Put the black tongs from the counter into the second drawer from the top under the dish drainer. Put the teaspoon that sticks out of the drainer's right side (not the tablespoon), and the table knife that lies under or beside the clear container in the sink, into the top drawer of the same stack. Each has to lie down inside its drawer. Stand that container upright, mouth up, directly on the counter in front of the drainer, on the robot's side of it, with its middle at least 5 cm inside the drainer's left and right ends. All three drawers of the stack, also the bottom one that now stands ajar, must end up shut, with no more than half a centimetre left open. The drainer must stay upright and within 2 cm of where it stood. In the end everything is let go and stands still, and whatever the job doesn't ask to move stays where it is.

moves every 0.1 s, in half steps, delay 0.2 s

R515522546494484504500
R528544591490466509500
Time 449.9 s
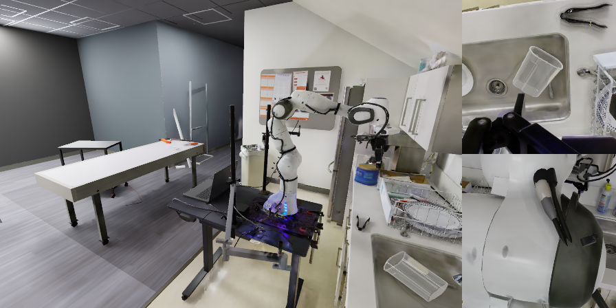C516 R689593510512599490560501580088e577524576

R541564630484452512500
R546574645479444513500
R542576643476442514500
R540576638476442514500
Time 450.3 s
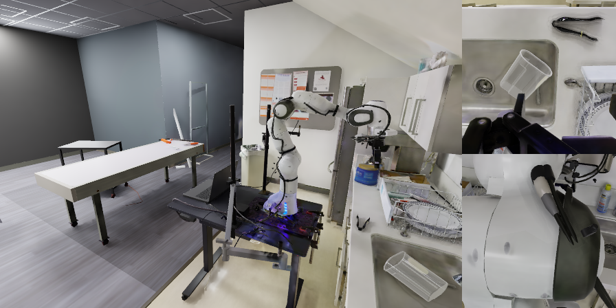C516 R695600527508599488545507589088e577524577

R542574632477442512500
R545574631477440512500
R548574630479440513500
R549576631478440514500
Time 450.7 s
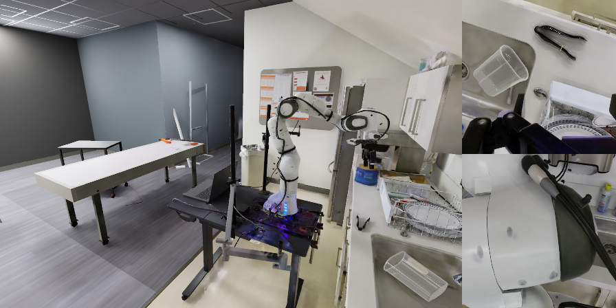C516 R701611550506598480517519597088e580524577

R552578630478440514500
R553578628481440513500
R556580625481440513500
R556582621481442513500
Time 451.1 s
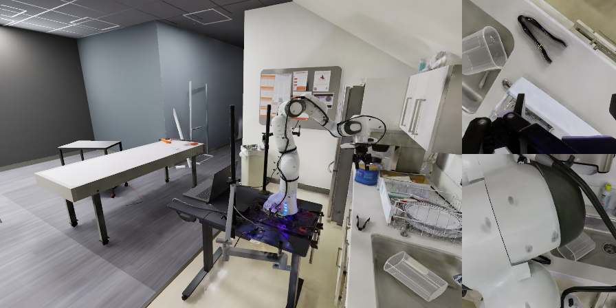C516 R705621568506596472490529595088e587523577

R554588616483442514500
R552594615483444514500
R550604614483452508491
R550616616483460499491
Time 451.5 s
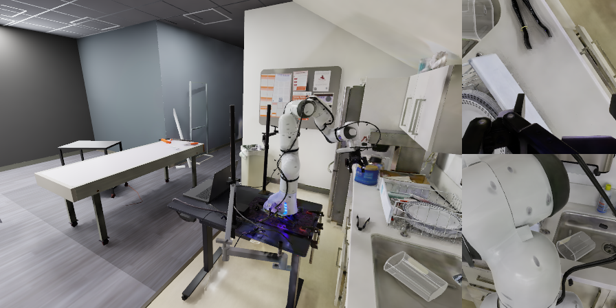C516 R710636589508593463456536582088e603524576

R544628613486468492482
R537638610485472489490
R529648602486476487481
R525654596487476485490
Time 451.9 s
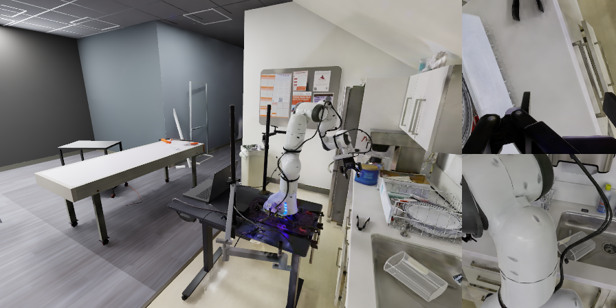C516 R714653604517588457441544567068e620529576

R522660588487476485480
R522662580487476485490
R521664572485476485480
R521662566485478485490
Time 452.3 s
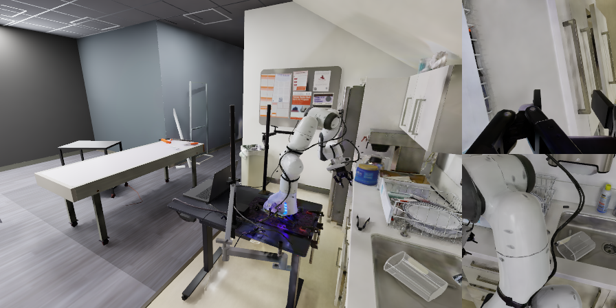C516 R714673616528584454436552557052e636538580

R525660557483478484481
R528658550481478483491
R535664539486486487492
R541672531491494490500
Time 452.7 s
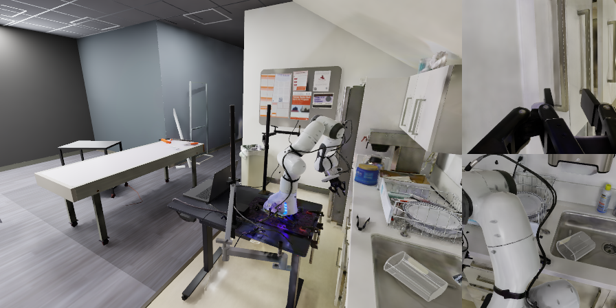C516 R714699626540579453432560542027e651556591

R548676519495498491500
R554680506497500492500
R555682500499500493500
R555682500
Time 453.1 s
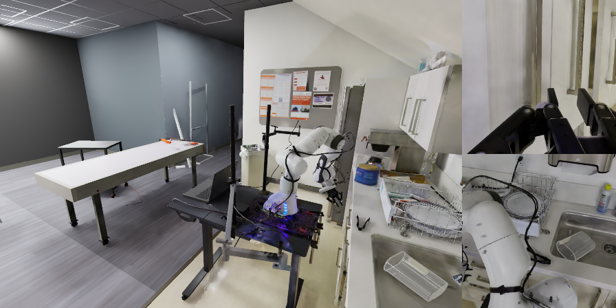C516 R717724629543576451432562538028e660576599

R550656505
R546630509
R538592512502498495500
R535562515502498495500
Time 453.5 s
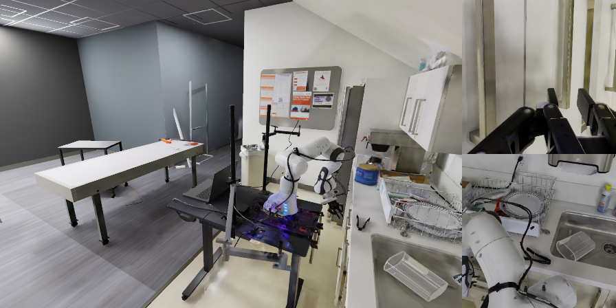C516 R721748626542576450432563538028e663596603

R530534516502496495500
R525516513502496496500
R521506512502496496500
R518500508
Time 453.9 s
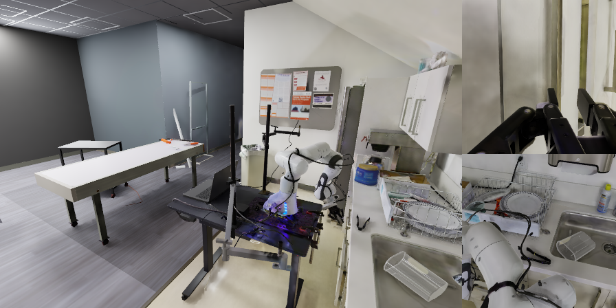C516 R722755627542575450433563539028e664606604

R515500506
R513500506
R509502504
R507502503
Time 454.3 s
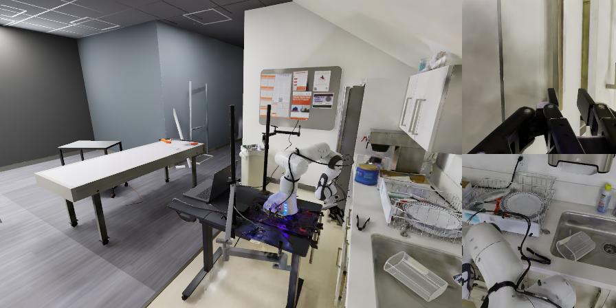C516 R724755628543575450434564539028e663607604

R504502502
hold
hold
hold
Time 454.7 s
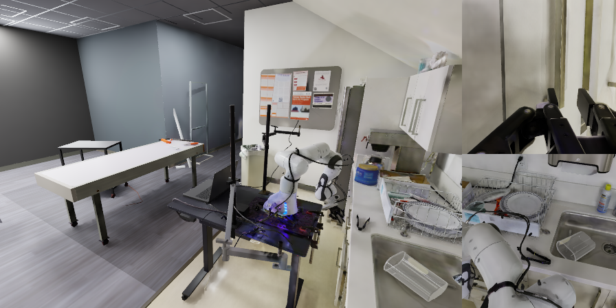C516 R725755628544575451434564538028e663607604

hold
R509518489
R518536479
R526552470
R531564465
R530564467
R528562471
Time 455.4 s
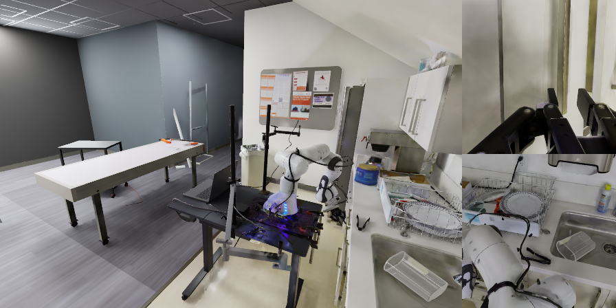C516 R728760625545575451433565537028e663612604

R526552476
R524544480
R516528488
R511518494
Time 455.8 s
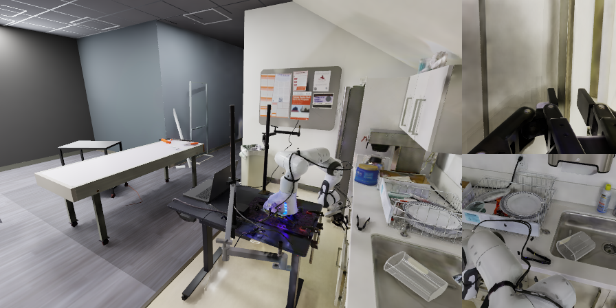C516 R731767621545574451433565537028e663619602

R505508498
R503504499
R501502498502502501472
R499502497502502501472
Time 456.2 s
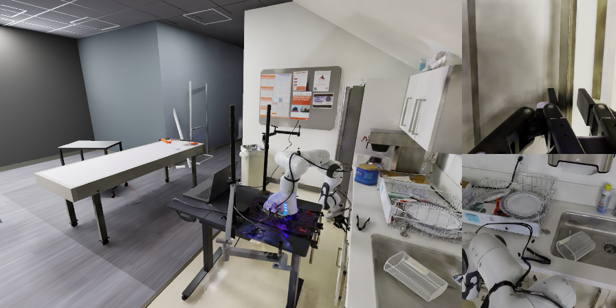C516 R733770620545574451434565537028e662622602

R499502497501502503474
R496504498501502503483
R496504498501502503483e498500504
R496504498501502503483
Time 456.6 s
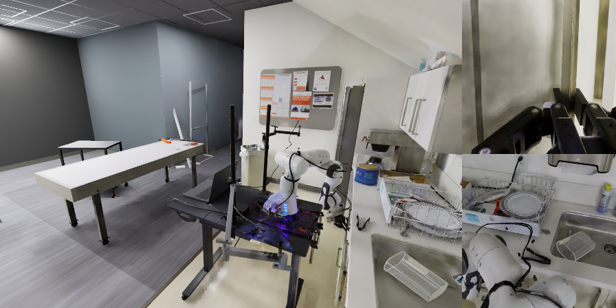C516 R733769620545574451434565537017e662622602

R459504519
R423504540
R386504559
R352504579
R328504593
R317504599
R316504600
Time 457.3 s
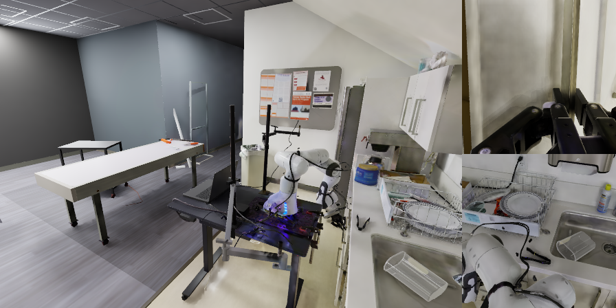C516 R724769625546573450434566536017e660620606

R322504596505502504490e450474579
R331504592505502504490e446478577
R337504588505502504490
R342504586505502504490
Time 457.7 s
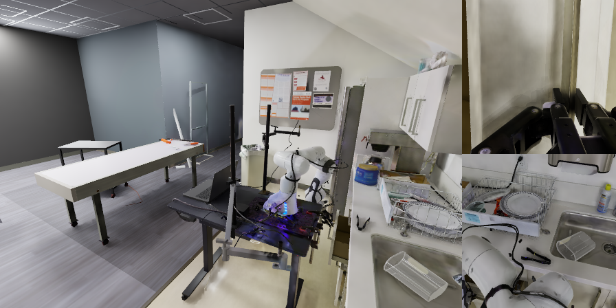C516 R705769636546573450434566536017e656618614

R345504585505502504490
R366504570505502504490
R389504558
R413504545
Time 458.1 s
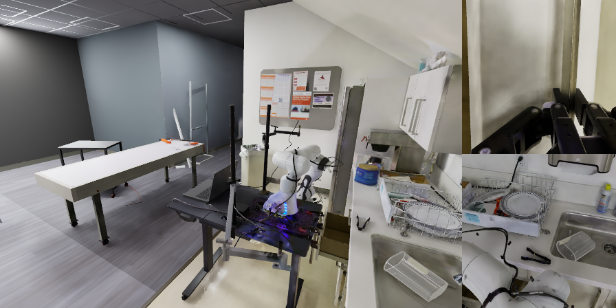C516 R686769647546574450434566536017e649616623

R427502536e463500534
R451502522e471500526
R466502513
R477502507
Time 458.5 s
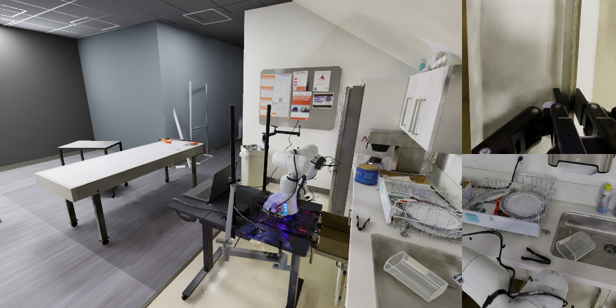C516 R673769654545575451432564536017e645616627

R486502502
R488502501
R488502501
R488502501
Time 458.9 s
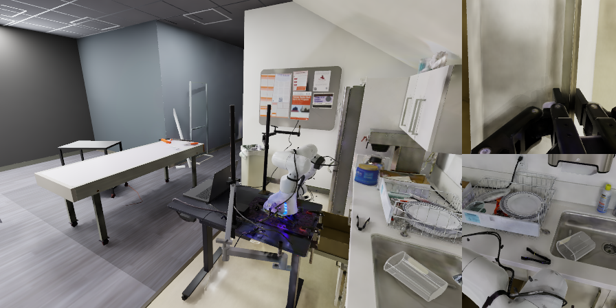C516 R672769655545575451432564536017e644616628

R488502501
R488502501
R488502501
R487502501501504498517
R487502501501504498517
R487502501501504498517
R490500498501504498510
R484476511
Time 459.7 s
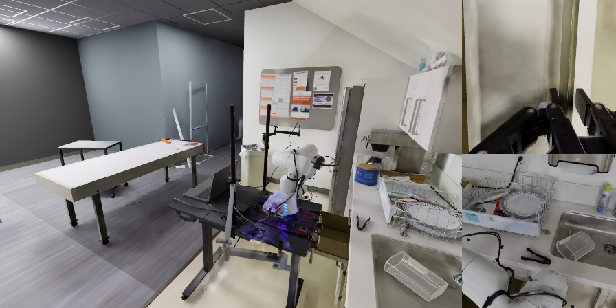C516 R672770655544576452432563536028e643616628

R481454524
R487418525502502501500
R492386523503500503500
R509348500506500511506
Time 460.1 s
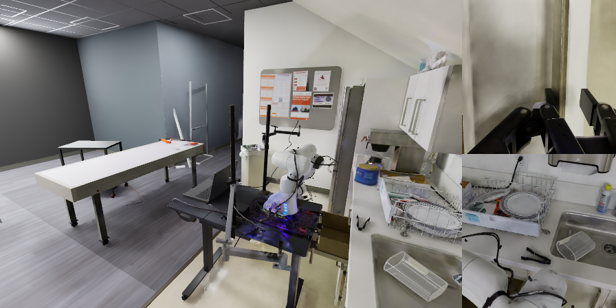C516 R670768658544576452433563538034e643613629

R527320475508498517506
R539302452510498522509e553286419
R543294438510498526500e548280396
R540298424510496526508
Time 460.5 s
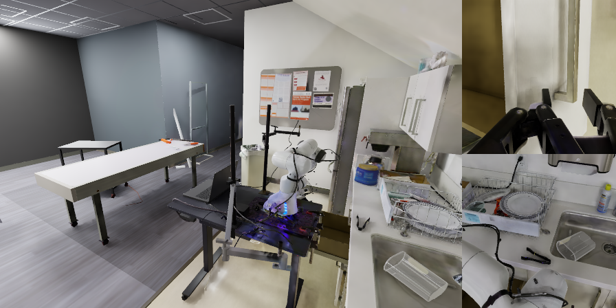C516 R672753663542579456431559541040e645601627

R532304418511494525500
R524320401509494524507
R519334388510494522500
R519354367508496521505
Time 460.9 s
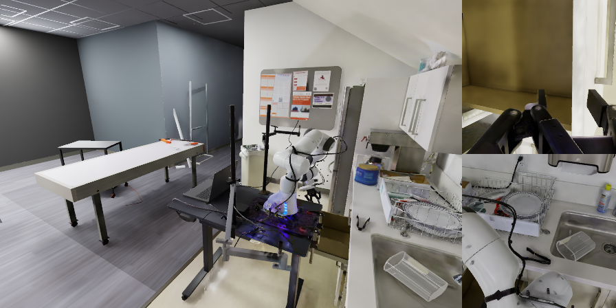C516 R683726657531588463425546547049e651573612

R520368351509498519500
R518384335507500518505
R517392326508500517500
R516398324508500517506
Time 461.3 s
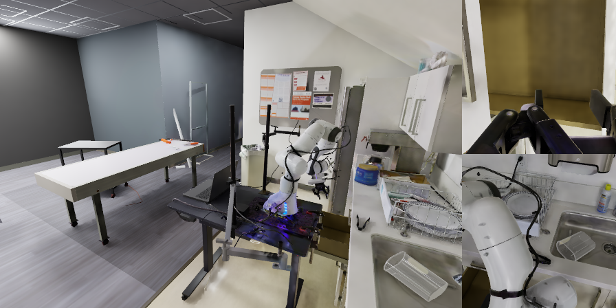C516 R690708641522592468422536551054e650555594

R515400323508500517500
R514402325509500515506
R515402327509498515500
R514404329509498515505
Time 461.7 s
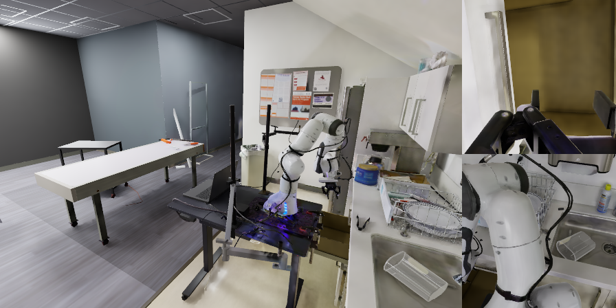C516 R696698620514595473421527555060e645544580

R512404333509498515500
R512408335507498514505
R511412336507498514500
R503424344507498514505
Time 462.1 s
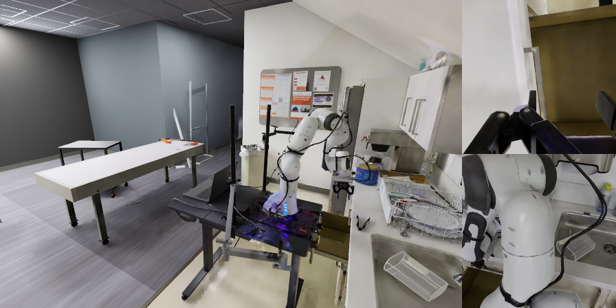C516 R703686596506598480421517559066e635536568

R497434348506496516500
R481456341502496514500
R468474335501494513500
R451502332498494510500
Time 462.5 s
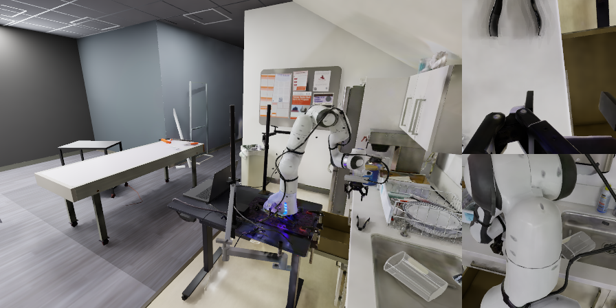C516 R709676574501599486422509562071e626531561

R437526330496494509500
R433534359497494507500
R441534391498492505500
R454528430498492504500
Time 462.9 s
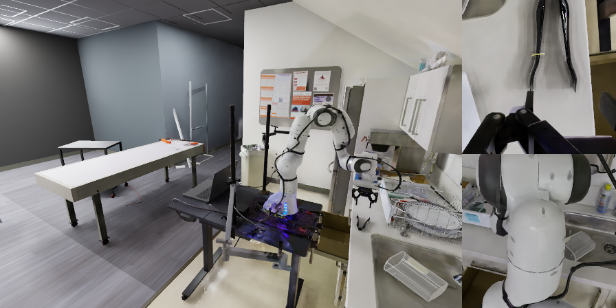C516 R705676546497599487423506563071e623530556

R466522454497490503500
R474514475497490503500
R476510485497490503500
R477506492497492503500
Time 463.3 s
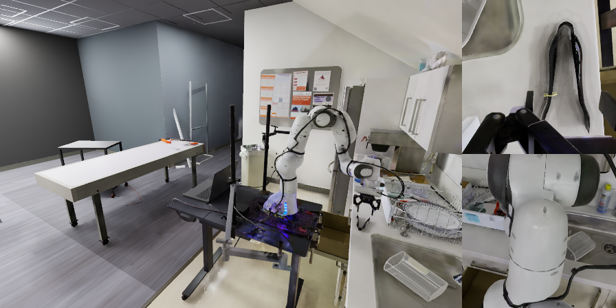C516 R702679537496599487423505563071e623531553

R479504493497492503500
R479504493497492503500
R479504493498492504500
R481504494499494502500
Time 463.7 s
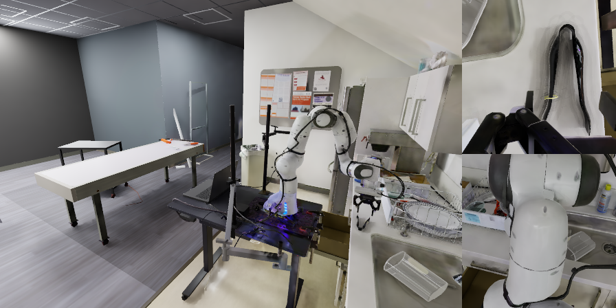C516 R702679537496599487422505562071e623531552

R485500494
R493498497
R497496501
R499494502
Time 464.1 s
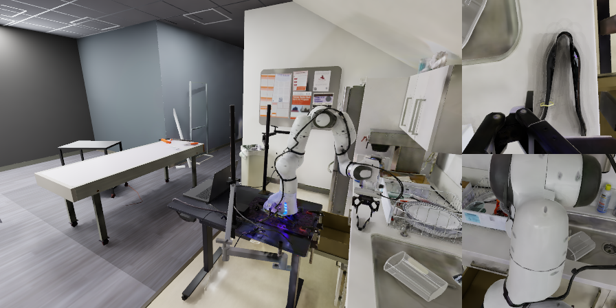C516 R699681536495599486420505560071e623531552

R501494503
R500494500
R499496497
hold
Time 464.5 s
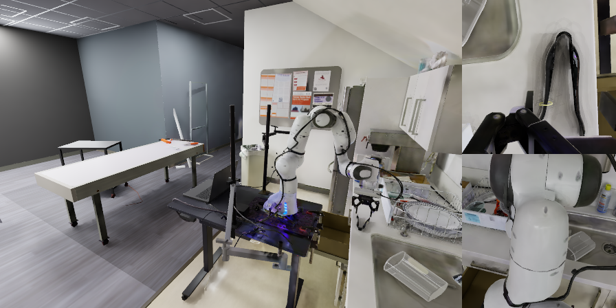C516 R700680536496599486420505560071e623531552

hold
hold
hold
hold
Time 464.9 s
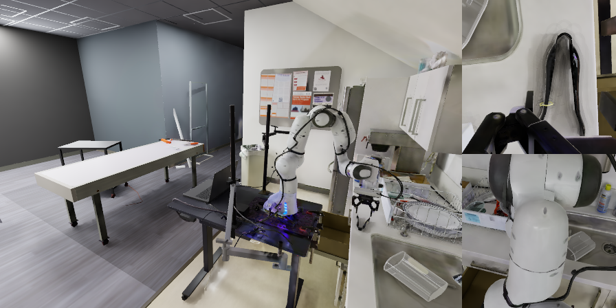C516 R699680536496599486420505560071e623531552

R502528501500496500500
R504556502500490500500
R504580502500492500500
R504598506
R508594508
R513582506
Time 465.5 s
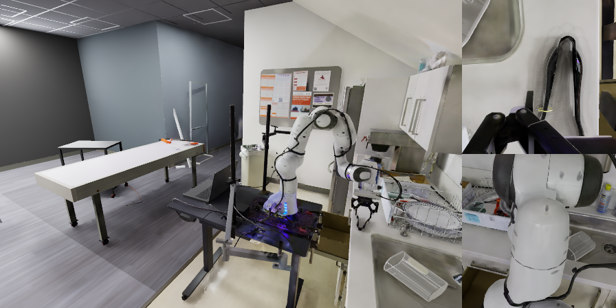C516 R698686535497599485417506556071e626533549

R521556503
R522536499
R522522499498502499460
R521516498498502499460
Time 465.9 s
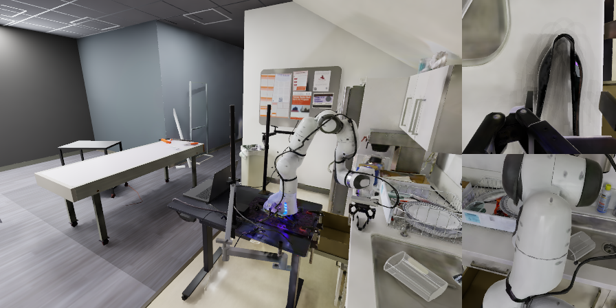C516 R697694536496599486417505556071e632537546

R518514499498502499460
R513514499500502500460
R509512500500502500460
R503508499500502500461
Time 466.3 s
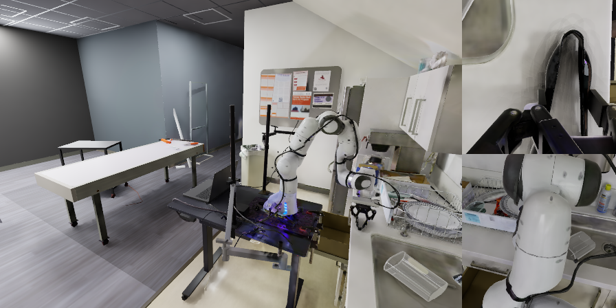C516 R699695536497599486417506556039e633538545

R500506500500500500471
R496506500501500503472
R495486502501500503472
R495466502501500503472
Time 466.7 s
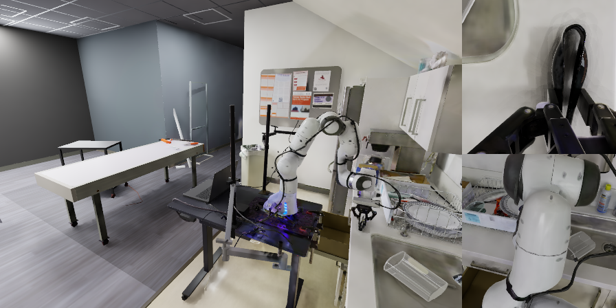C516 R700696536497599485418506556028e634539545

R486436507
R478406510
R472412503
R465430500
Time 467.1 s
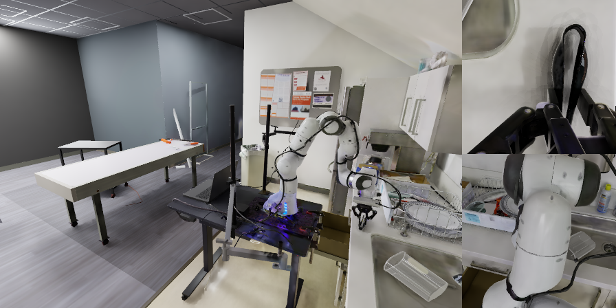C516 R701694537498599487418506557028e633538546

R460454497
R461472498
R466480498
R469482497
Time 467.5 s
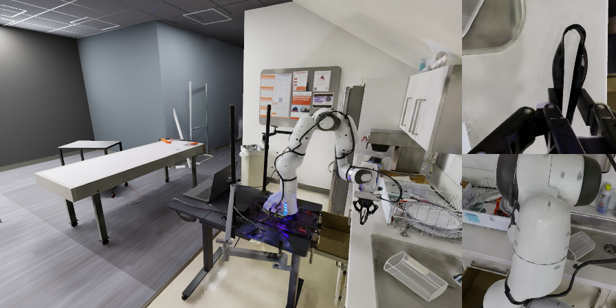C516 R702686537498599486418507557028e627534549

R475482498
R483484499
R491490500
R497494501
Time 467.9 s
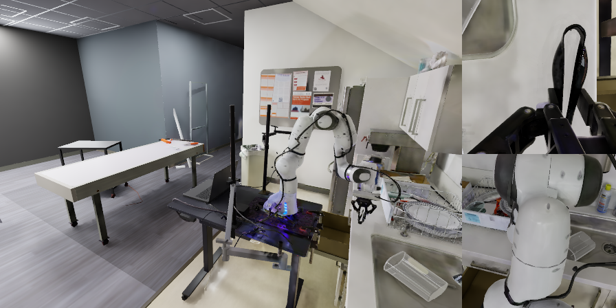C516 R698684537496599486418505557028e625532550

hold
R504504500
R504506500
R504506500
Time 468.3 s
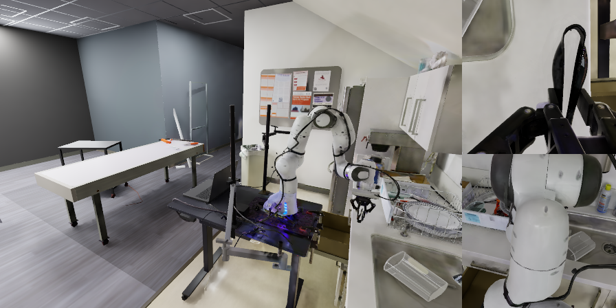C516 R697683537496599485418505556028e623531551

R504506500
R504506500
R504506500
R504506500
R504506500
R507504499
R507502499
R508500497
R505500498
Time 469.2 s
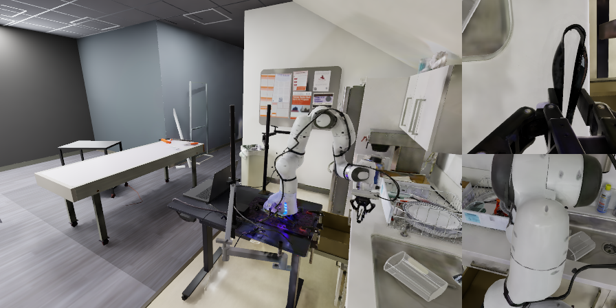C516 R697684538496599486418504556028e624531551

hold
hold
hold
hold
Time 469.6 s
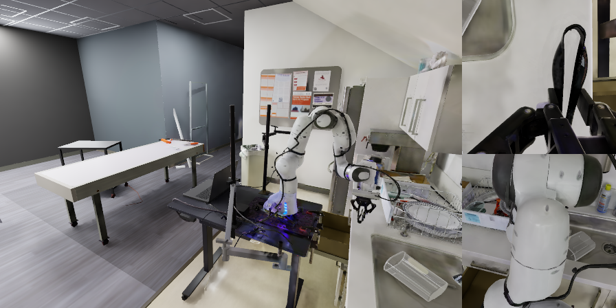C516 R697684537496599486418505557028e625532551

R503498552
R507498604499498497490
R508496650499496497490
R505494677
R500494679498496499490
R495492670
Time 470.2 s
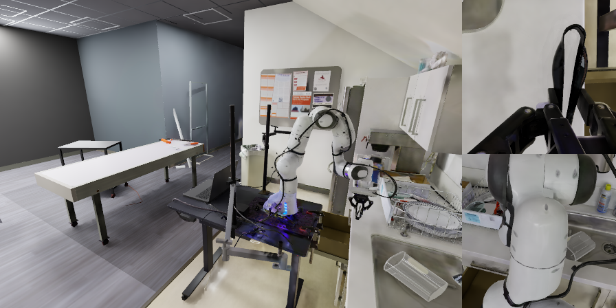C516 R700684554498599487416505555028e626532555

R495492664497498503490
R499492661
R504494664497500501490
R507496667
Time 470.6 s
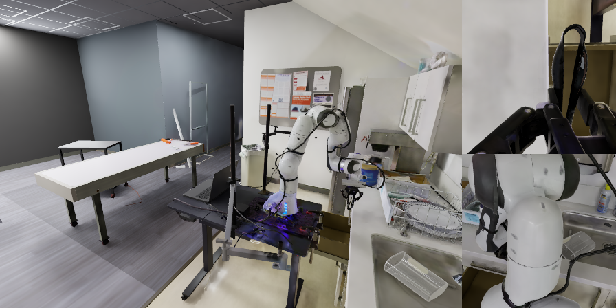C516 R700683580499599486415506552028e628532562

R508502665497500501490
R508504661
R509518648497500503490
R510530636496498500490
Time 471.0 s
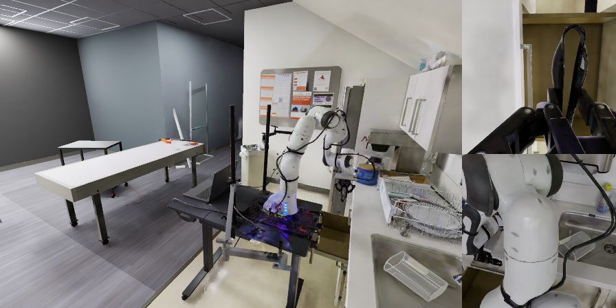C516 R701682605499599487414506551028e633534568

R512552617
R510570601
R510596581
R510614566
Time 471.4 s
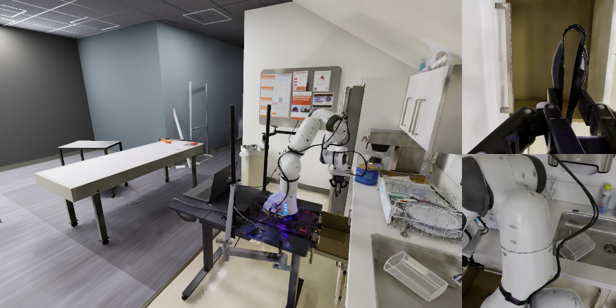C516 R702686625500599486413507549028e641541574

R508638545
R507654534
R507670523
R507678518
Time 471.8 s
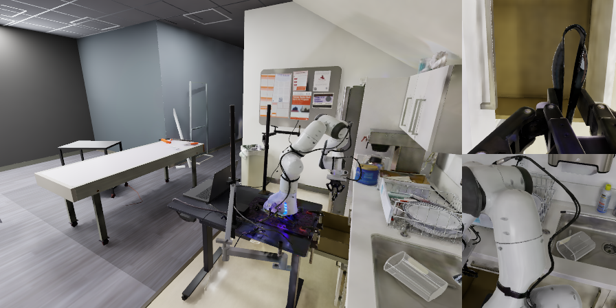C516 R702700632499599484413507549028e651551579

R508680517
R508680517e552642560
R511670516e540638559
R512660516
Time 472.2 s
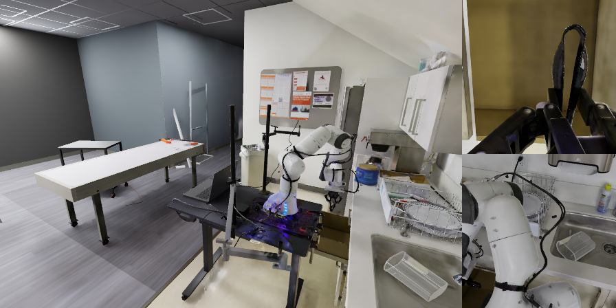C516 R701725632498599484413506549028e661568585

R515650515
R518646514
R520646513
R521648512
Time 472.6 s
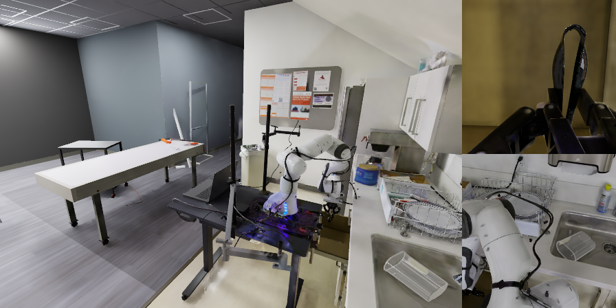C516 R701750632497599484413506550028e667589591

R519650513
R519652513
R518636514502496495490
R517618516504496495490
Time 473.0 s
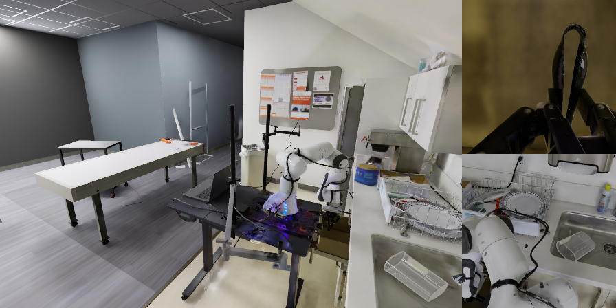C516 R702770631497599483414506551028e667608594

R517590516504496495490
R517570516502496495490
R514542517e480550515
R510524517
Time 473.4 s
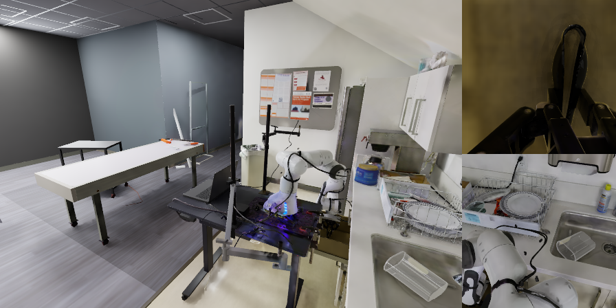C516 R702785631498599484414506550028e665623594

R506510516
R505502513
R504500511503498499536
R501500507502500501536
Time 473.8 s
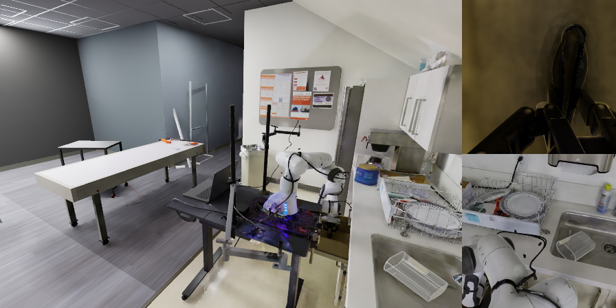C516 R704788632499599484413507549028e664627595

R499502506502500501536
R498502505502500501528
R498502504500500500519
R497502501500500500510
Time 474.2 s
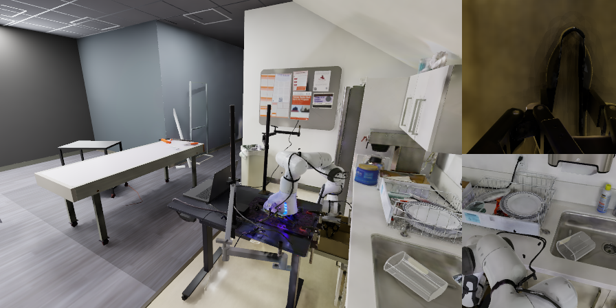C516 R704788632499599484413507549050e663627595

hold
hold
hold
hold
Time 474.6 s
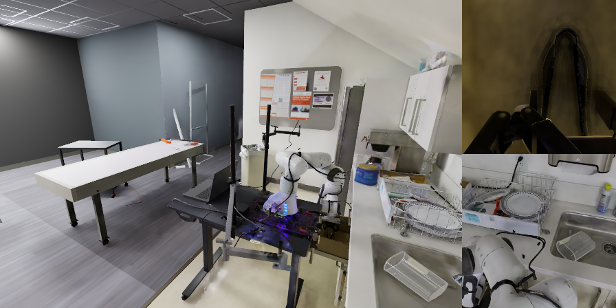C516 R704788633499599484413507549064e663627596

R497468501
R494438504
R489394506500500500492
R482354505497500501492
R474320504497502503482
R467298501495502502489
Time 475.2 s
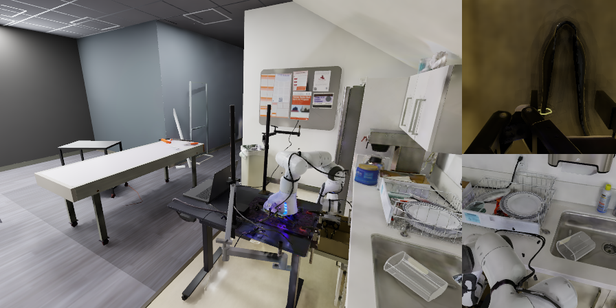C516 R705783635500599486413507549059e664622596

R452290501495502502479
R440290498494500504489
R416310502485502495478
R396328507475502487487
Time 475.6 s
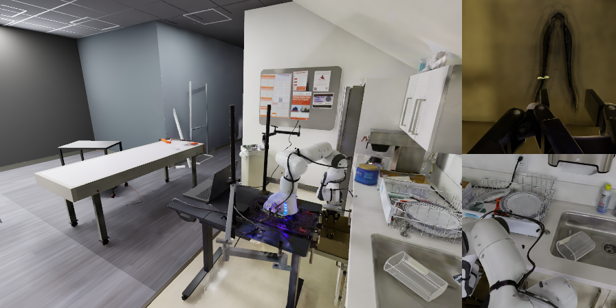C516 R706757641502599488413507549034e665599598

R370358522464504473475
R356378535454504460485e364366635
R358410540450502450479e348408652
R368436542451502441488
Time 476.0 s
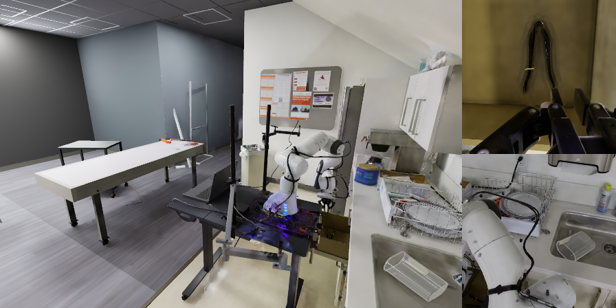C516 R694741646506598481415515550016e658581605

R391482535457500435492
R412522527460500432500
R453560512469500442500
R486588507478500455500
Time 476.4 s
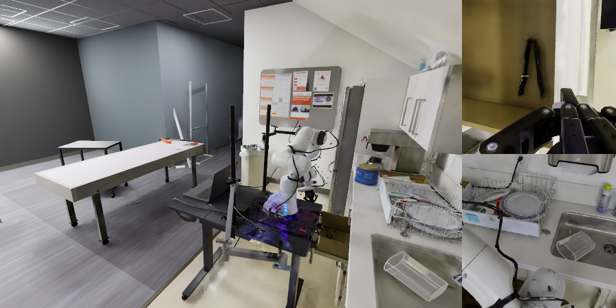C516 R669734656532584457425551542000e636577629

R521608498487500470500
R544616489493500482500
R556614483497500488500
R557610484498500490500
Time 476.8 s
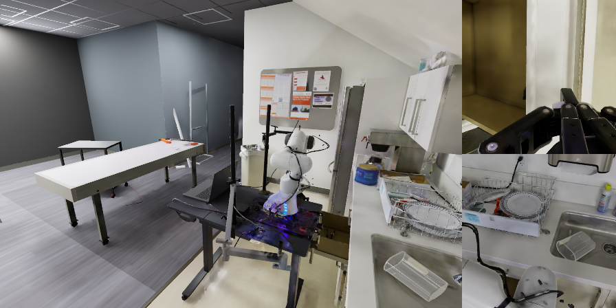C516 R663748657545574450434565536000e625591640

R552582486501500494500
R549556489
R549530489
R550512487
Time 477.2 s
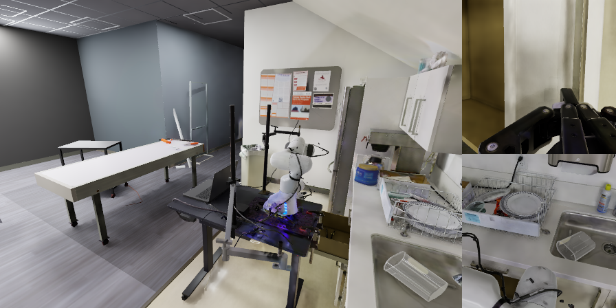C516 R669760654546572448436568536000e626604641

R551502483
R550500481
R567496466
R586496455
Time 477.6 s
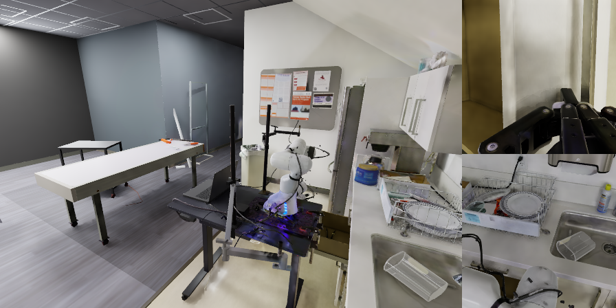C516 R674763653546572449436567538000e629608639

R615496437
R637496423497496497500
R652496412497496497500
R661496407497496497500
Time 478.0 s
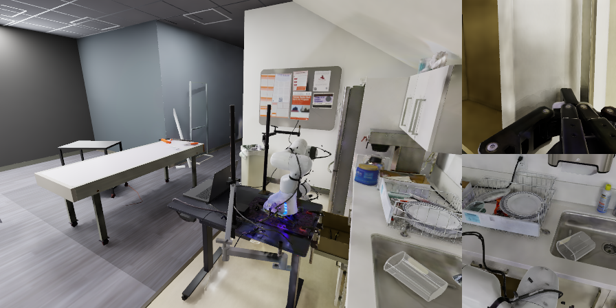C516 R684763648546573449436567538000e634608636

R661496407496496498500
R658496410496496498500
R652496412496496498500
R649498415497496497500
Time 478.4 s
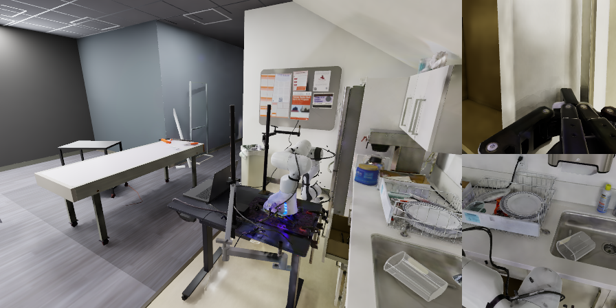C516 R705763636546573449436567538000e642610630

R637500423497494497500
R628502427497494497500
R605502439497494497500
R587502451
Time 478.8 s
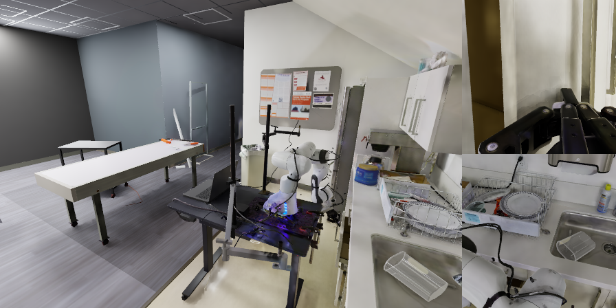C516 R724763625546573449436567538000e649613623

R566502464
R550504472
R541504477
R538504478
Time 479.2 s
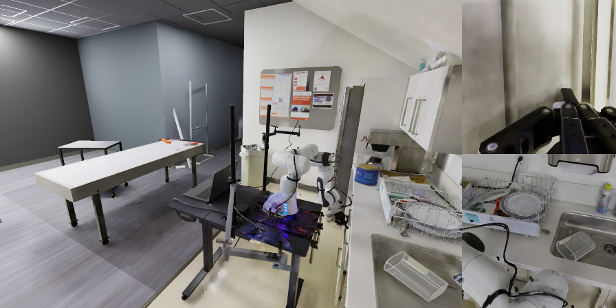C516 R734763619547572449437568538000e653616619

R541502477
R543502473
R538500473
R532500477e519510471
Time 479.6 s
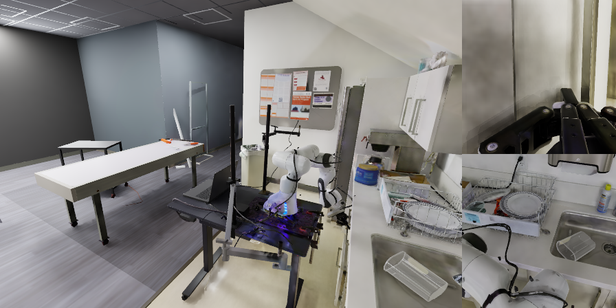C516 R737763618547572449436568537000e654617617

R533498475
R531496474
R532494472
R530494472
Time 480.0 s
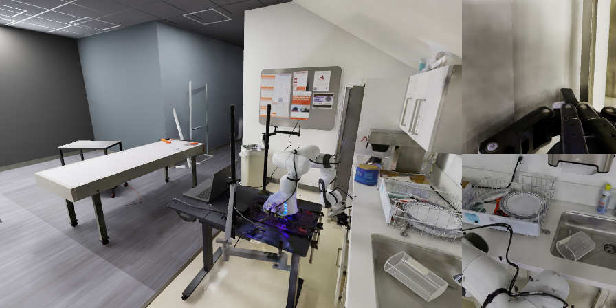C516 R737764619547573451436567538000e654618616

R530492472495500498500
R530492472495500498500
R530492472495500498500
R530492472495500496500
R530492472495500496500
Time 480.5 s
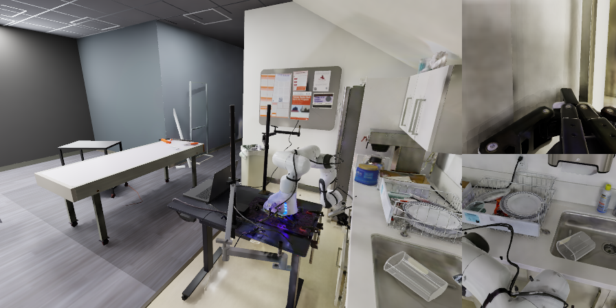C516 R737764619546574451435566538000e655618616

R490484493495500496500
R452474516495500496500
R435472524504494502500
R423468527512490507500
R425472517523484517500
R436472502532482523500
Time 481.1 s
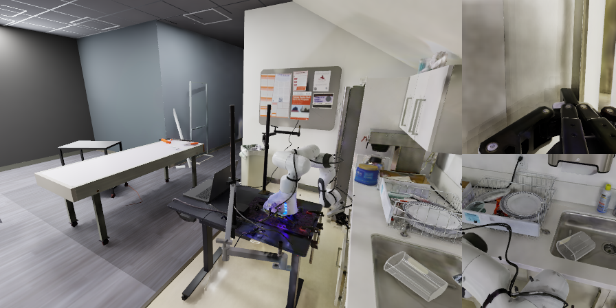C516 R734764622548574453435566537000e654616617

R449472486534480526500
R452476479538480528500
R447492472530478526500
R440508472523476523500
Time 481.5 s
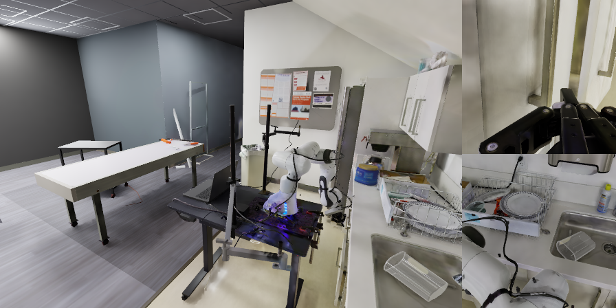C516 R727763628545584471424554537000e655609617

R429548462506470516500
R423582457493466510500
R420614454487462505500
R423634455484458502500e495604481
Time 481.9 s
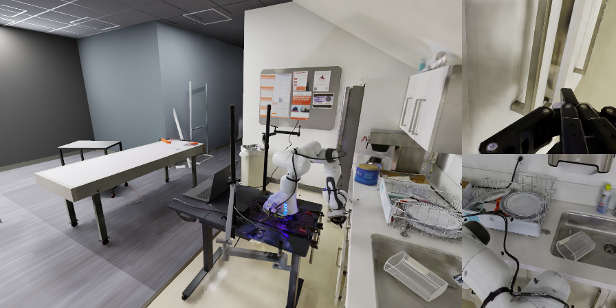C516 R719766622539591486413541528000e657610613

R433638453483456499500e496608470
R443634451484456497500
R452616435491476496500
R459598421498496495500
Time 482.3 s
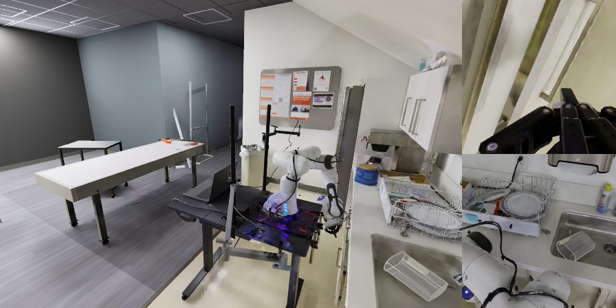C516 R706785614539591485408540502000e656622612

R466572400505520493500e530546417
R468550383511536494500e544524399
R468536370514546493500
R465524360516552494500
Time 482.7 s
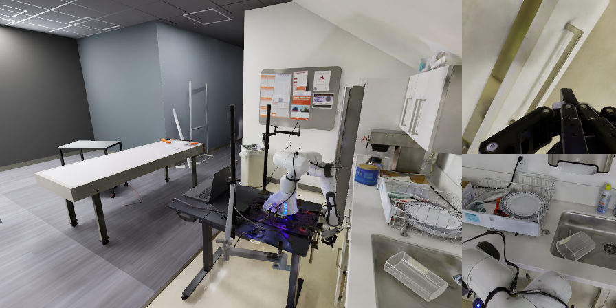C516 R698798600540590482409541503000e657632605

R459518360514554493500
R455516364514554493500e539498377
R467512387512548492500e531498385
R481510404511542490500
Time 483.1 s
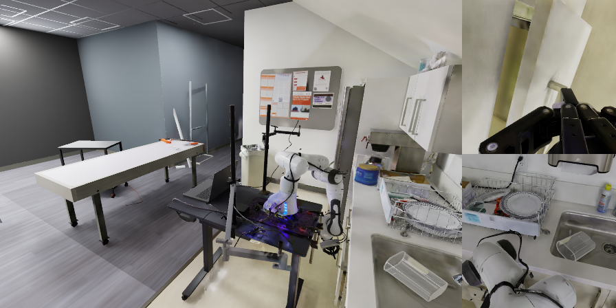C516 R694803580537590477413542524000e662635592

R507504435508528486500
R526500461503516484500
R540498483500506480500
R550500496498502479500
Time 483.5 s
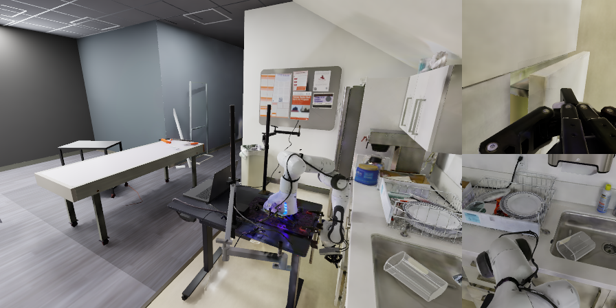C516 R691805563534590472420544541000e664637579

R555502494496500479500e497512481
R568502484495500476500e495516476
R574498480495500476500
R578494477496500479500
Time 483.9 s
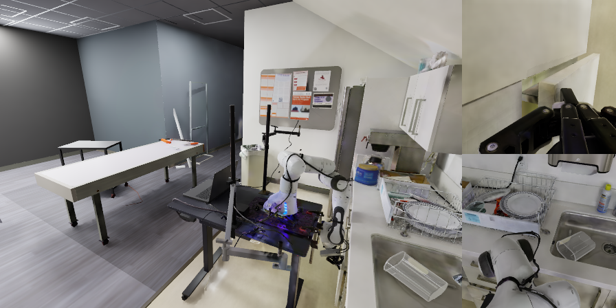C516 R694805561538587470423548542000e664637577

R575488478495500481500
R572486479496500483500
R559486485498500486500
R547488492499498488500
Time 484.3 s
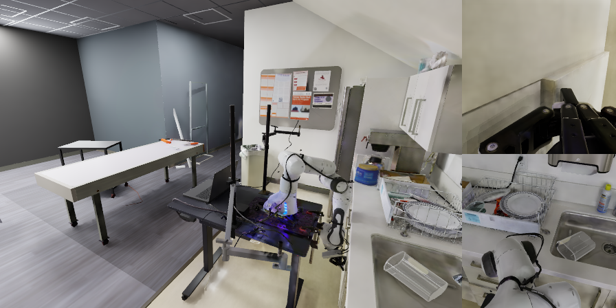C516 R700806558544584467426554541000e664639574

R537490496499498488500
R537490496499498488500
R537490496499498488500
R537490496499498488500
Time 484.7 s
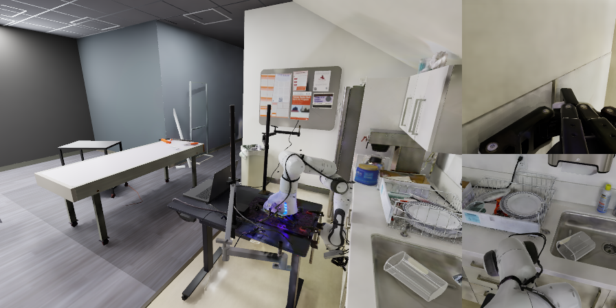C516 R702805557544583467427555541000e664639572

R537490496500498489500
R537490496500498489500
R537490496500498489500
R536490494500500491500
R534488493500500491500
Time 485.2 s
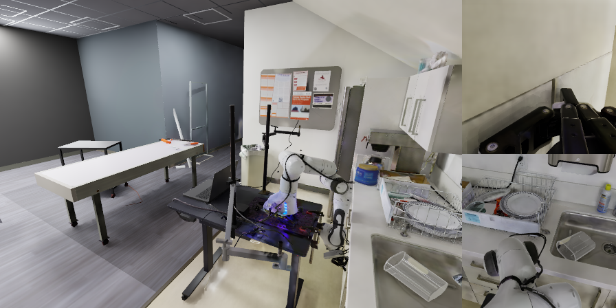C516 R702805558545583467427556540000e664639572

R494478513504500500500
R455466533509500508500
R456460570510494511500
R459456604511488514500
R484458635510480513500
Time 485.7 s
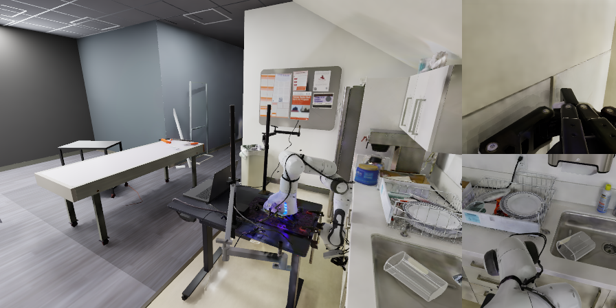C516 R700805560544584468426554540000e664638573

R503460652508474512500
R515464660506472511500
R518470659504474511500
R523476656504474511500e495486550
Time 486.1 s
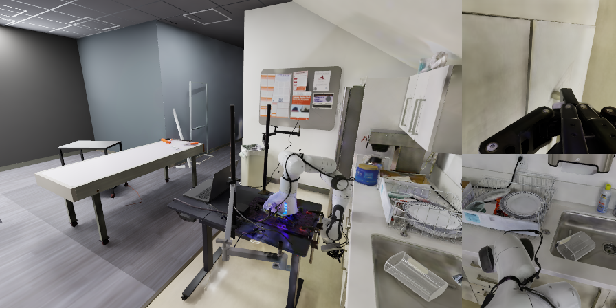C516 R701801580543587477420549534000e665634579

R526480655504474511500e491496544
R525478647504474511500
R526476638504474511500
R524454615509486510500
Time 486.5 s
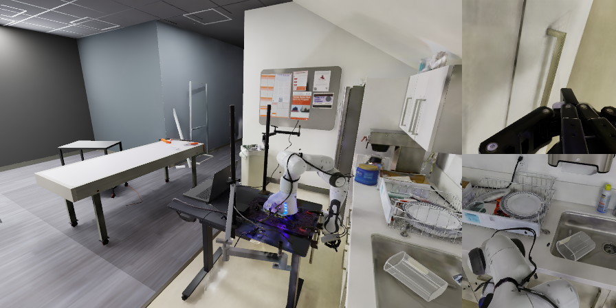C516 R706798603543589483414546523000e664632587

R518434598510498511500
R512398567512512512500
R509368543514522513500
R501342522515528515500
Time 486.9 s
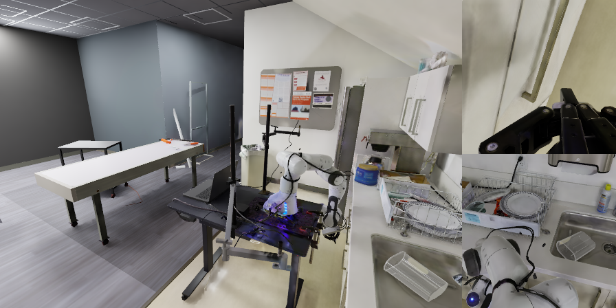C516 R710793617542590488412543521000e664630590

R491326511515530515500
R484318502513532515500
R477316497511532514500
R473322492493528497514
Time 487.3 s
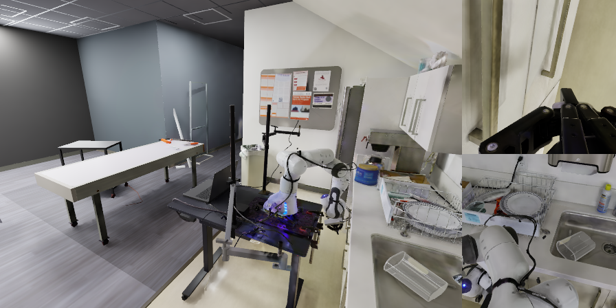C516 R717775624538592490415539535000e668615590

R471330492473522482509
R472336490457520468516
R471338496451518459506
R477338498447518452516
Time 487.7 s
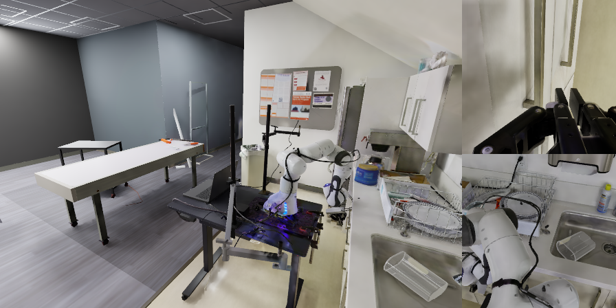C516 R720751623541589480423545545010e667593593

R484338493447516451508
R487356490461512463509
R489376486476510476500
R490406478488508488500
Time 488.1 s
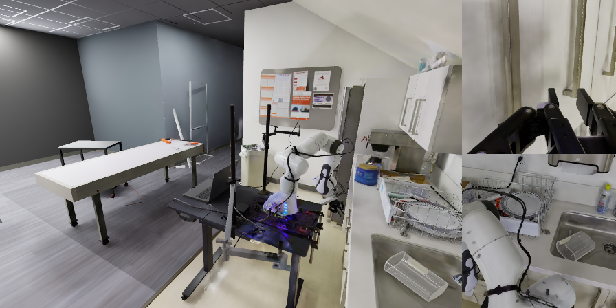C516 R720731626557569456439572534027e659581604

R492426473493506495500
R487450475
R481466479
R479476482
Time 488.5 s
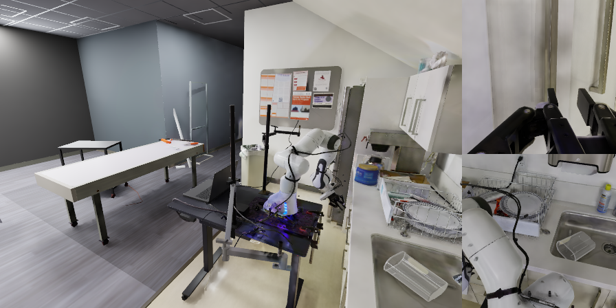C516 R722721626560564452444577532028e656575608

R479480484
R480480485
R480480485
R483480488
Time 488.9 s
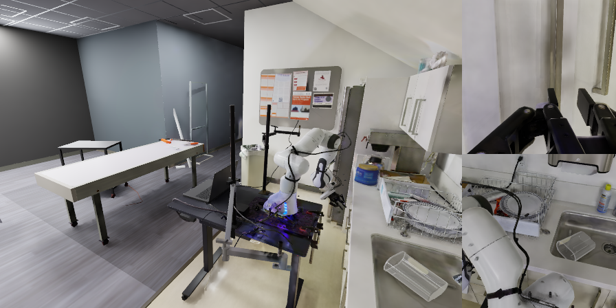C516 R721720625559564451444577532028e655574607

R487484494
R492490499
R497496501
hold
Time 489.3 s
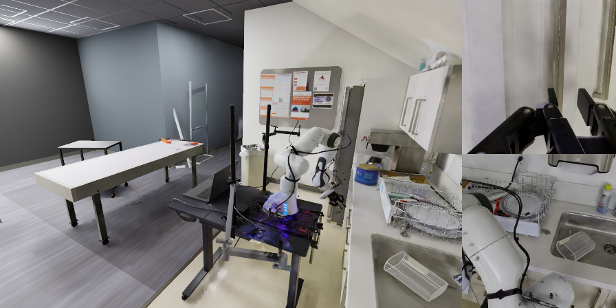C516 R719718623559563450444577531028e654572606

R501504503
R502506501
R502506501
R502506501
R502506501
R501506503
R501506503
R501506503
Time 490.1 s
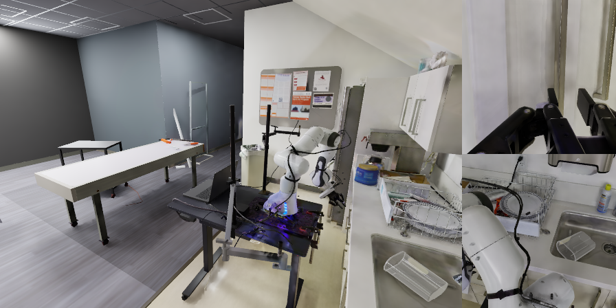C516 R719717623559564450444577531028e654571606

R501506503
R504504502
R504504502
R505502502
R505502502
R505502502
hold
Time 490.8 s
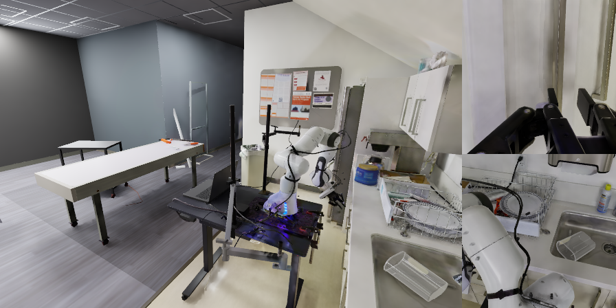C516 R719718623559564450444576531028e654571606

hold
hold
hold
hold
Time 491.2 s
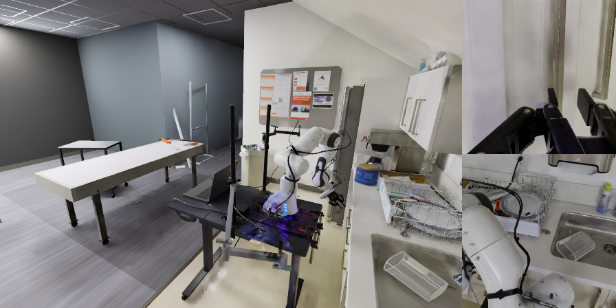C516 R719718623559564450444577532028e655572606

hold
R513512490
R525526478
R538540469
R547550464
R547552468
R543552477504496500500
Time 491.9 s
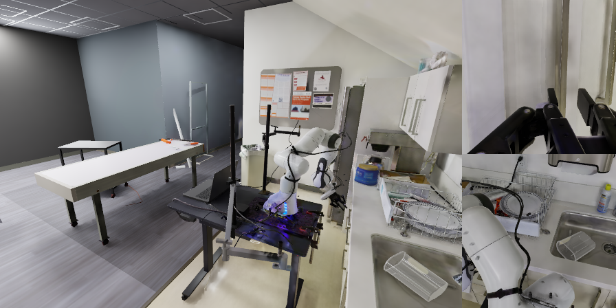C516 R723721619558563448445577531028e656575605

R537546486506494501500
R532538492506494501500
R522526499506494501500
R515518506506496501500
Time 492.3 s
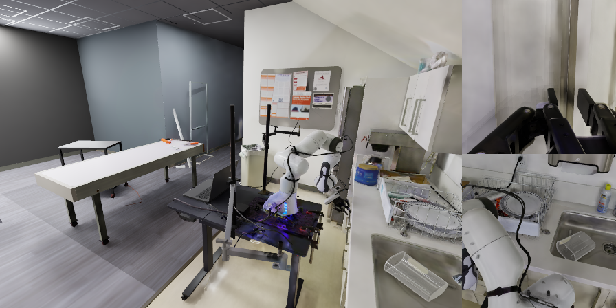C516 R727726614558562448445577531028e659580604

R509510510504496500500
R506508511504494500500
R504506511504494502472
R502506510504494502472
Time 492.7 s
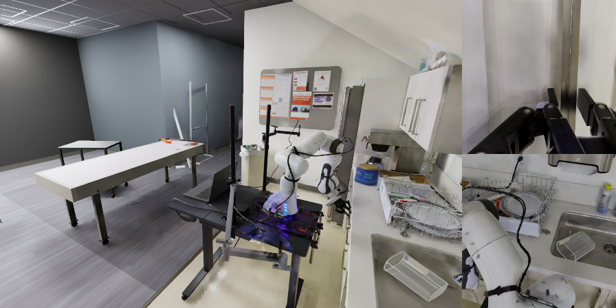C516 R729728613558562448445577531028e660582604

R504504506504496502474
R502504505502496501483
R502504505502496501483
R502504505502496501483
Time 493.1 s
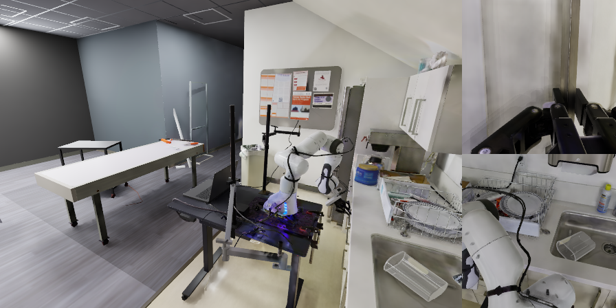C516 R729729614559563449445577531017e660582604

R467504525
R432504545
R397504564
R365504583
R343504595
R331504600
R331504600505500502490
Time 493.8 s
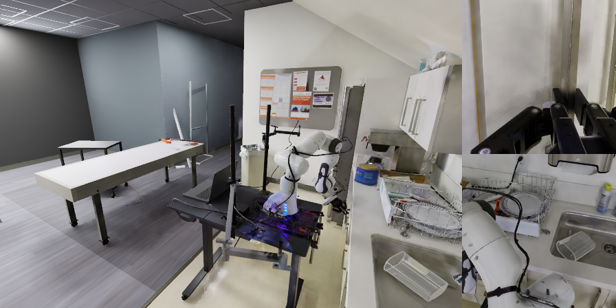C516 R722729618560562449445578530017e658581607

R339504597505500502490
R346504592505500502490
R354504589505500502490
R378502573505500502490
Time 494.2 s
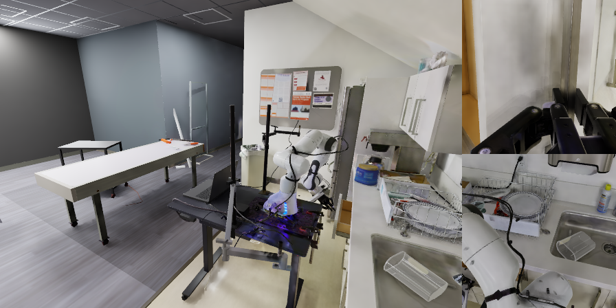C516 R699729631560562449445578530017e652580615

R401502561
R422502549
R437502540
R457502529
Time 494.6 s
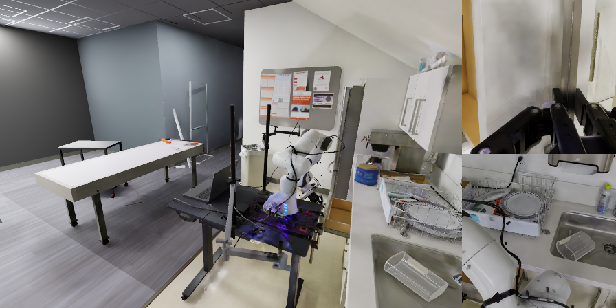C516 R685729640560563450444577530017e647579621

R468502523
R477502518
R480502515
R480502515
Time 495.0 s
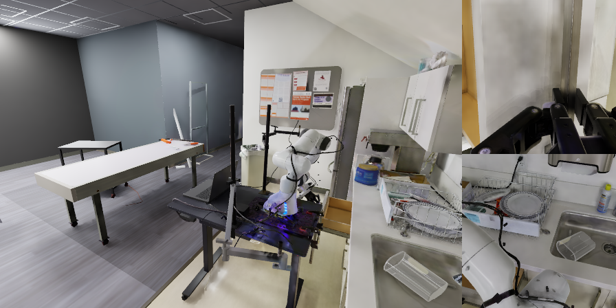C516 R681729642560563450444577530017e646580622

R480502515
R480502515
R480502515
R483502514
R484502512
R484502512
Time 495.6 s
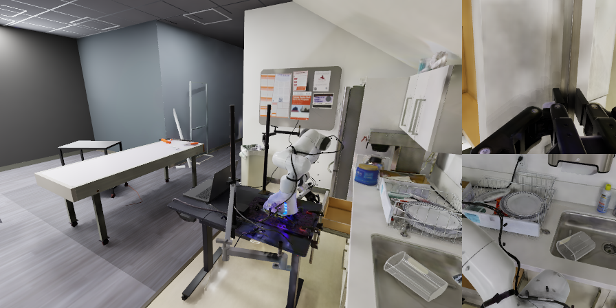C516 R681729642560563450444577530017e646580622

R484502512
R484502512502502501517
R484502512502502501517
R484502512502502501517
R488502508503502499510
R482478507
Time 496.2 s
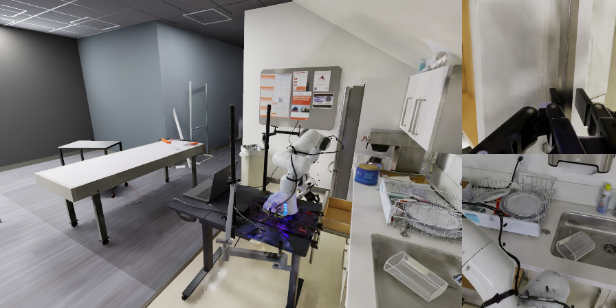C516 R679729644560564451443576531033e646580622

R470458513
R474416510502504510500
R481376505506504520500
R502338481511504535500
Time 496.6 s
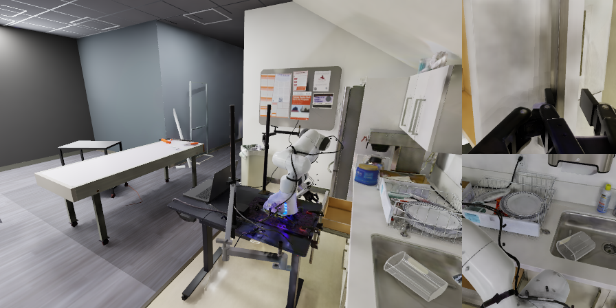C516 R677728647558565451443575533034e645576621

R526312455515504546500
R549316419518504549500
R558330392520504548500
R562370364520502539507
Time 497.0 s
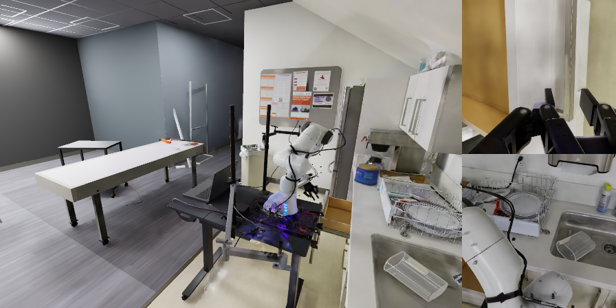C516 R678708650542578455432561541034e645561609

R561402347520500533507
R562434335520498529511
R564450329521500527505
R569458329522500525510
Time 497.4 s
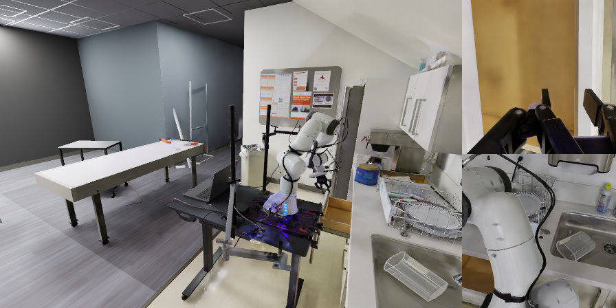C516 R690693636527589463424543549042e643545589

R572462331522500525505
R573462333521500522510
R572464337521500522505e473478423
R562466339523500523510
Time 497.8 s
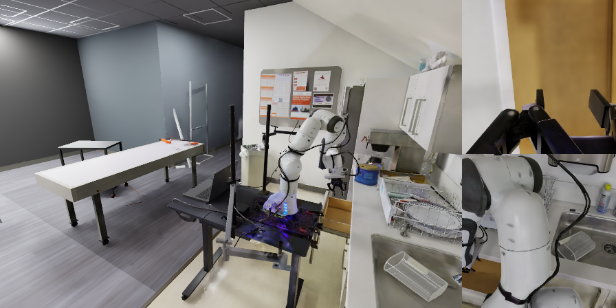C516 R705688610512596475420524555052e640539571

R557468341523500523505
R542470339521500516506
R530474338520500509500
R508480338519500502500
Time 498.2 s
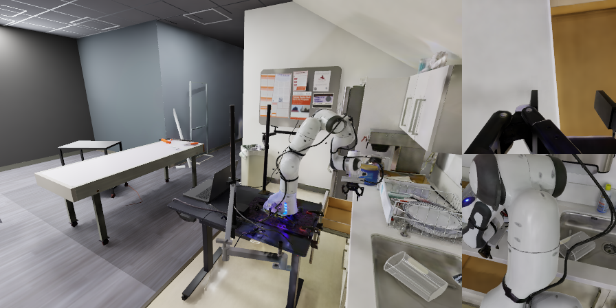C516 R715684586500599487420508560062e638538559

R494482336519500495500
R473484333518502493500
R455486329519502491500
R443486326517504490500
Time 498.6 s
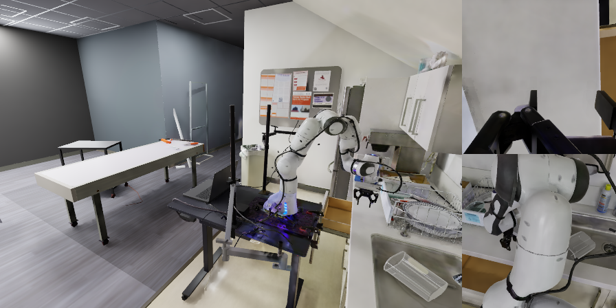C516 R719683561499600498422501562064e634538547

R439484327516504489500
R443486333516504489500
R448488340516502489500
R479496364514502489500
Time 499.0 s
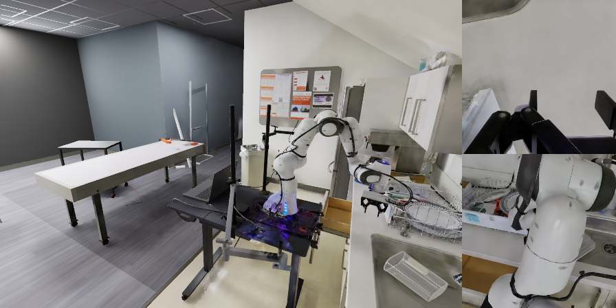C516 R715682538503600507424498565064e627537538

R509506386514502489500
R562520424515502487500
R602532451515502487500
R638544474515502487500e571592433
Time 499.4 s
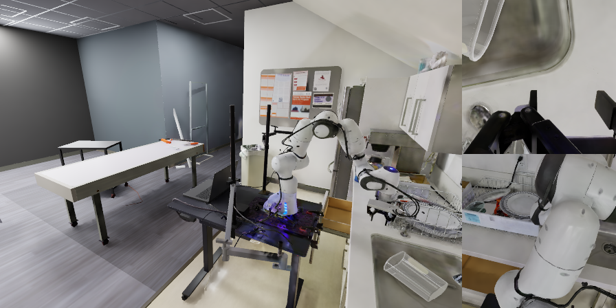C516 R713681514510599513427499568064e622540528

R659556482513502486500
R645554489508502491500
R624550491507500494500
R586538488
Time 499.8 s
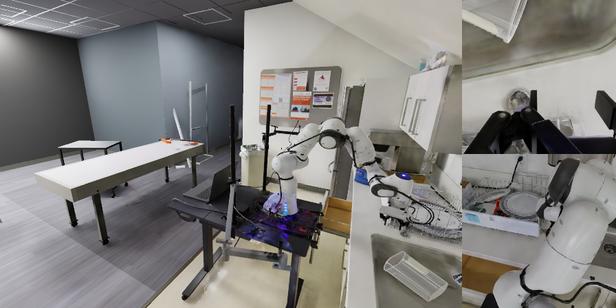C516 R733686512518597518428501569064e630551520

R558526482
R529514480
R509508480
R496504483
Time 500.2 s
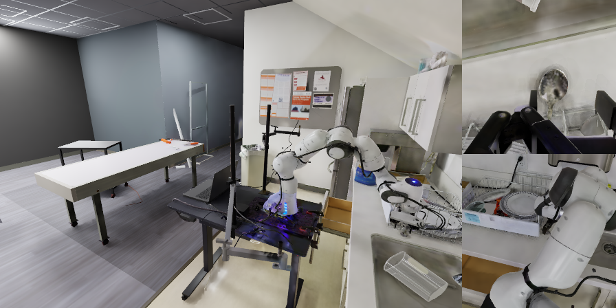C516 R745690513521595521428501570064e637560517

R490502487498500505500
R488502488498500505500
R488502488498500505500
R489500491
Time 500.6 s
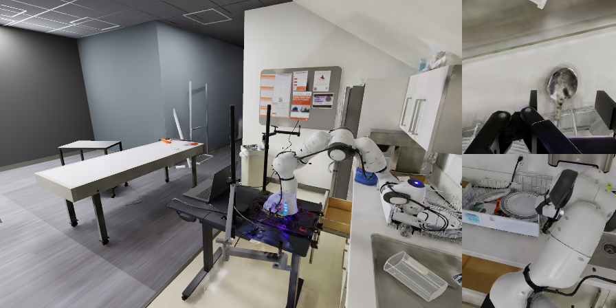C516 R746691512521595521428501570064e638562517

R492498492
R495496496
R496496498
R496496498
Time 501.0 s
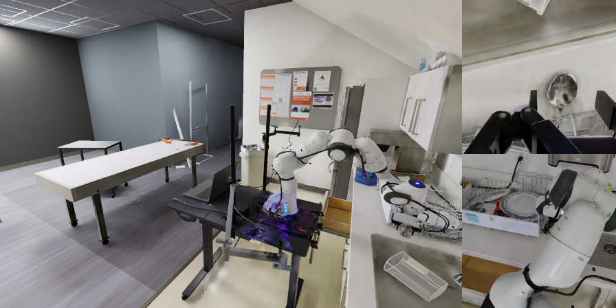C516 R746691511520596521429500570064e639562517

R496496500
R496496498
R496496500
R496498500
R496500500
R496502500
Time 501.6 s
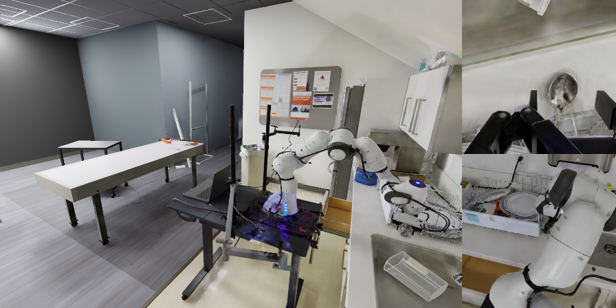C516 R746691510520596520429500570064e639561517

R495502502
R495502502
R497502503
hold
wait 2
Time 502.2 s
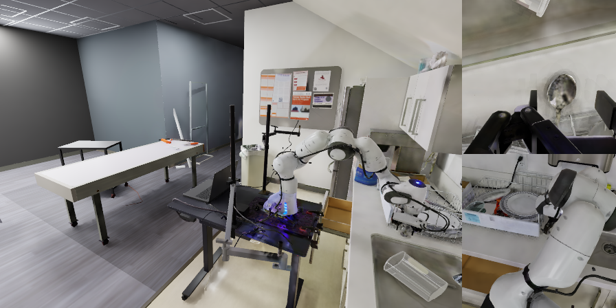C516 R745691511519596520428499570064e639561517

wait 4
R504504500
R508510501
R510512502
R514518504
R515522505
R520522504
R523526503
R527528503
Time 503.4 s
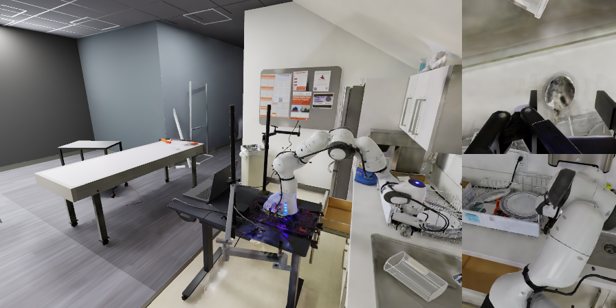C516 R745692511518596520428499570064e639561518

R529528499
R533530499
R536530498
R534528497
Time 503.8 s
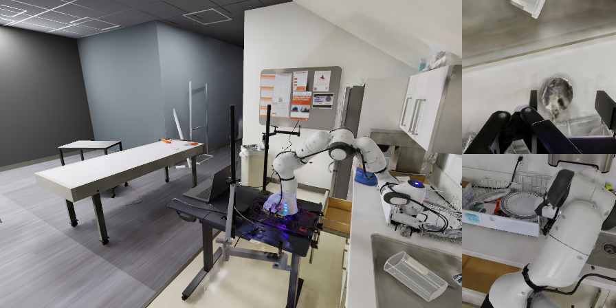C516 R745694512517597519428499569064e640562518

R532526497
R529526498
R528526497
R526526496
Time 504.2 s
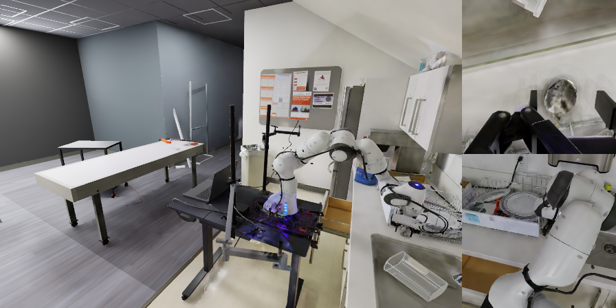C516 R745696512517597520428499569064e641564518

R526526496
R526526496
R528526497
R528528497
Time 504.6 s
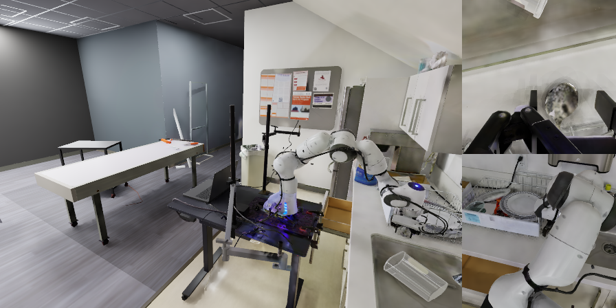C516 R745697512517597520428499570064e642564518

R528528497
R525530498
R523532497
R523536497
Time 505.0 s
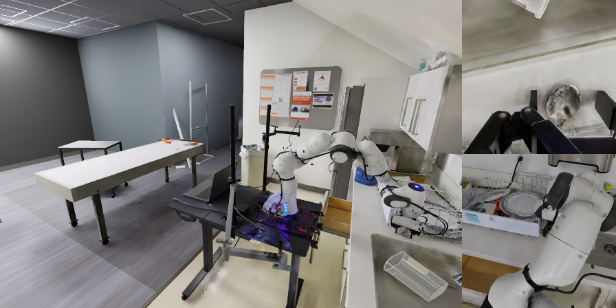C516 R746698512518596519428499569064e642565517

R522538499
R521542498
R521546498
R500500500500500500500
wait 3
R500500500500500500460
R500498500500500500460
R500498500500500500460
R498502504502500501460
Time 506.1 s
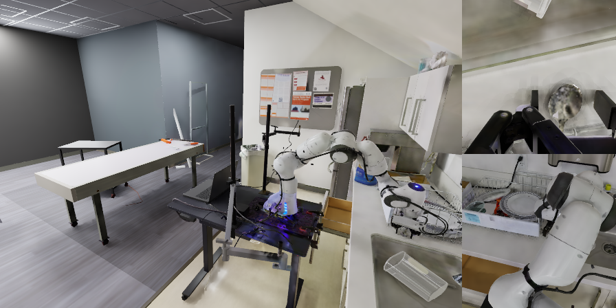C516 R746697511518597519428500570051e642565518

R497504503502500501460
R497506503502500501466
R497504503502500501466
R497504503502500501466
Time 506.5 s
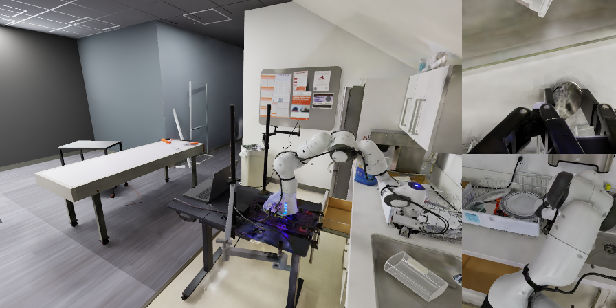C516 R747696511518597519428500570034e642564518

R497498503
R497494503
R497490503
R497486503
R497486503
R498486504
R501486503
R501486503
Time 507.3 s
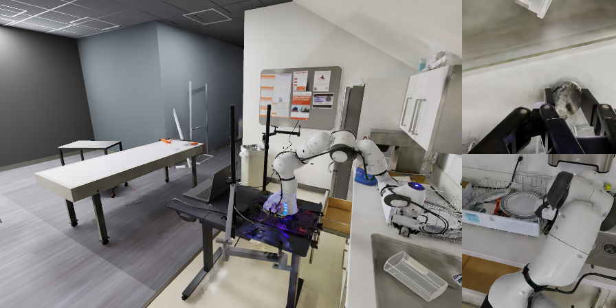C516 R746696511518597518428500570034e642564518

R501488503
R501492503
R499496502
hold
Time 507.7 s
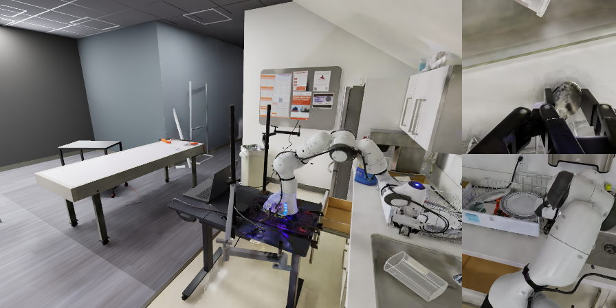C516 R746695512518597519428500570034e641564518

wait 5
R484500482
R466498463
R438496433
R416494413
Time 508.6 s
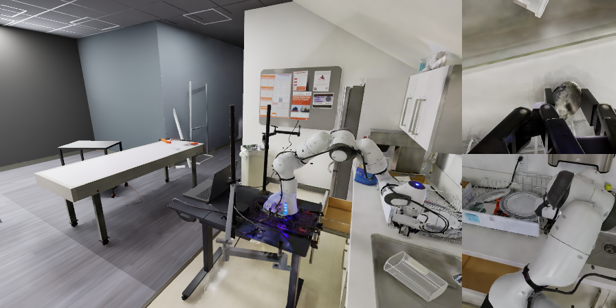C516 R745695510518597519429499570034e639563517

R402492400
R396492399
R413466425
R432442450501494498490
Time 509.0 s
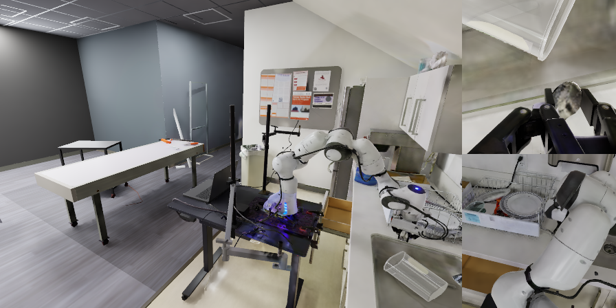C516 R734695498518597519430499571034e633561513

R422444503494492499490
R401454542486490502490
R375476576481488505490
R360490589475488502490
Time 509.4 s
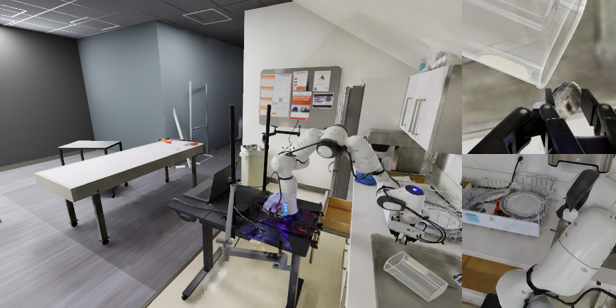C516 R722690489518597519430499571034e624555511

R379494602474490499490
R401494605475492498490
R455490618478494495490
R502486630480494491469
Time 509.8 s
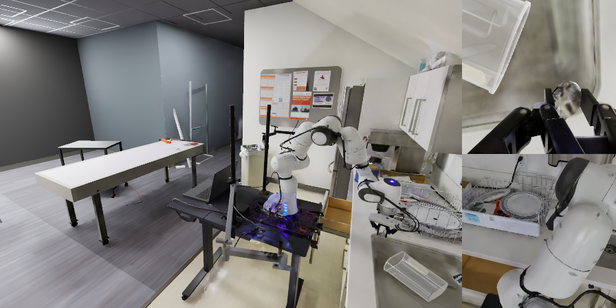C516 R702690506514598512427502568031e620543522

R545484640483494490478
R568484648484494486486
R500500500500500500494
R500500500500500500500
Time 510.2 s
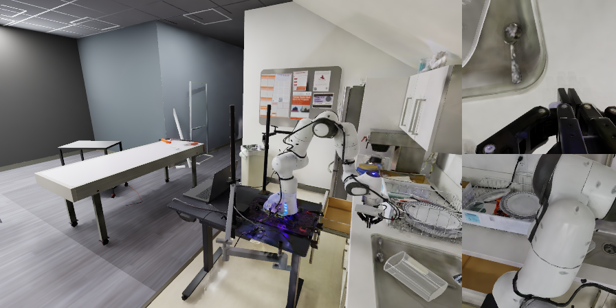C516 R702690527516599506425508566000e622538532

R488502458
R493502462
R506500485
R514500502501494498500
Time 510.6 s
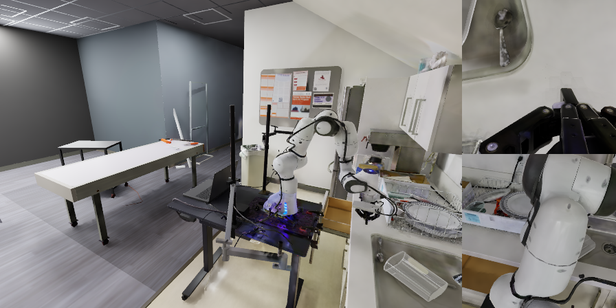C516 R701690528515599506427507568000e624537536

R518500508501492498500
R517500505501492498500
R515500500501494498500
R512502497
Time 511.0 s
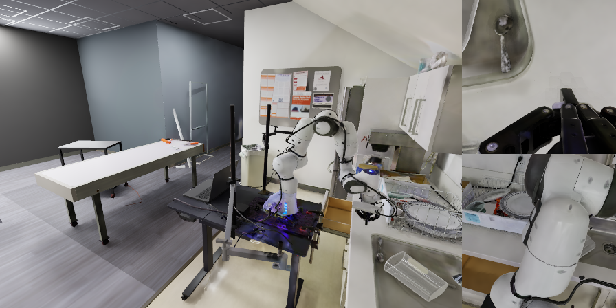C516 R701690528515599506427507568000e623537535

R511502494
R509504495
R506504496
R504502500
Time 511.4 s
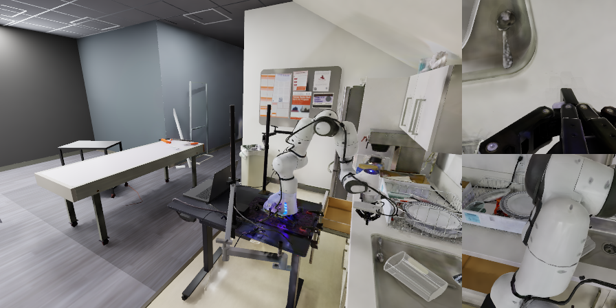C516 R702689527515599506426507566000e624537535

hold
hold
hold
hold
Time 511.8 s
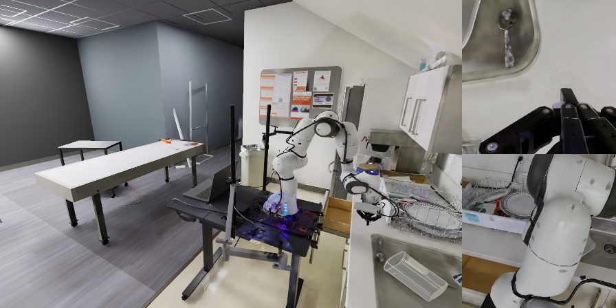C516 R703690527516599507426507566000e624538534

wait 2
R506506476509486500514
R515512452520472500507
R525520428531462498511
R537528416540458498500
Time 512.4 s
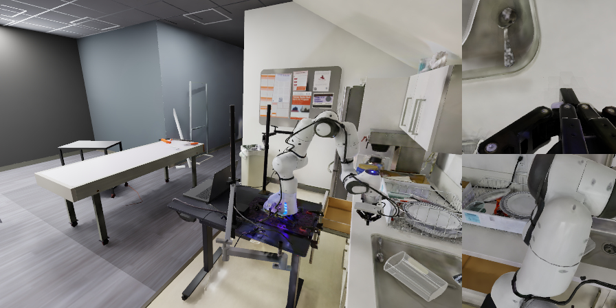C516 R702690526513599510421505562011e622540529

R547536422546458494512
R556538433549456493507
R562538444551456494513
R564536449551456494507
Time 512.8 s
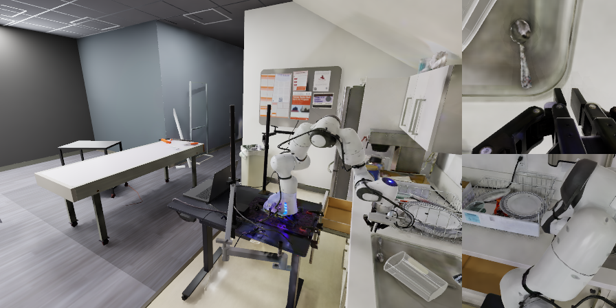C516 R703692511507596527410494542020e616549513

R564544454549460493510
R563554460544462493500
R557564484534476493500
R550574505522486494500
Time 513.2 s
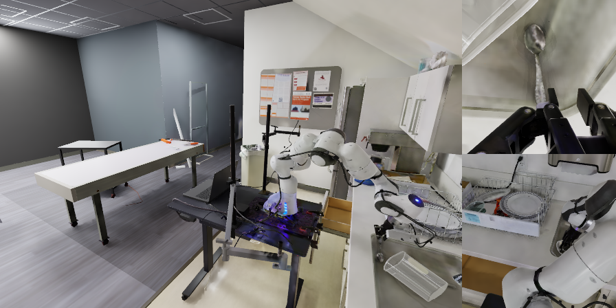C516 R707696501499590544403488522030e616564501

R539568520512494497500
R529556524507494499500
R521536518504496500500
R515520511
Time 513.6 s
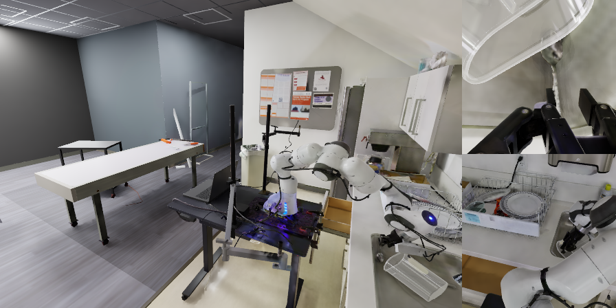C516 R712705499498584554402488515032e620579496

R510512507
R506510507
R504510511
R505512513
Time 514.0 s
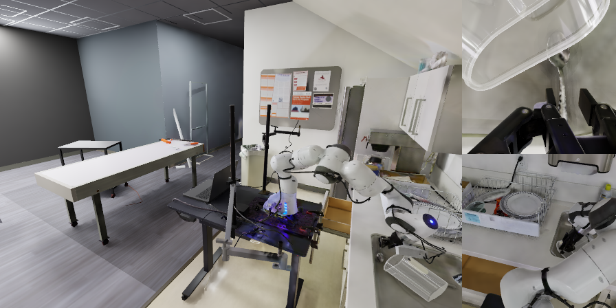C516 R713706499499584555402489515032e621581495

R505510513
R507508510
R507502505
R504498502
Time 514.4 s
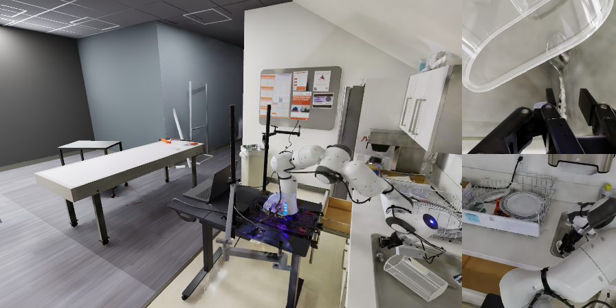C516 R713707500497584554402488513032e622582496

hold
hold
hold
hold
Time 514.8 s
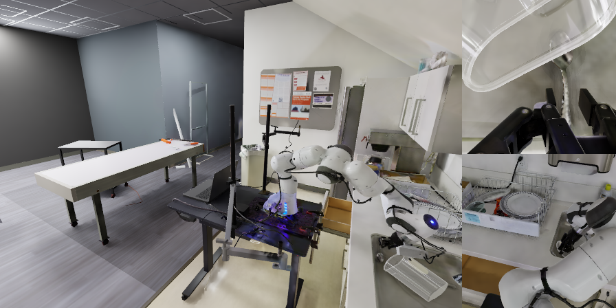C516 R714708500497584555402488513032e623582496

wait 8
R498498504
R498498504
R498498504
hold
hold
hold
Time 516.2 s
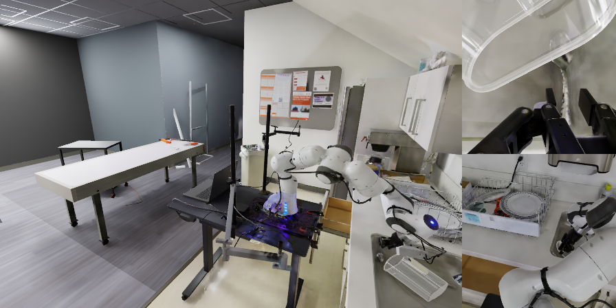C516 R714708500497583555402488513032e623582496

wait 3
R497514512
R494528524497500501500
R493542532
R496552533496504500500
R499556528493504501500
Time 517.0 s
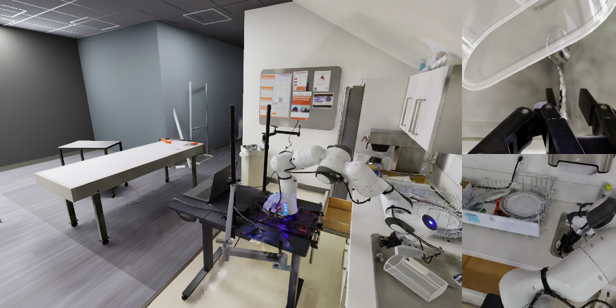C516 R713709504496583556401488512032e623582496

R503558523493504501500
R508546512493504501500
R510536502493504501500
R511526494493504501500
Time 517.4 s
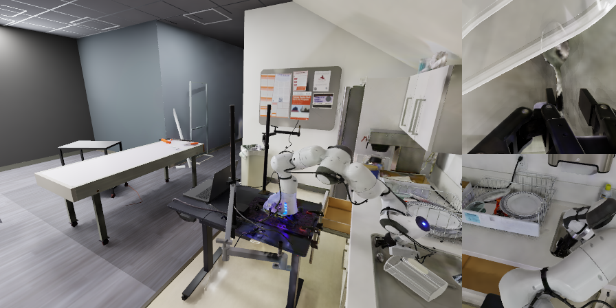C516 R711714509497582557401488512032e623583496

R510522491493504501500
R511522490493504501468
R510520493493502501468
R509516495496500500470
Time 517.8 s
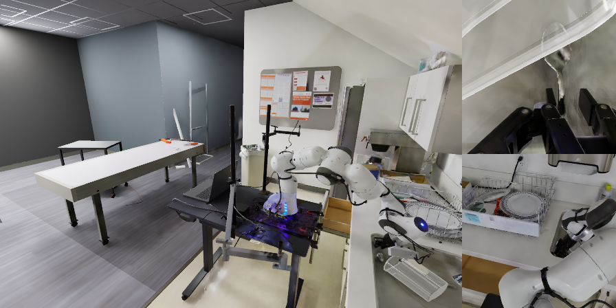C516 R711715509497583556402488513029e624584496

R506510496497500501481
R504504495500500500491
R502504495500500500492
R501494494500500500492
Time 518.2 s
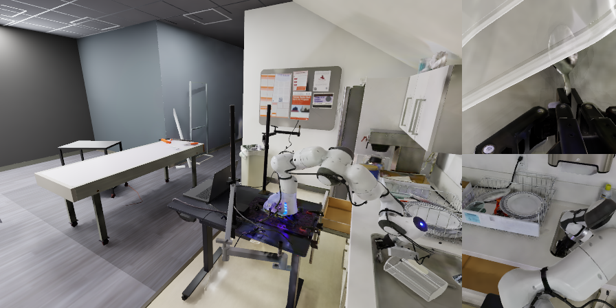C516 R712717509497584554402488514008e625584496

R499484493500500500492
R498468490
R497452488
R496434485
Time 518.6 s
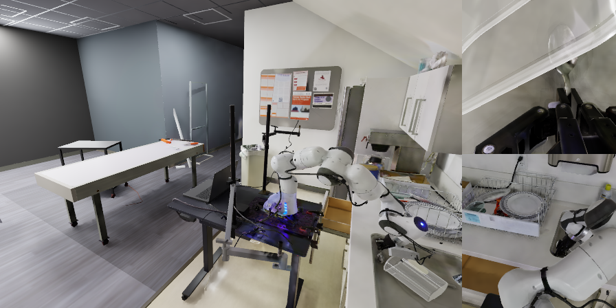C516 R713717508498584554402488514008e625584496

R491418485
R486426492
R481442498505498504492
R480460506505498502492
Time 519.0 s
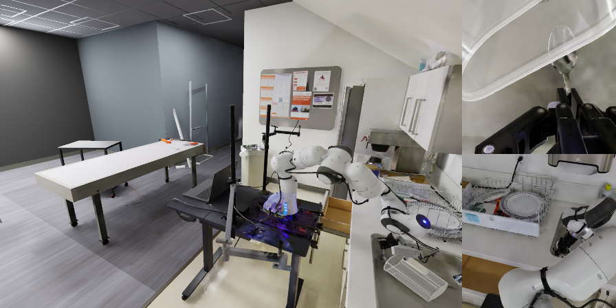C516 R714712505499585552402490515008e624582496

R479470513507498503492
R480474515507500503492
R480474515507500503492
R484474512505500502492
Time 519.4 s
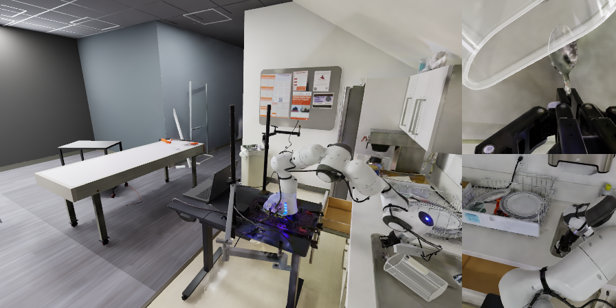C516 R714709503498586552402489515008e623580497

R487478510
R491484505
R497492503
hold
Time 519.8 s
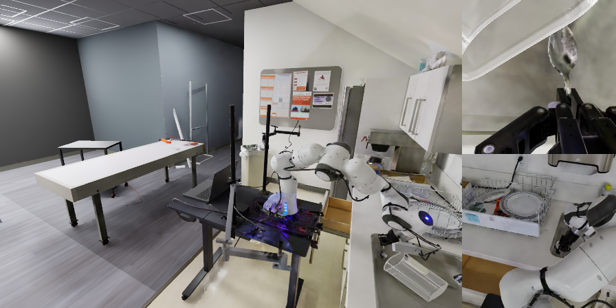C516 R712706505497584554402487515008e622578497

hold
R503506499
R503506499
R503504497
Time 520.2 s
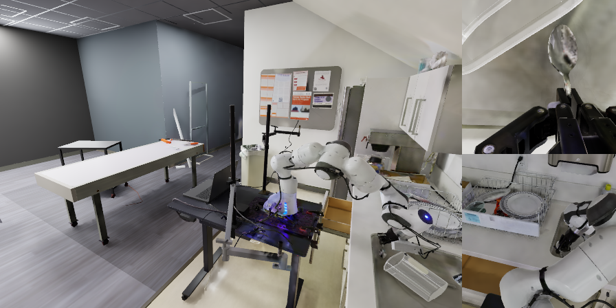C516 R711705505497584554402487514008e622577497

R503504497
R503504497
R503504497
R503504497
R503504497
R503504497
R503504497
R505504498
R505504498
R505504498
R502462496492502499492
R499418493482504496492
R492380494473504497492
R478352499468506499492
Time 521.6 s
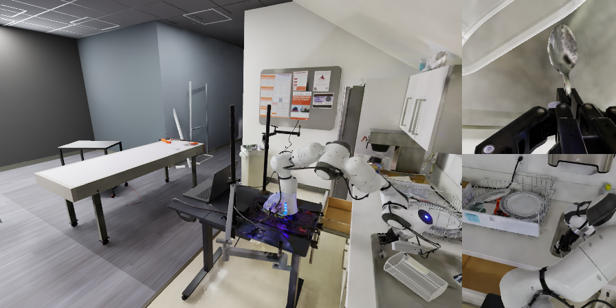C516 R713704504498585553402489514008e621574498

R459354523462506501492
R447370546460508502492
R436406592457508503492
R427436625453510503492
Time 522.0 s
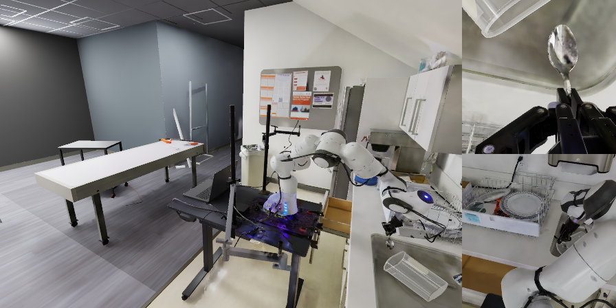C516 R715684505503591541402495517008e617559506

R423462654450510504492
R421476669448512503492
R428488667446512503492
R438492661445510502492
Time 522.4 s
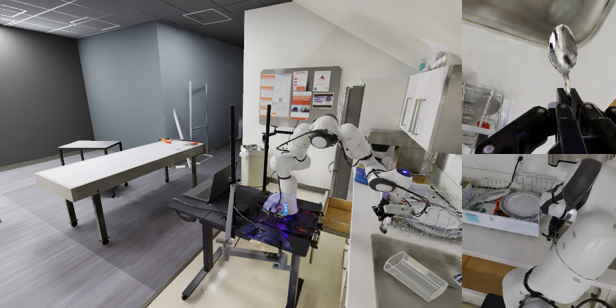C516 R712676526505597524402500520008e616542523

R454498650445510500492
R468500641449508497492
R483506637452508494492
R495512640458508492492
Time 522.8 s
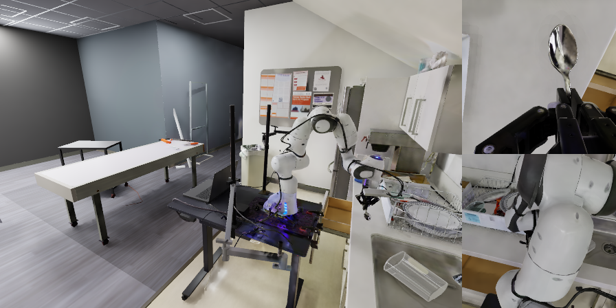C516 R707677554503600502403502523008e620532543

R504516644460510491492
R508520646461510494492
R520522649461510494492
R527526652463510495492
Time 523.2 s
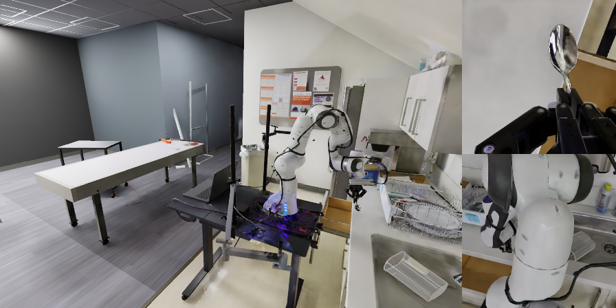C516 R706678577506598483403510524008e627532556

R533536652464510493492
R537544650466510494492
R539564629467508494492
R543580611470508493492
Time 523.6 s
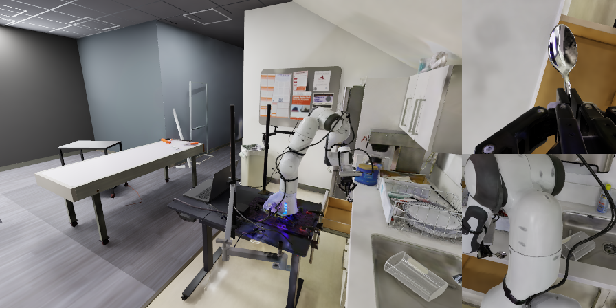C516 R707680599507594467404515524008e636537565

R546600579480508496492
R547612558486508496492
R547624532493506497492e579612544
R547630516495506496492e571610538
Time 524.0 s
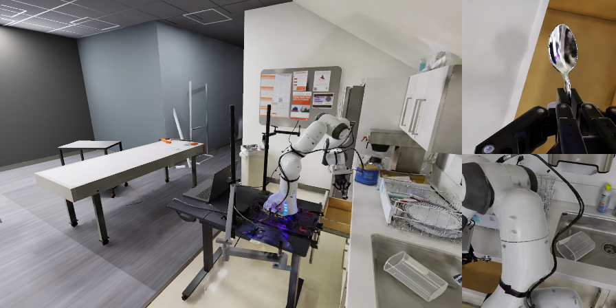C516 R710689617507589456405519523008e650549575

R546634509496504494492
R545636513497502492492
R545638518500502491492
R543640521501502492492
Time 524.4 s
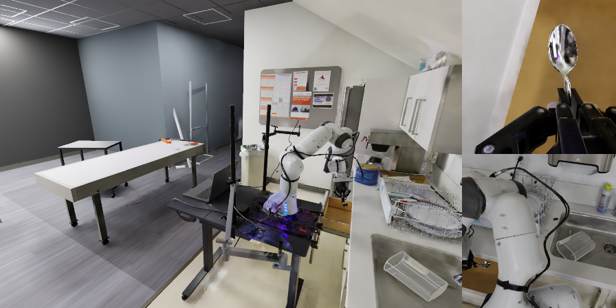C516 R715708619505588453405518524008e661566581

R539626520501502492492
R536612518501502492492
R528588515501502492492
R523570512501502492492
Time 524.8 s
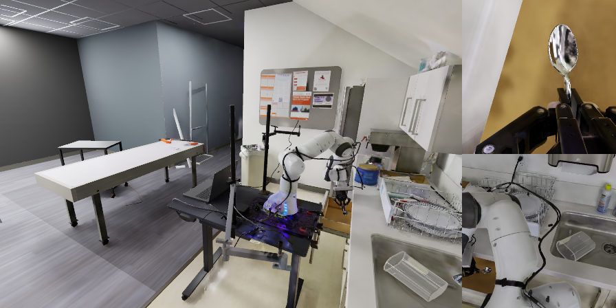C516 R718726620504588453405518524008e666580585

R519544511501500492492
R516526509501500492492
R514512508501500492492
R513506506501500492492
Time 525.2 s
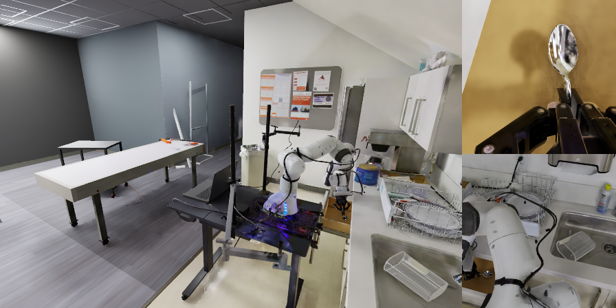C516 R719734621504588453405518525008e668588587

R511506505501500492540
R507506503501500492540
R505506504501500494539
R501506503500500496529
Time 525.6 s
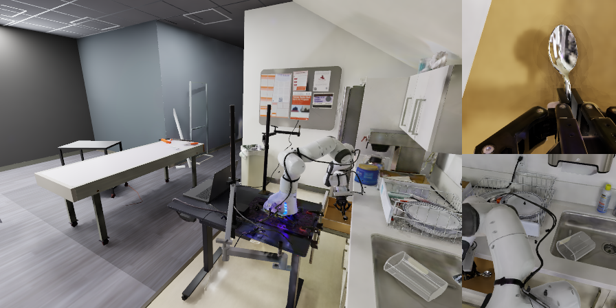C516 R721734622506588453405519525019e668589587

R499504502501500498520
R499502502501500498511
hold
hold
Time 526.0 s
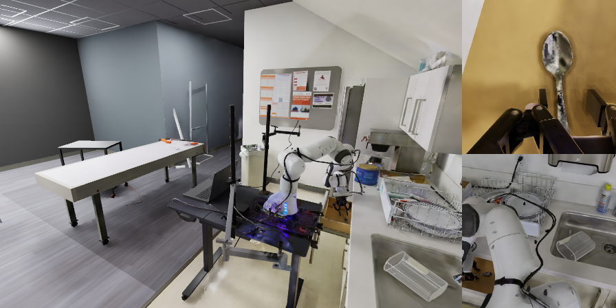C516 R721735622507588453405521525047e668589587

hold
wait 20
R493466501
R487436505
R480396506512504492500
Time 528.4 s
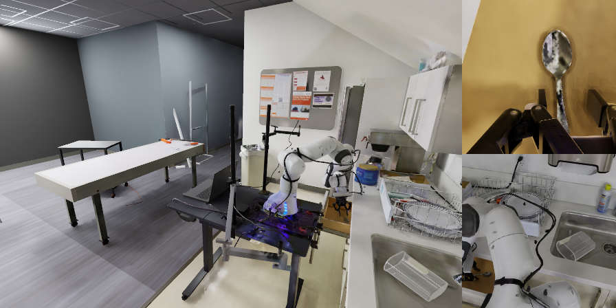C516 R721735622508588453405521525048e668587587

R473366506524510486500
R464342497538516478500
R461328485548520471500
R456326470554520467500
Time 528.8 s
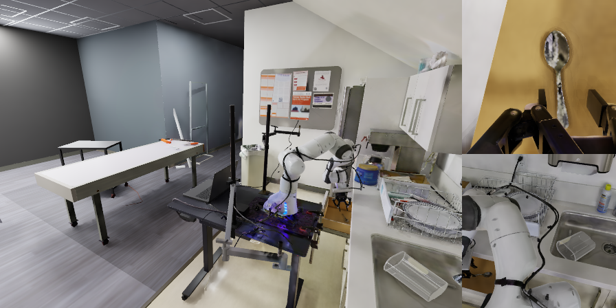C516 R720721626512592462408524530048e664575582

R452330461555522465500
R454348440549522469500
R460366428541524472500
R476396400526524481500e396400469
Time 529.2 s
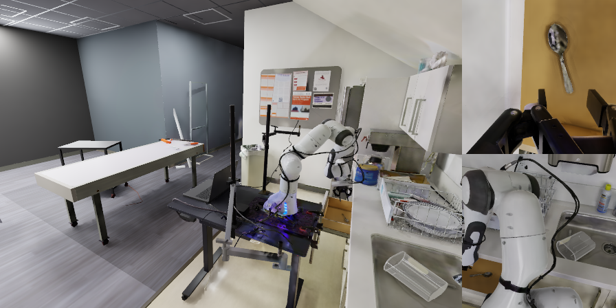C516 R717699623526596489416528547048e653553570

R490420378512526488500
R507446355503526493500
R519462342500524496500
R523474333499524497500
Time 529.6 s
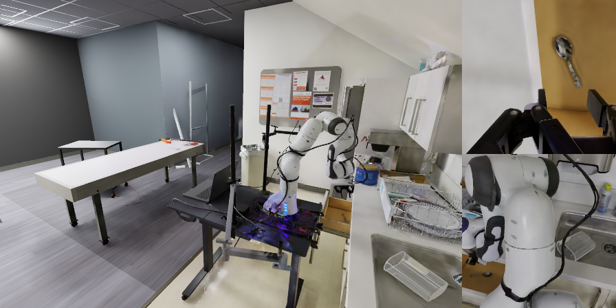C516 R713687606531595496424527559048e641540563

R527480330500522500500
R527484330500520500500
R525484330500520500500
R520486332498522499500
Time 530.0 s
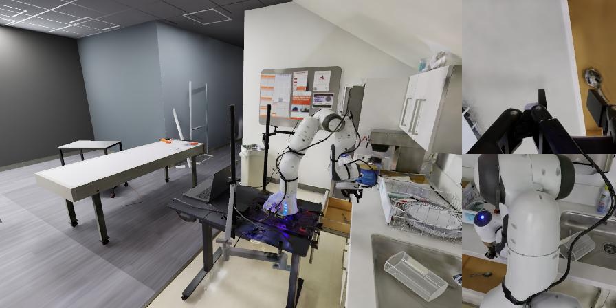C516 R715686580530595492433527569048e635537557

R517486333496522500500
R511488332490524502500
R506488332486526502500
R501488330481526505500
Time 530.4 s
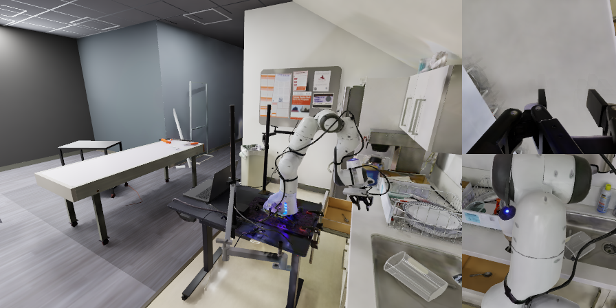C516 R715685553528595487442527577048e632536550

R497488324478526506500
R498490322475528507505
R499492323475528507505
R508502329475526507506
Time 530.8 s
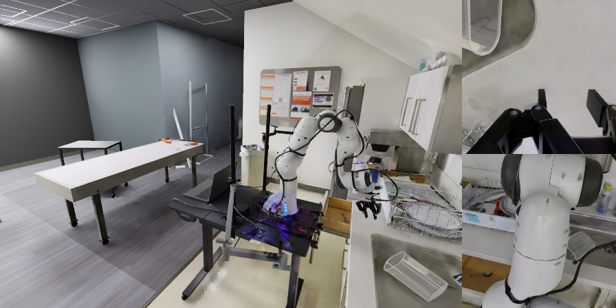C516 R711685529524594477453532582049e630536545

R514514334476526505500
R543550344475518498500
R567584348472510490500
R579598375478504490500
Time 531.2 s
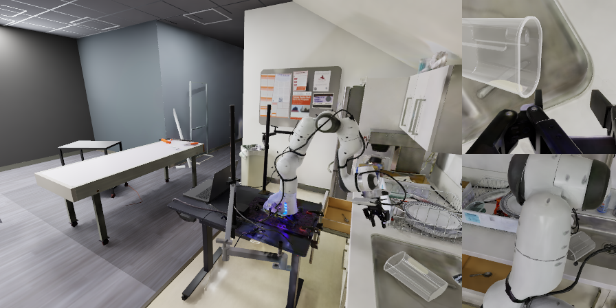C516 R708684506518592465464540584055e631538541

R586602400484502493500
R581582431488500497500
R575560450491500496500
R562536464490500498500
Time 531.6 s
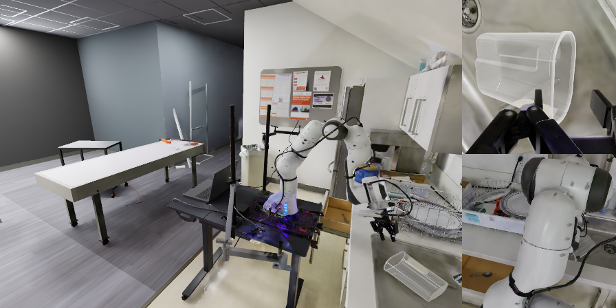C516 R712694492520589458467546582055e637546535

R550520472490500498500
R541510477490500498500
R535506480490500498500
R530506481490500498500
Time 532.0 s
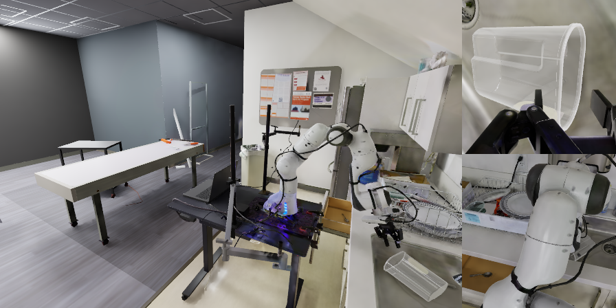C516 R716700489521588458467547582055e642552532

R530506481492500499500
R527506483494500499500
R520508489
R509506495
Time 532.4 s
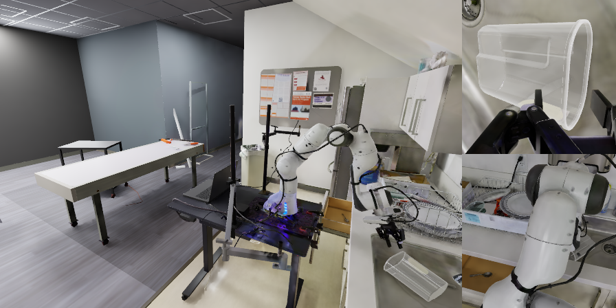C516 R718700488522587456468549581055e643553532

R501504498
hold
R496496500
R496496500
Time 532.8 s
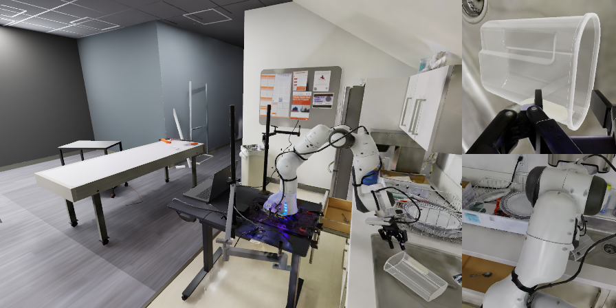C516 R721701487522586455467550580055e645555531

R497496501
R497496501
R497496501
R497496501
R497496501
R497496501
R497496501
R497496501
R497496501
R497496503
R495498502
R494500504
R494500504
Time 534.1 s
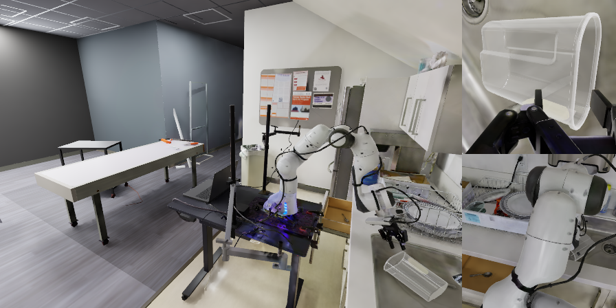C516 R721700487522586455468550580055e644555531

R496500505
hold
hold
hold
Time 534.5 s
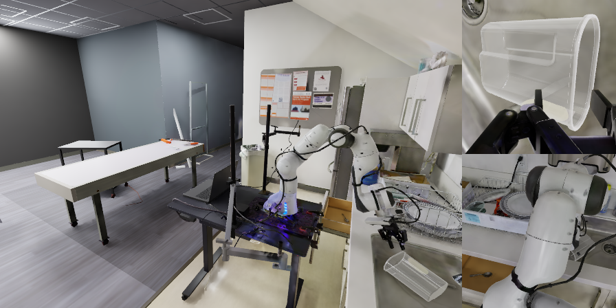C516 R720700487521587455468550580055e644554531

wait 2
R504520491493498497500
R506540481485498494500
R513558471485498494500
R522572464490500493500
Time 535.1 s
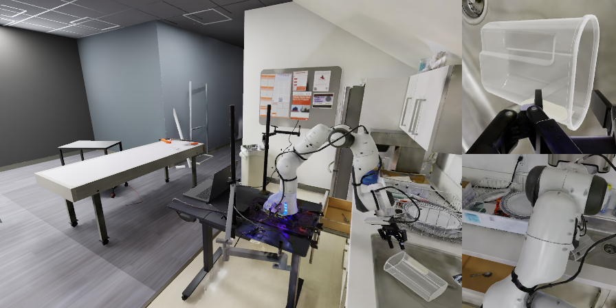C516 R720701486522586453467552579055e645555531

R533570464493500495500
R537562466496500494500
R533548471496500494500
R526534476498500495500
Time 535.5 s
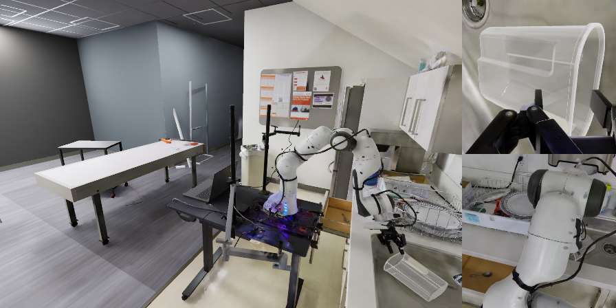C516 R720708484523584451468554578055e647559529

R521524481
R520518485
R518516488
R516516489
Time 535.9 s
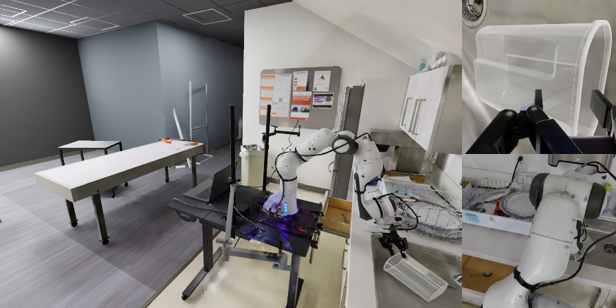C516 R721710482523584451468554578055e649562528

R512518492497498497460
R509514495499500497460
R506510496498500499460
R503502497498500499460
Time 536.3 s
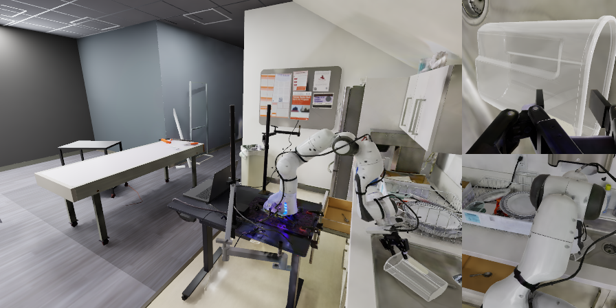C516 R722711481524583450469555577047e649564527

R497504503500500500467
R489510510501500503468
R494492499503500503469
R499474488503500503469
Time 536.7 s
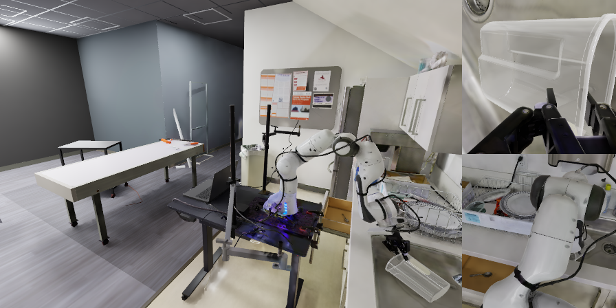C516 R724711479526582449469557576031e650565527

R505452469
R510432457
R516418444504498502470
R519412436504498502473
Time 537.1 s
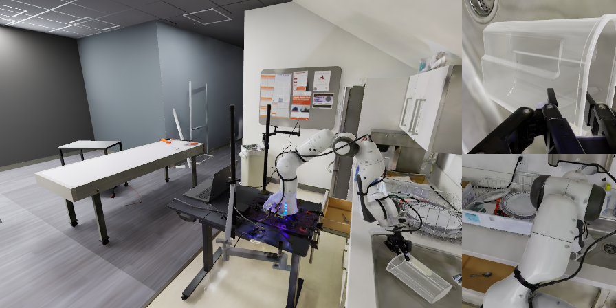C516 R725707476525582448470557576027e649564527

R522414429504498502476
R527416424505498502479
R527418424505496502482
R529418425506496501485
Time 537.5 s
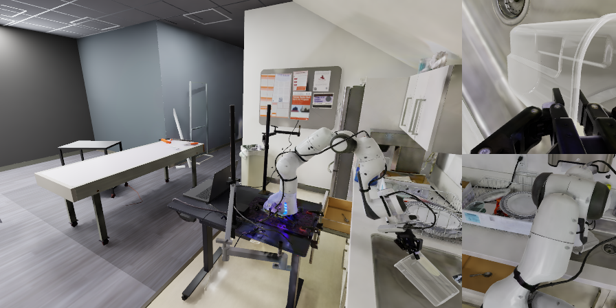C516 R729697466524581447470558576016e646561526

R514406463506496501488
R502394496506496501491
R495414517504496500495
R488434523
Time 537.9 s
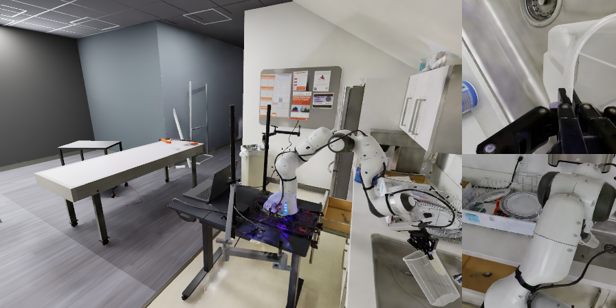C516 R734685455524582448470557576004e642558524

R483454519
R481466513
R483470510
R484468506
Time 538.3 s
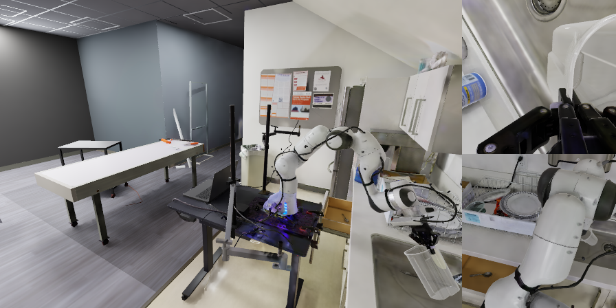C516 R734681457525582449470557576004e640555525

R487468505
R490474502
R493484501
R497496501
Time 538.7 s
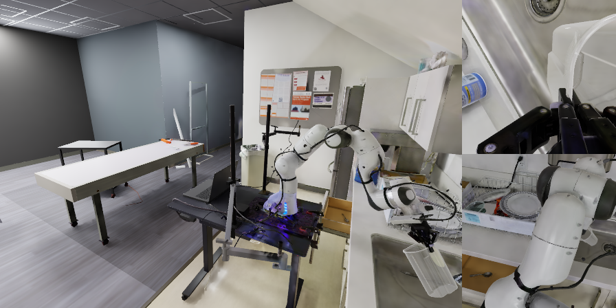C516 R733677457525583450469556577004e639553526

R500504500
R503508499
R503508497
R504506495
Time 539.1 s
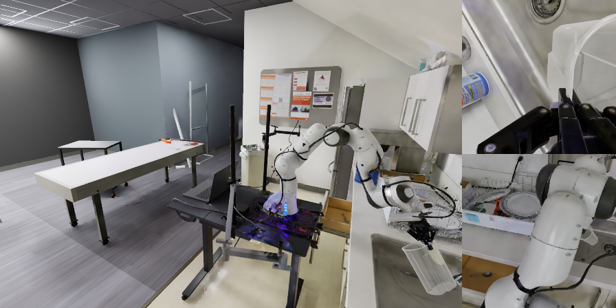C516 R732676458525583450469556577004e637551526

R506506496
R506504496
R506504496
R506504496
R506504496
R508502497
R508502497
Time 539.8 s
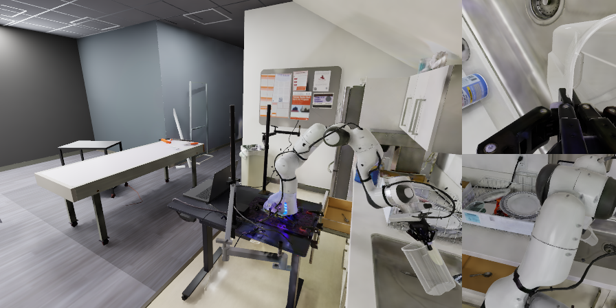C516 R731677458524583450468556577004e637551526

R506500496
R505500498
hold
hold
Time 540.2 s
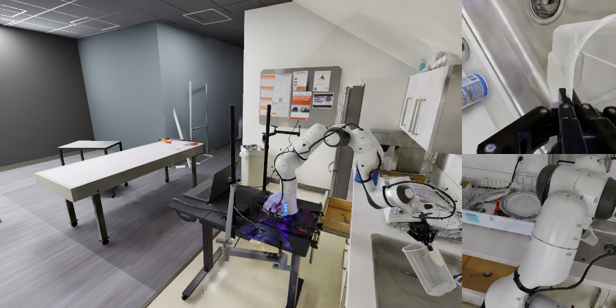C516 R732677457524583450469556577004e638552526

hold
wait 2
R473464525507494510496
R449426552512488516496
R421392575516484524496
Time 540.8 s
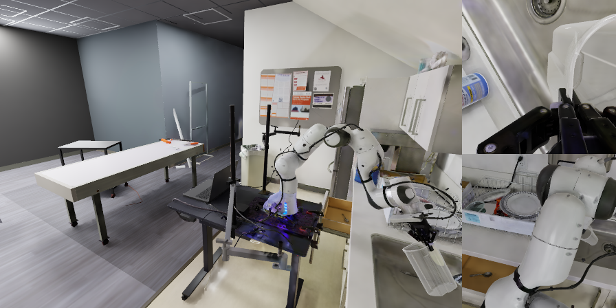C516 R733677458524583450468556577004e636550526

R393364589516480529496
R378358599516478533496
R370362607515476535496
R379380617515476535496
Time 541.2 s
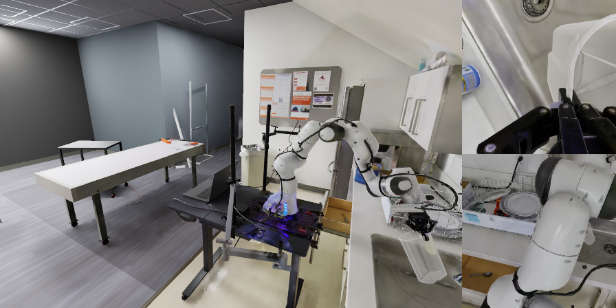C516 R727662466519590460458544579004e627541532

R391398624515474535496
R413422634519468532496
R432440640520460529496
R457462647524456526496
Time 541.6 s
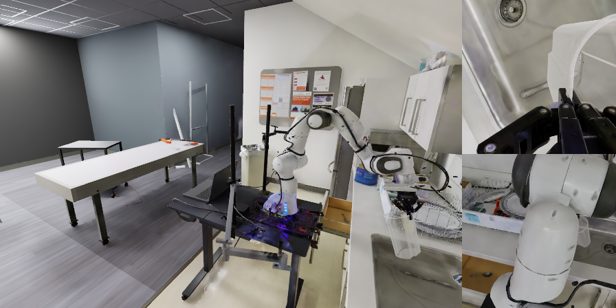C516 R716646484508595471443528577004e616530545

R472478652524454524496
R492490656525452522496
R506496660525452522496
R521498656524458519496
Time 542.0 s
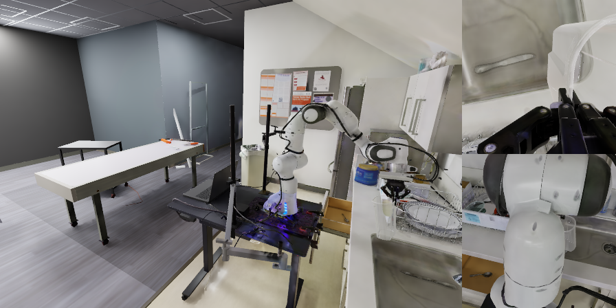C516 R714642508500599485424510565004e613526555

R536496651521464516496
R555496644517478510496
R565500640513488506496
R576506636510496502496
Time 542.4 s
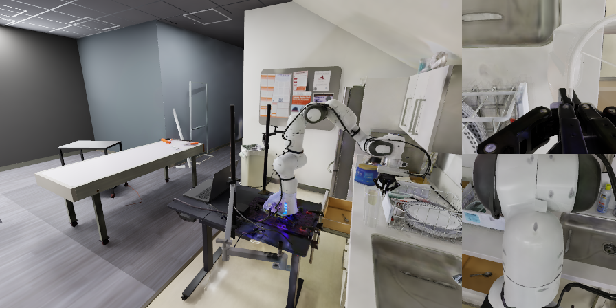C516 R717642532493600494413497549004e615527558

R583508635508502501496
R589510631505504502496
R595510627
R598512626
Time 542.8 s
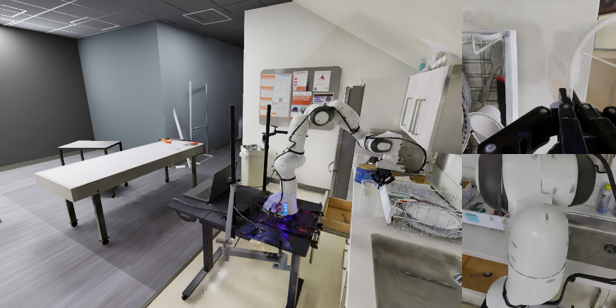C516 R726642553493600499412494547004e621529557

R601512628503504503496
R601512628
R604512627504504502496e609576511
R598518611e601576518
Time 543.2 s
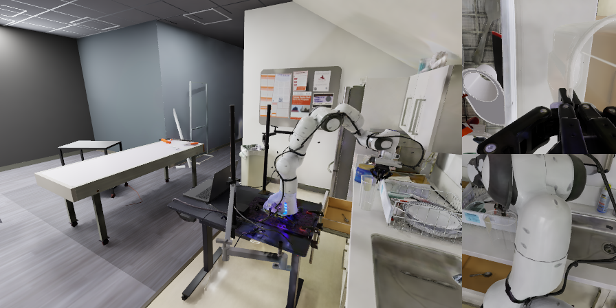C516 R740643577492600501412493547004e634536555

R590524594
R565532555
R546538525
R529542498
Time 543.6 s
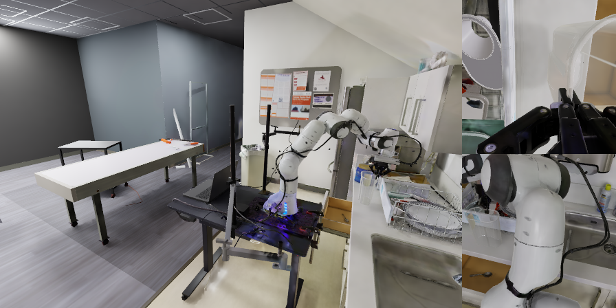C516 R751646595492600504412491547004e645544557

R520544485
R516530483
R515516485
R516506489495502496496
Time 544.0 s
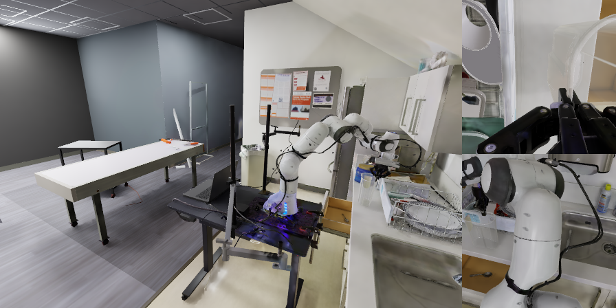C516 R753652597490599504413489548004e650549557

R517500490495502496496
R515498491495502496540
R513500490495502496540
R510502491495502496540
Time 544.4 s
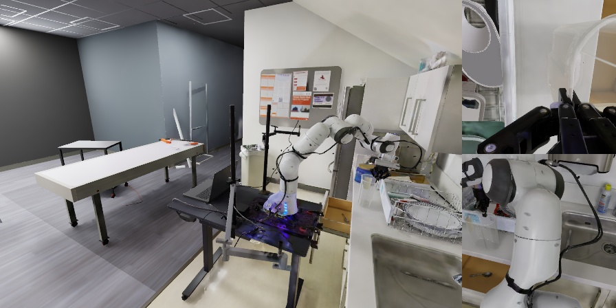C516 R753653596490599504413489548004e651550557

R508504492497500497533
R504504495499500497523
R503504499501500498515
R500502500500500500505
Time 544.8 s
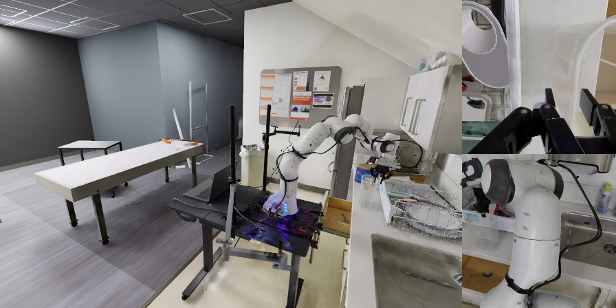C516 R755653595491600502413491549043e651550558

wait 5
R498470499
R498440499
R486426476501506498500
R468418453501514498500
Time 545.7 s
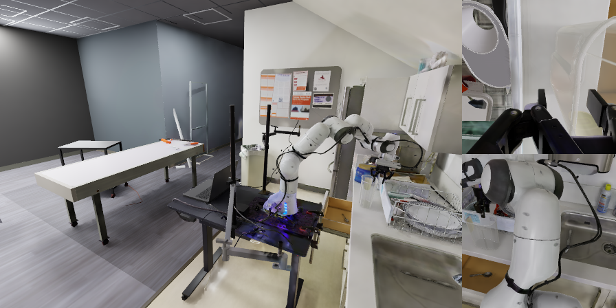C516 R756652595492600502413492549048e650549557

R437432411501526498500
R408452376503534499500
R392470354503540497500
R383480348502544495500
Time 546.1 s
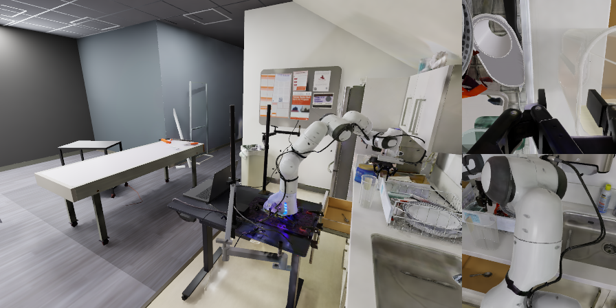C516 R756643588495600502417495555048e646545556

R381486349501546492500
R381488354500546491500
R388492357500544489500
R396498358500544489500
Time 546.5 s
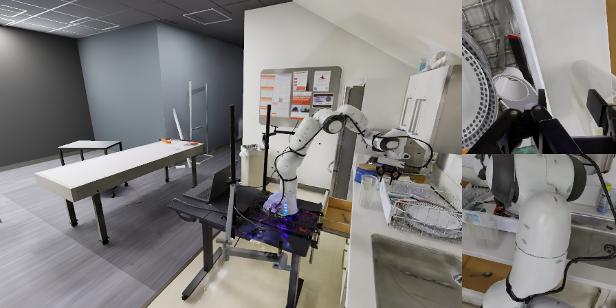C516 R745640565499600505431496572048e632535553

R413508361500544489500
R427518363500542489500
R449532368500548489500
R465542371502552490500
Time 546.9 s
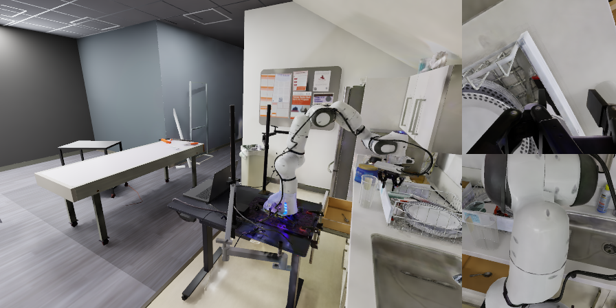C516 R733641539506600503451500587048e621529554

R485556375502558490500
R502566376504560491500
R522582376503560493500
R536594374503560493500
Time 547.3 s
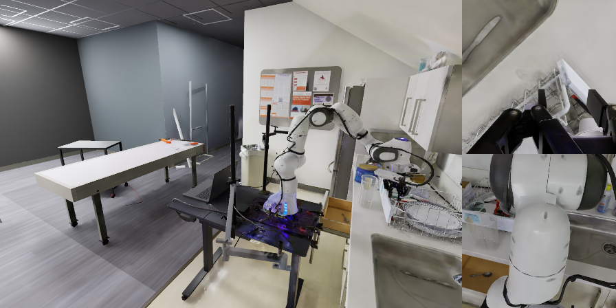C516 R730646520511599501473502596048e620530550

R552598372503560493500
R562602370503560493495
R566604374501560492494
R567606377501560492495
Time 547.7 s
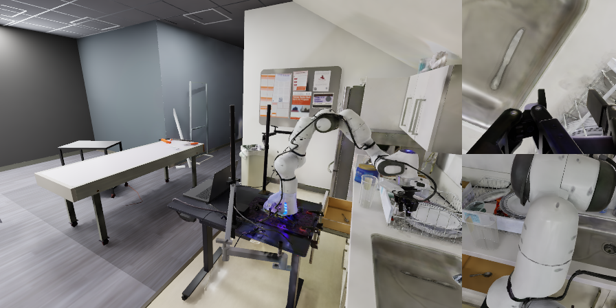C516 R733660498515599496508502600047e628538539

R568610390501558492500
R567614398501558492500
R570626411501540494500
R570640420500524496500
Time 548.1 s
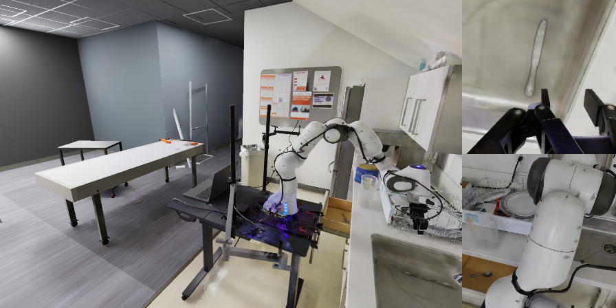C516 R739673483517598492534501594042e637549531

R571654437501510498500
R571664448
R571670457
R572672462
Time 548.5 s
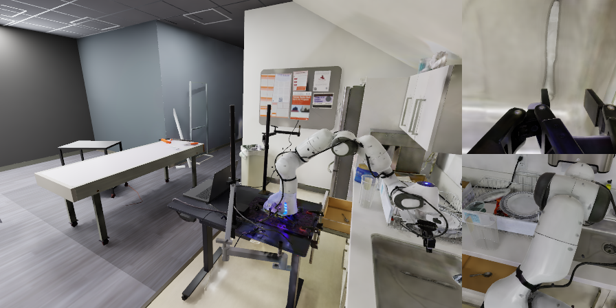C516 R747693473518598491546500589042e648566525

R565646467
R555620470
R543582473
R531554474
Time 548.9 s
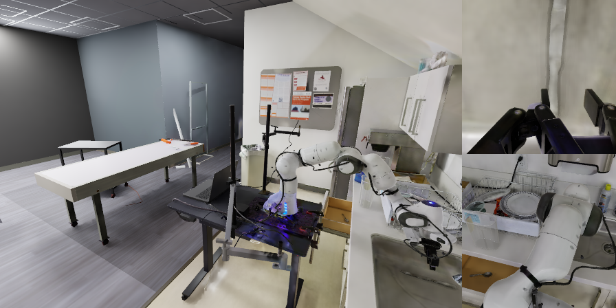C516 R755718470518598491546499589042e656589521

R518528479
R509512484
R501504487
R495502491
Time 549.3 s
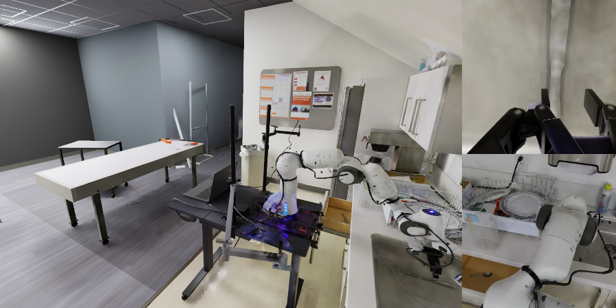C516 R759724468520597490547499588042e658600521

R492504492
R492506494502500505500
R493504495
R495504496
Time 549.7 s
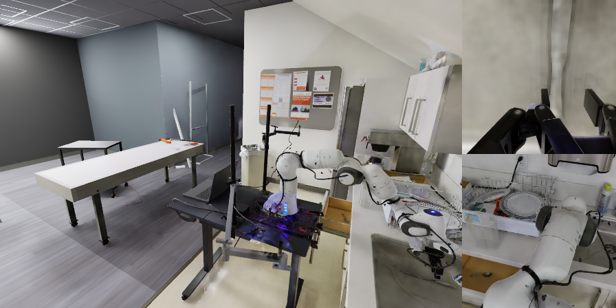C516 R760724468520597490547500588042e658601521

R496502498
hold
hold
hold
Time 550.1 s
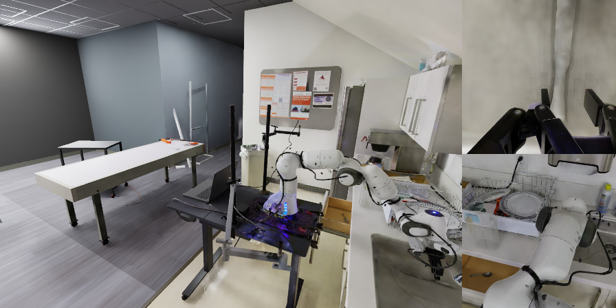C516 R759725467518598490547500588042e658602521

hold
R501504498
R503510497
R503514497
R505518498
R508520497
R508518497
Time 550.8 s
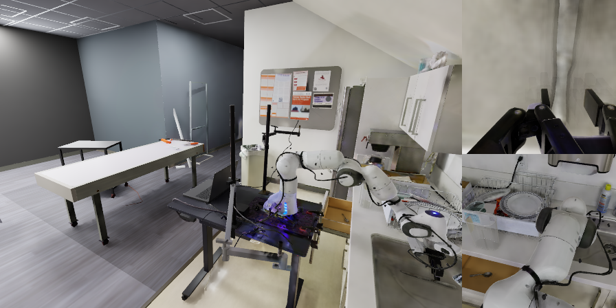C516 R759726467518598490547500588042e658603521

R510518498
R512518499500498500500
R512518499
R513518499
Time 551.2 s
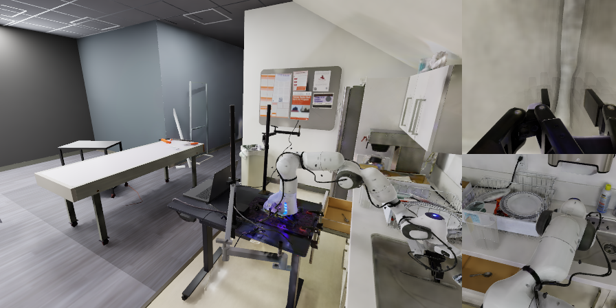C516 R759728466518598490547501589042e658607521

R514518502
R514516504
R514514504
R513514506
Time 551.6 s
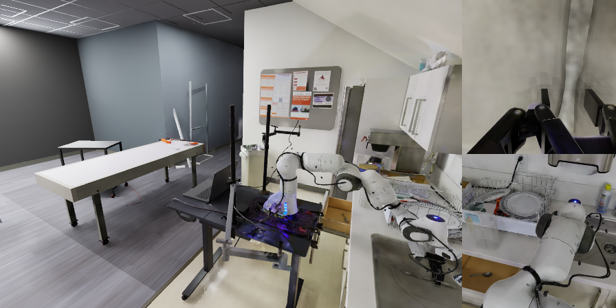C516 R759731465517598490546501589042e658611522

R510512507
R510512507
R509514508
R507518510
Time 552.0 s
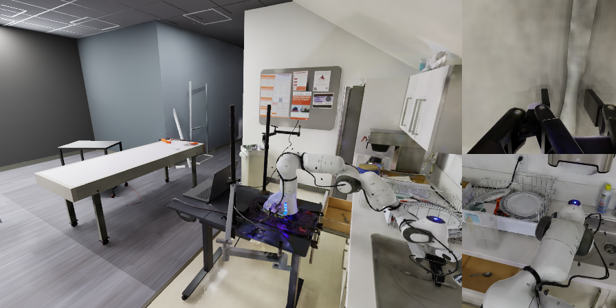C516 R760732464517598490546501589042e658613522

R500500500500500500500
R500500500
hold
hold
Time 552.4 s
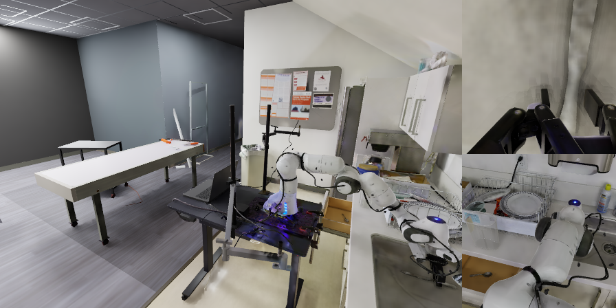C516 R760732464518598489546501589042e658614522

R499500502500500500460
R499500502500500500460
R499500502500500500460
R497502501500500500470
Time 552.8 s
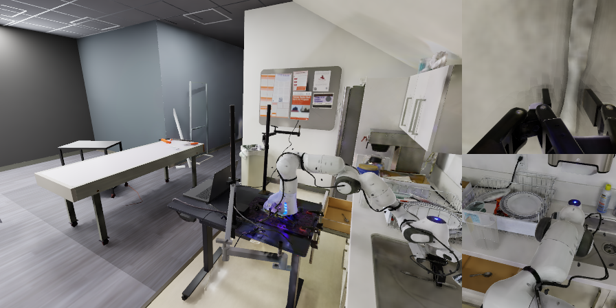C516 R761732464518598489546501589030e658614522

R497502503500500500480
R497504503500500500484
R497502503500500500485
R497502503500500500485
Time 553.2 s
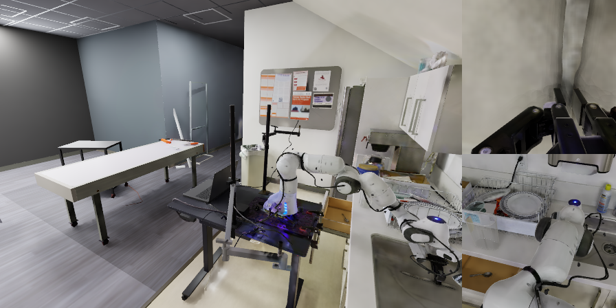C516 R761732464518598489546501589015e658614522

R497502503
R497502503
R497502503
R497502503
R497502503
R497500503
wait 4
R499480502
R499460502
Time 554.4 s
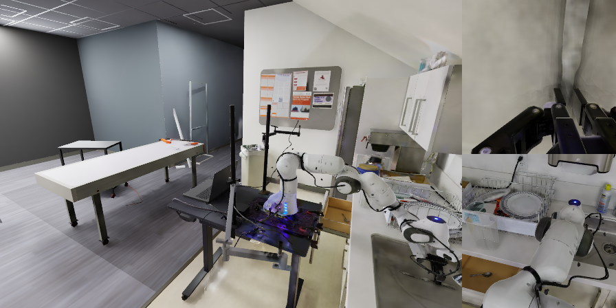C516 R761732464518598489546502589015e658613522

R499452502
R503444499
R505450498
R506462496
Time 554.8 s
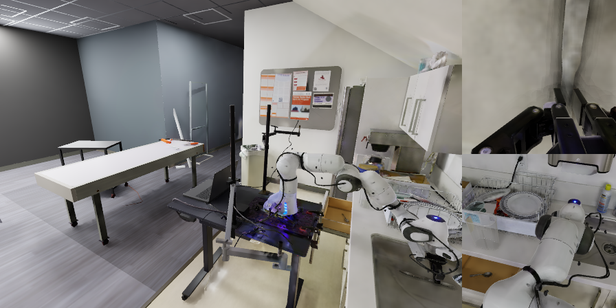C516 R760730465517598489545502589015e658610522

R506472496
R508478497
R509480495
R511480494
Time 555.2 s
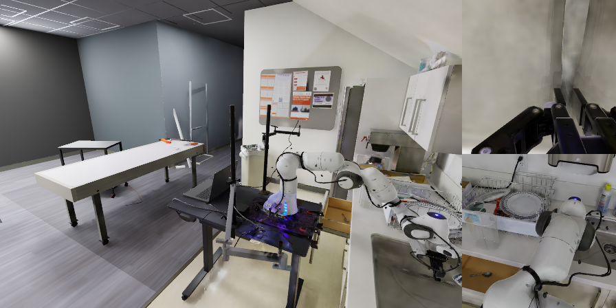C516 R759727465516598490545502589015e658607522

R511480494
R508486497
R506492501
R503500503
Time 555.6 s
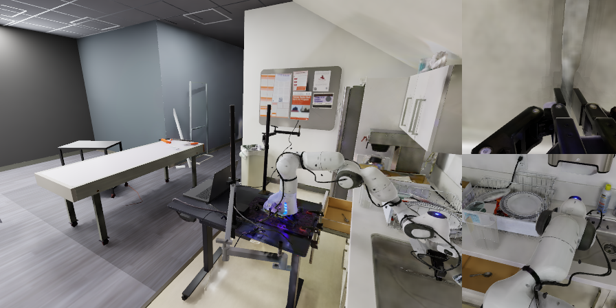C516 R760725464518598489545502589015e658606521

R500504504
R500504504
hold
hold
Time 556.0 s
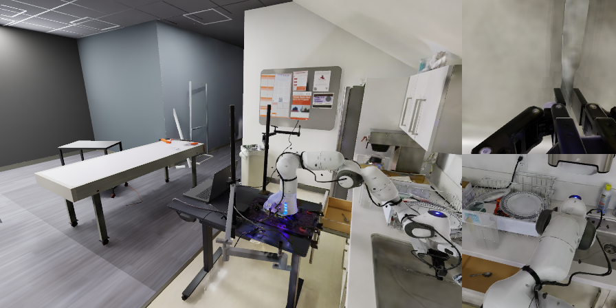C516 R760725464518598489546502589015e658605521

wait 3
R497462501
R492422503
R481376509
R468342514
R448326523
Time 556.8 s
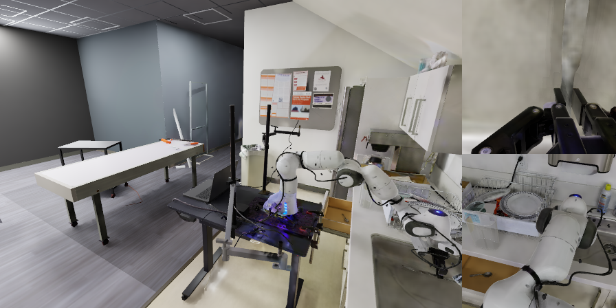C516 R761719464519598489546501589015e657598521

R432322531
R407348548503492508490
R387374564505486509490
R361420587508472512490
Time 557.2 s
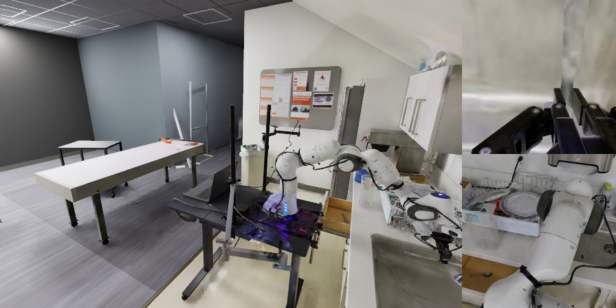C516 R758694465520597489546501589015e652577522

R344454602508460512490
R331478611508452512490
R330488613509448510490
R332490614507448510490
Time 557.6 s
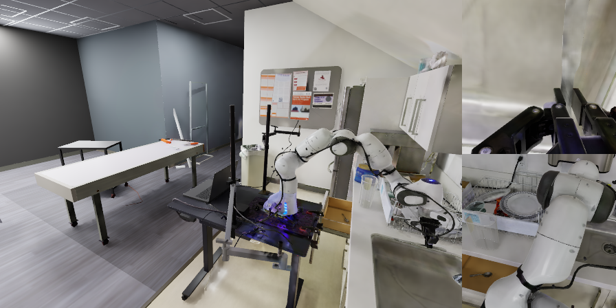C516 R740685478515599496532499595015e641558524

R338486610508448508490
R353480615506448507490
R367476618507448505490
R392472627498444504490
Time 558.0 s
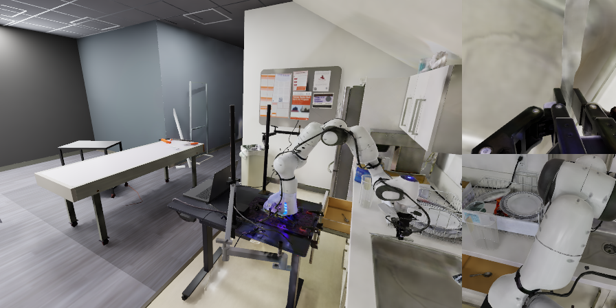C516 R716686495508600505506495600015e630545528

R411468633490440502490
R436466645483434504490
R454462650479430504490
R474462654475428502490
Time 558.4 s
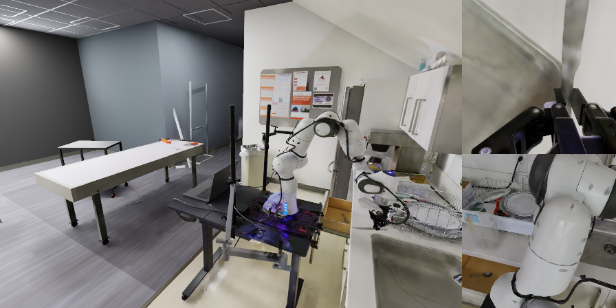C516 R701685517502600507478494597015e623536536

R486462656473428501490
R500468655476438496490
R508472655477450492490
R519480655479460488490
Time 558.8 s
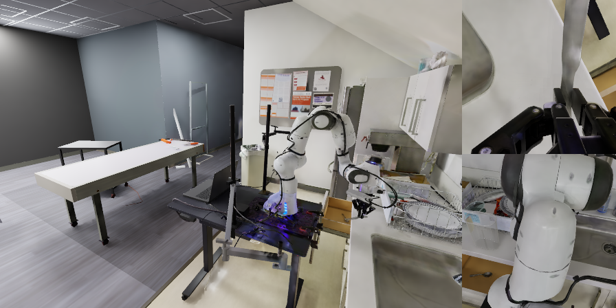C516 R695683543497600497444501583015e622531549

R527486658482466486490
R536492662485468485490
R541494665487470485490
R544500668487470485490
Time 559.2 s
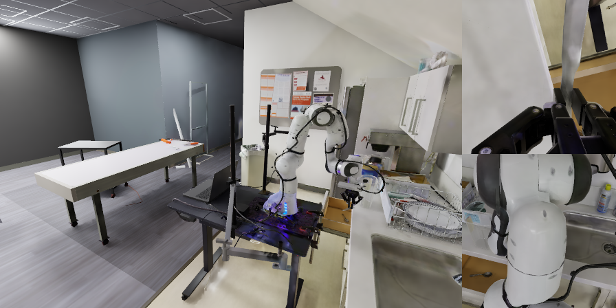C516 R694683568502599487428510569015e622529559

R550504670486470487490
R558522661488470488490
R564536653491472490490
R568564633500474489490
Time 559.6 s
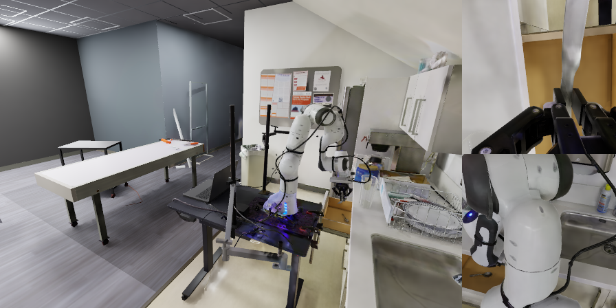C516 R694683593511598481418520554015e626531566

R571590617507476488490
R573616591512478488490
R573634578518478488490
R568646558519486491490
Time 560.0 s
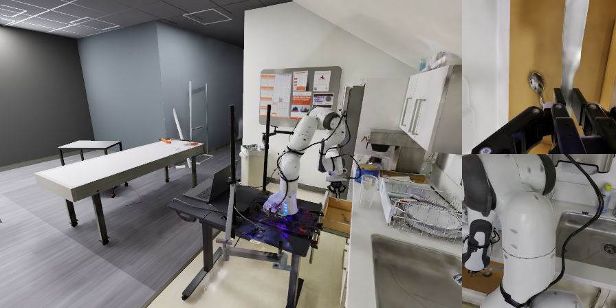C516 R698691610520597483412525541015e638538569

R565650542518492493490e619630526
R562652527516496494490e609636526
R561652520516498494490
R557636519514498493490
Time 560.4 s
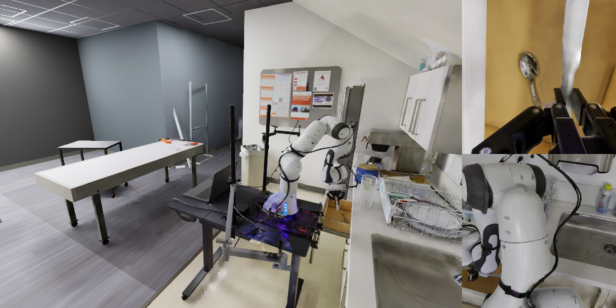C516 R701708615523597491410525536015e652550570

R554624515512500492490
R548600515509500495490
R544580515506502496490
R542554514504500495490
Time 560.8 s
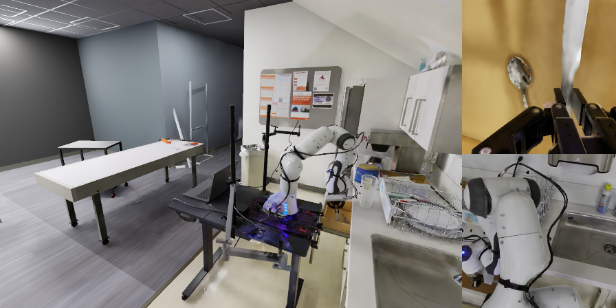C516 R703727616525597497410524536015e663566571

R539532511502500495490
R538518508502500495490
R537512505501500494490
R535510505501500494531
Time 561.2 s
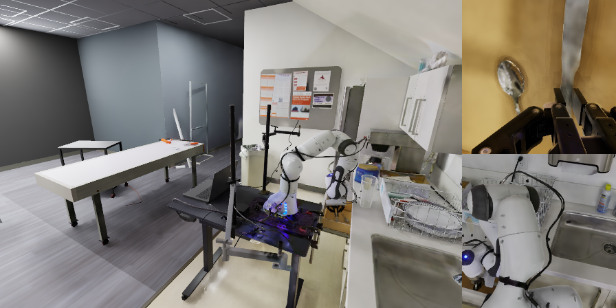C516 R704732617524597498410523537015e666572571

R533510504501500494531
R527512503502502496531
R516512503501500498522
R507510503500500500513
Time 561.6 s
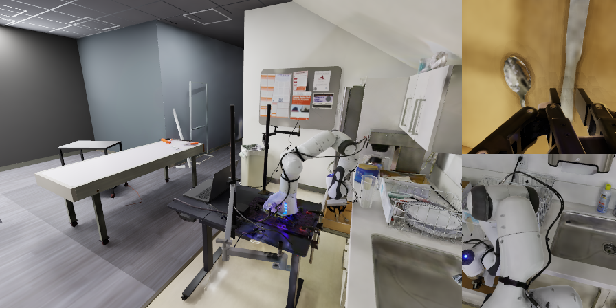C516 R707732617527596498411526537033e666573572

R502506501
hold
R496498498
R497496497
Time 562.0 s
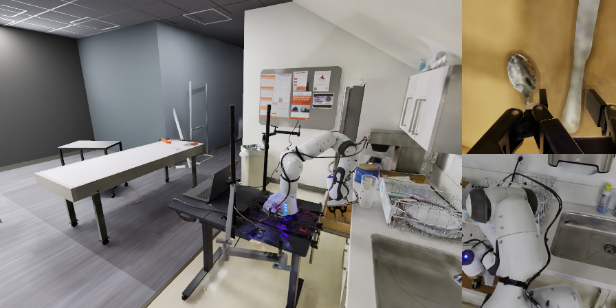C516 R709734617527596498411526537046e666575572

R497496497
R497496497
R498496499
R498496499
R498496499
R496496498
R498496499
R496496498
R498496499
R496496498
R498496499
R496496498
R498496499
R498496499
R499496497
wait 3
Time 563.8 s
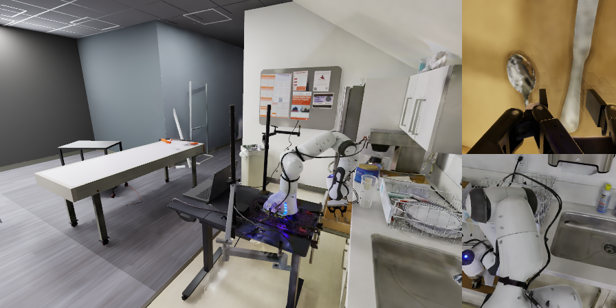C516 R708734617527596498411526537046e666574573

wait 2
R497472501
R494440504
R487398510500500500486
R480364511500498500486
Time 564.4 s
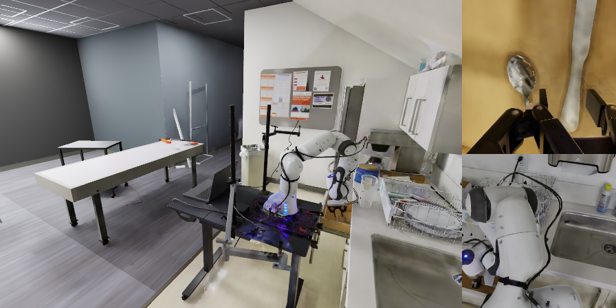C516 R708732617526596498411525538046e665571573

R474338510498496499469
R468322508496494498479
R453334517493496495468
R439352525490500493476
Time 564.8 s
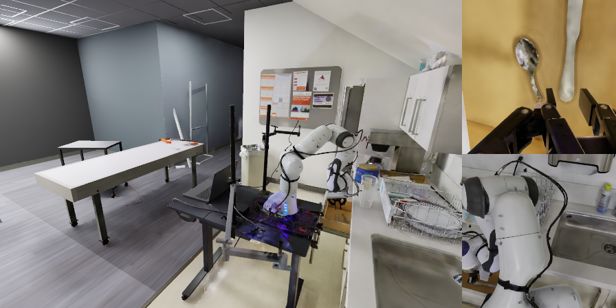C516 R707716621526597500411524540028e658560573

R414400552481506489486
R396440572472514485500
R387476592465518480500
R387496608464522478500
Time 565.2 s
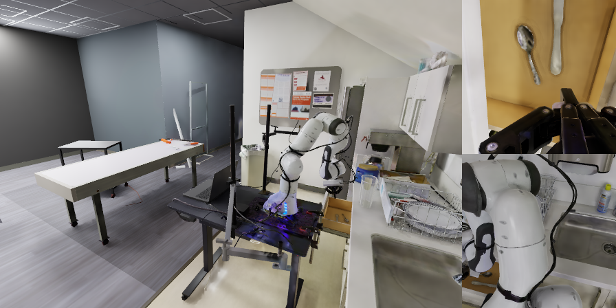C516 R696696628528596494413528541000e643543578

R415526594469520476500
R444550574474516475500
R479590548479512478500
R504622530482510481500
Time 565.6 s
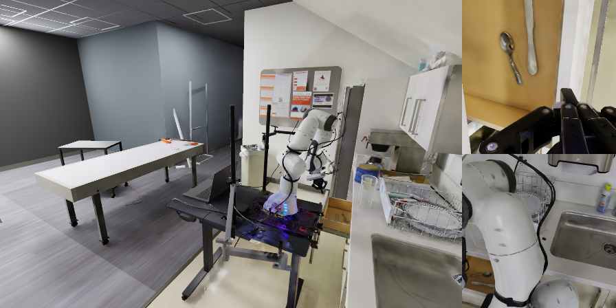C516 R678695641538589475421545542000e638543592

R523640521485506480500
R534648517485504480500
R542618514488500482500
R546586514492498483500
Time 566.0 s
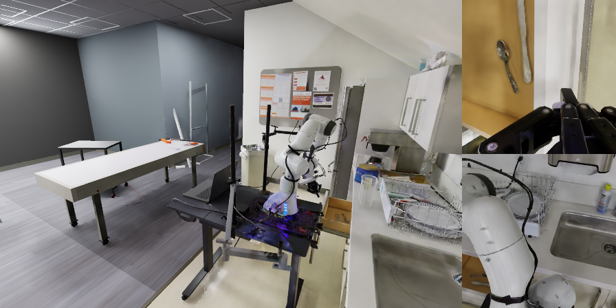C516 R676709641543583465428556541000e643553602

R556552512496498485500
R563530506498498486500
R565518502498496486500
R564516498498496486500
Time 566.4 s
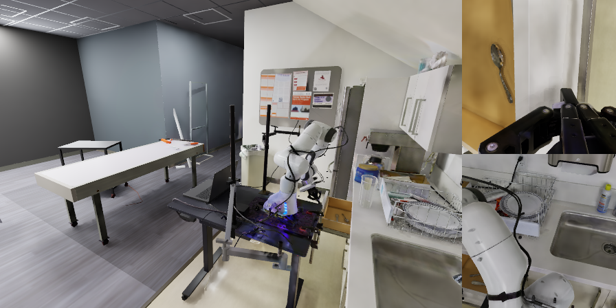C516 R679718639546580461430560539000e648562608

R575518489495496482500
R590518479492496479500
R616520464490496474500
R637522453487496470500
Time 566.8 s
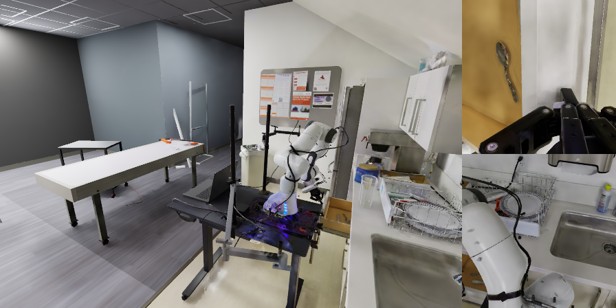C516 R685719637549577460432563538000e649564608

R651524444486496468500
R660524439484498467500
R660524439484498467500
R655524441485496469500
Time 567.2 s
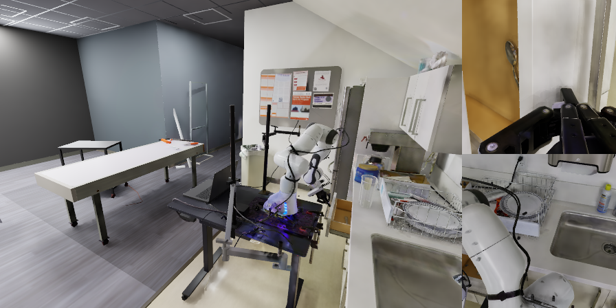C516 R701719628557569456440572534000e651567607

R643524449487496475500
R631522455492496479500
R613520467494496484500
R597518473496494489500
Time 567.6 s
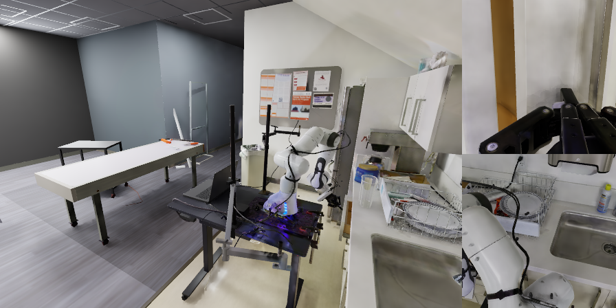C516 R719720618564560451448580530000e655572606

R580518483497494492500
R568518490498494495500
R559518495499492497500
R556518496498492499500
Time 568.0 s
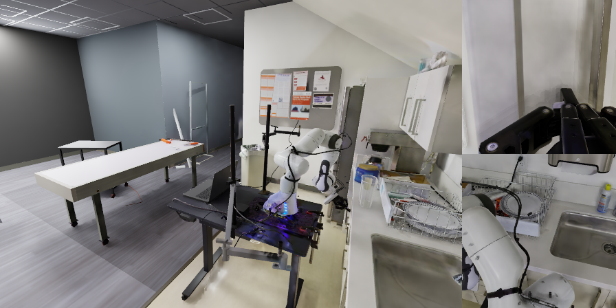C516 R728720613565557450452582530000e657575605

R556518496498492499500
R559520495498492499500
R553520499498492499500
R548518501499490497500
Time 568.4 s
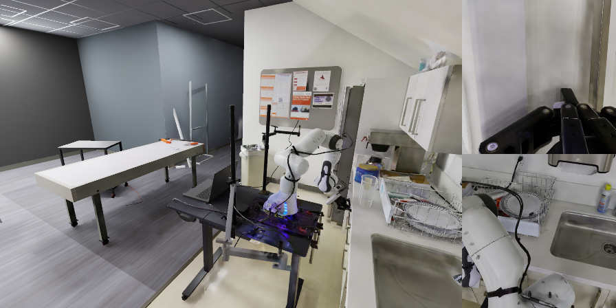C516 R731720611565557450451582530000e658576604

R546516499497492497500
R546516499497492497500
R546514499497492497500
R546514499497492497500
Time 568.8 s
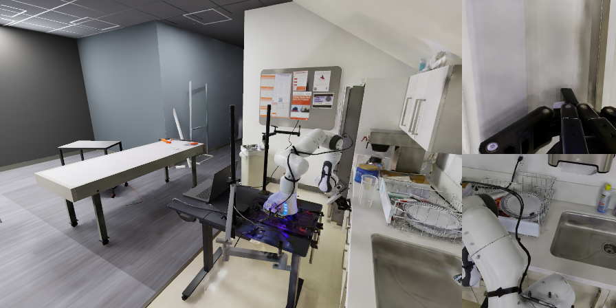C516 R731721612565558450451582530000e658575603

R546514499497492497500
R546514499497492497500
R546514499497492497500
R546514499497492497500
R509496519497492497500
R472476540497492497500
R443446556499492502522
R416416566502492505522
R409382563504494511540
R412360551506496516540
R417348540506496520540
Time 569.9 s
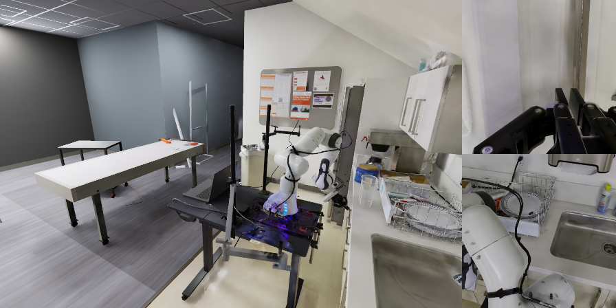C516 R722714620564561454448579532021e653568603

R418348536509496524540
R441392520507494518540
R464434506506494511539
R482476496501494507530
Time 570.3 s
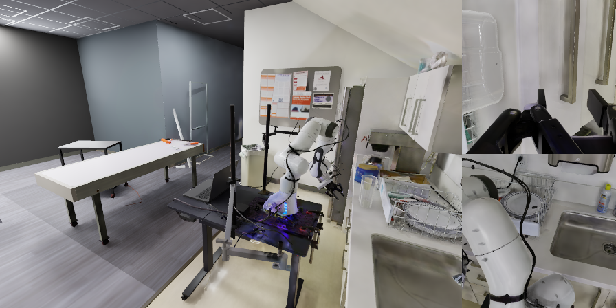C516 R712696627559568455442573535054e645553600

R490502498501496507521
R495510502499496506511
R500510509500496504500
R502506510
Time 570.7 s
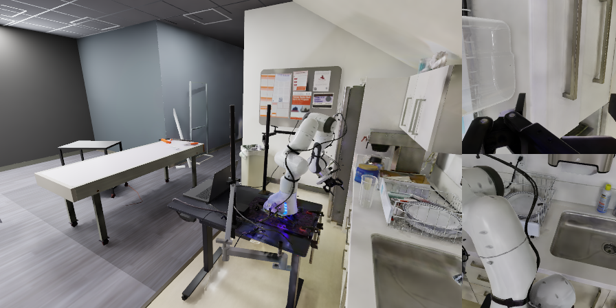C516 R709689626558569457440572535087e640545596

R502506510
R503504508
R504504506
R505504504
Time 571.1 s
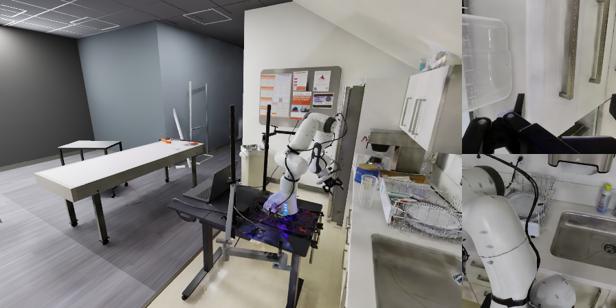C516 R708690627557570458438571534088e640546596

R505504502
R505504502
R505504502
R504502502
hold
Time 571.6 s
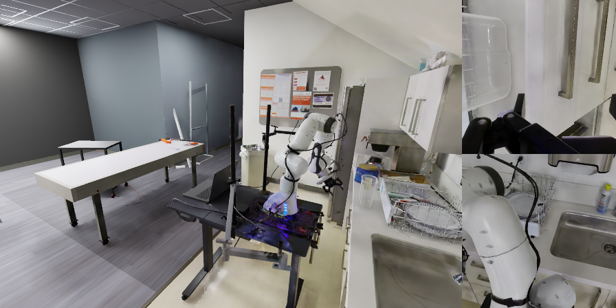C516 R709690627557571458438571535088e640546596

hold
hold
hold
hold
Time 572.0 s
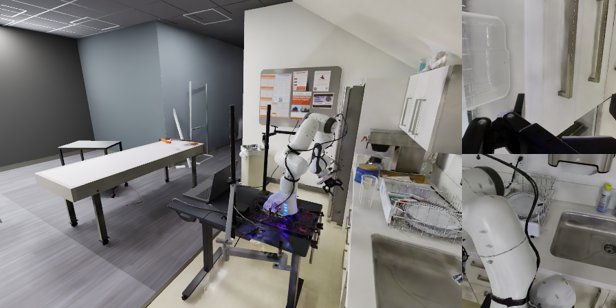C516 R709691627557571458438570535088e640546596

hold
hold
hold
hold
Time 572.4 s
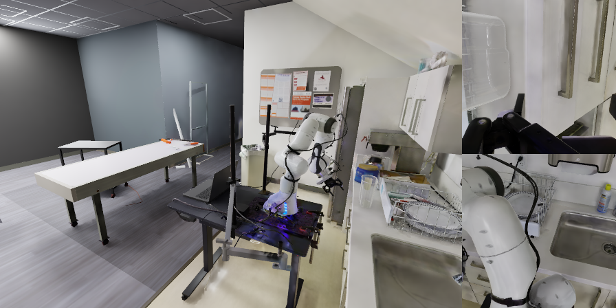C516 R709691627557571458438570535088e640546596

hold
hold
hold
hold
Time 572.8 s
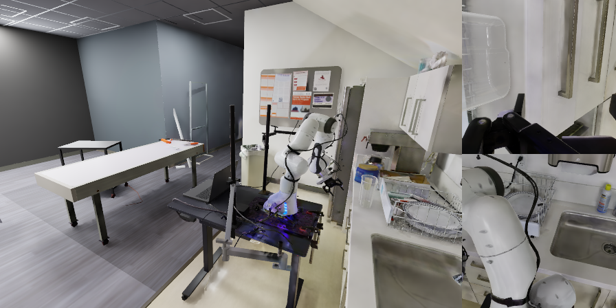C516 R709691627557571458438570535088e640546596

hold
hold
hold
hold
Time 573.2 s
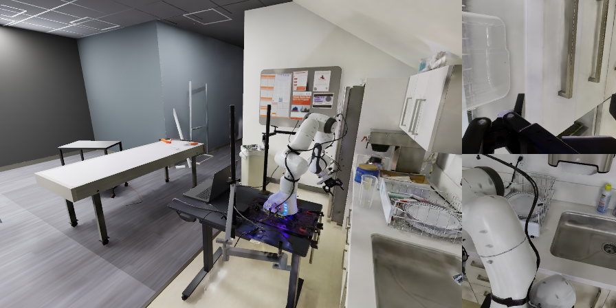C516 R709691627557571458438570535088e640546596

done
